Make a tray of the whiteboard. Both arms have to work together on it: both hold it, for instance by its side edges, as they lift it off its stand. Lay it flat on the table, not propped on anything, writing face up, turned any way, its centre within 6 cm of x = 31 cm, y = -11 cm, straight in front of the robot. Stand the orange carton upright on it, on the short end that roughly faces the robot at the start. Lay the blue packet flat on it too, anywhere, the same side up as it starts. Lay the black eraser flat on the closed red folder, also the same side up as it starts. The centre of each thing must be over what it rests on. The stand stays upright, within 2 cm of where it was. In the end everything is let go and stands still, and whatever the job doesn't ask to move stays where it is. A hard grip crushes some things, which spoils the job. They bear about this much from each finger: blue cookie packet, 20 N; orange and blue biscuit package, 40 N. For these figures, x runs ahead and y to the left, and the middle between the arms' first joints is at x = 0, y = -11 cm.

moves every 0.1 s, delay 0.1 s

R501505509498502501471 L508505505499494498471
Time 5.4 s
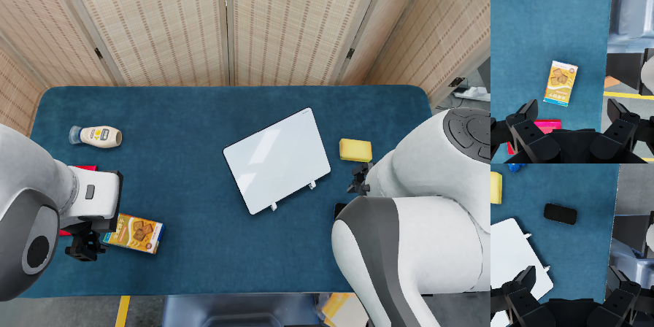C567 R557645283501600501504501400085e562562163 L434649278502600498504498400085e437562161

R502509517497504502471 L515510510497488497471
R504516530495508504475 L525516517496481494474
R505523541492510506485 L533521524494477493483
R504520535493509505495 L527518521495482495492
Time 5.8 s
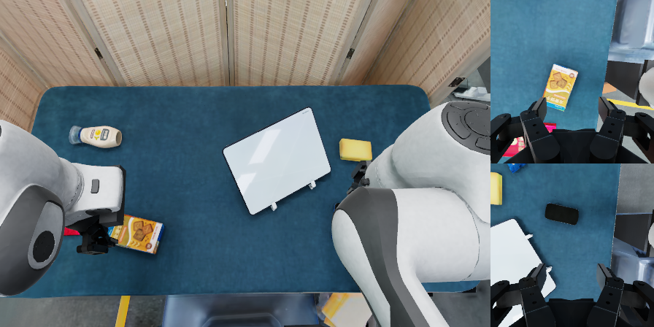C567 R558646286499600500501500400059e562560168 L438650279505600497516497401060e437561164

R504523539492510505500 L526519522494482495500
R504523542492511505500 L527518523494481494500
R503519538493510505500 L524515521495483494500
R504521541492510506500 L527517523495481494500
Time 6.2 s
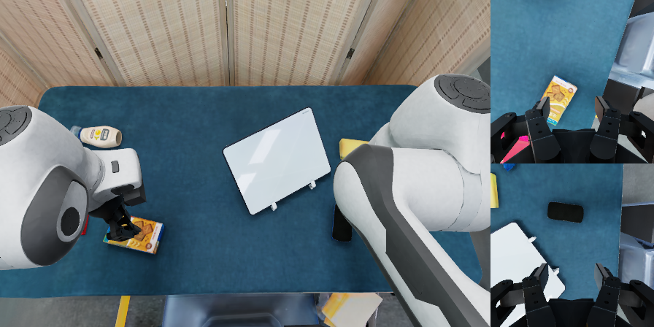C567 R559651294495600495494494400056e562556181 L444655284510599494531491405056e438557172

R504523544492511506500 L530519524495478494500
R503519536493509505500 L526516520496482495500
R504520537493509504500 L527518521495482495500
R503520537493509504500 L529518522495480494500
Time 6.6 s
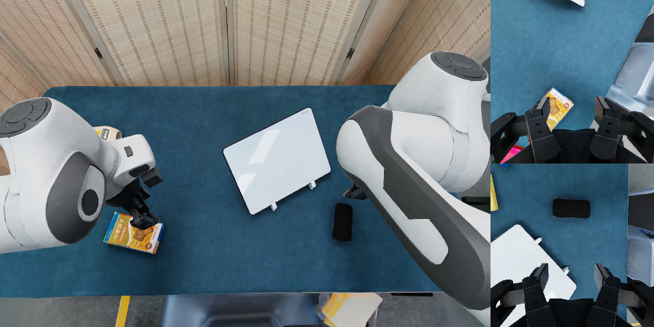C567 R560657305489599489486487402056e562554199 L451659289517598493549485414056e438555182

R503522542492511505500 L533520525494477493500
R504525546491512506500 L535523526494476492500
R504521537492510505500 L529519522495481494500
R505522538490510506500 L529520522495481494500
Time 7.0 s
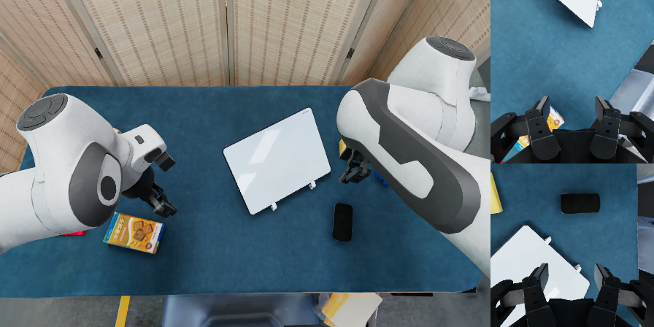C567 R561662315484598485478482404056e563555213 L459664295525596493564478427056e439554190

R504522538489510506500 L531520523494479494500
R502517531491509505500 L527516520495483495500
R503518533491509505500 L529518521495482494500
R502518533491509505500 L531519522495480494500
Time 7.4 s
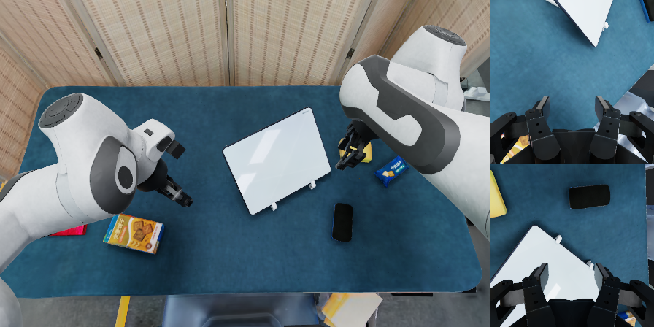C567 R562668325479596481471475408056e563559227 L465668300531595493575471440056e439554198

R503520538490510506500 L535521525495477493500
R504523543489511507500 L537524526494475493500
R504520534490509506500 L530519520495481494500
R504522537490509506500 L529520520495481494500
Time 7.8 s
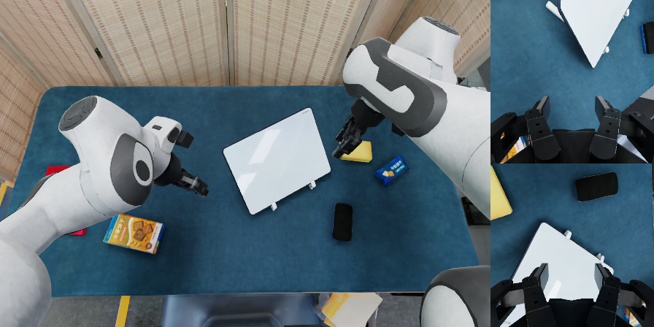C567 R563672335472593477464468412056e565564239 L473673305538592497583464459056e440554205

R503522538490510506500 L529519522495480494500
R502518535491509506500 L526516520496482495500
R503518534491508505500 L526517519496483495500
R503517531492507505500 L525517518496484495500
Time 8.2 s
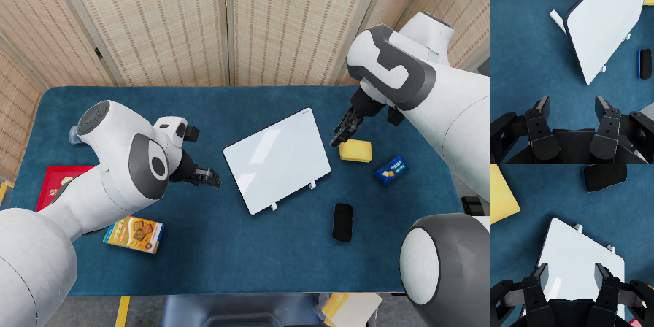C567 R564678344466591474459461418056e567572251 L480677310544590500587458475056e441555212

R502515529492507505500 L524516517496485495500
R501513525493506504500 L522515516496486496500
R500509518494505503500 L516511512497490497500
R499508515495504503500 L515510511498491498500
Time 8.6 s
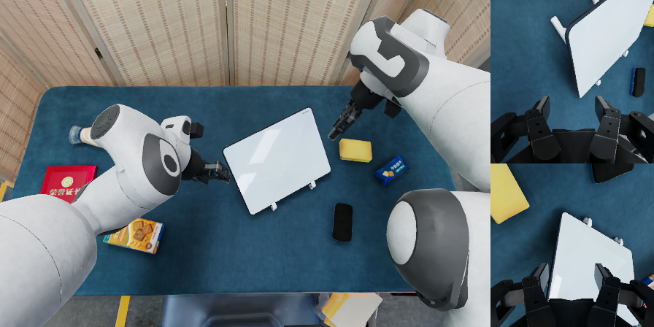C567 R565682351462588472456456422056e569580259 L485680314547588503588453488056e441557217

R499506513495504503500 L513509510499492498500
R499505512495504503500 L514509510499492498500
R499506511495504503500 L514509509498492498500
R499507511495503503500 L514509509498492498500
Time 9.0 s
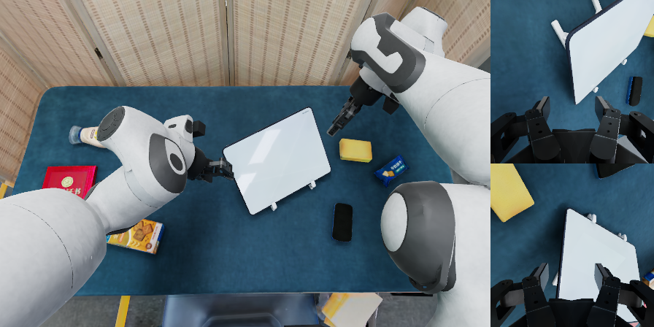C567 R566683354461587471454454424056e570584263 L487681316548587505587452495056e442557220

R499507510495503503500 L514509509498492498500
R499506509496503503500 L512509508499493498500
R498505507497503503500 L510508507499495499500
R498503504497502503500 L508506505500497499500
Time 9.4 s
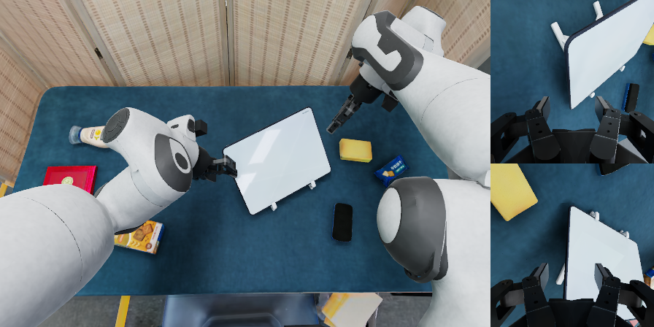C567 R566685357459586471453453426056e570587265 L489683317549587506587450501056e442558222

R498502502497502503500 L507505504
R497501501497501502500 L506504504
R497501501497501502500 L506504503
R498501501497501502500 L505504503
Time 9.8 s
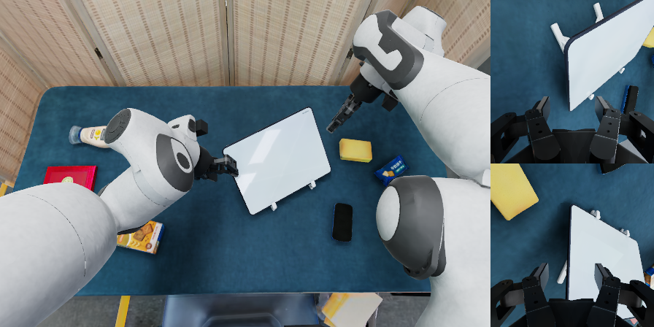C567 R566685357458586470453451426056e571589266 L490683318550586507587450502056e443558223

R498502501 L504503502
L502502501
hold
hold
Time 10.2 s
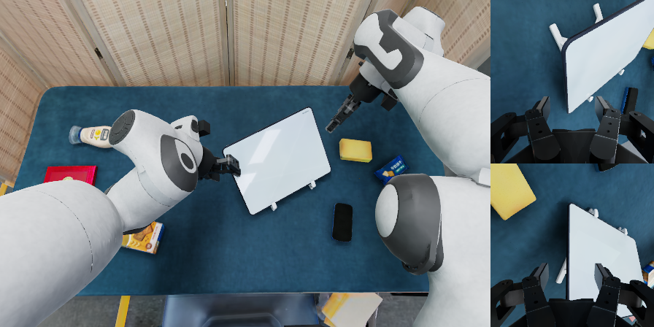C567 R565685358457584468453449428056e571590267 L491684318550586507586450503056e443559224

hold
R500498499
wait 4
R494509494 L505510499
R490518491 L510518499
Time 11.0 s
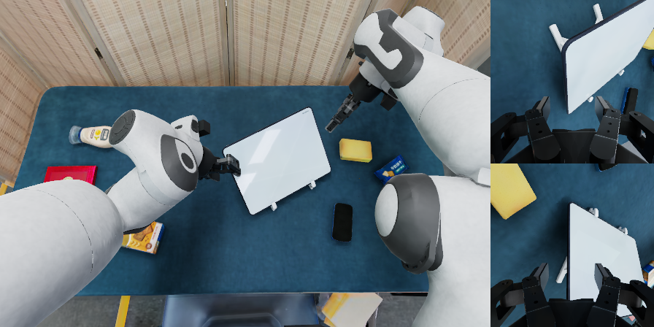C567 R565685358457584468453449428056e572591267 L491684319550586507586450503056e443559225

R488520490 L511520499
R487523490 L512524499
R488523493 L511523501
R490522494503500499500 L510520503
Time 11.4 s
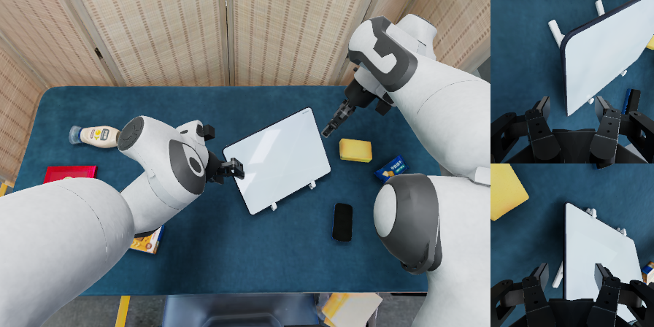C567 R563689355456583466454447429056e571591267 L494688318550586508586450504056e444560227

R492518495503500499500 L509516504
R493516495503500499500 L508514504
R494514496504500499500 L507512504
R495514496504500499500 L507511503
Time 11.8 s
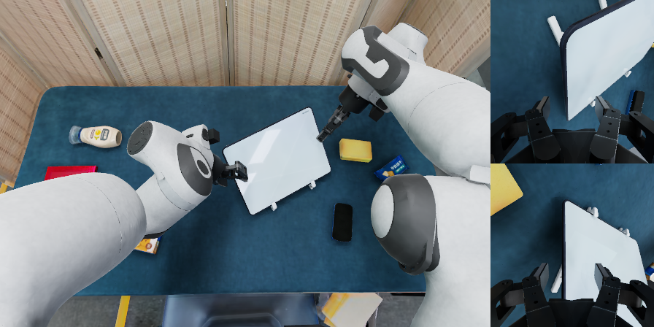C567 R560694354456583466454446429056e570591268 L496693318550586507587450504056e445562231

R495513496504499499500 L507511503
R495512495503499499500 L507511503
R496510496504499499500 L506509503
R497508497504499499500 L504507503
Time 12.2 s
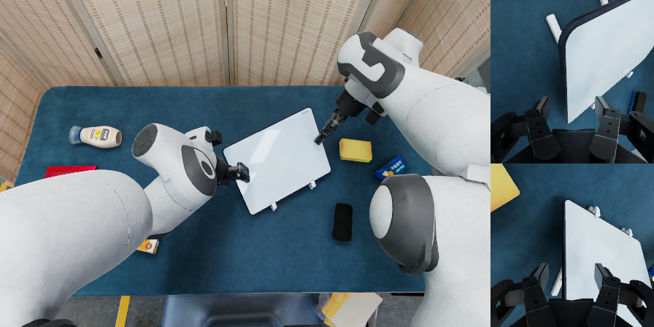C567 R559696353456583466453447430056e570591268 L498696318550586507586450504056e446563233

R498507498504499499500 L503505503
R499505498504499499460 L502503503501501500460
R499504499504499499460 L502503502501501500460
R499504499504499499460 L502502502501501500460
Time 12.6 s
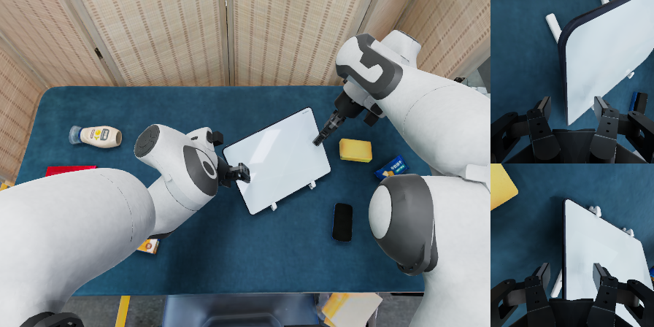C567 R559697353456583466453447430047e569591268 L498697318550586507587450504049e446564234

R499504499504499499460 L502502502500501500460
R499503497503498499468 L501502501500500500464
R500505498502499499475 L500502501500500500474
R499506497501500499476 L501501500500500500478
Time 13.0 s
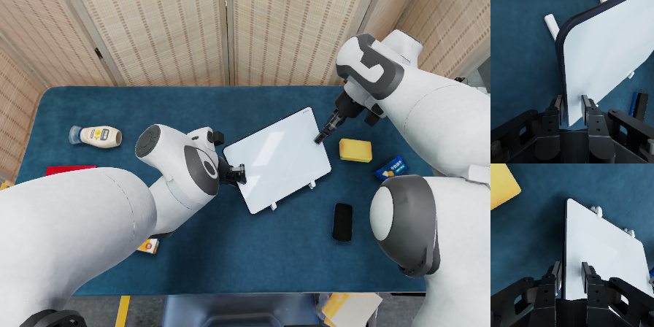C567 R559697353456584468454448428025e569590267 L498697319550586508587450503022e446564235

R499505497500500499476 L501501500499499500478
R499505497 L501501500499499500478
R499505497
R499505497
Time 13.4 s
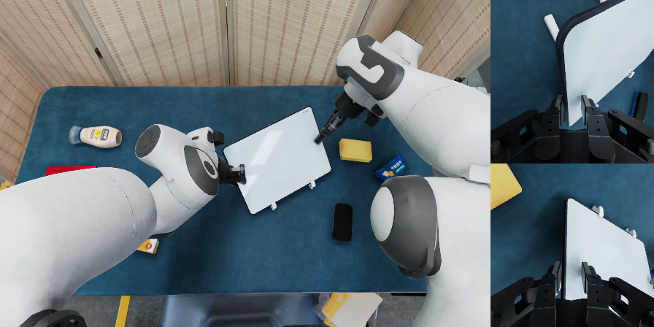C567 R559697353456584469454449427025e569589267 L498697319550587508587450502022e446564234

R499505497
R499505497
R499505497
R499505497
R499505497
R499505497
R499505497
R499505497
R499505497
R499505497
R499505497
R499505497
R499505497
R499505497
R499505497
R496498501 L499494504
R494492505 L496488508
R494479505 L497475508
R495466504 L497462507
R495460489496503498490 L495453499497503499490
R496458473493506498490 L492448489495506499490
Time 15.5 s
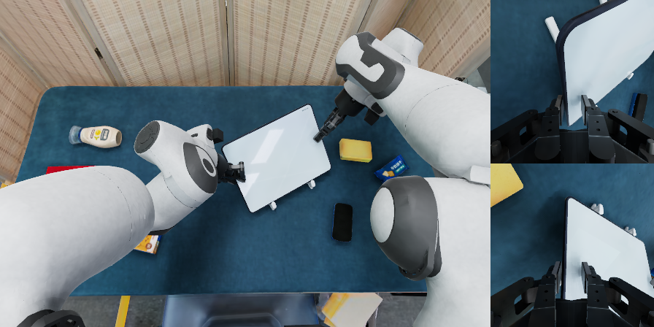C567 R558694354456585470454450427025e569588266 L498695320549587507587450503022e446563234

R496463465491507499490 L491451484494507499490
R492477455488509499490 L486463480492509499490
R489490450486511499490 L481475478490511499490
R485499447485513499490 L477484479489512499490
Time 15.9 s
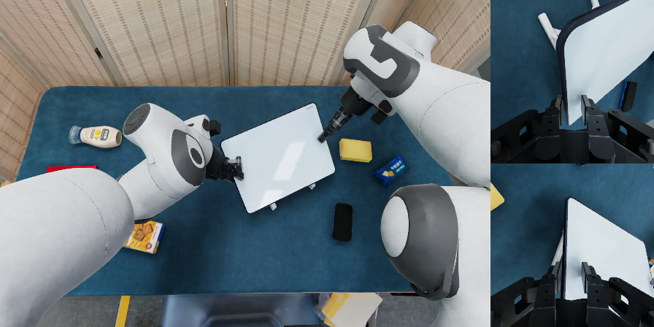C567 R558687347455584468448447433025e568582261 L496686317551586498586449501022e444561228

R483503445485514498490 L475489481488513499490
R483503446485515498490 L475491484488514498490
R483501448486515498490 L476492487489514498490
R483501449487515497490 L477495489489515498490
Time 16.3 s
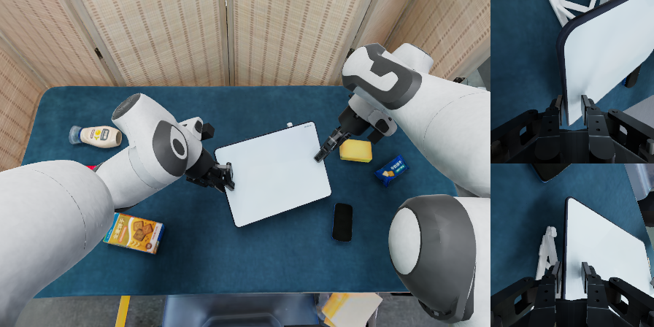C567 R555690333452579462441439447025e568576256 L490686310551584481585448497022e442561229

R483501449487515497490 L478497490490515498490
R482501448487515497490 L478498489489515497490
R485498462490511497490 L484496493492511498490
R484498462491511498490 L484497493492511498490
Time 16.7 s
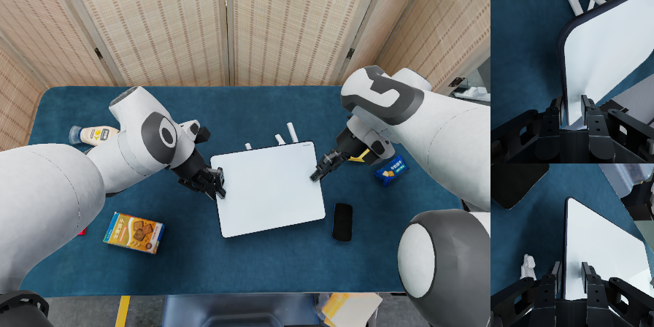C567 R552693319448575459434435463025e567572251 L484688305548580465584446493022e440563234

R483498461490511498490 L484497492492511498490
R480500455489513498490 L481498490491512498490
R483497465491510498490 L485497493493509498490
R482498465491510498490 L485499492493509498490
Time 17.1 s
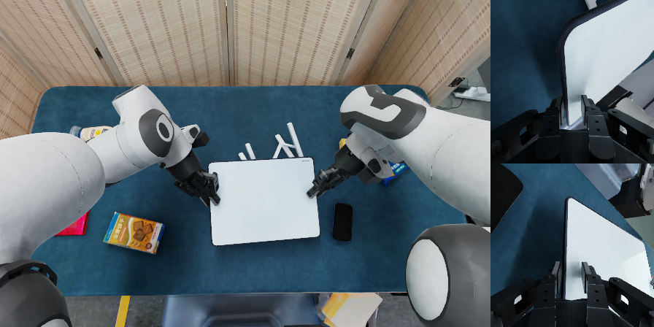C567 R549695307445572458430433476025e566569247 L481691302545576454582444489022e439566239

R481498463490510498490 L484500491492510498490
R478499458489511498490 L482501489491511498490
R481497467491509498490 L485499493493509498490
R480498466491509498490 L485501492492509498490
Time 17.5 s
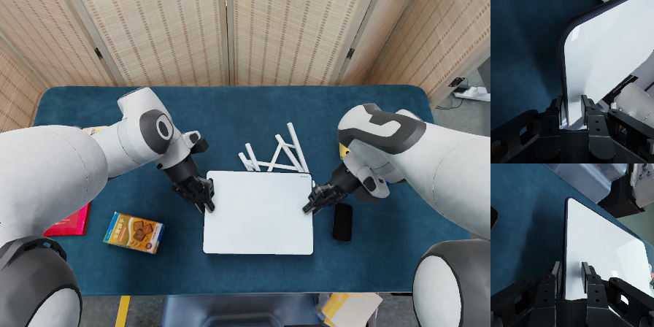C567 R546698297442570458428432488025e566566243 L477694297541571444580442486022e439569244

R479498464491510498490 L485501490492509498490
R476499459489511498490 L483503488491510498490
R479497468492508498490 L486500491493508498490
R479497468491508498490 L486501491492508498490
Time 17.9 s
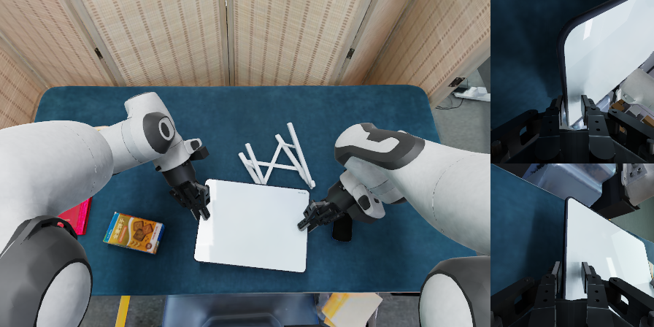C567 R543700286439567458426433500025e565564239 L474698293537566435578440483022e438573249

R477498466491509499490 L485502490492509498490
R477498466491509499490 L485502490492509499490
R476502466491508499490 L485506488492508499490
R477506468492507499490 L485510487493507499490
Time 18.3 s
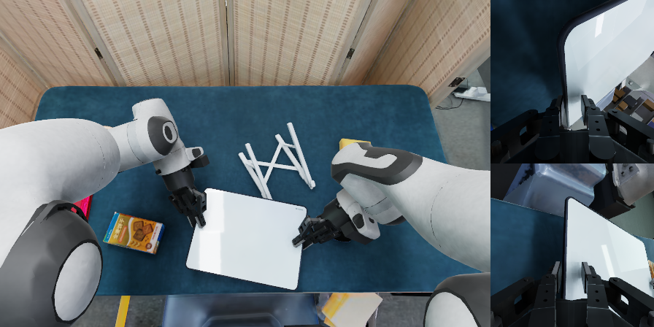C567 R539703275436564458426434512025e564562236 L471702289532560427576438481022e438577253

R479512474494504499490 L486514486495504499490
R480517479496502499490 L486517486497503499490
R483517488 L488515490
R486518495 L489514495
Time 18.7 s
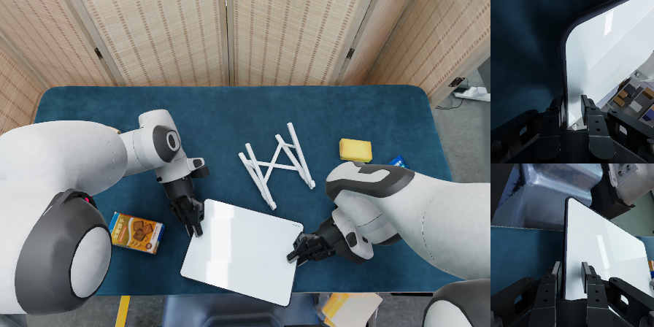C567 R536707267434563459426436520025e564562236 L469708285529556422574436481022e438581257

R488517501 L492511498
R490517504500498502490 L493508500
R490515506500497502490 L493506502
R491513507500497502490 L493504502
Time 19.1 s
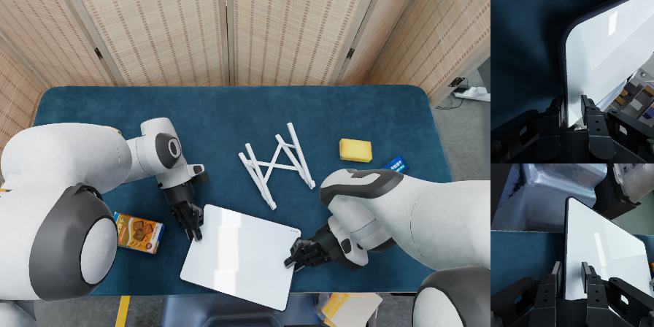C567 R534712264435564459425437521025e563564239 L468714282529555421573435481022e438584260

R491509508500497502490 L493499503
R491506509500497503490 L493496504
R491504510500497503514 L494494505501499502514
R491503511500497502512 L494494505501499502514
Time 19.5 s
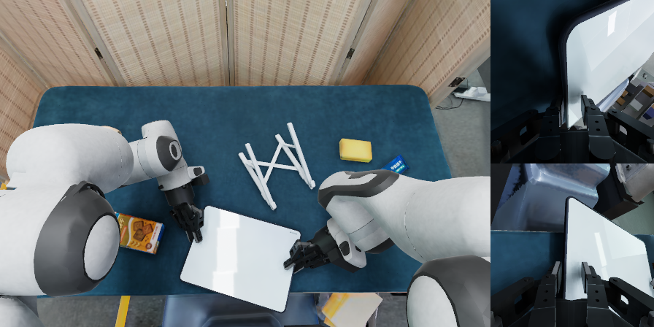C567 R534714263435564459425437522025e563565241 L468716282529555421573435481022e438585261

R491503511500497502512 L494494505501499502514
R492502512501497502500 L493495505502500501509
R495501513 L492495504
R497499513 L493495500
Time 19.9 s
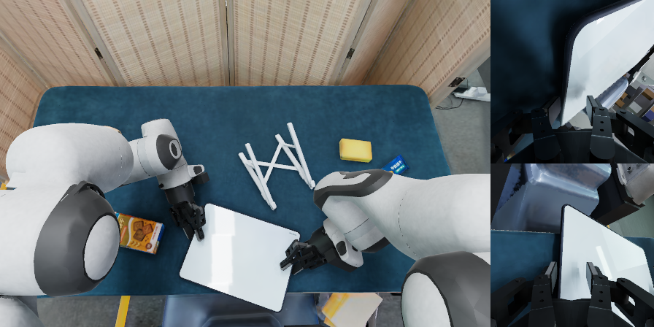C567 R533715262436563457425437520037e562566242 L468716283529555422575436482036e438585261

R498499513 L493496499
R498499513 L493497498
R498500512 L493498497
R498500509 L495498496
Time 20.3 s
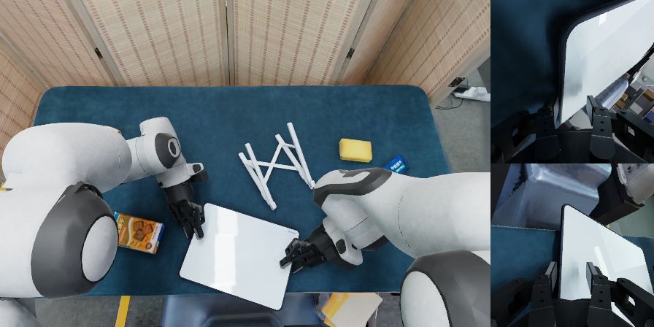C567 R532715264436564457425437519037e562566242 L467715284529556423575436482036e438585261

R499500504 L497498495
R503500501 L495498496
R506500499 L493498497
R509500498 L491498497
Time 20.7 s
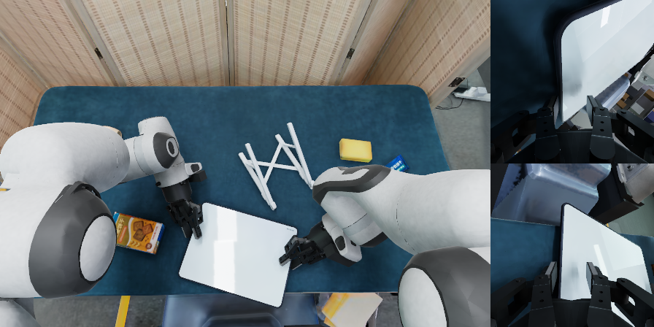C567 R532715265436563457425436518037e562566243 L466715284529557423575436481036e437585261

R511500497 L489498498
R514500497 L487498499
R517500496 L487498499
R517499496 L490498499
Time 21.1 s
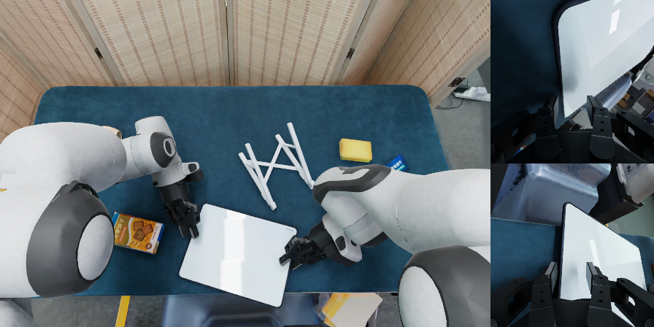C567 R532715265435563457426436518037e562566243 L463715285528557423575436480036e437585260

R517499496 L494498498
R516499495 L496498497
R515500495 L498498497
R514500495 L498498497
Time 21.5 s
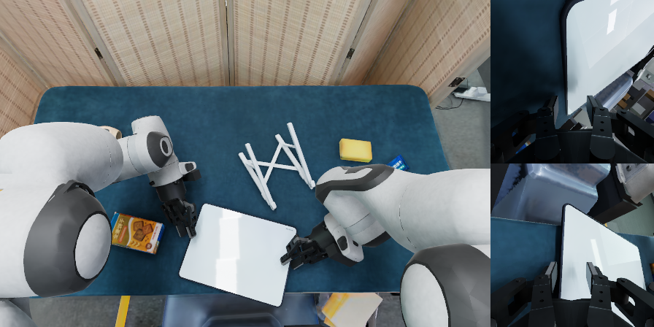C567 R533715266434563458426435519037e563567244 L462715285529557423575436481036e436584260

R512500494 L498498497
R509500494 L498498497
R504499495 L499498497
R499499495 L501498498
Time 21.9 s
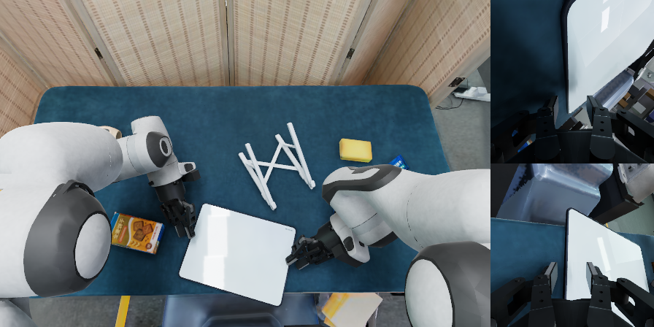C567 R537715265434563458426436519037e564567244 L461715285528557423575436480036e436584260

R497499495 L502498499
R497499496 L503499500
R497499496 L503499500
R497499496 L503500501
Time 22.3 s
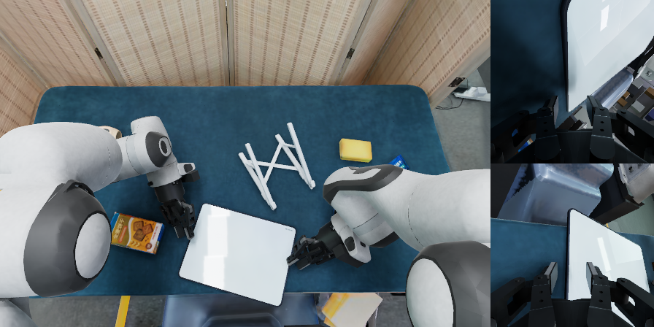C567 R537715265435563458426436519037e564567243 L461715284528556422574436481036e436584260

R497499496 L503500501
R497499496 L503500501
R497499496 L503500501
R497499497 L503500501
R497499498 L503500501
R497499500 L502500501
R498499501
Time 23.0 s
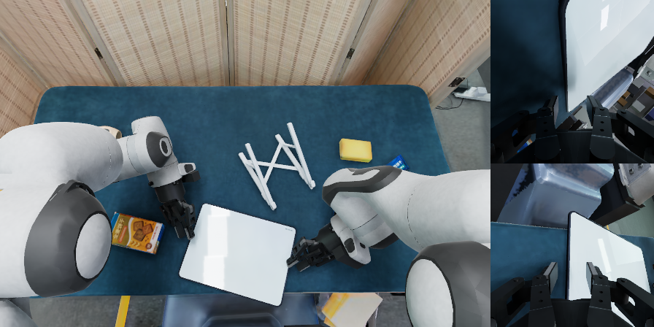C567 R537715264435563457426436519037e564566243 L461715284528556422574436480036e436584260

R498499501
R498499501
R498499502
R498499502
R499499502
R499499502
R499499502
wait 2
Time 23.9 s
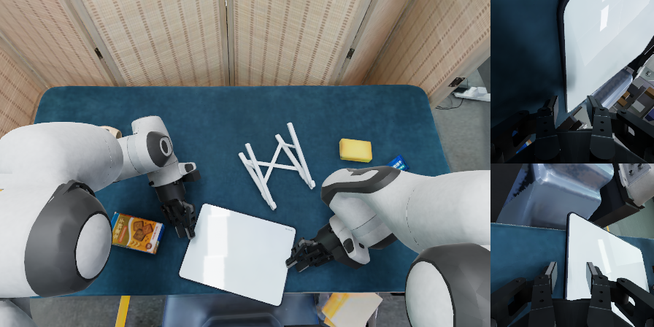C567 R536715264435563457426436518037e564566243 L461715284528556422574436481036e436584260

R501500503
R502500503
R502500503
R502500502
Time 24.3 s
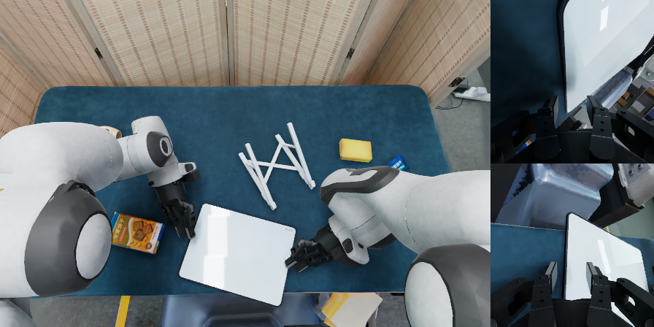C567 R536715264435563457426436518037e564566243 L461715284528556422574436481036e436584260

R502500502
R503500502 L497487501
R503500502 L494474501
R502500502 L489459500505498504511
R501500501 L483447498509497507511
L475446491514495511508
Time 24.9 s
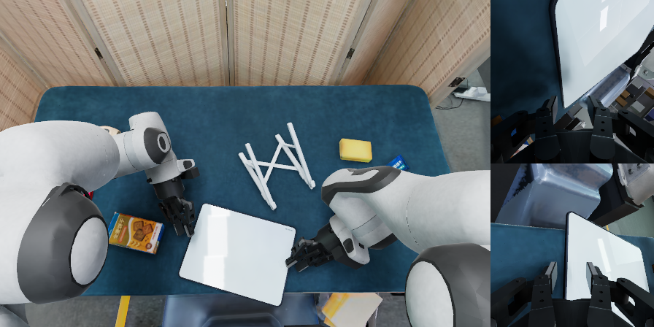C567 R536715264435563458426436519037e564566243 L461710286528558423575437480043e436581257

L469449483517494515500
L459466475519494517500
L452482470520495518500
L456494470517496515500
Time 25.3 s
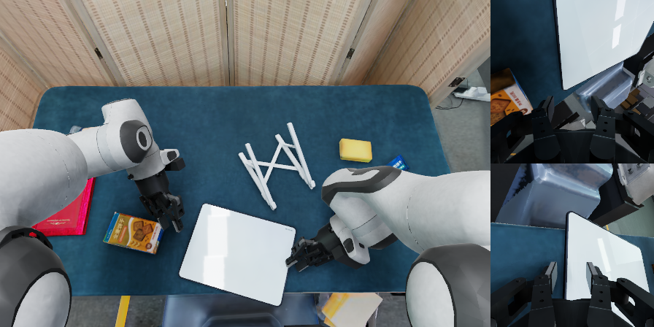C567 R537715264435563458426436519037e564566243 L453696286526571434582448477046e436568242

L455500470516496515500
L454502471517496516500
L458502475515497515500
L457501475516497515500
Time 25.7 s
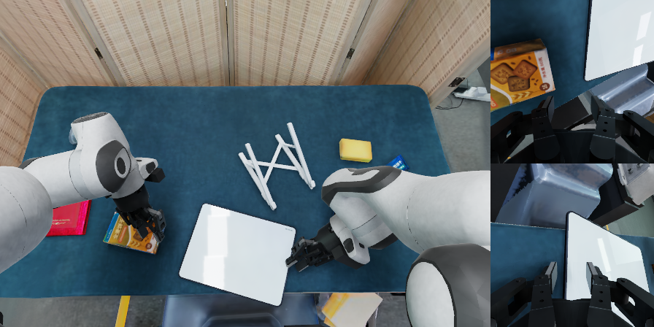C567 R537715264435563458426436519037e564566243 L441696279519583447589463475046e435560227

L456500475517496515500
L466500480514497512500
L469505481514497512500
L472509484514498512500
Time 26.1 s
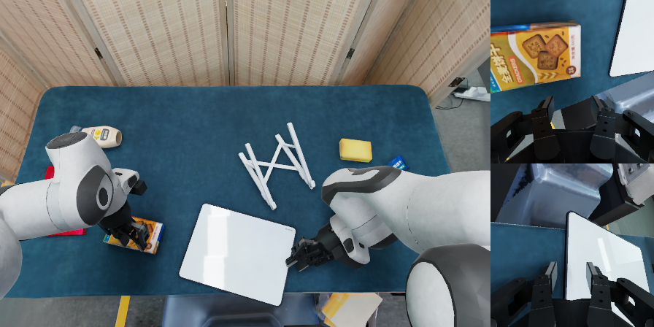C567 R537715264435563458426436519037e564566243 L431696274512590459594477475046e434556215

L473513485513498512500
L477512486511498510500
L482512488510498509500
L486511492508499508500
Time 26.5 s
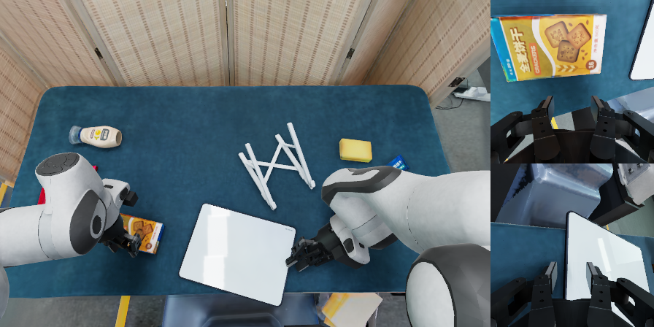C567 R537715264435563458426436519037e564566243 L425700271505595469596488476046e434555209

L489511493507499507500
L490510495506500506500
L490509495506500506500
L490509496506500506500
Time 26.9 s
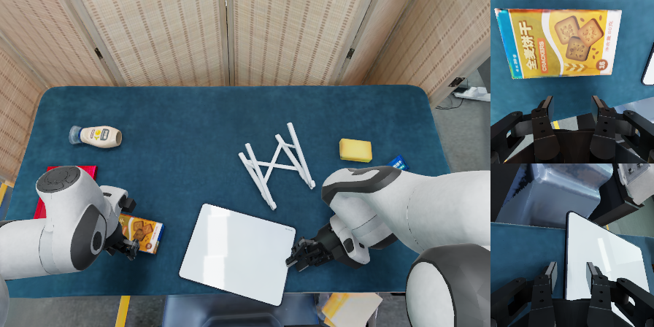C567 R537715264435563458426436519037e564566243 L423703270501597474597493478046e434555208

L491510496506500505500
L493508496505500505500
L494506496503501504500
L495504497502501503500
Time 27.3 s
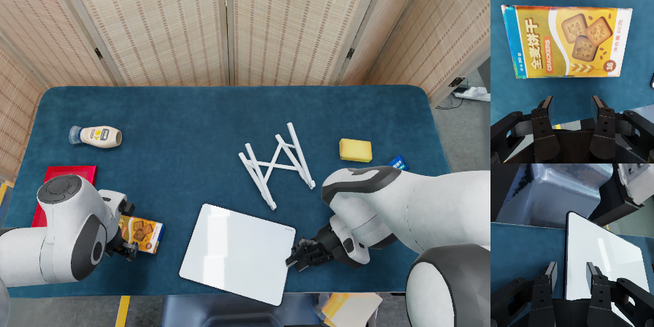C567 R537715264435563458426436519037e564566243 L421705270498598478598497479046e434555208

L496502498502501502500
L496502499502501502500
L496502499502501502500
L497502498
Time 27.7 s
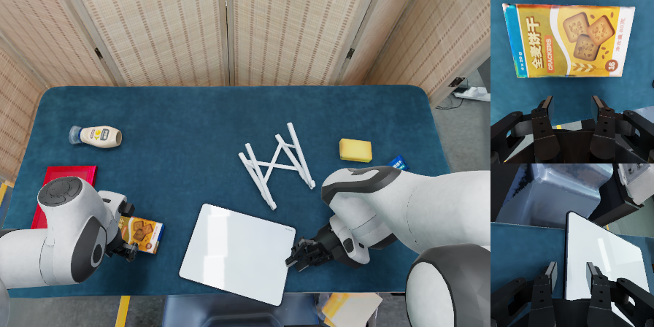C567 R536715264435563458426436519037e564566243 L421705269497598479598498479046e434555208

L499501498
hold
hold
hold
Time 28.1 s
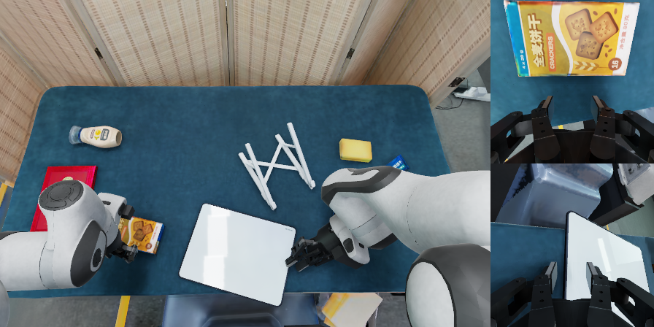C567 R536715264435563458426436519037e564566243 L420706269496598480598500478046e434555208

hold
hold
hold
hold
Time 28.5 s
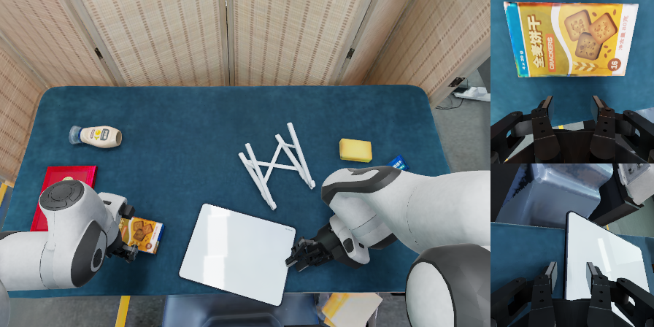C567 R536715264435563458426436519037e564566243 L420706269496598480598500478046e434555208

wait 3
L500510499
L500520499
L500531500
L500540500
L501536509498502500500
L502529517498503500500
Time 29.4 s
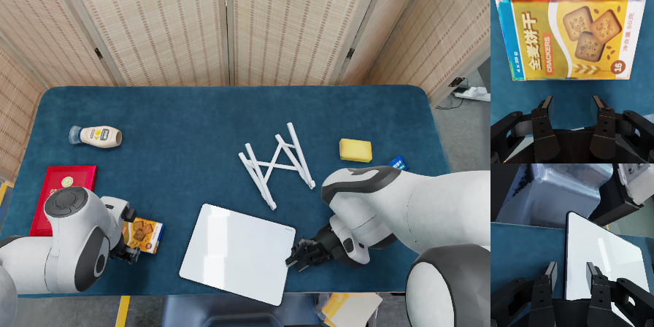C567 R536715264435563458426436519037e564566243 L420711268495598482598500478046e433556213

L501520528498510500500
L499513536499516500500
L499509540499522500500
L500509540498525500500
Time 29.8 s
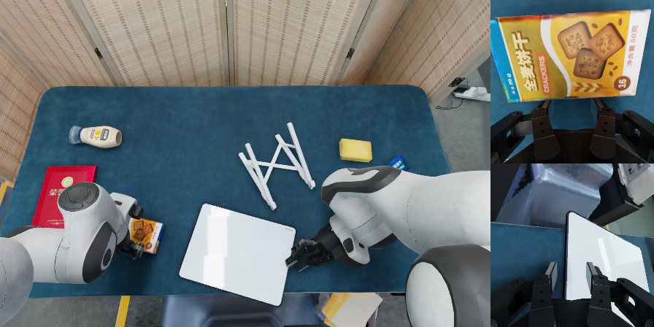C567 R536715264435563458426436519037e564566243 L421715274493598482595501469046e432558222

L502509539498527500500
L504509538497527500500
L507509537497528500500
L509509536496527500500
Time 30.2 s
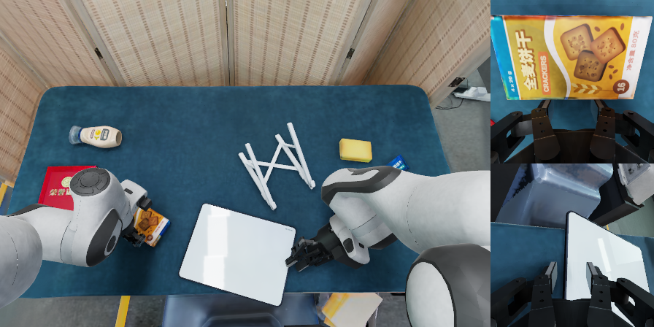C567 R536715264435563458426436519037e564566243 L421715284489598486585502447046e432559226

L507509527496520500500
L507509524496518501500
L506509521496517501500
L506508519496516501500
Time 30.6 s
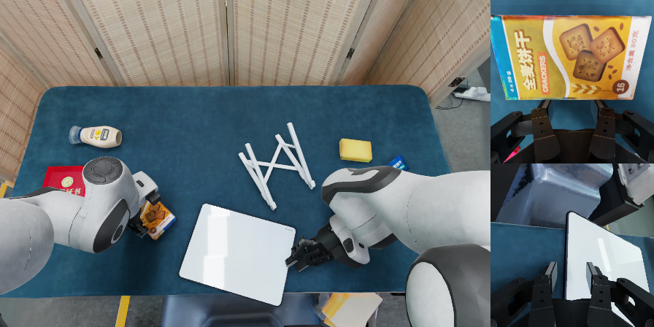C567 R536715264435563458426436519037e564566243 L423715291486598488573502431046e432561230

L506508517496514500500
L506508515496512500500
L505508514496511501500
L505508513496511501500
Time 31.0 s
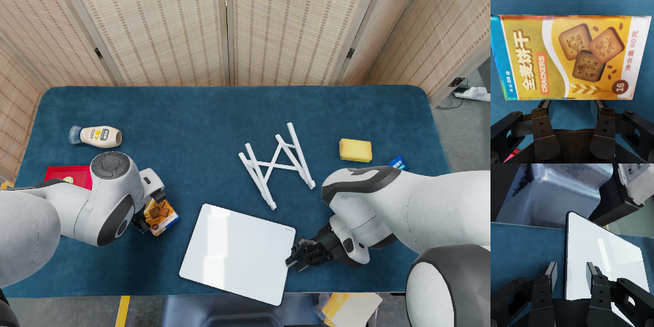C567 R536715264435563458426436519037e564566243 L425715295485598490564502423046e433562232

L505508513497511501500
L505508512497510501500
L504508510497508501500
L502508508497505501500
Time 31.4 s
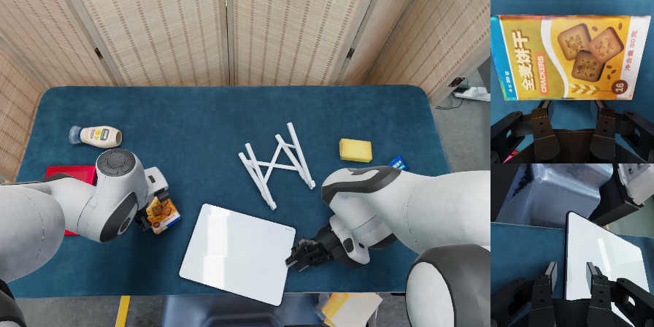C567 R536715264435563458426436519037e564566243 L426715297484598491558502419046e433562233

L501508506497504501500
L500508505497503501500
L500508505497503500500
L500508505497503500500
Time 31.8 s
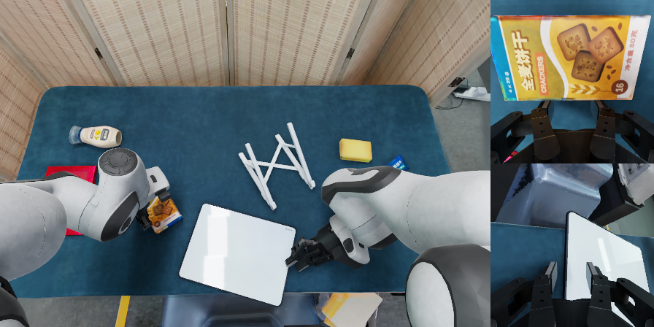C567 R536715264435563458426436519037e564566243 L427715298483598491556502417046e433563234

L500507504497502500500
L500506503
L500504502
hold
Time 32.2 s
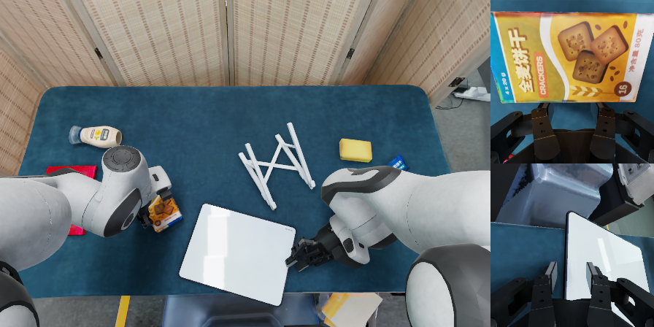C567 R536715264435563458426436519037e564566243 L427717299483598489554500416046e433564236

hold
L500498498
L500497498
L500497498
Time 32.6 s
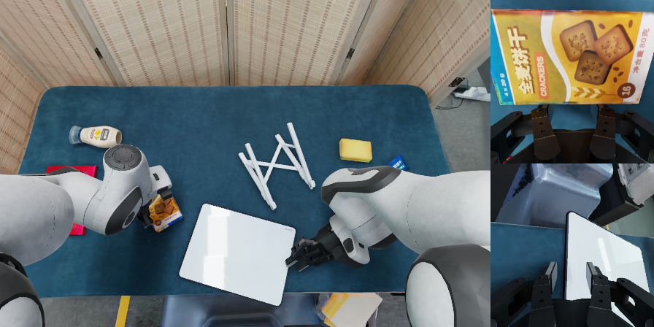C567 R536715264435563458426436519037e564566243 L427718300483598489554500416046e433565237

L500497498
L500497498
L500497498
L500497498
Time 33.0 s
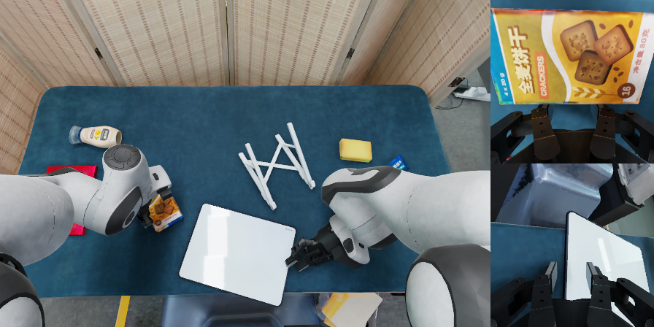C567 R536715264435563458426436519037e564566243 L427718299483598489554500416046e433564237

R502491500 L495487495
R503482500 L489478491
R499469503500497500500 L490464491499496499460
R495457506500496499500 L492454492498491497460
R485449511501494499464 L495462494497485495460
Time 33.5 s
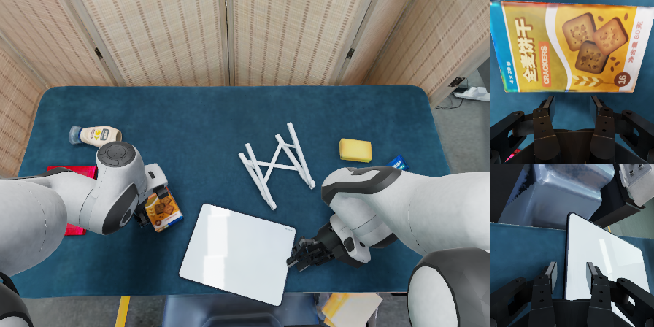C567 R537713264436564456425437518037e564565241 L425713299484598487556498417039e434562233

R477446515501492499464 L497475496497482493465
R478456512501493499467 L497489498497485494474
R472464513500492499478 L498499499496484494484
R468471515499492499487 L498503501495483494493
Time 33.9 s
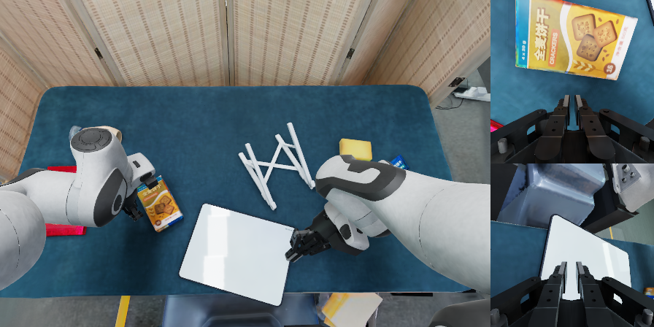C567 R532702269441566454422438511008e562561232 L425704297493598483569492428004e434559225

R472477513499493500500 L499504503496485495500
R468482517498493500500 L498505505496484494500
R465486520498494500500 L498506506495482494500
R470490517498495500500 L497507505495484495499
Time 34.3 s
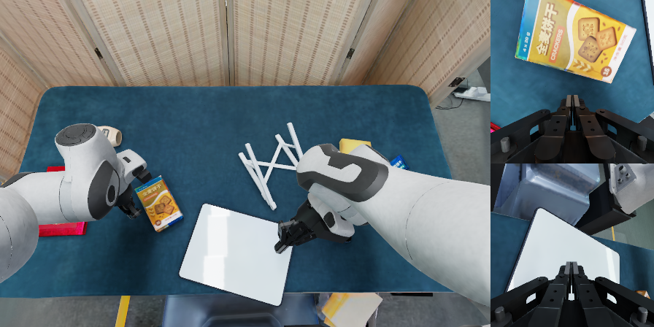C567 R524697274445568451421439505001e559560231 L425703296502598479578485439001e433559226

R466493520497495500499 L497507506495482494499
R463495522497495500499 L497507506494480494499
R468496520497496501499 L497507506495482495499
R464497522497496501499 L496507506494481495499
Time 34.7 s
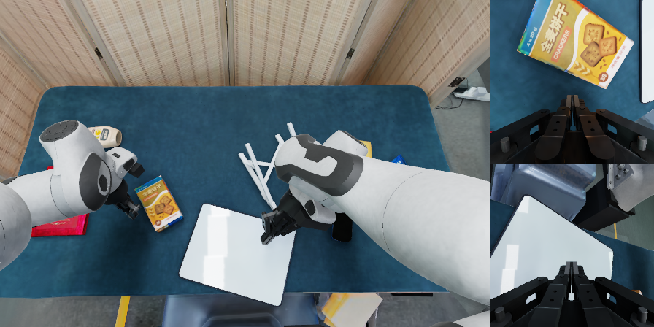C567 R515696279449569449420440500001e556561233 L426703296513596476585477453001e431560227

R462497524497496501499 L496507506494480495499
R466497521497497501499 L495507506494482495499
R463496523497496501499 L494508506494481495499
R461496525497496500499 L494508506494479494499
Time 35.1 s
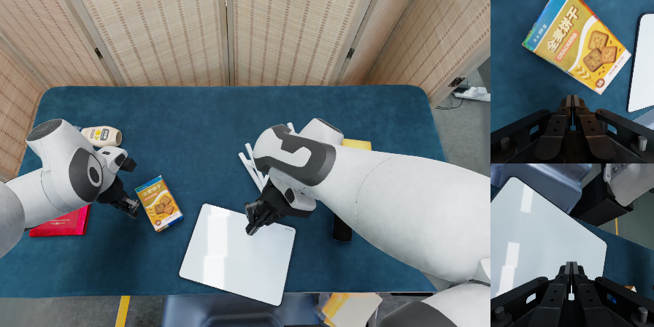C567 R506696284451570448419441496001e553563237 L426703297522594475590471467001e430561229

R466496522497497500499 L494508506494482495499
R464496523496496500499 L493507505494481495499
R463497524496496500499 L494507505493480495499
R469497521496496500499 L494507505494482495499
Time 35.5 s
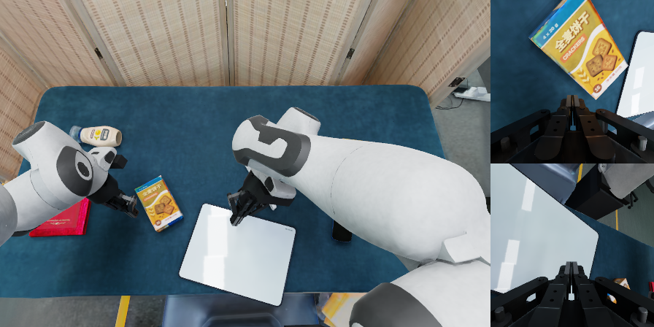C567 R495696291454571447419442493001e550567243 L426703297533591477592463486001e428562231

R467498523497495500499 L494507505493481495499
R465498524497495499499 L493507505493479494499
R469497521497496499499 L493507505493482495499
R466497522497496499499 L493508505493481495499
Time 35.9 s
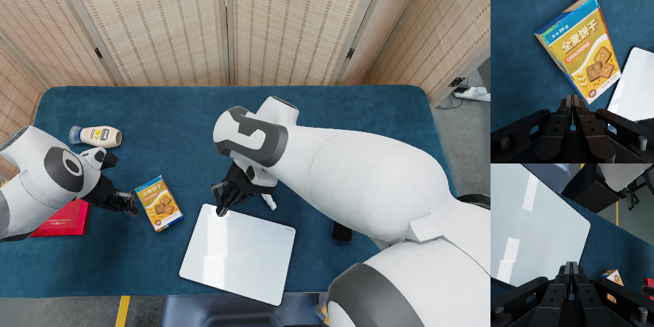C567 R485696297456571445419442490001e546571248 L426703298543588480590456503001e426562232

R464497524497495499499 L493508505493480494499
R470497521496495499499 L494508505493482495499
R467499523496495499499 L493508504493482495499
R465500525497495499499 L493508504493481494499
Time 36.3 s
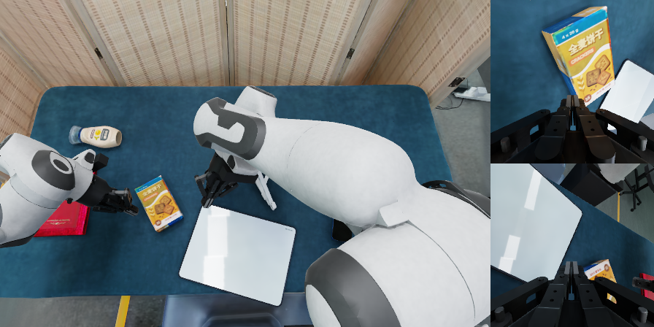C567 R475696303458572444419443487001e542576253 L426703299552584484585451520001e424563233

R470501522497496499499 L493507504493484495499
R467505523497496499499 L493507504493482494499
R467509523497495499499 L493507504492481494499
R471509521497496499499 L493508504493483495499
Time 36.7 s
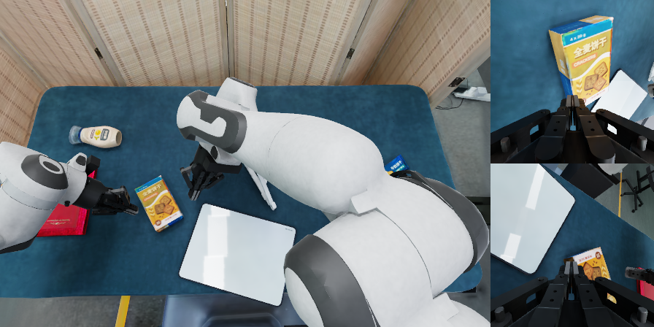C567 R466697309460572443419443485001e538583258 L426703299559580490578447534001e423564234

R474511520497496499499 L493508503493483495499
R477510517497496499499 L493508502493484495499
R481509515497496499499 L494508501493485495499
R483507513497497499499 L494508500493486495499
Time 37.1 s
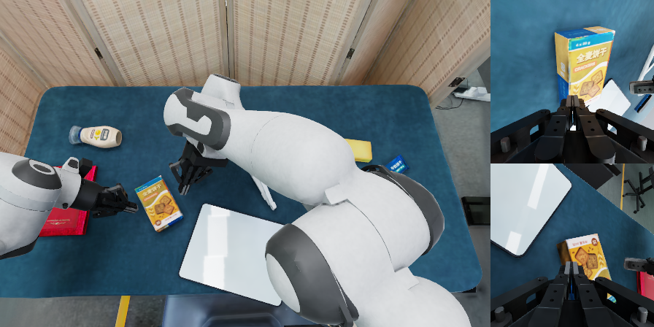C567 R458701313462572442419444483001e534591262 L425703301564576496569445547001e421565234

R488503510497497499499 L494508499494490497499
R491502508497498499499 L494508499495491497499
R492501507497498499499 L495508498495492498499
R493501506498498499499 L495508498495491497499
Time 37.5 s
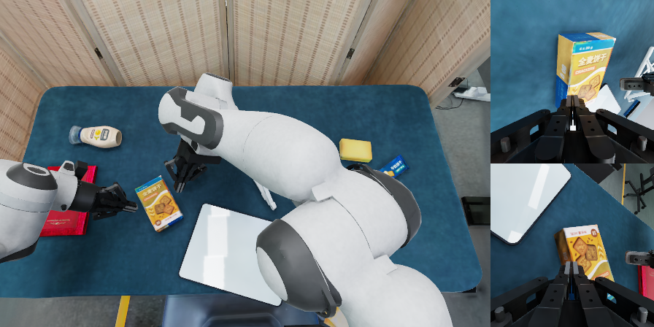C567 R455704316463572441419444482001e532596265 L425703301567574500563443554001e420565235

R493501505498498499499 L495508497494491497499
R493502504498497499499 L494508497494491497499
R493502504497497499499 L494508496494492498499
R494500503497498499499 L495508496495494498499
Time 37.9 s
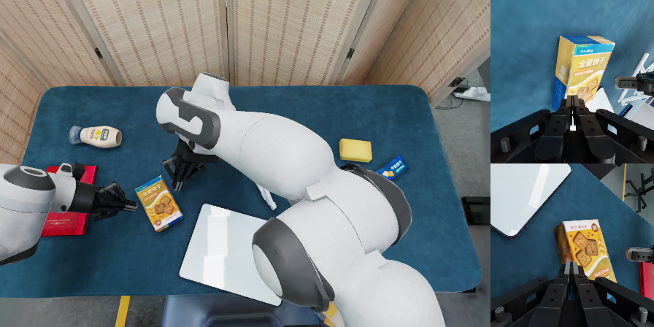C567 R453706317463572441419444481001e530599266 L425703302569572504557443559001e420565235

R496498503497498499499 L495508496496495499499
R498497502498498499499 L496507496496496499499
R499495501 L495508496496497499499
R499494500 L495508496496497500499
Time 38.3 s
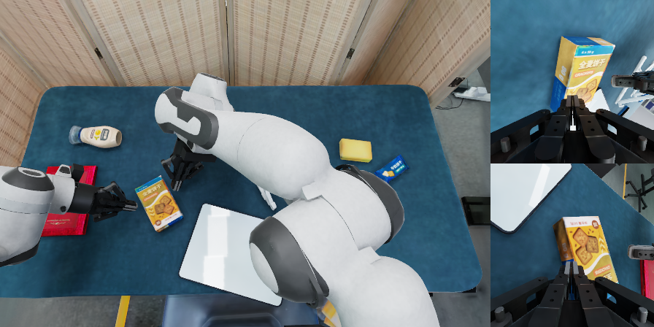C567 R452707318464572441419444481001e530602267 L425704302570572505555443561001e419565235

R499494499 L496507496497498500499
R499496500 L497505497
R499498500 L499503499
hold
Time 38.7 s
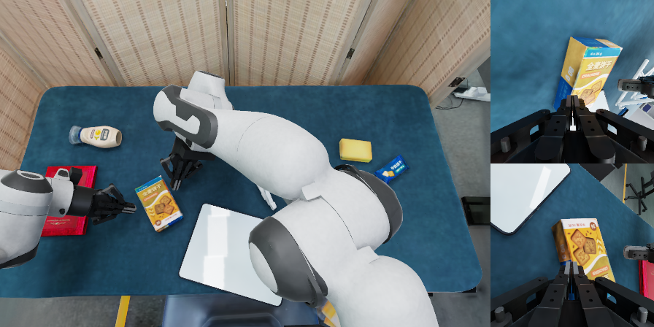C567 R452706318465572440419444481001e529602267 L424705301570571505553444564001e418566236

hold
hold
hold
L498500501
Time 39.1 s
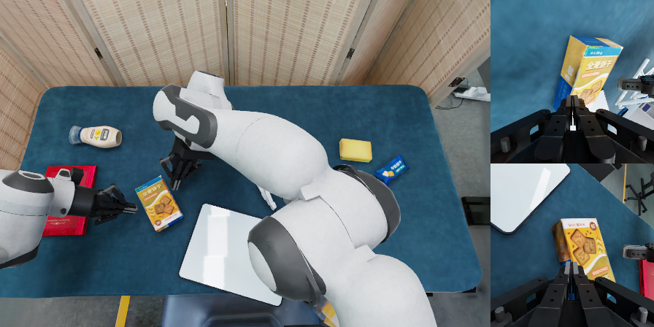C567 R452706318465571439419444481001e529603267 L424705301570571504553444564001e418566236

L497500500
L497500500
hold
hold
hold
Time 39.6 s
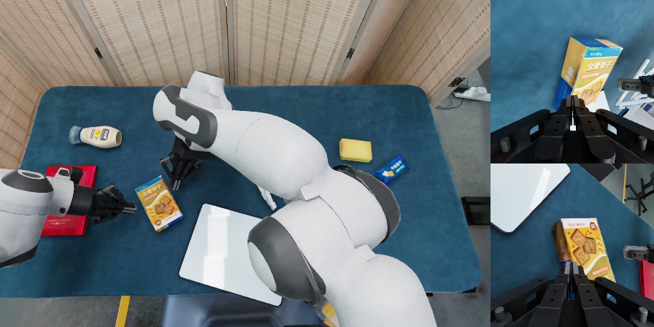C567 R452706318465571439419444481001e529603268 L424705301570571504553444564001e418566236

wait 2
R499510499 L502512500
R497521498 L503523500500499500499
R497531498500499500499 L503531500
R497536500 L503534500
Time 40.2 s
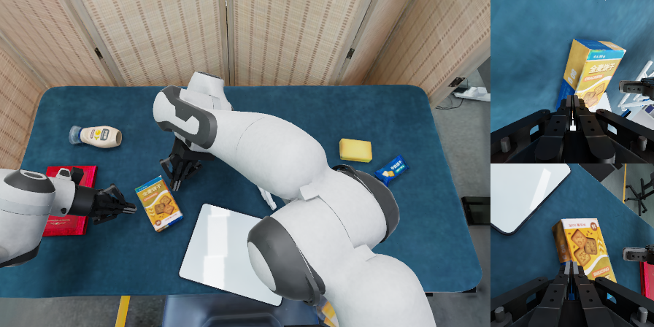C567 R452707318466571439419444481001e529603268 L423707301569572504554445564001e418567236

R496535503 L503532503
R494527505 L504524506502498498499
R493519505503500502499 L505516509503498498499
R490511504503500502499 L508509511503499498499
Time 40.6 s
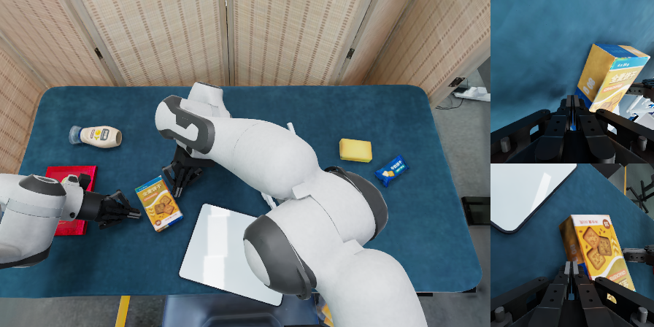C567 R452715316467570437418445482001e528608269 L424716300569573502554447566001e416571242

R488507503504500502499 L509504512504499498499
R488505502504500502499 L509502512504499498499
R487505501503500502499 L509502511503499499499
R487505500503500502499 L510503510503499499499
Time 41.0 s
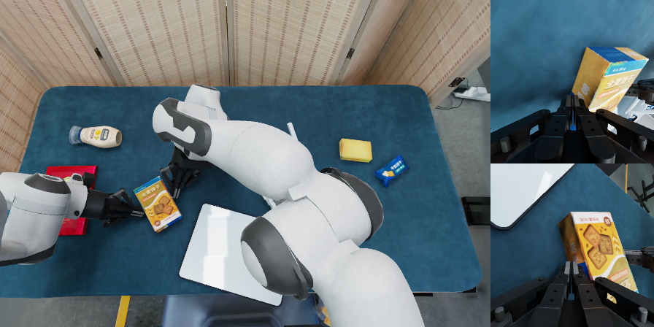C567 R450716315467570437419445481001e527609269 L426716301569572502554447565001e416572243

R487504499502500502499 L511502511503499499499
R487504499502501502499 L512502511503498499499
R487504500 L511502510502498499499
R488504500 L511502510502498498499
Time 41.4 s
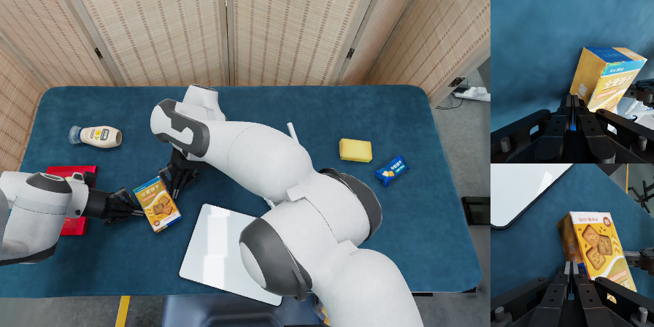C567 R449716315468571437419445480001e526609269 L426716302569573503554446565001e416572243

R488504499 L511502509502499498499
R488504499 L511502509502499498499
R488504499 L511502509502499498499
R488504499 L511502509
R488504498 L511502508
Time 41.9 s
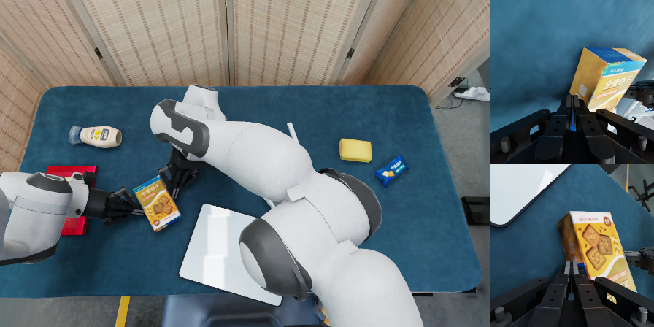C567 R449716315467571438419445480001e526609269 L426716302569573504553446565001e416572243

R488504497 L511502507
R489504497 L511502507
R488504496 L511502507
R488504496 L511502507
R488504496 L511502507
R488504496 L511502507
R488504496 L511502507
R488504496 L511502507
R489495497 L511494507
R490487497 L511485506
R493474495503502504499 L514473505506500497499
R497462492505503507499 L517461502511500496499
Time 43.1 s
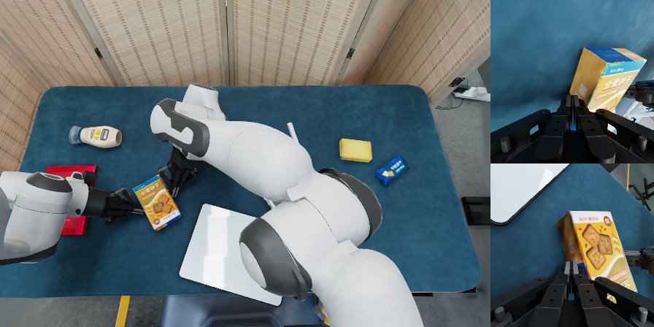C567 R449716316467571438419445480001e526609269 L426716303568573504553446565001e416572243

R503450487509505511499 L522450498518500494499
R509443480511507515499 L527443492523500493499
R514445474512508518499 L531445487526501492499
R518450469513508519499 L534448483527502491499
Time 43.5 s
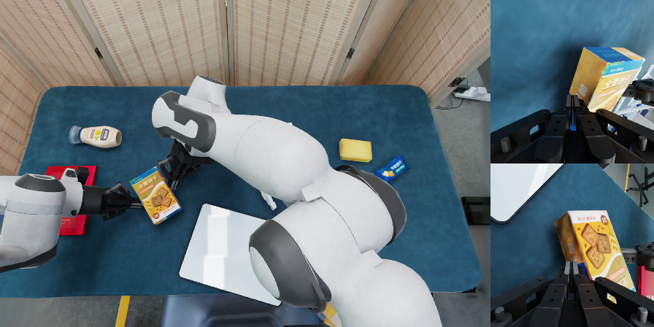C567 R450706319459574447422441478001e531598265 L427707306569570516552436557001e419567237

R521460465513507519499 L537456481528504490499
R524469464514507518499 L538462481528505489499
R525478465515506518499 L538468483529506488499
R525483466515505517499 L538471485529507488499
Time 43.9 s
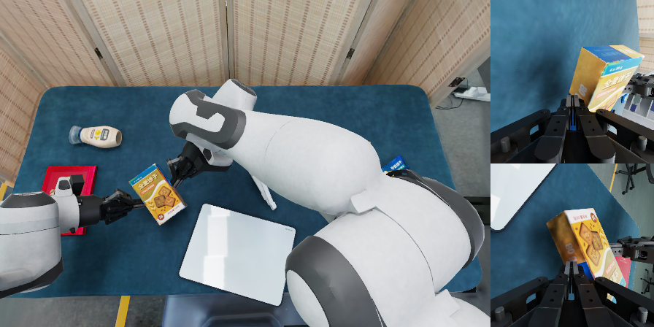C567 R455694316442571460433430475001e539581256 L433699303573561532549421538001e421562228

R525486467516505517499 L537473487529508488499
R525488468516504517499 L537474488530508489499
R524489469516503517499 L536476489529509489499
R524490470516502516499 L536479490529509489499
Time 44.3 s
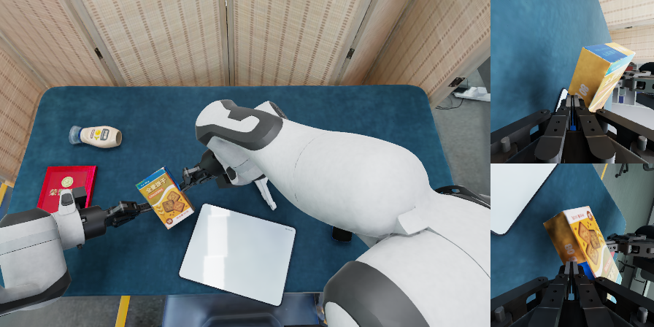C567 R462691312428564474444423468001e546572249 L439695300578546542545412513001e421561227

R524491471518503514499 L536482490528509492499
R523492471520503512499 L536485490528509495499
R524493471522504509499 L536487489527509498499
R524493470523504508499 L537488489526508500499
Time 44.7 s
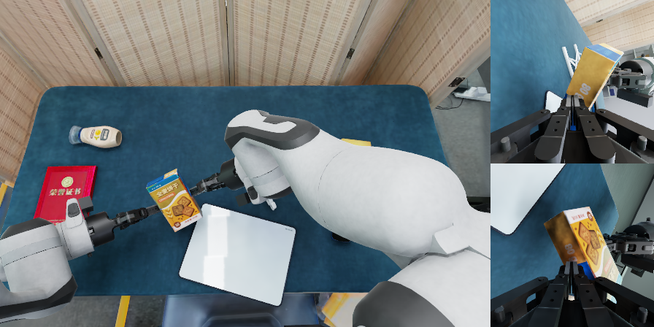C567 R470690309418555487455422457001e551567244 L446693298583533545543410487001e419562229

R524494470523504507499 L537489488525508502499
R525496471523504507499 L537491487525508502499
R525498471523504507499 L537493487524508503499
R524498472524504507499 L537495487524508503499
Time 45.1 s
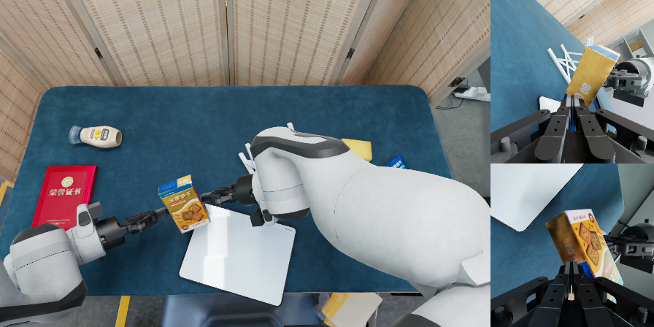C567 R477690304414550502457430443001e553564238 L452692296584528546546418465001e419563230

R524498473524503508499 L536497487524507504499
R524497474524503509499 L536498486524507504499
R525497475524503510499 L536499487525507504499
R524498476524504510499 L535499487524507504499
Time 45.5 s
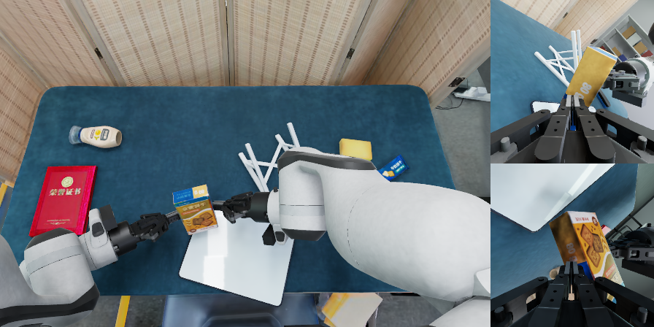C567 R484693300412544516458441431001e555562235 L459693293585524546549431446001e419564232

R518496479519503508499 L529498490519506502499
R515497481517503507499 L526497491517505502499
R511497484516502507499 L523497493516504501499
R510498486515502506499 L522496493515504501499
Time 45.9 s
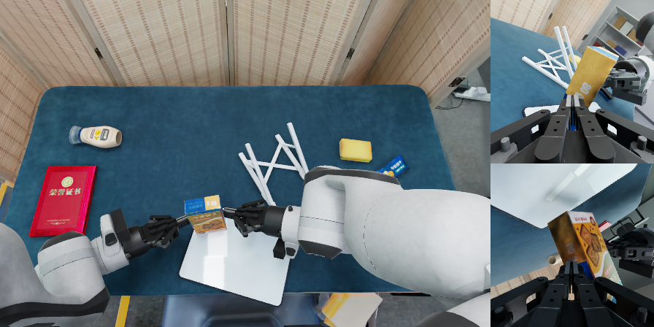C567 R491694296410535526459451423001e558562236 L466695291586521546549445433001e420565235

R509499487514502506499 L521496493513503500499
R506499488511502505499 L518496493510503500499
R505499489510502505499 L517495493509503499499
R505498489509503505499 L517495493510503499499
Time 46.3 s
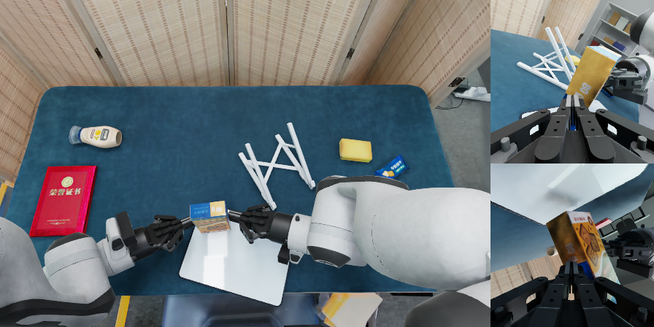C567 R494694294409529530460457419001e560563238 L468696291587520545549453426001e420566237

R506498490510503505499 L518495493510503499499
R507499489510503505499 L519495493510502500499
R505499491508502504499 L517495493508502499499
R503498492506502503499 L514494494506502498499
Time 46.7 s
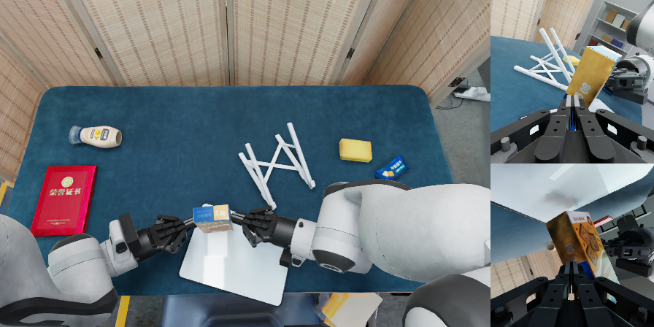C567 R496695293409524533460462417001e561565241 L470696290587519545549459423001e420567238

R500497493505501503499 L512493494504502498499
R499495493504501502499 L511493495504501497499
R499495493504501502499 L510492495504501497499
R499495493504501502499 L510492495504501497499
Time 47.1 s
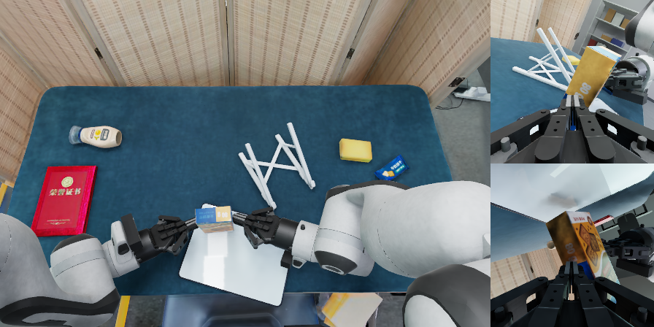C567 R497696293409523534459463417001e562565242 L471696290587518545549461422001e420567238

R498496493503501502499 L510494495503501497499
R497496494503501502499 L509494496502501498499
R497497494 L508496496
R496497495 L507496496
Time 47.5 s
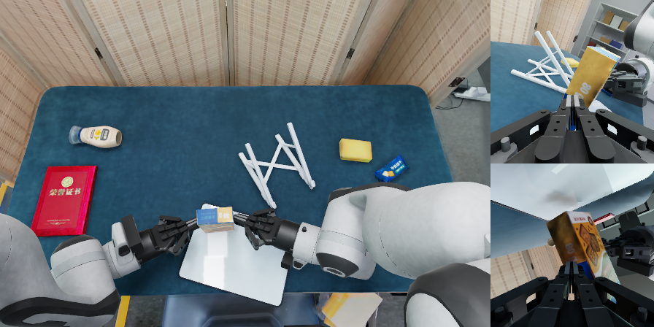C567 R497695292409521536459464416001e562565242 L472696289587517546548462421001e420567238

R496497495 L507496497
R496497495 L507496497
R496497495 L507496497
R496497495 L507496497
R496497495 L507496497
R496498495 L507496497
R496498495 L507496497
R496498495 L507496497
R496498496 L507496497
R496504496498499501499 L507503497498501498499
R496511496495499500499 L507509497496501498499
R496516496495499500499 L507515497495501498499
R495519497495499500499 L506518498495502498499
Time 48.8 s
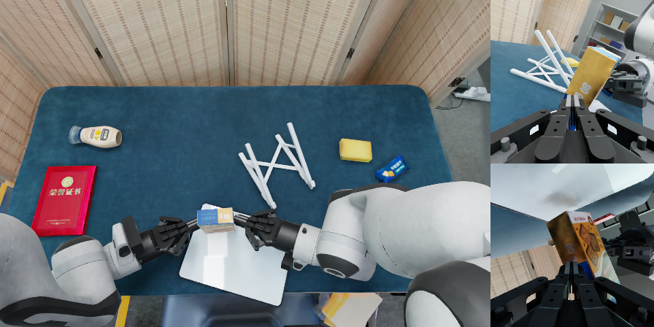C567 R498696292409522536458463417001e562566243 L472696289587517546548461422001e419568239

R494519498496499500499 L506518500496502499499
R493516499497498500499 L505515501497502499499
R493515500 L504514501
R493514500 L504513501
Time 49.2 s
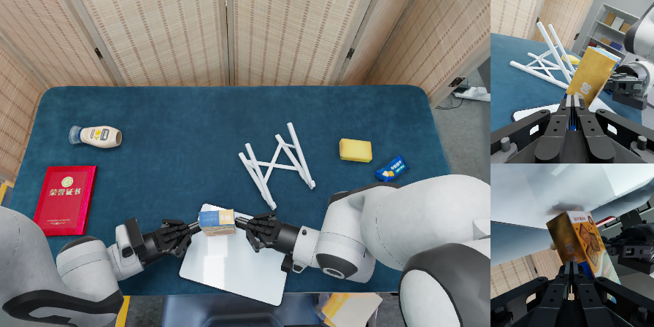C567 R498700291409522536458460419001e563568246 L473700289587517545548457423001e417571243

R493514499 L504513500
R493514498 L504513500
R493513498 L504512499
R493510498 L504510499
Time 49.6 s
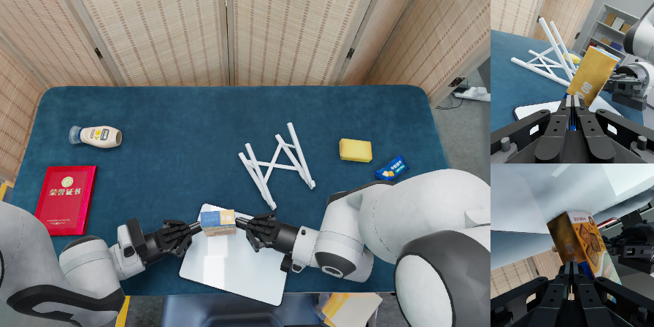C567 R498702292410522536457460419001e563570249 L473702289588516545548456424001e416573245

R492509497 L503509499
R492509496500497499499 L503509499
R492509496500497499499 L503509499
R492509496500497499499 L503509499
R492509496500497499499 L503509499
R492509496500497499499 L503509499
R492509496500497499499 L503509499
R492509496 L503509499
R492509496 L503509499
R492509496 L503509499
R492509496 L503509499
R492509496 L503509499
R498505498500499500499 L500505499500501501499
R503500500500500500499 L496501500500500500499
R509500501 L490501499
R514500501 L485501498
R514500501 L477490498
R513500501 L471480497
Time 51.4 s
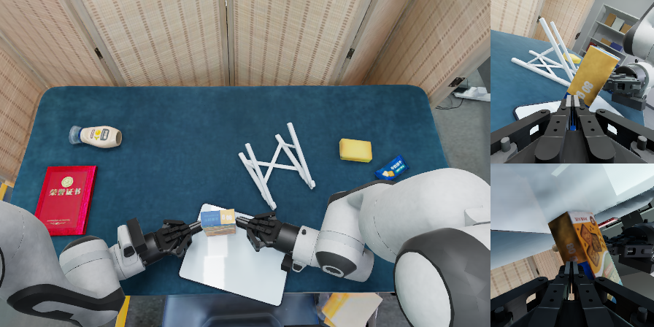C567 R499702292410522536458460419001e564571249 L472703289588516546548456424001e416573245

R512500502 L471465497503503503499
R512501502 L473452498505505506499
R511501502 L477445497506506508499
R510500502 L485441495508508511499
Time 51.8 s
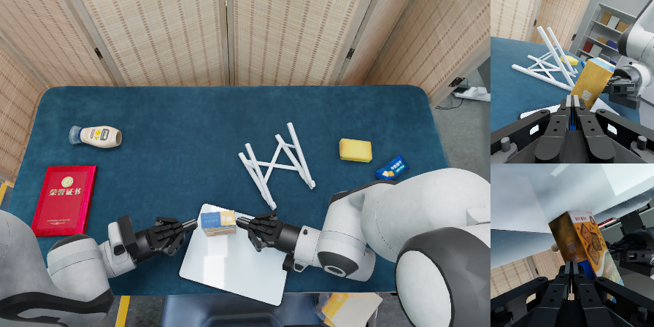C567 R500702292409522536458460418001e564571249 L468697289589516543545460420001e418569240

R507500502 L492441493510510513499
R503500501 L495453491508508513499
L500456491509509515499
L503457491510510517499
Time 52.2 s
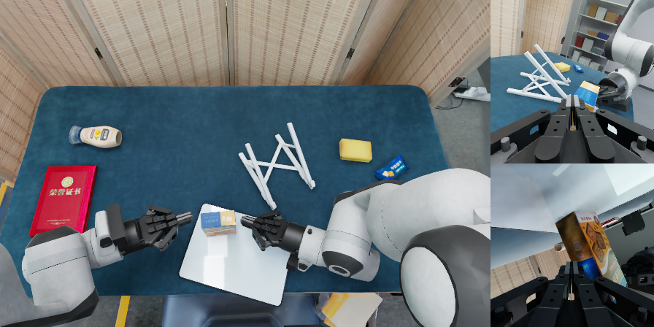C567 R502703293410522537457461419001e565571249 L468681290591519536540473413001e426559223

L502465491508509515499
L504464493509510517499
L506463493510511518499
L502473494508508515499
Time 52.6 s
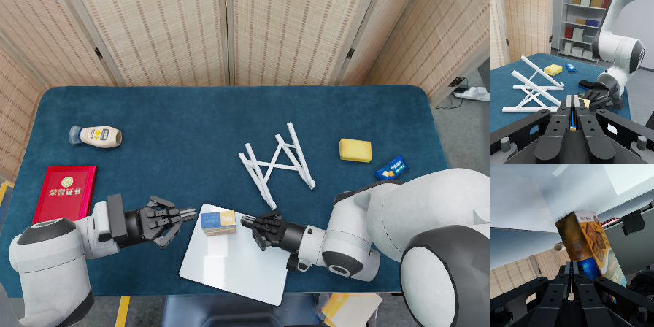C567 R502703293410522537457460419001e565571249 L473670289593525528532488406001e434555208

L507474495509508517540
L510475496511509518540
L518477496513511520540
L524477498514512521540
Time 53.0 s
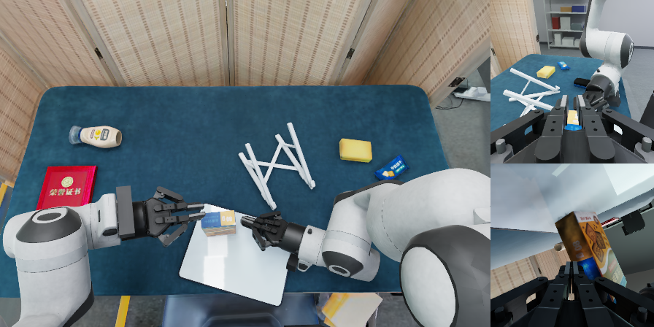C567 R502703293410522537457460419001e565571249 L479662289592533521522502402016e441554195

L529481500515512522540
L531485502515512522540
L519490503511508517538
R507491501 L519494505511507516529
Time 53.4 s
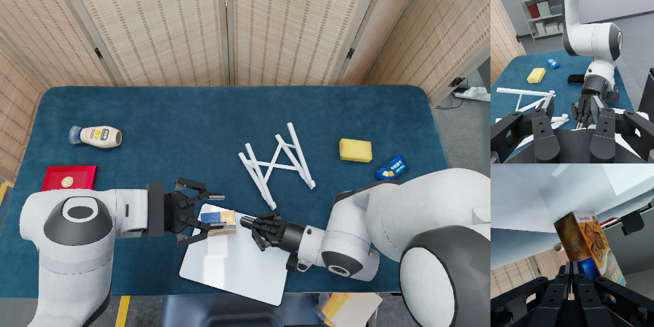C567 R502703292410522536457460419001e565570249 L492657287588546513505519402051e446555185

R515482502 L520498508512507516521
R516479502 L516500509510505514512
R529476506501498497499 L522499509512507514500
R539476507502496493499 L524499511513507515500
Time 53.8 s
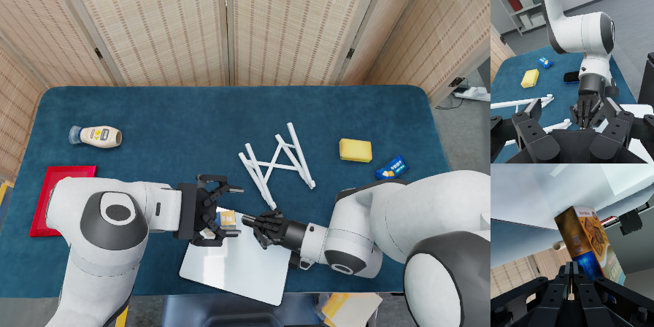C567 R503700294409522535459459418001e565569247 L502656287583555510492528404076e447556182

R539480506502496492499 L520499512512506513500
R544488510503495489540 L525499512513508514500
R544496512504492486540 L527500514514509515500
R537501511503493487540 L521501515512507513500
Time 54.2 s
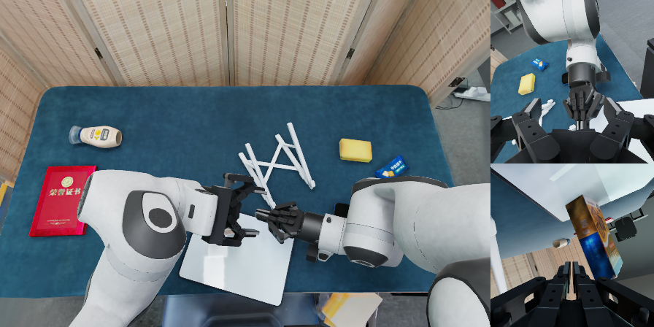C567 R513694296408526530462464415010e567564240 L512656287578563508480537409076e449556181

R540503515504492485540 L524501516513508513500
R543504516504490484540 L525501518513508514500
R541504515504490485539 L521501519512507513500
R545503519505490484530 L525500519513508513500
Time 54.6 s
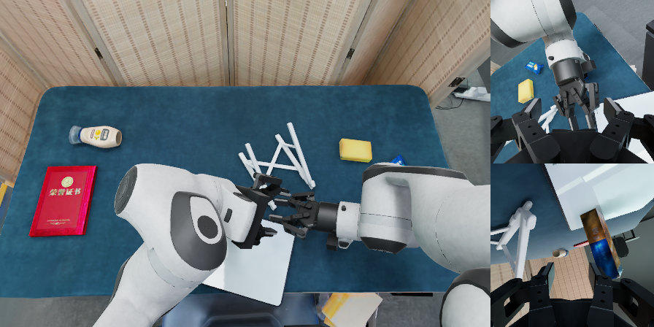C567 R524695299409536522467472410047e569563237 L523656286571570508466544417076e450556183

R547503520505490483520 L528500520513508513500
R543503517504491485511 L525500520512506512500
R544502518505490484500 L528499521512506512500
R546502519505490484500 L530498522513506513500
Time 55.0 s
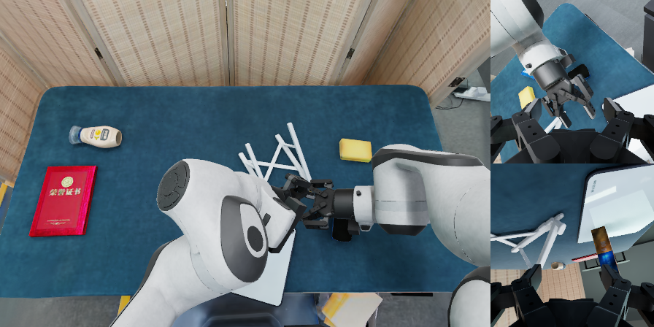C567 R536695304413548513475481405072e570563236 L534657287563577508451548427076e451556187

R543502517505491485500 L526498522512505512500
R545502519505490485500 L529498523512506511500
R547503519505489484500 L530498524513506511500
R543504518505490485500 L525499526512505510500
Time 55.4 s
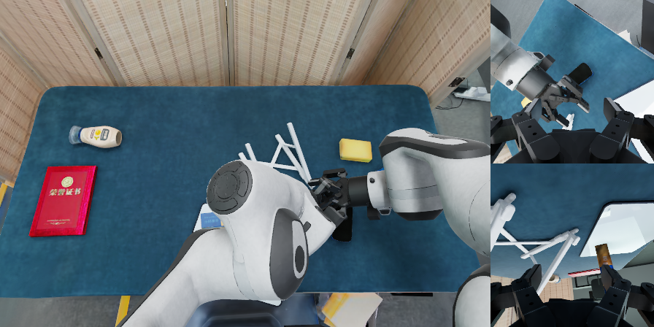C567 R547695308420559506484488402072e571563236 L544657286554583511437549439076e453556194

R545505520505490485500 L526501527512505510500
R547507521505490484500 L525504528512506510500
R543508519504490486500 L522504527511505508500
R545508521504490485500 L522506526511505506500
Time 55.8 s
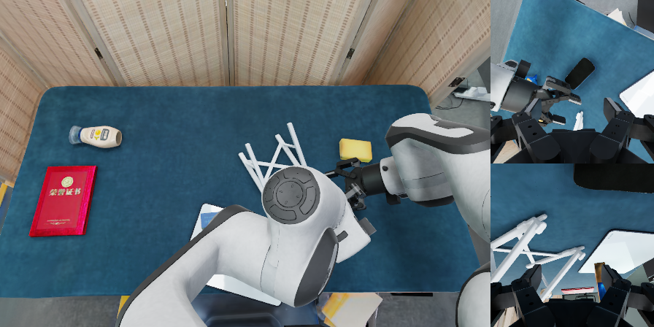C567 R559694312429570501494495400072e572563236 L553659287544589516425545452076e453556203

R533508516503493489500 L515505525508503503500
R536509518504492488500 L516508524509504504500
R533509516503493489500 L515509522508504504500
R540509519504490487500 L518514521510505506500
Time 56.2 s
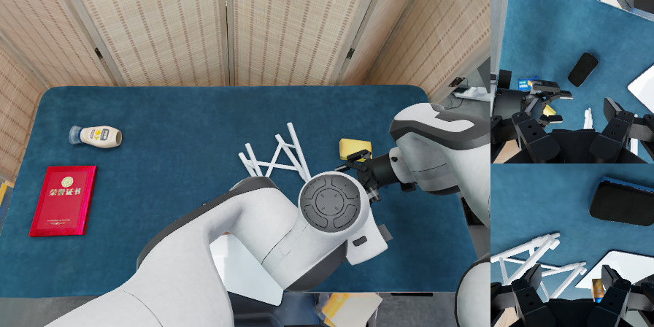C567 R569695316437578497503499400072e573564238 L559662289538590520418543463076e452558215

R546508521505489485500 L519519521511507507500
R543507521505489486500 L516520521511506507500
R545507522506488486500 L514525522511506509500
R546508523506487485500 L511529524512507510500
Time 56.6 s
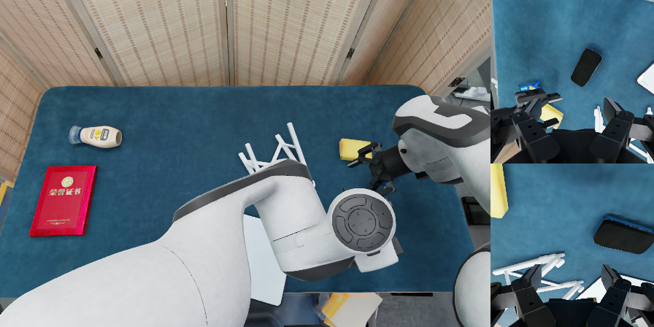C567 R580695320448585494513501401072e574565240 L566668288533591525411539476076e455561224

R543508521506487486500 L509526525511506510500
R545509522506486486500 L508530525512506510500
R546510523507485485500 L507534526513506511500
R542510521506486487500 L505531526513505509500
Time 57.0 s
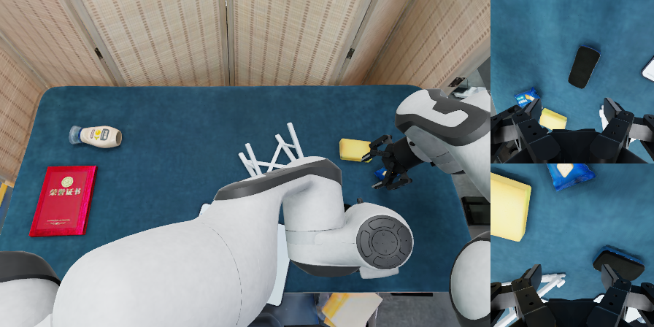C567 R592695325462592493524502403072e574567242 L569677288526591531405531489076e460565231

R544513522506486486500 L505534526513506510500
R546516522506485485500 L506537527514507510500
R540516520506486486500 L504531527513506509500
R537520519506486487500 L505531527513506509500
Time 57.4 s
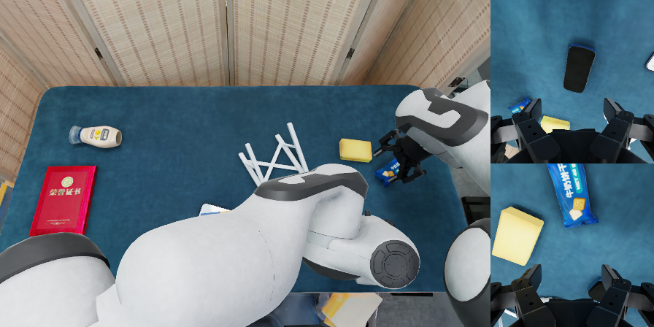C567 R604697330476597494535503407072e575569245 L572689288519590538402520502076e467571236

R534521517505486488500 L505527527513505508500
R532522516505487488500 L504524528513505507500
R529520515504489490500 L504520528512503505500
R524518513504490491500 L503516528510502504500
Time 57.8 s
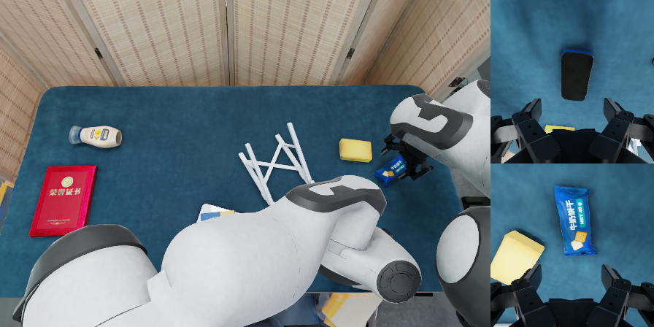C567 R612701334488599496545502411072e576572249 L574698288515589544401510513076e474576238

R520516511503491493500 L501512528509501503500
R517514510503492494500 L500508528509501503500
R516512509503493495500 L500506528508500502500
R515511508503494495500 L499505527508500502500
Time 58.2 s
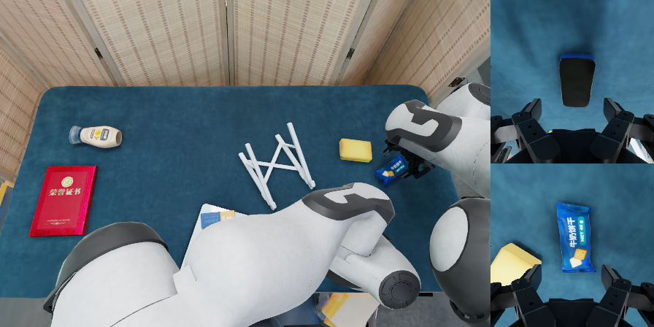C567 R616705336494600497551501414072e576574251 L575704289513587548402504518076e478580240

R515511508502494495500 L499504526508500501500
R514511508502494495500 L499504526508500501500
R513510507502495496500 L498502526507499501500
R511508506502495497500 L498500526506498500500
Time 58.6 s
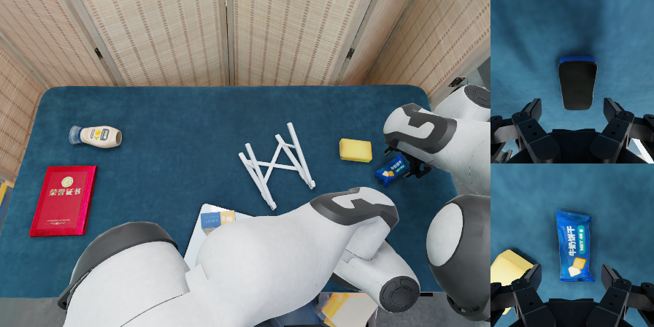C567 R618707337497600498553500415072e576575252 L576707289512586550402501522076e480582240

R509506505502496497500 L497497526506497499500
R508505505501496498500 L497495527505497499500
R507504505501497498500 L496494526505497499500
R507504504501497498500 L496494526505497499500
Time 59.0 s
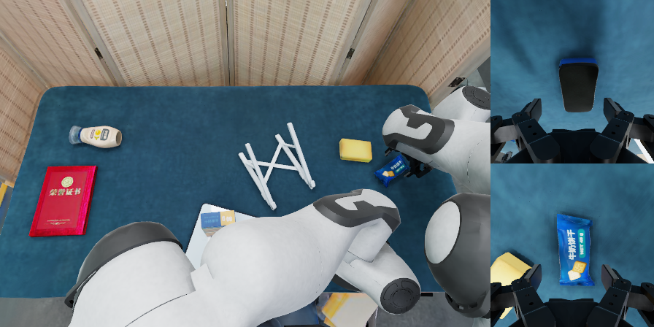C567 R619708337498600499554500416072e576575253 L576708289511585551402500522076e481583240

R506504504501497498500 L496495522504498498500
R504504502 L497498514503498499500
R502503502 L499500505
hold
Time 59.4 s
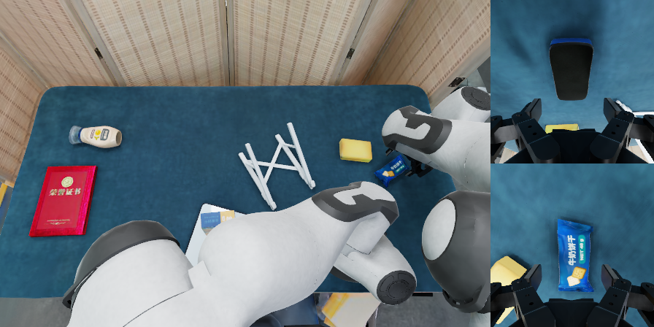C567 R621709338500600499556500417072e576576254 L575706296511583555402500520076e480583241

L501500498
L501500498
hold
hold
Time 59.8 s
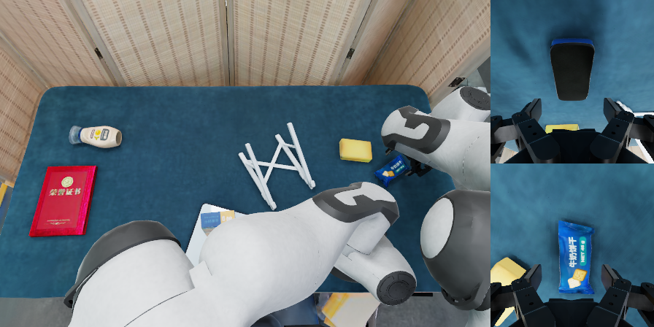C567 R621709338500600500557499418072e576577255 L575707296511583555402500519076e481583241

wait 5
R500510498500501501500 L499511500
R501521497500502501500 L499522501499498500500
R501528497 L499529501
R502533497500503501500 L500532502500498500500
R501532499501503501500 L501530503
R499529501501503501500 L502526503
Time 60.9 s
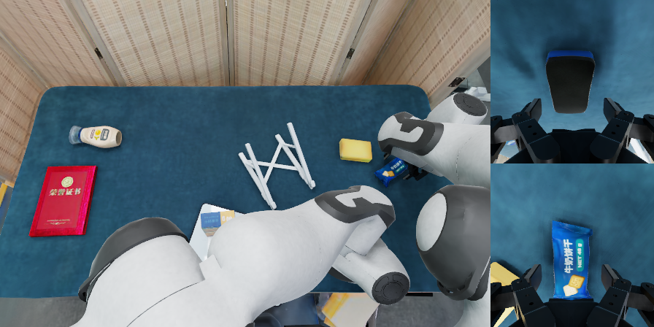C567 R622715337501600498556498417072e577579257 L574714295509583554402500518076e483587243

R498519503502503502500 L503516503
R497511505502503502500 L503508503
R497505506502503503479 L503502503500500499460
R497501506502503503479 L502499503500500499460
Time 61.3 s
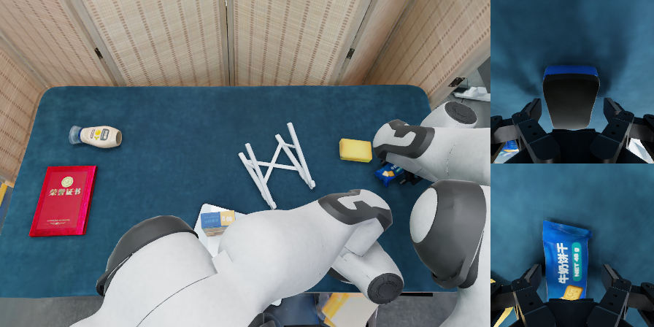C567 R622721336502600498556497417070e577582260 L574719295509583554401499517075e485590244

R497501506502503503483 L501499502500500499460
R497502505502502503493 L500500501500500499460
R498503502501502502500 L500501500500500500460
R499503501 L500501499500500500460
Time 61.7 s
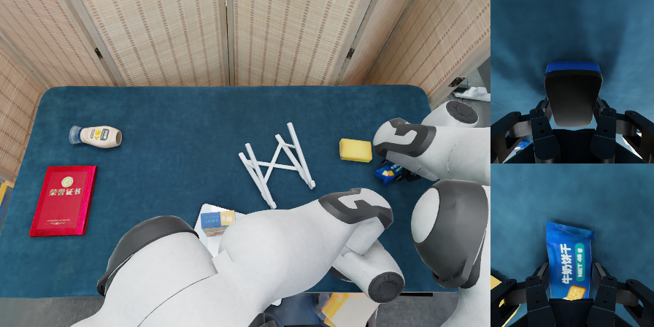C567 R622721337501600499555499416051e578582260 L575719296509583555401500517048e485590244

R499502501 L499501499499500500460
R499502501 L499501499499500500460
R499502501 L499501499499500500460
R499502501 L499501499
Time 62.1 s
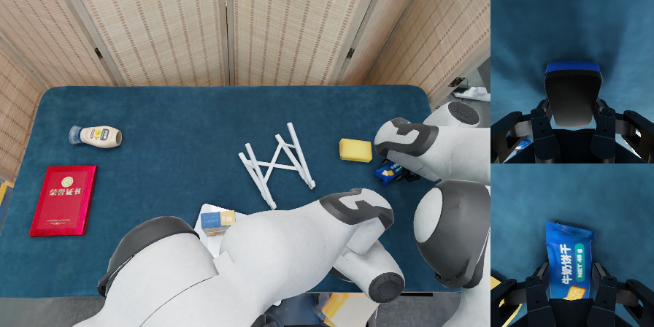C567 R622721337500600499554500416051e579582259 L575719296509583555401500517047e485590244

R499502501 L499501499
R499502501 L499501499
R499502501 L499501498
R499502501 L499501498
R499502501 L499501498
R499495501 L499494498
R499488501 L499487498
R499477501 L499476498
R499466500 L498466499
R500461497 L497460500
R500457493 L496459498
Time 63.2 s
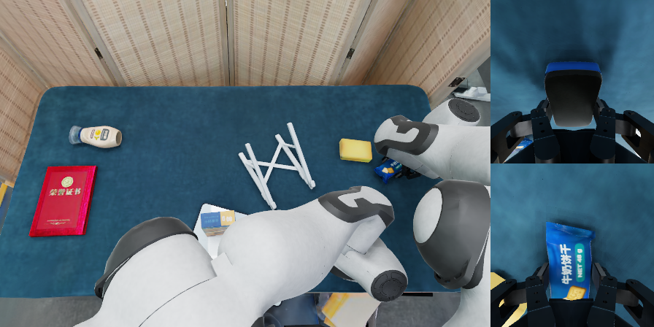C567 R622719339500600501554500416051e578582259 L576717296509583554401501516047e485590243

R500463490 L494468497
R500471488 L492478496
R501479486 L491487496
R501484485497500499500 L492491496
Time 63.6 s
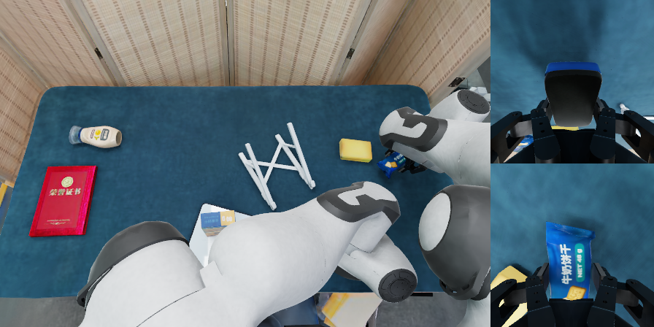C567 R621712341499600502555502416051e578579256 L577709297511583555401502516047e483585241

R501487487 L493492497
R499490489 L494491497
R498494493 L494491499
R497498496 L495492500
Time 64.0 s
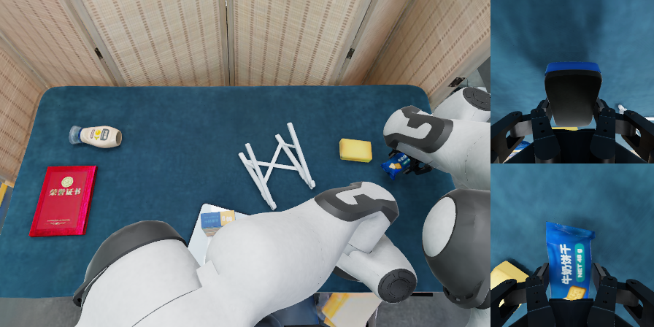C567 R622709338500600500555500417051e577577255 L576708296510584554401501517047e482584241

R498500499 L496495500
L498498500
R501502502
R502502502
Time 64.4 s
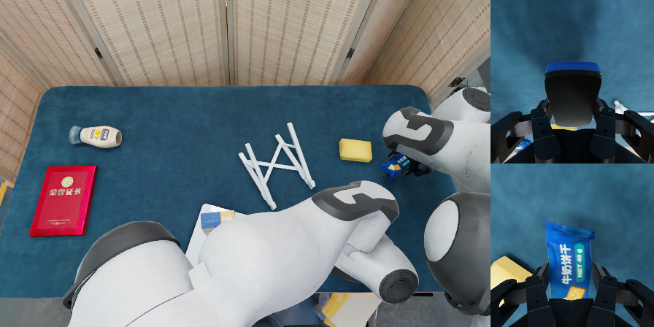C567 R621708337500600499554499416051e576576253 L575706296509583554401500517047e481583240

R502502502 L501502500
R502502502 L501502501
R502502503 L502501501
R502502503 L502501501
R502502503 L502501501
R502502503 L502501501
R502502503 L502501501
R502502503 L495490501500498499490
R502502503 L488479502500495499490
R502501503 L480466503500493499490
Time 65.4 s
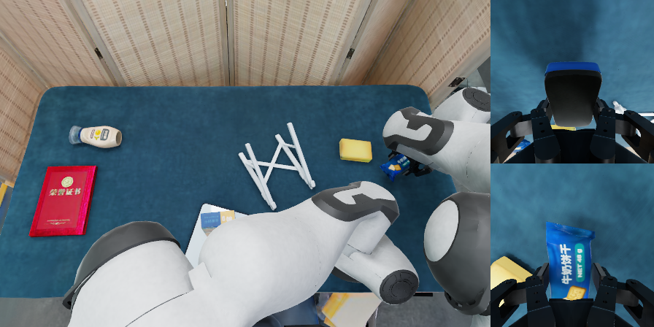C567 R621708337500600499554499416051e576576253 L574706296509584554401500516047e480582240

R502501503 L473456503501492500490
R502501502 L468450501501492500490
R501500502 L473460499501494501490
R497497499 L470462498501494501490
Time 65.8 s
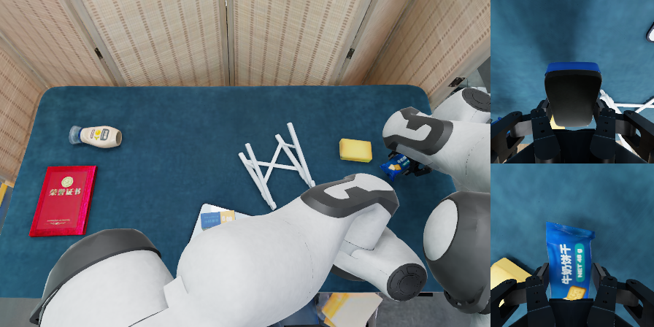C567 R621709337500600500554500416051e577576254 L570696298505584555400501507047e476576237

R493493496500498500500 L467464497501494501490
R489490494 L463462497500493501490
R489490494 L469469498500494501490
R484486490500497501500 L465469499501494501490
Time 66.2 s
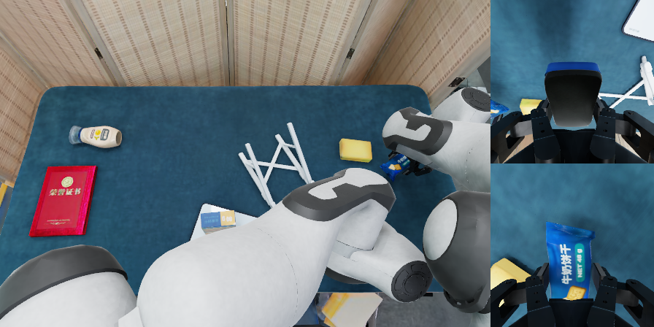C567 R621709337501600500555499416051e576576254 L563686298501584555400501500047e470570231

R480484486500496501500 L461471499501493501490
R476481482500495501500 L455470499501492501490
R478483482500496501500 L462476499501493500490
R474482479500495501500 L459478499501493500490
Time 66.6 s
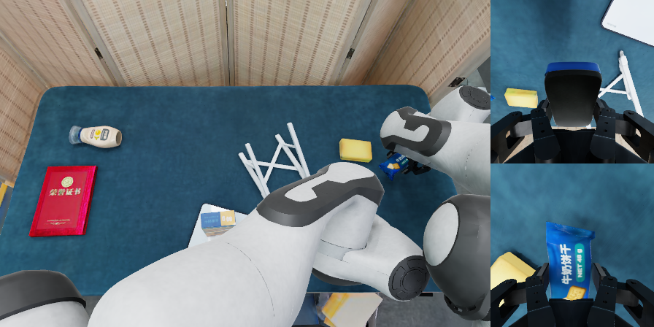C567 R619706337501600500557499418051e575574252 L554678299496584555400500492047e465565226

R471482476500495501500 L455481499501493500490
R467481474500494501500 L449483499500492500490
R471483476500495501500 L458486499501494500490
R470484475500495501500 L456489500501494500490
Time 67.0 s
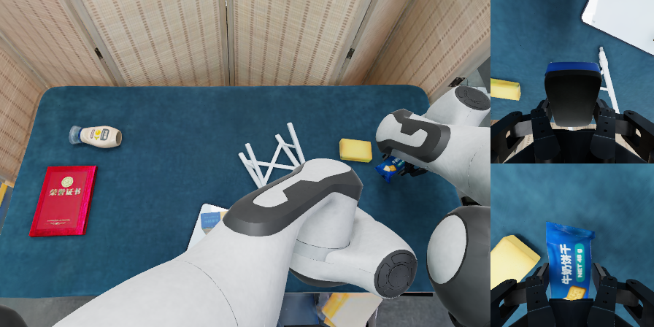C567 R614703334501600499560499420051e573571248 L543674300491584554401500484047e459561220

R469486474500495501500 L455492500501494500490
R467488472500494501500 L450494501500493499490
R471489476501495501500 L459495501501494499490
R470490475501495501500 L458495501501494498490
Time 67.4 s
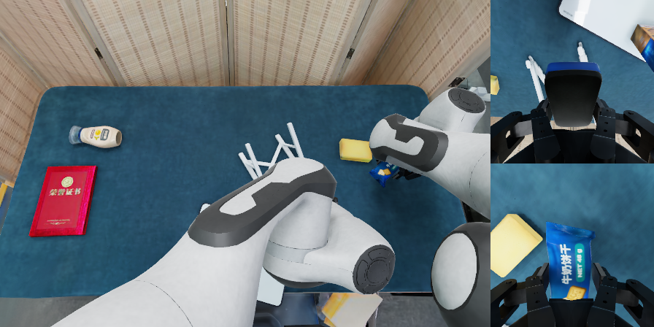C567 R607701330501600499564499423051e571567244 L530673300485583553403498476047e455558215

R470490474501495501500 L457495501501494498490
R467491472501494500500 L453496501501493497490
R472491475501495500500 L462496500501495497490
R470492475501496500500 L461496500501495497490
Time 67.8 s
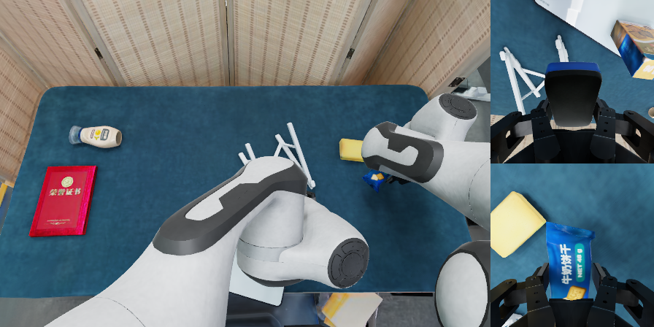C567 R601700326501600499568499426051e570565240 L518672301480583552405497469047e451556210

R469493474501496501500 L459496500501494497490
R467493472501496501500 L454496501501493496490
R472494475500496501500 L463496501501495496490
R471494474500496500500 L462496501501495496490
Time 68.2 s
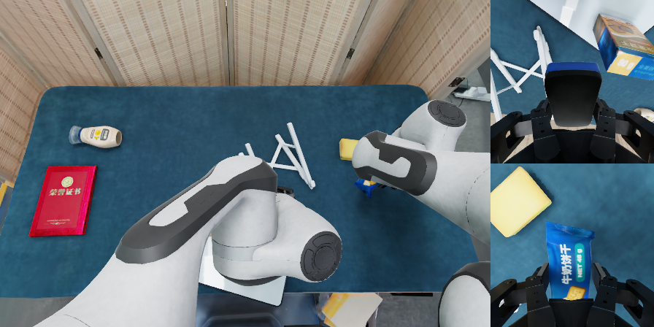C567 R594700322500600499571499429051e568563236 L506672302477583551407497462047e448555206

R471494474501496500500 L460496500501495497490
R468494472501496500500 L455496500501494497490
R472494475501497500500 L464496500501496497490
R471494474501496500500 L463496500501495497490
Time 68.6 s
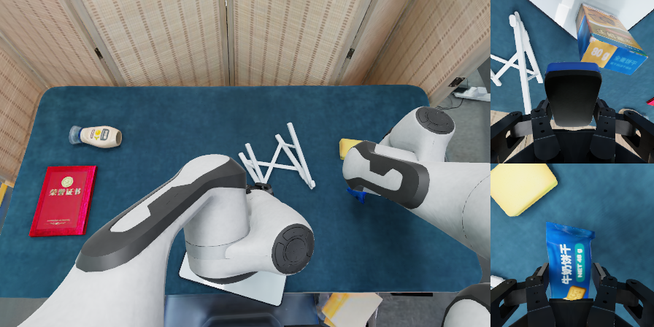C567 R589700319500600499573499432051e567561233 L495672303474583549410497456047e445554202

R471494474501496500500 L461496501501495497490
R469494472501495501500 L456497501501494497490
R474494475501496501500 L465497501501496497490
R473494474501496500500 L463497501501496497490
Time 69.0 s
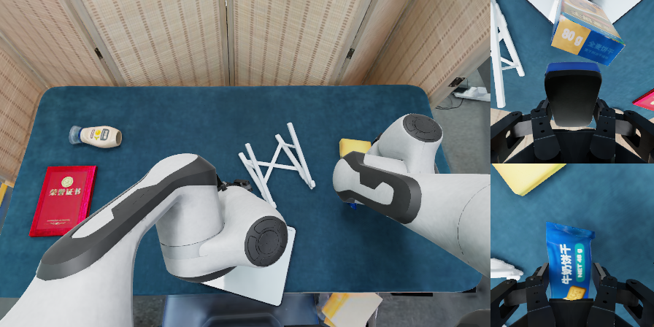C567 R581699314500600499577499436051e565559229 L482672304470583547414497449047e442554198

R472494473501496500500 L461496501501495497490
R469495472501496500500 L456497502502494497490
R473495475501497500500 L465497501502496497490
R473495474501496500500 L464497502502496498490
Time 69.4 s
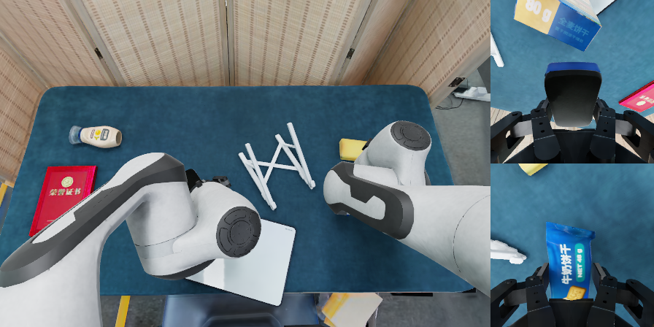C567 R576699311500600499579499438051e564558226 L472672304467583544418497443047e440554196

R473495473501496500500 L462496502502496498490
R471495471501495500500 L456496504502496498490
R476495474501497500500 L465496503502497498490
R475495474501496500500 L462497504503497499490
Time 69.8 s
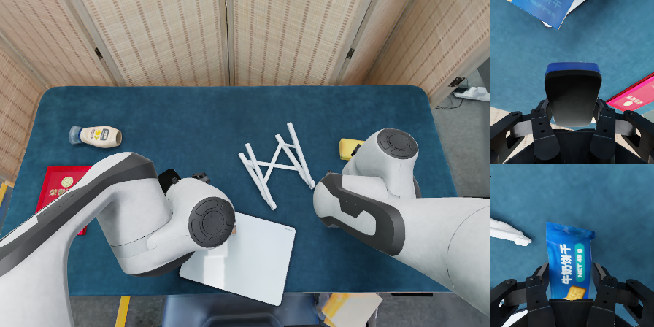C567 R568699306500600499582499442051e562557222 L458672305464584541423498436047e439554193

R474495474501496500500 L461497504503497499490
R471495472501495500500 L456497504503496499490
R476495475501497500500 L465497504503497499490
R476495474501496500500 L463497504503497499490
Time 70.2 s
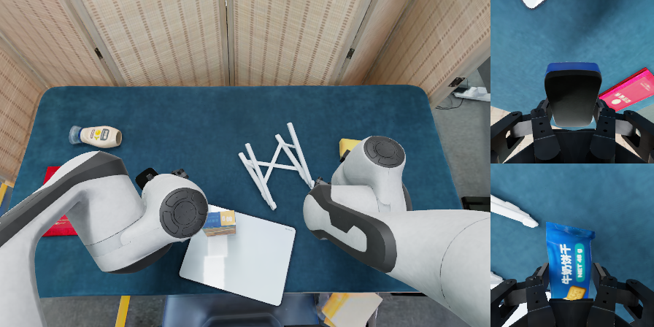C567 R561699302500600499584499446051e561556219 L446672305461584538428498431047e437554192

R476495473501496500500 L462497504503497499490
R473496471501496500500 L457497505503496499490
R478496474501497500500 L465497504503497499490
R476496474501496500500 L463497504503497499490
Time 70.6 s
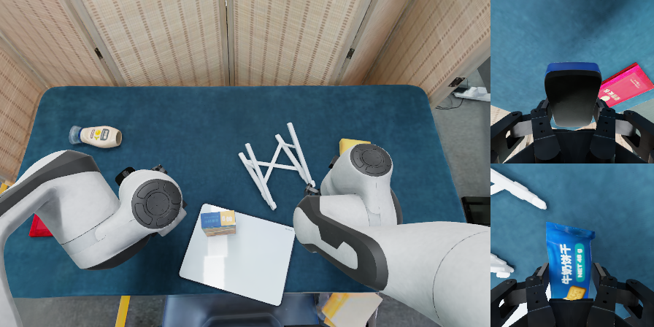C567 R555699298500600499586499449051e560555216 L434672306458584535433498426047e437554192

R476496473501496500500 L462498505503497500490
R473497472501496500500 L457498505503496500490
R478497475501497501500 L466498505502498500490
R478497474501497501500 L464499506502497499490
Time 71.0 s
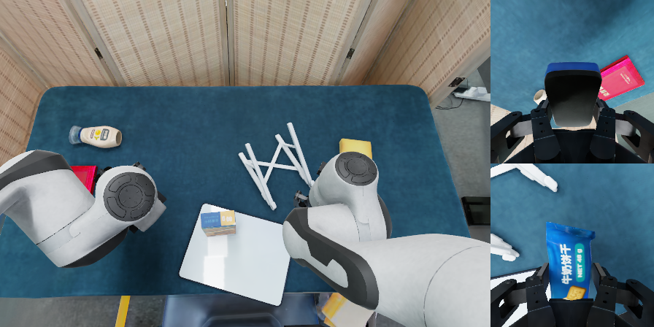C567 R548699294501600499588499453051e559555213 L423671306456584533438498421047e436554192

R477497473501497501500 L462499508502497499490
R474497472501496501500 L456499510503496500490
R478497474 L464499511502497500490
R477498474501497501500 L463502512502497500490
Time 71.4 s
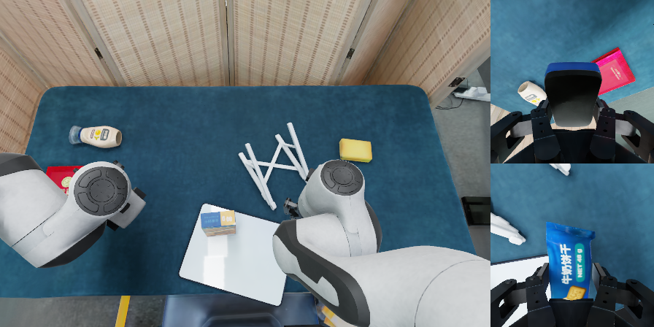C567 R542699290501600499591499458051e558554210 L411671306454584530444499417047e435554192

R477499473501497501500 L461505513502496500490
R474500472500497501500 L456507514502495500490
R479500475 L464507513502496500490
R479501475501498501500 L463512514502495500490
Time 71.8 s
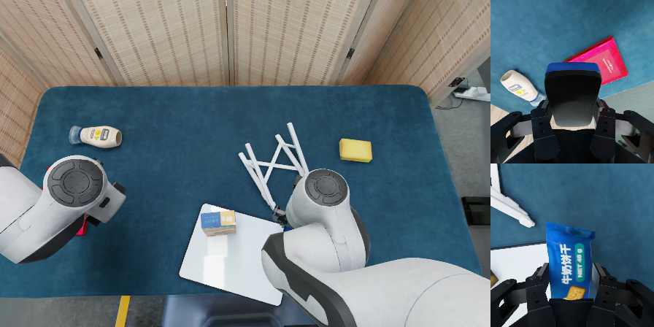C567 R535699286501600499592499462051e557554208 L400671306452583527450499414047e434554195

R479503475501497501500 L463517514502495500490
R477505472501497501500 L459521515502493500490
R482504475 L467519514502495499490
R483508476500498501500 L468525514502494499490
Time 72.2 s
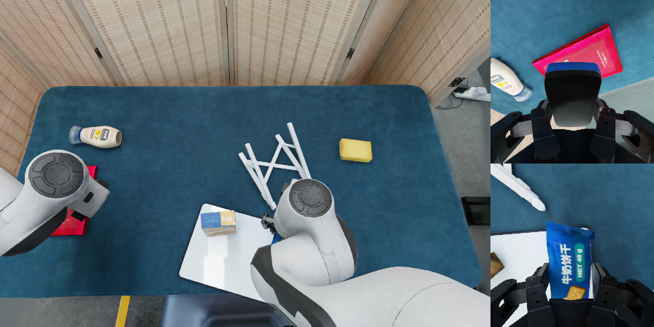C567 R528700282501600500594499466051e556554208 L389675307450584522456498410047e432554202

R484512477500497501500 L469530514503494500490
R483516477500497501500 L467536514503493500490
R487515479 L474531513503495500490
R487518480499498501500 L475535513503495500490
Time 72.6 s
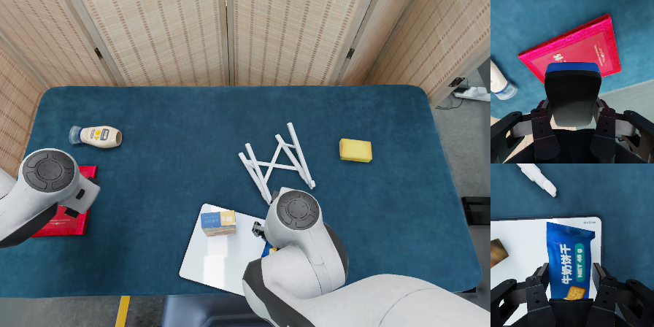C567 R524702279501600501595499469051e555554208 L381680308448583519462498407047e430555210

R488520481499498501500 L475538513503494500490
R487522481499498501500 L473543513503493500490
R490519483 L479536512502495499490
R493520485 L478539513502495499490
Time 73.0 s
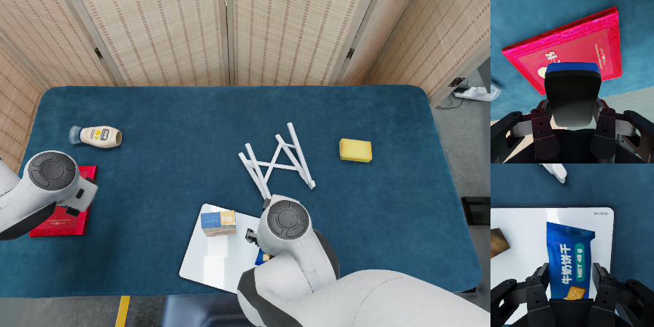C567 R520706276500600501596500472051e553555212 L374689308446583515470498405047e426558220

R497520488 L478540513503495499490
R499520489 L477541512503495499490
R500517490 L481535511503497499490
R501515491500500499500 L487533510503499499490
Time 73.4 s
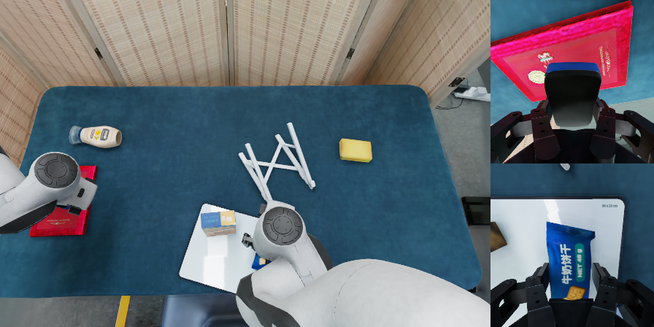C567 R518712274499600500596501473051e550557218 L368701309445583511477498403047e423563232

R501513493 L492529510
R502512494 L495526509503501499490
R503511495 L496524509
R503510496 L497520508
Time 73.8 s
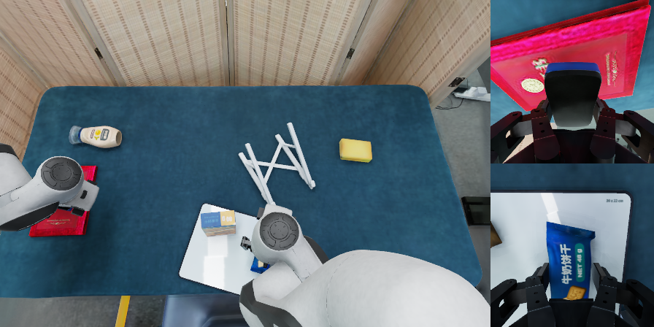C567 R517715273500600501596500473051e549558223 L366708309445583510479498402047e421567238

R502509496 L497518508
R502508496 L497516507
R501508496 L498515506
R501508496 L498515506
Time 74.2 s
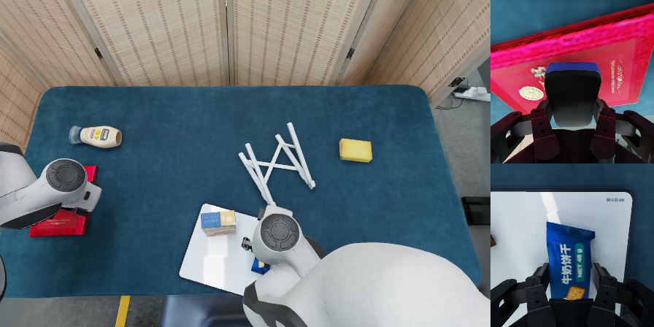C567 R518717273500600500596500473051e549559226 L365712310445583510479498402047e420569242

R501508496 L498514506
R501506496 L498511506
R501504496 L499509506
R501503496 L499507505
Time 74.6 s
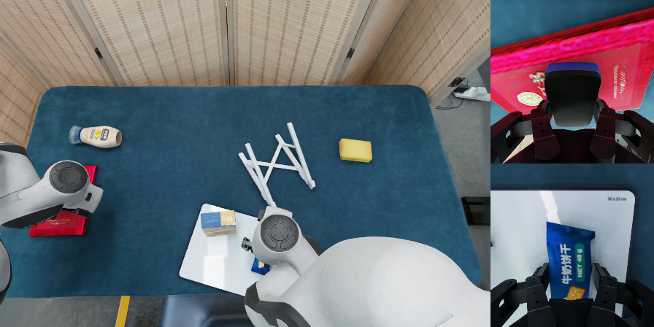C567 R518719273500600500596500473051e548560228 L365714310445583510479498402047e419571244

R501502496 L499505505
R501501496 L499505505
R501501496 L499504505
R501501496 L499504504
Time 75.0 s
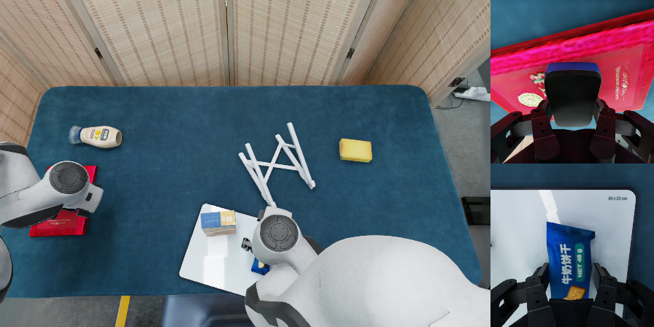C567 R518719273500600500596500473051e548560228 L365715311445583511478499402047e419571244

R501501496 L499504502
R501501496 L500503502
R501501496 L501503501
R501501496 L501503500
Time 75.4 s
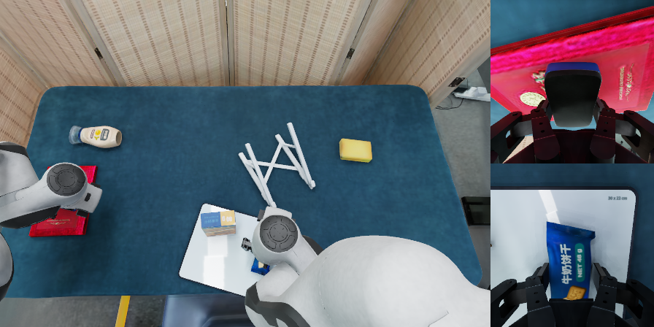C567 R518719273500600501596500473051e548560228 L364715311446583513477500403047e419572245

R501501496 L501503500
R501501496 L501503499
R501501497 L501503499
R501501497 L501502499
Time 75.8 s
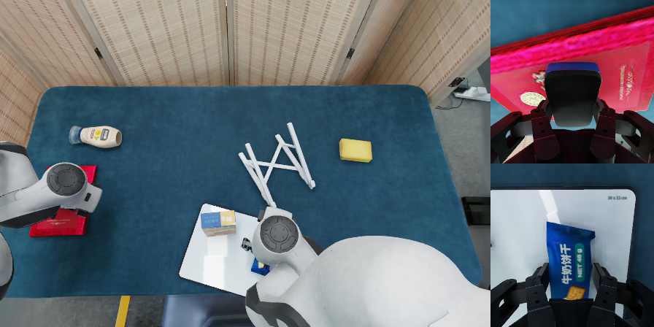C567 R518719273500600501596500472051e548560228 L364715311446583513477500403047e419572245

R501501497 L501502499
R501501497 L501502499
R501501497 L501502499
R501501497499499500517 L501502499500499500521
R501501497499499500517 L501502499500499500521
R501500498499499500514 L501502499499499500521
R499498503 L501501500499500500515
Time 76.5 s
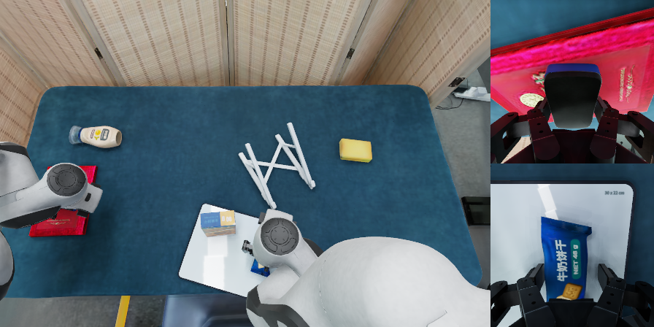C567 R518720270501600500596499473066e548560228 L365716311446583513478500403057e419572245

R498497507 L500496502500500501506
R498497507 L500494503
R498497507 L500494502
R498497507 L500495501
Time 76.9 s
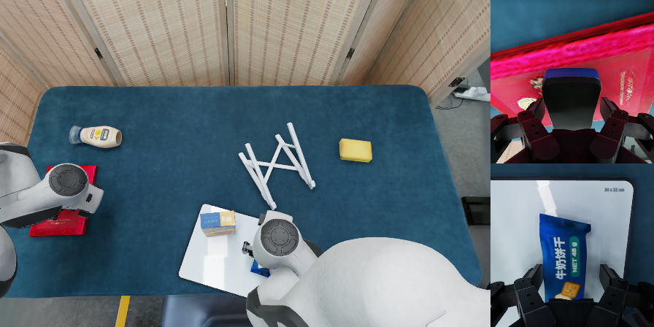C567 R518720270500600499596499473068e548560228 L365717311446583512478500403068e418573246

R499497506 L500495499
R501498505 L500496498
R502499502 L500496497
R502500500 L500496497
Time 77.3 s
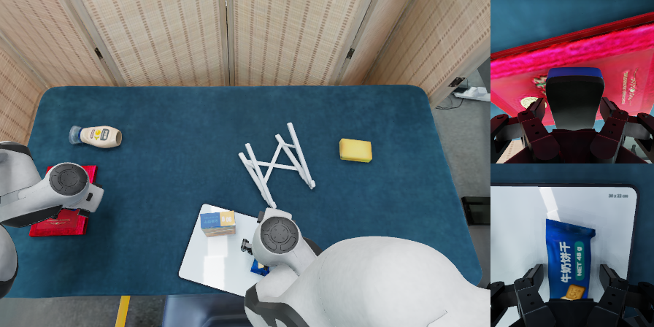C567 R517720272500600500596500473068e548560228 L365717312446583513477500403068e419573246

R502488499 L500483497
R501475499 L500470497
R509459502 L500457496
R517446506 L501448495
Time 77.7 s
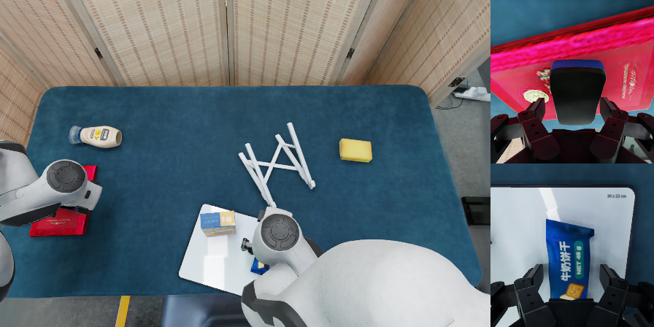C567 R517718272499600498596500473068e549559225 L364713313446583513479501402068e419571244

R528445509 L502444493
R537449509 L504444491
R542456508 L505453490
R545462506 L505463490
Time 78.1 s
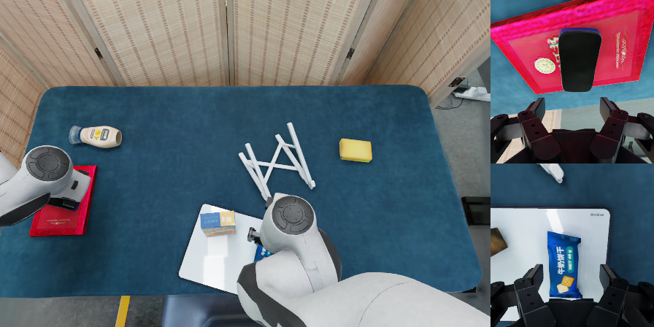C567 R523704276500600499596500473068e554555209 L363698314445583513479502402068e422564234

R545465505 L505471490
R533475501 L504483491
R532475501 L503491492
R533474502 L503497493
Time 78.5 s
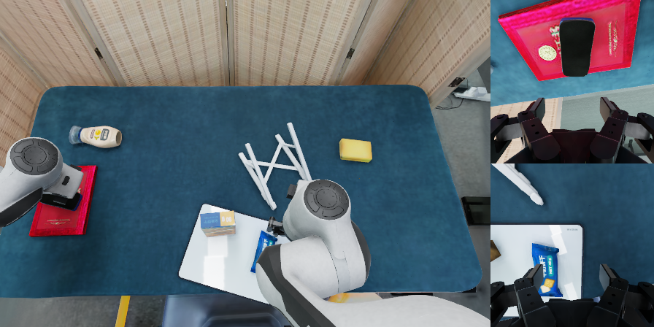C567 R533694280499600499596501473068e558554197 L364689313445583513479502402068e424560226

R537472504 L502500494
R540469507 L502501495
R540467509 L501500495
R539467510 L501500496
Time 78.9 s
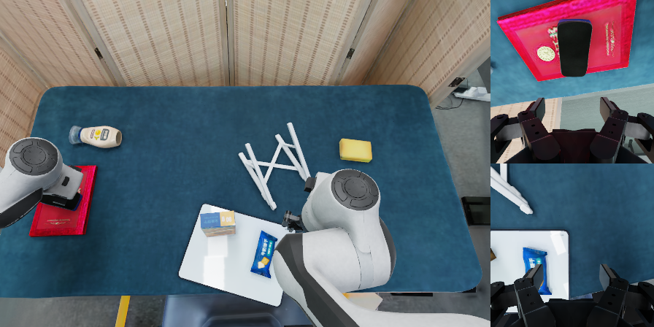C567 R542687282499600499596501473068e561554190 L365688312445583513478501402068e424560225

R537469510 L500499497
R533473508 L499499498
R528478506 L498499499
R522483504
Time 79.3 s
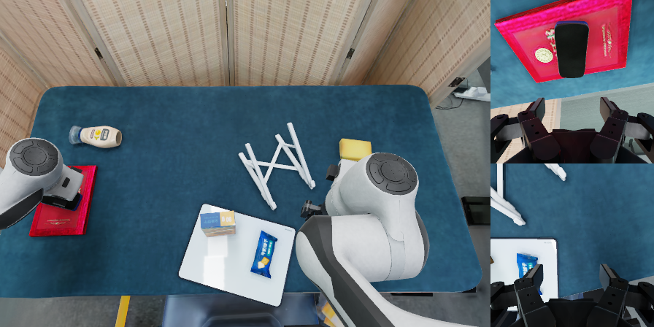C567 R552679286498600500596502473068e562555184 L365688311446583512478500402068e424560224

R519487503
R517489502
R516490502
R516491501
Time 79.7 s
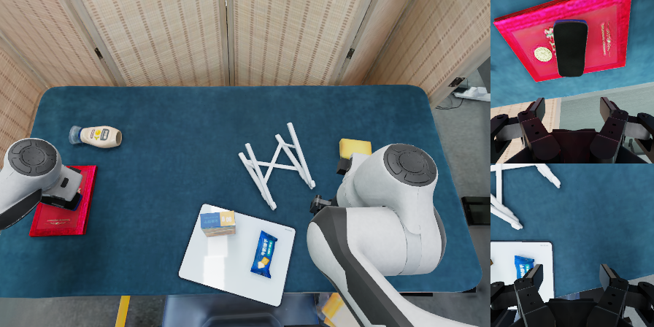C567 R556675287498600500596502473068e562556182 L365688311446583512478500402068e424559224

R515491501
R515492501
R515492501
R513493500
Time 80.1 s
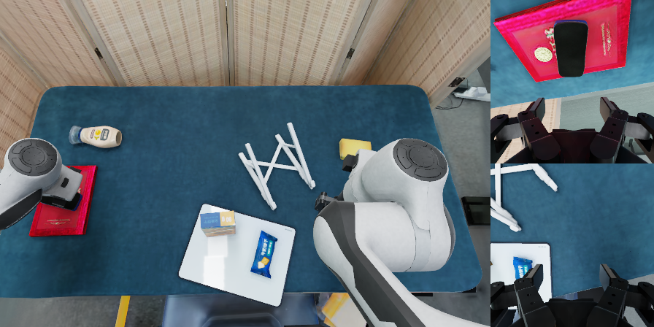C567 R558673288498600500596502473068e562556182 L365688311446583512478500402068e424559224

R511495499
R509496499
R507497498
R507498498
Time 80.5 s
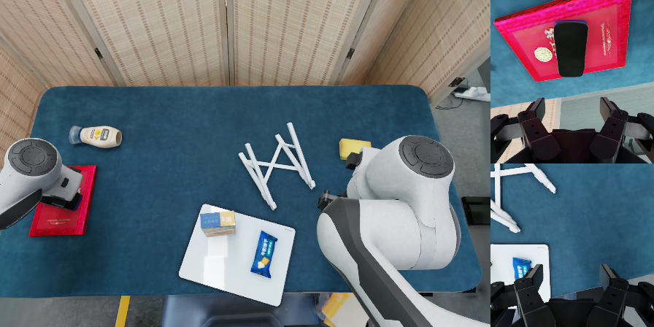C567 R559672289498600500596502473068e562556182 L365688311446583512478500402068e424559224

R506498498
R503499499
hold
hold
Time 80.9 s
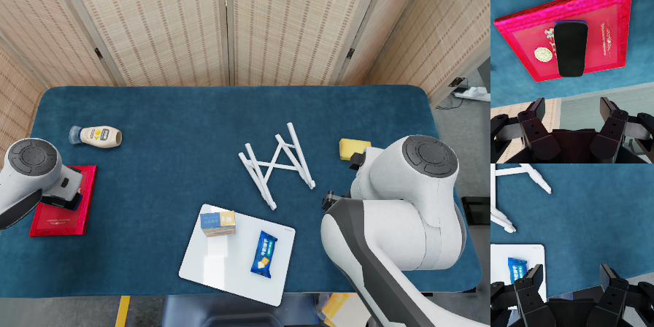C567 R561671288500600500596500474068e563556181 L365688311446583512478500402068e424559224

R497500500
R497501500
R498501500
hold
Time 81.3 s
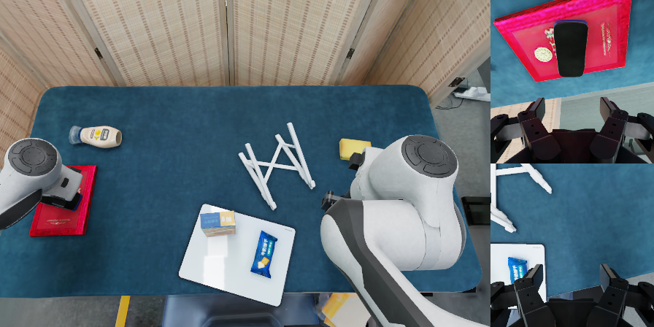C567 R561671288500600500597500474068e563556181 L365688311446583512478500402068e424559224

hold
hold
hold
hold
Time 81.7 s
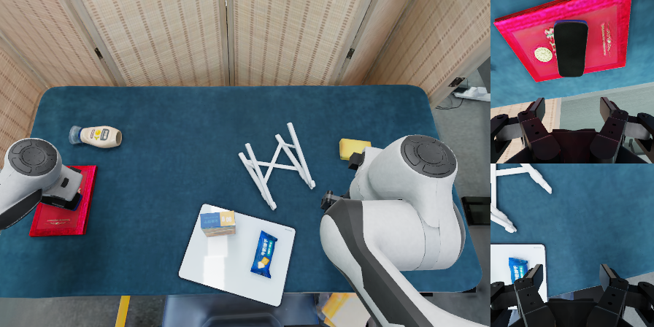C567 R561671288500600500596500473068e563556181 L365688311446583512478500402068e424559224

hold
hold
hold
hold
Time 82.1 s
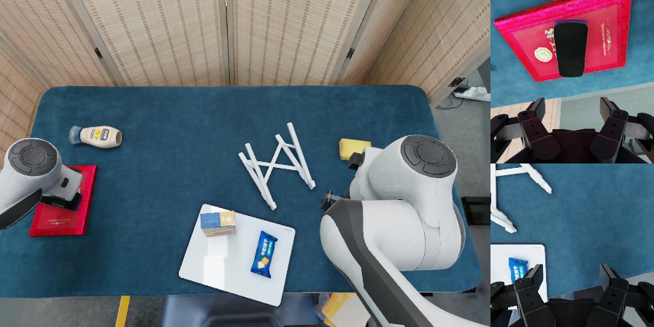C567 R561671288500600500596500473068e563556181 L365688311446583512478500402068e424559224

hold
hold
hold
hold
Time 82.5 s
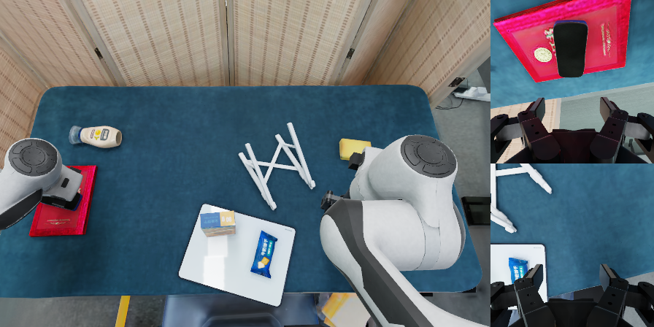C567 R561671288500600500596500473068e563556181 L365688311446583512478500402068e424560224

hold
hold
hold
hold
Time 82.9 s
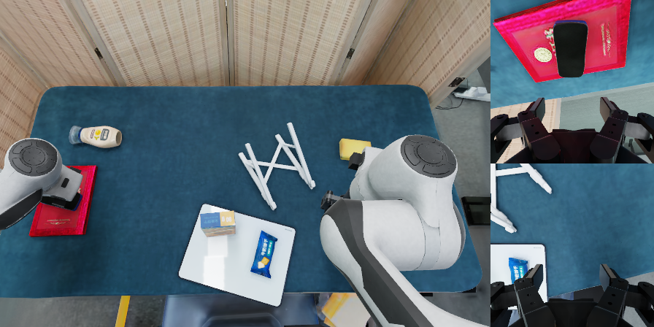C567 R561671288500600500596500473068e563556181 L365688311446583512478500402068e424560224

done
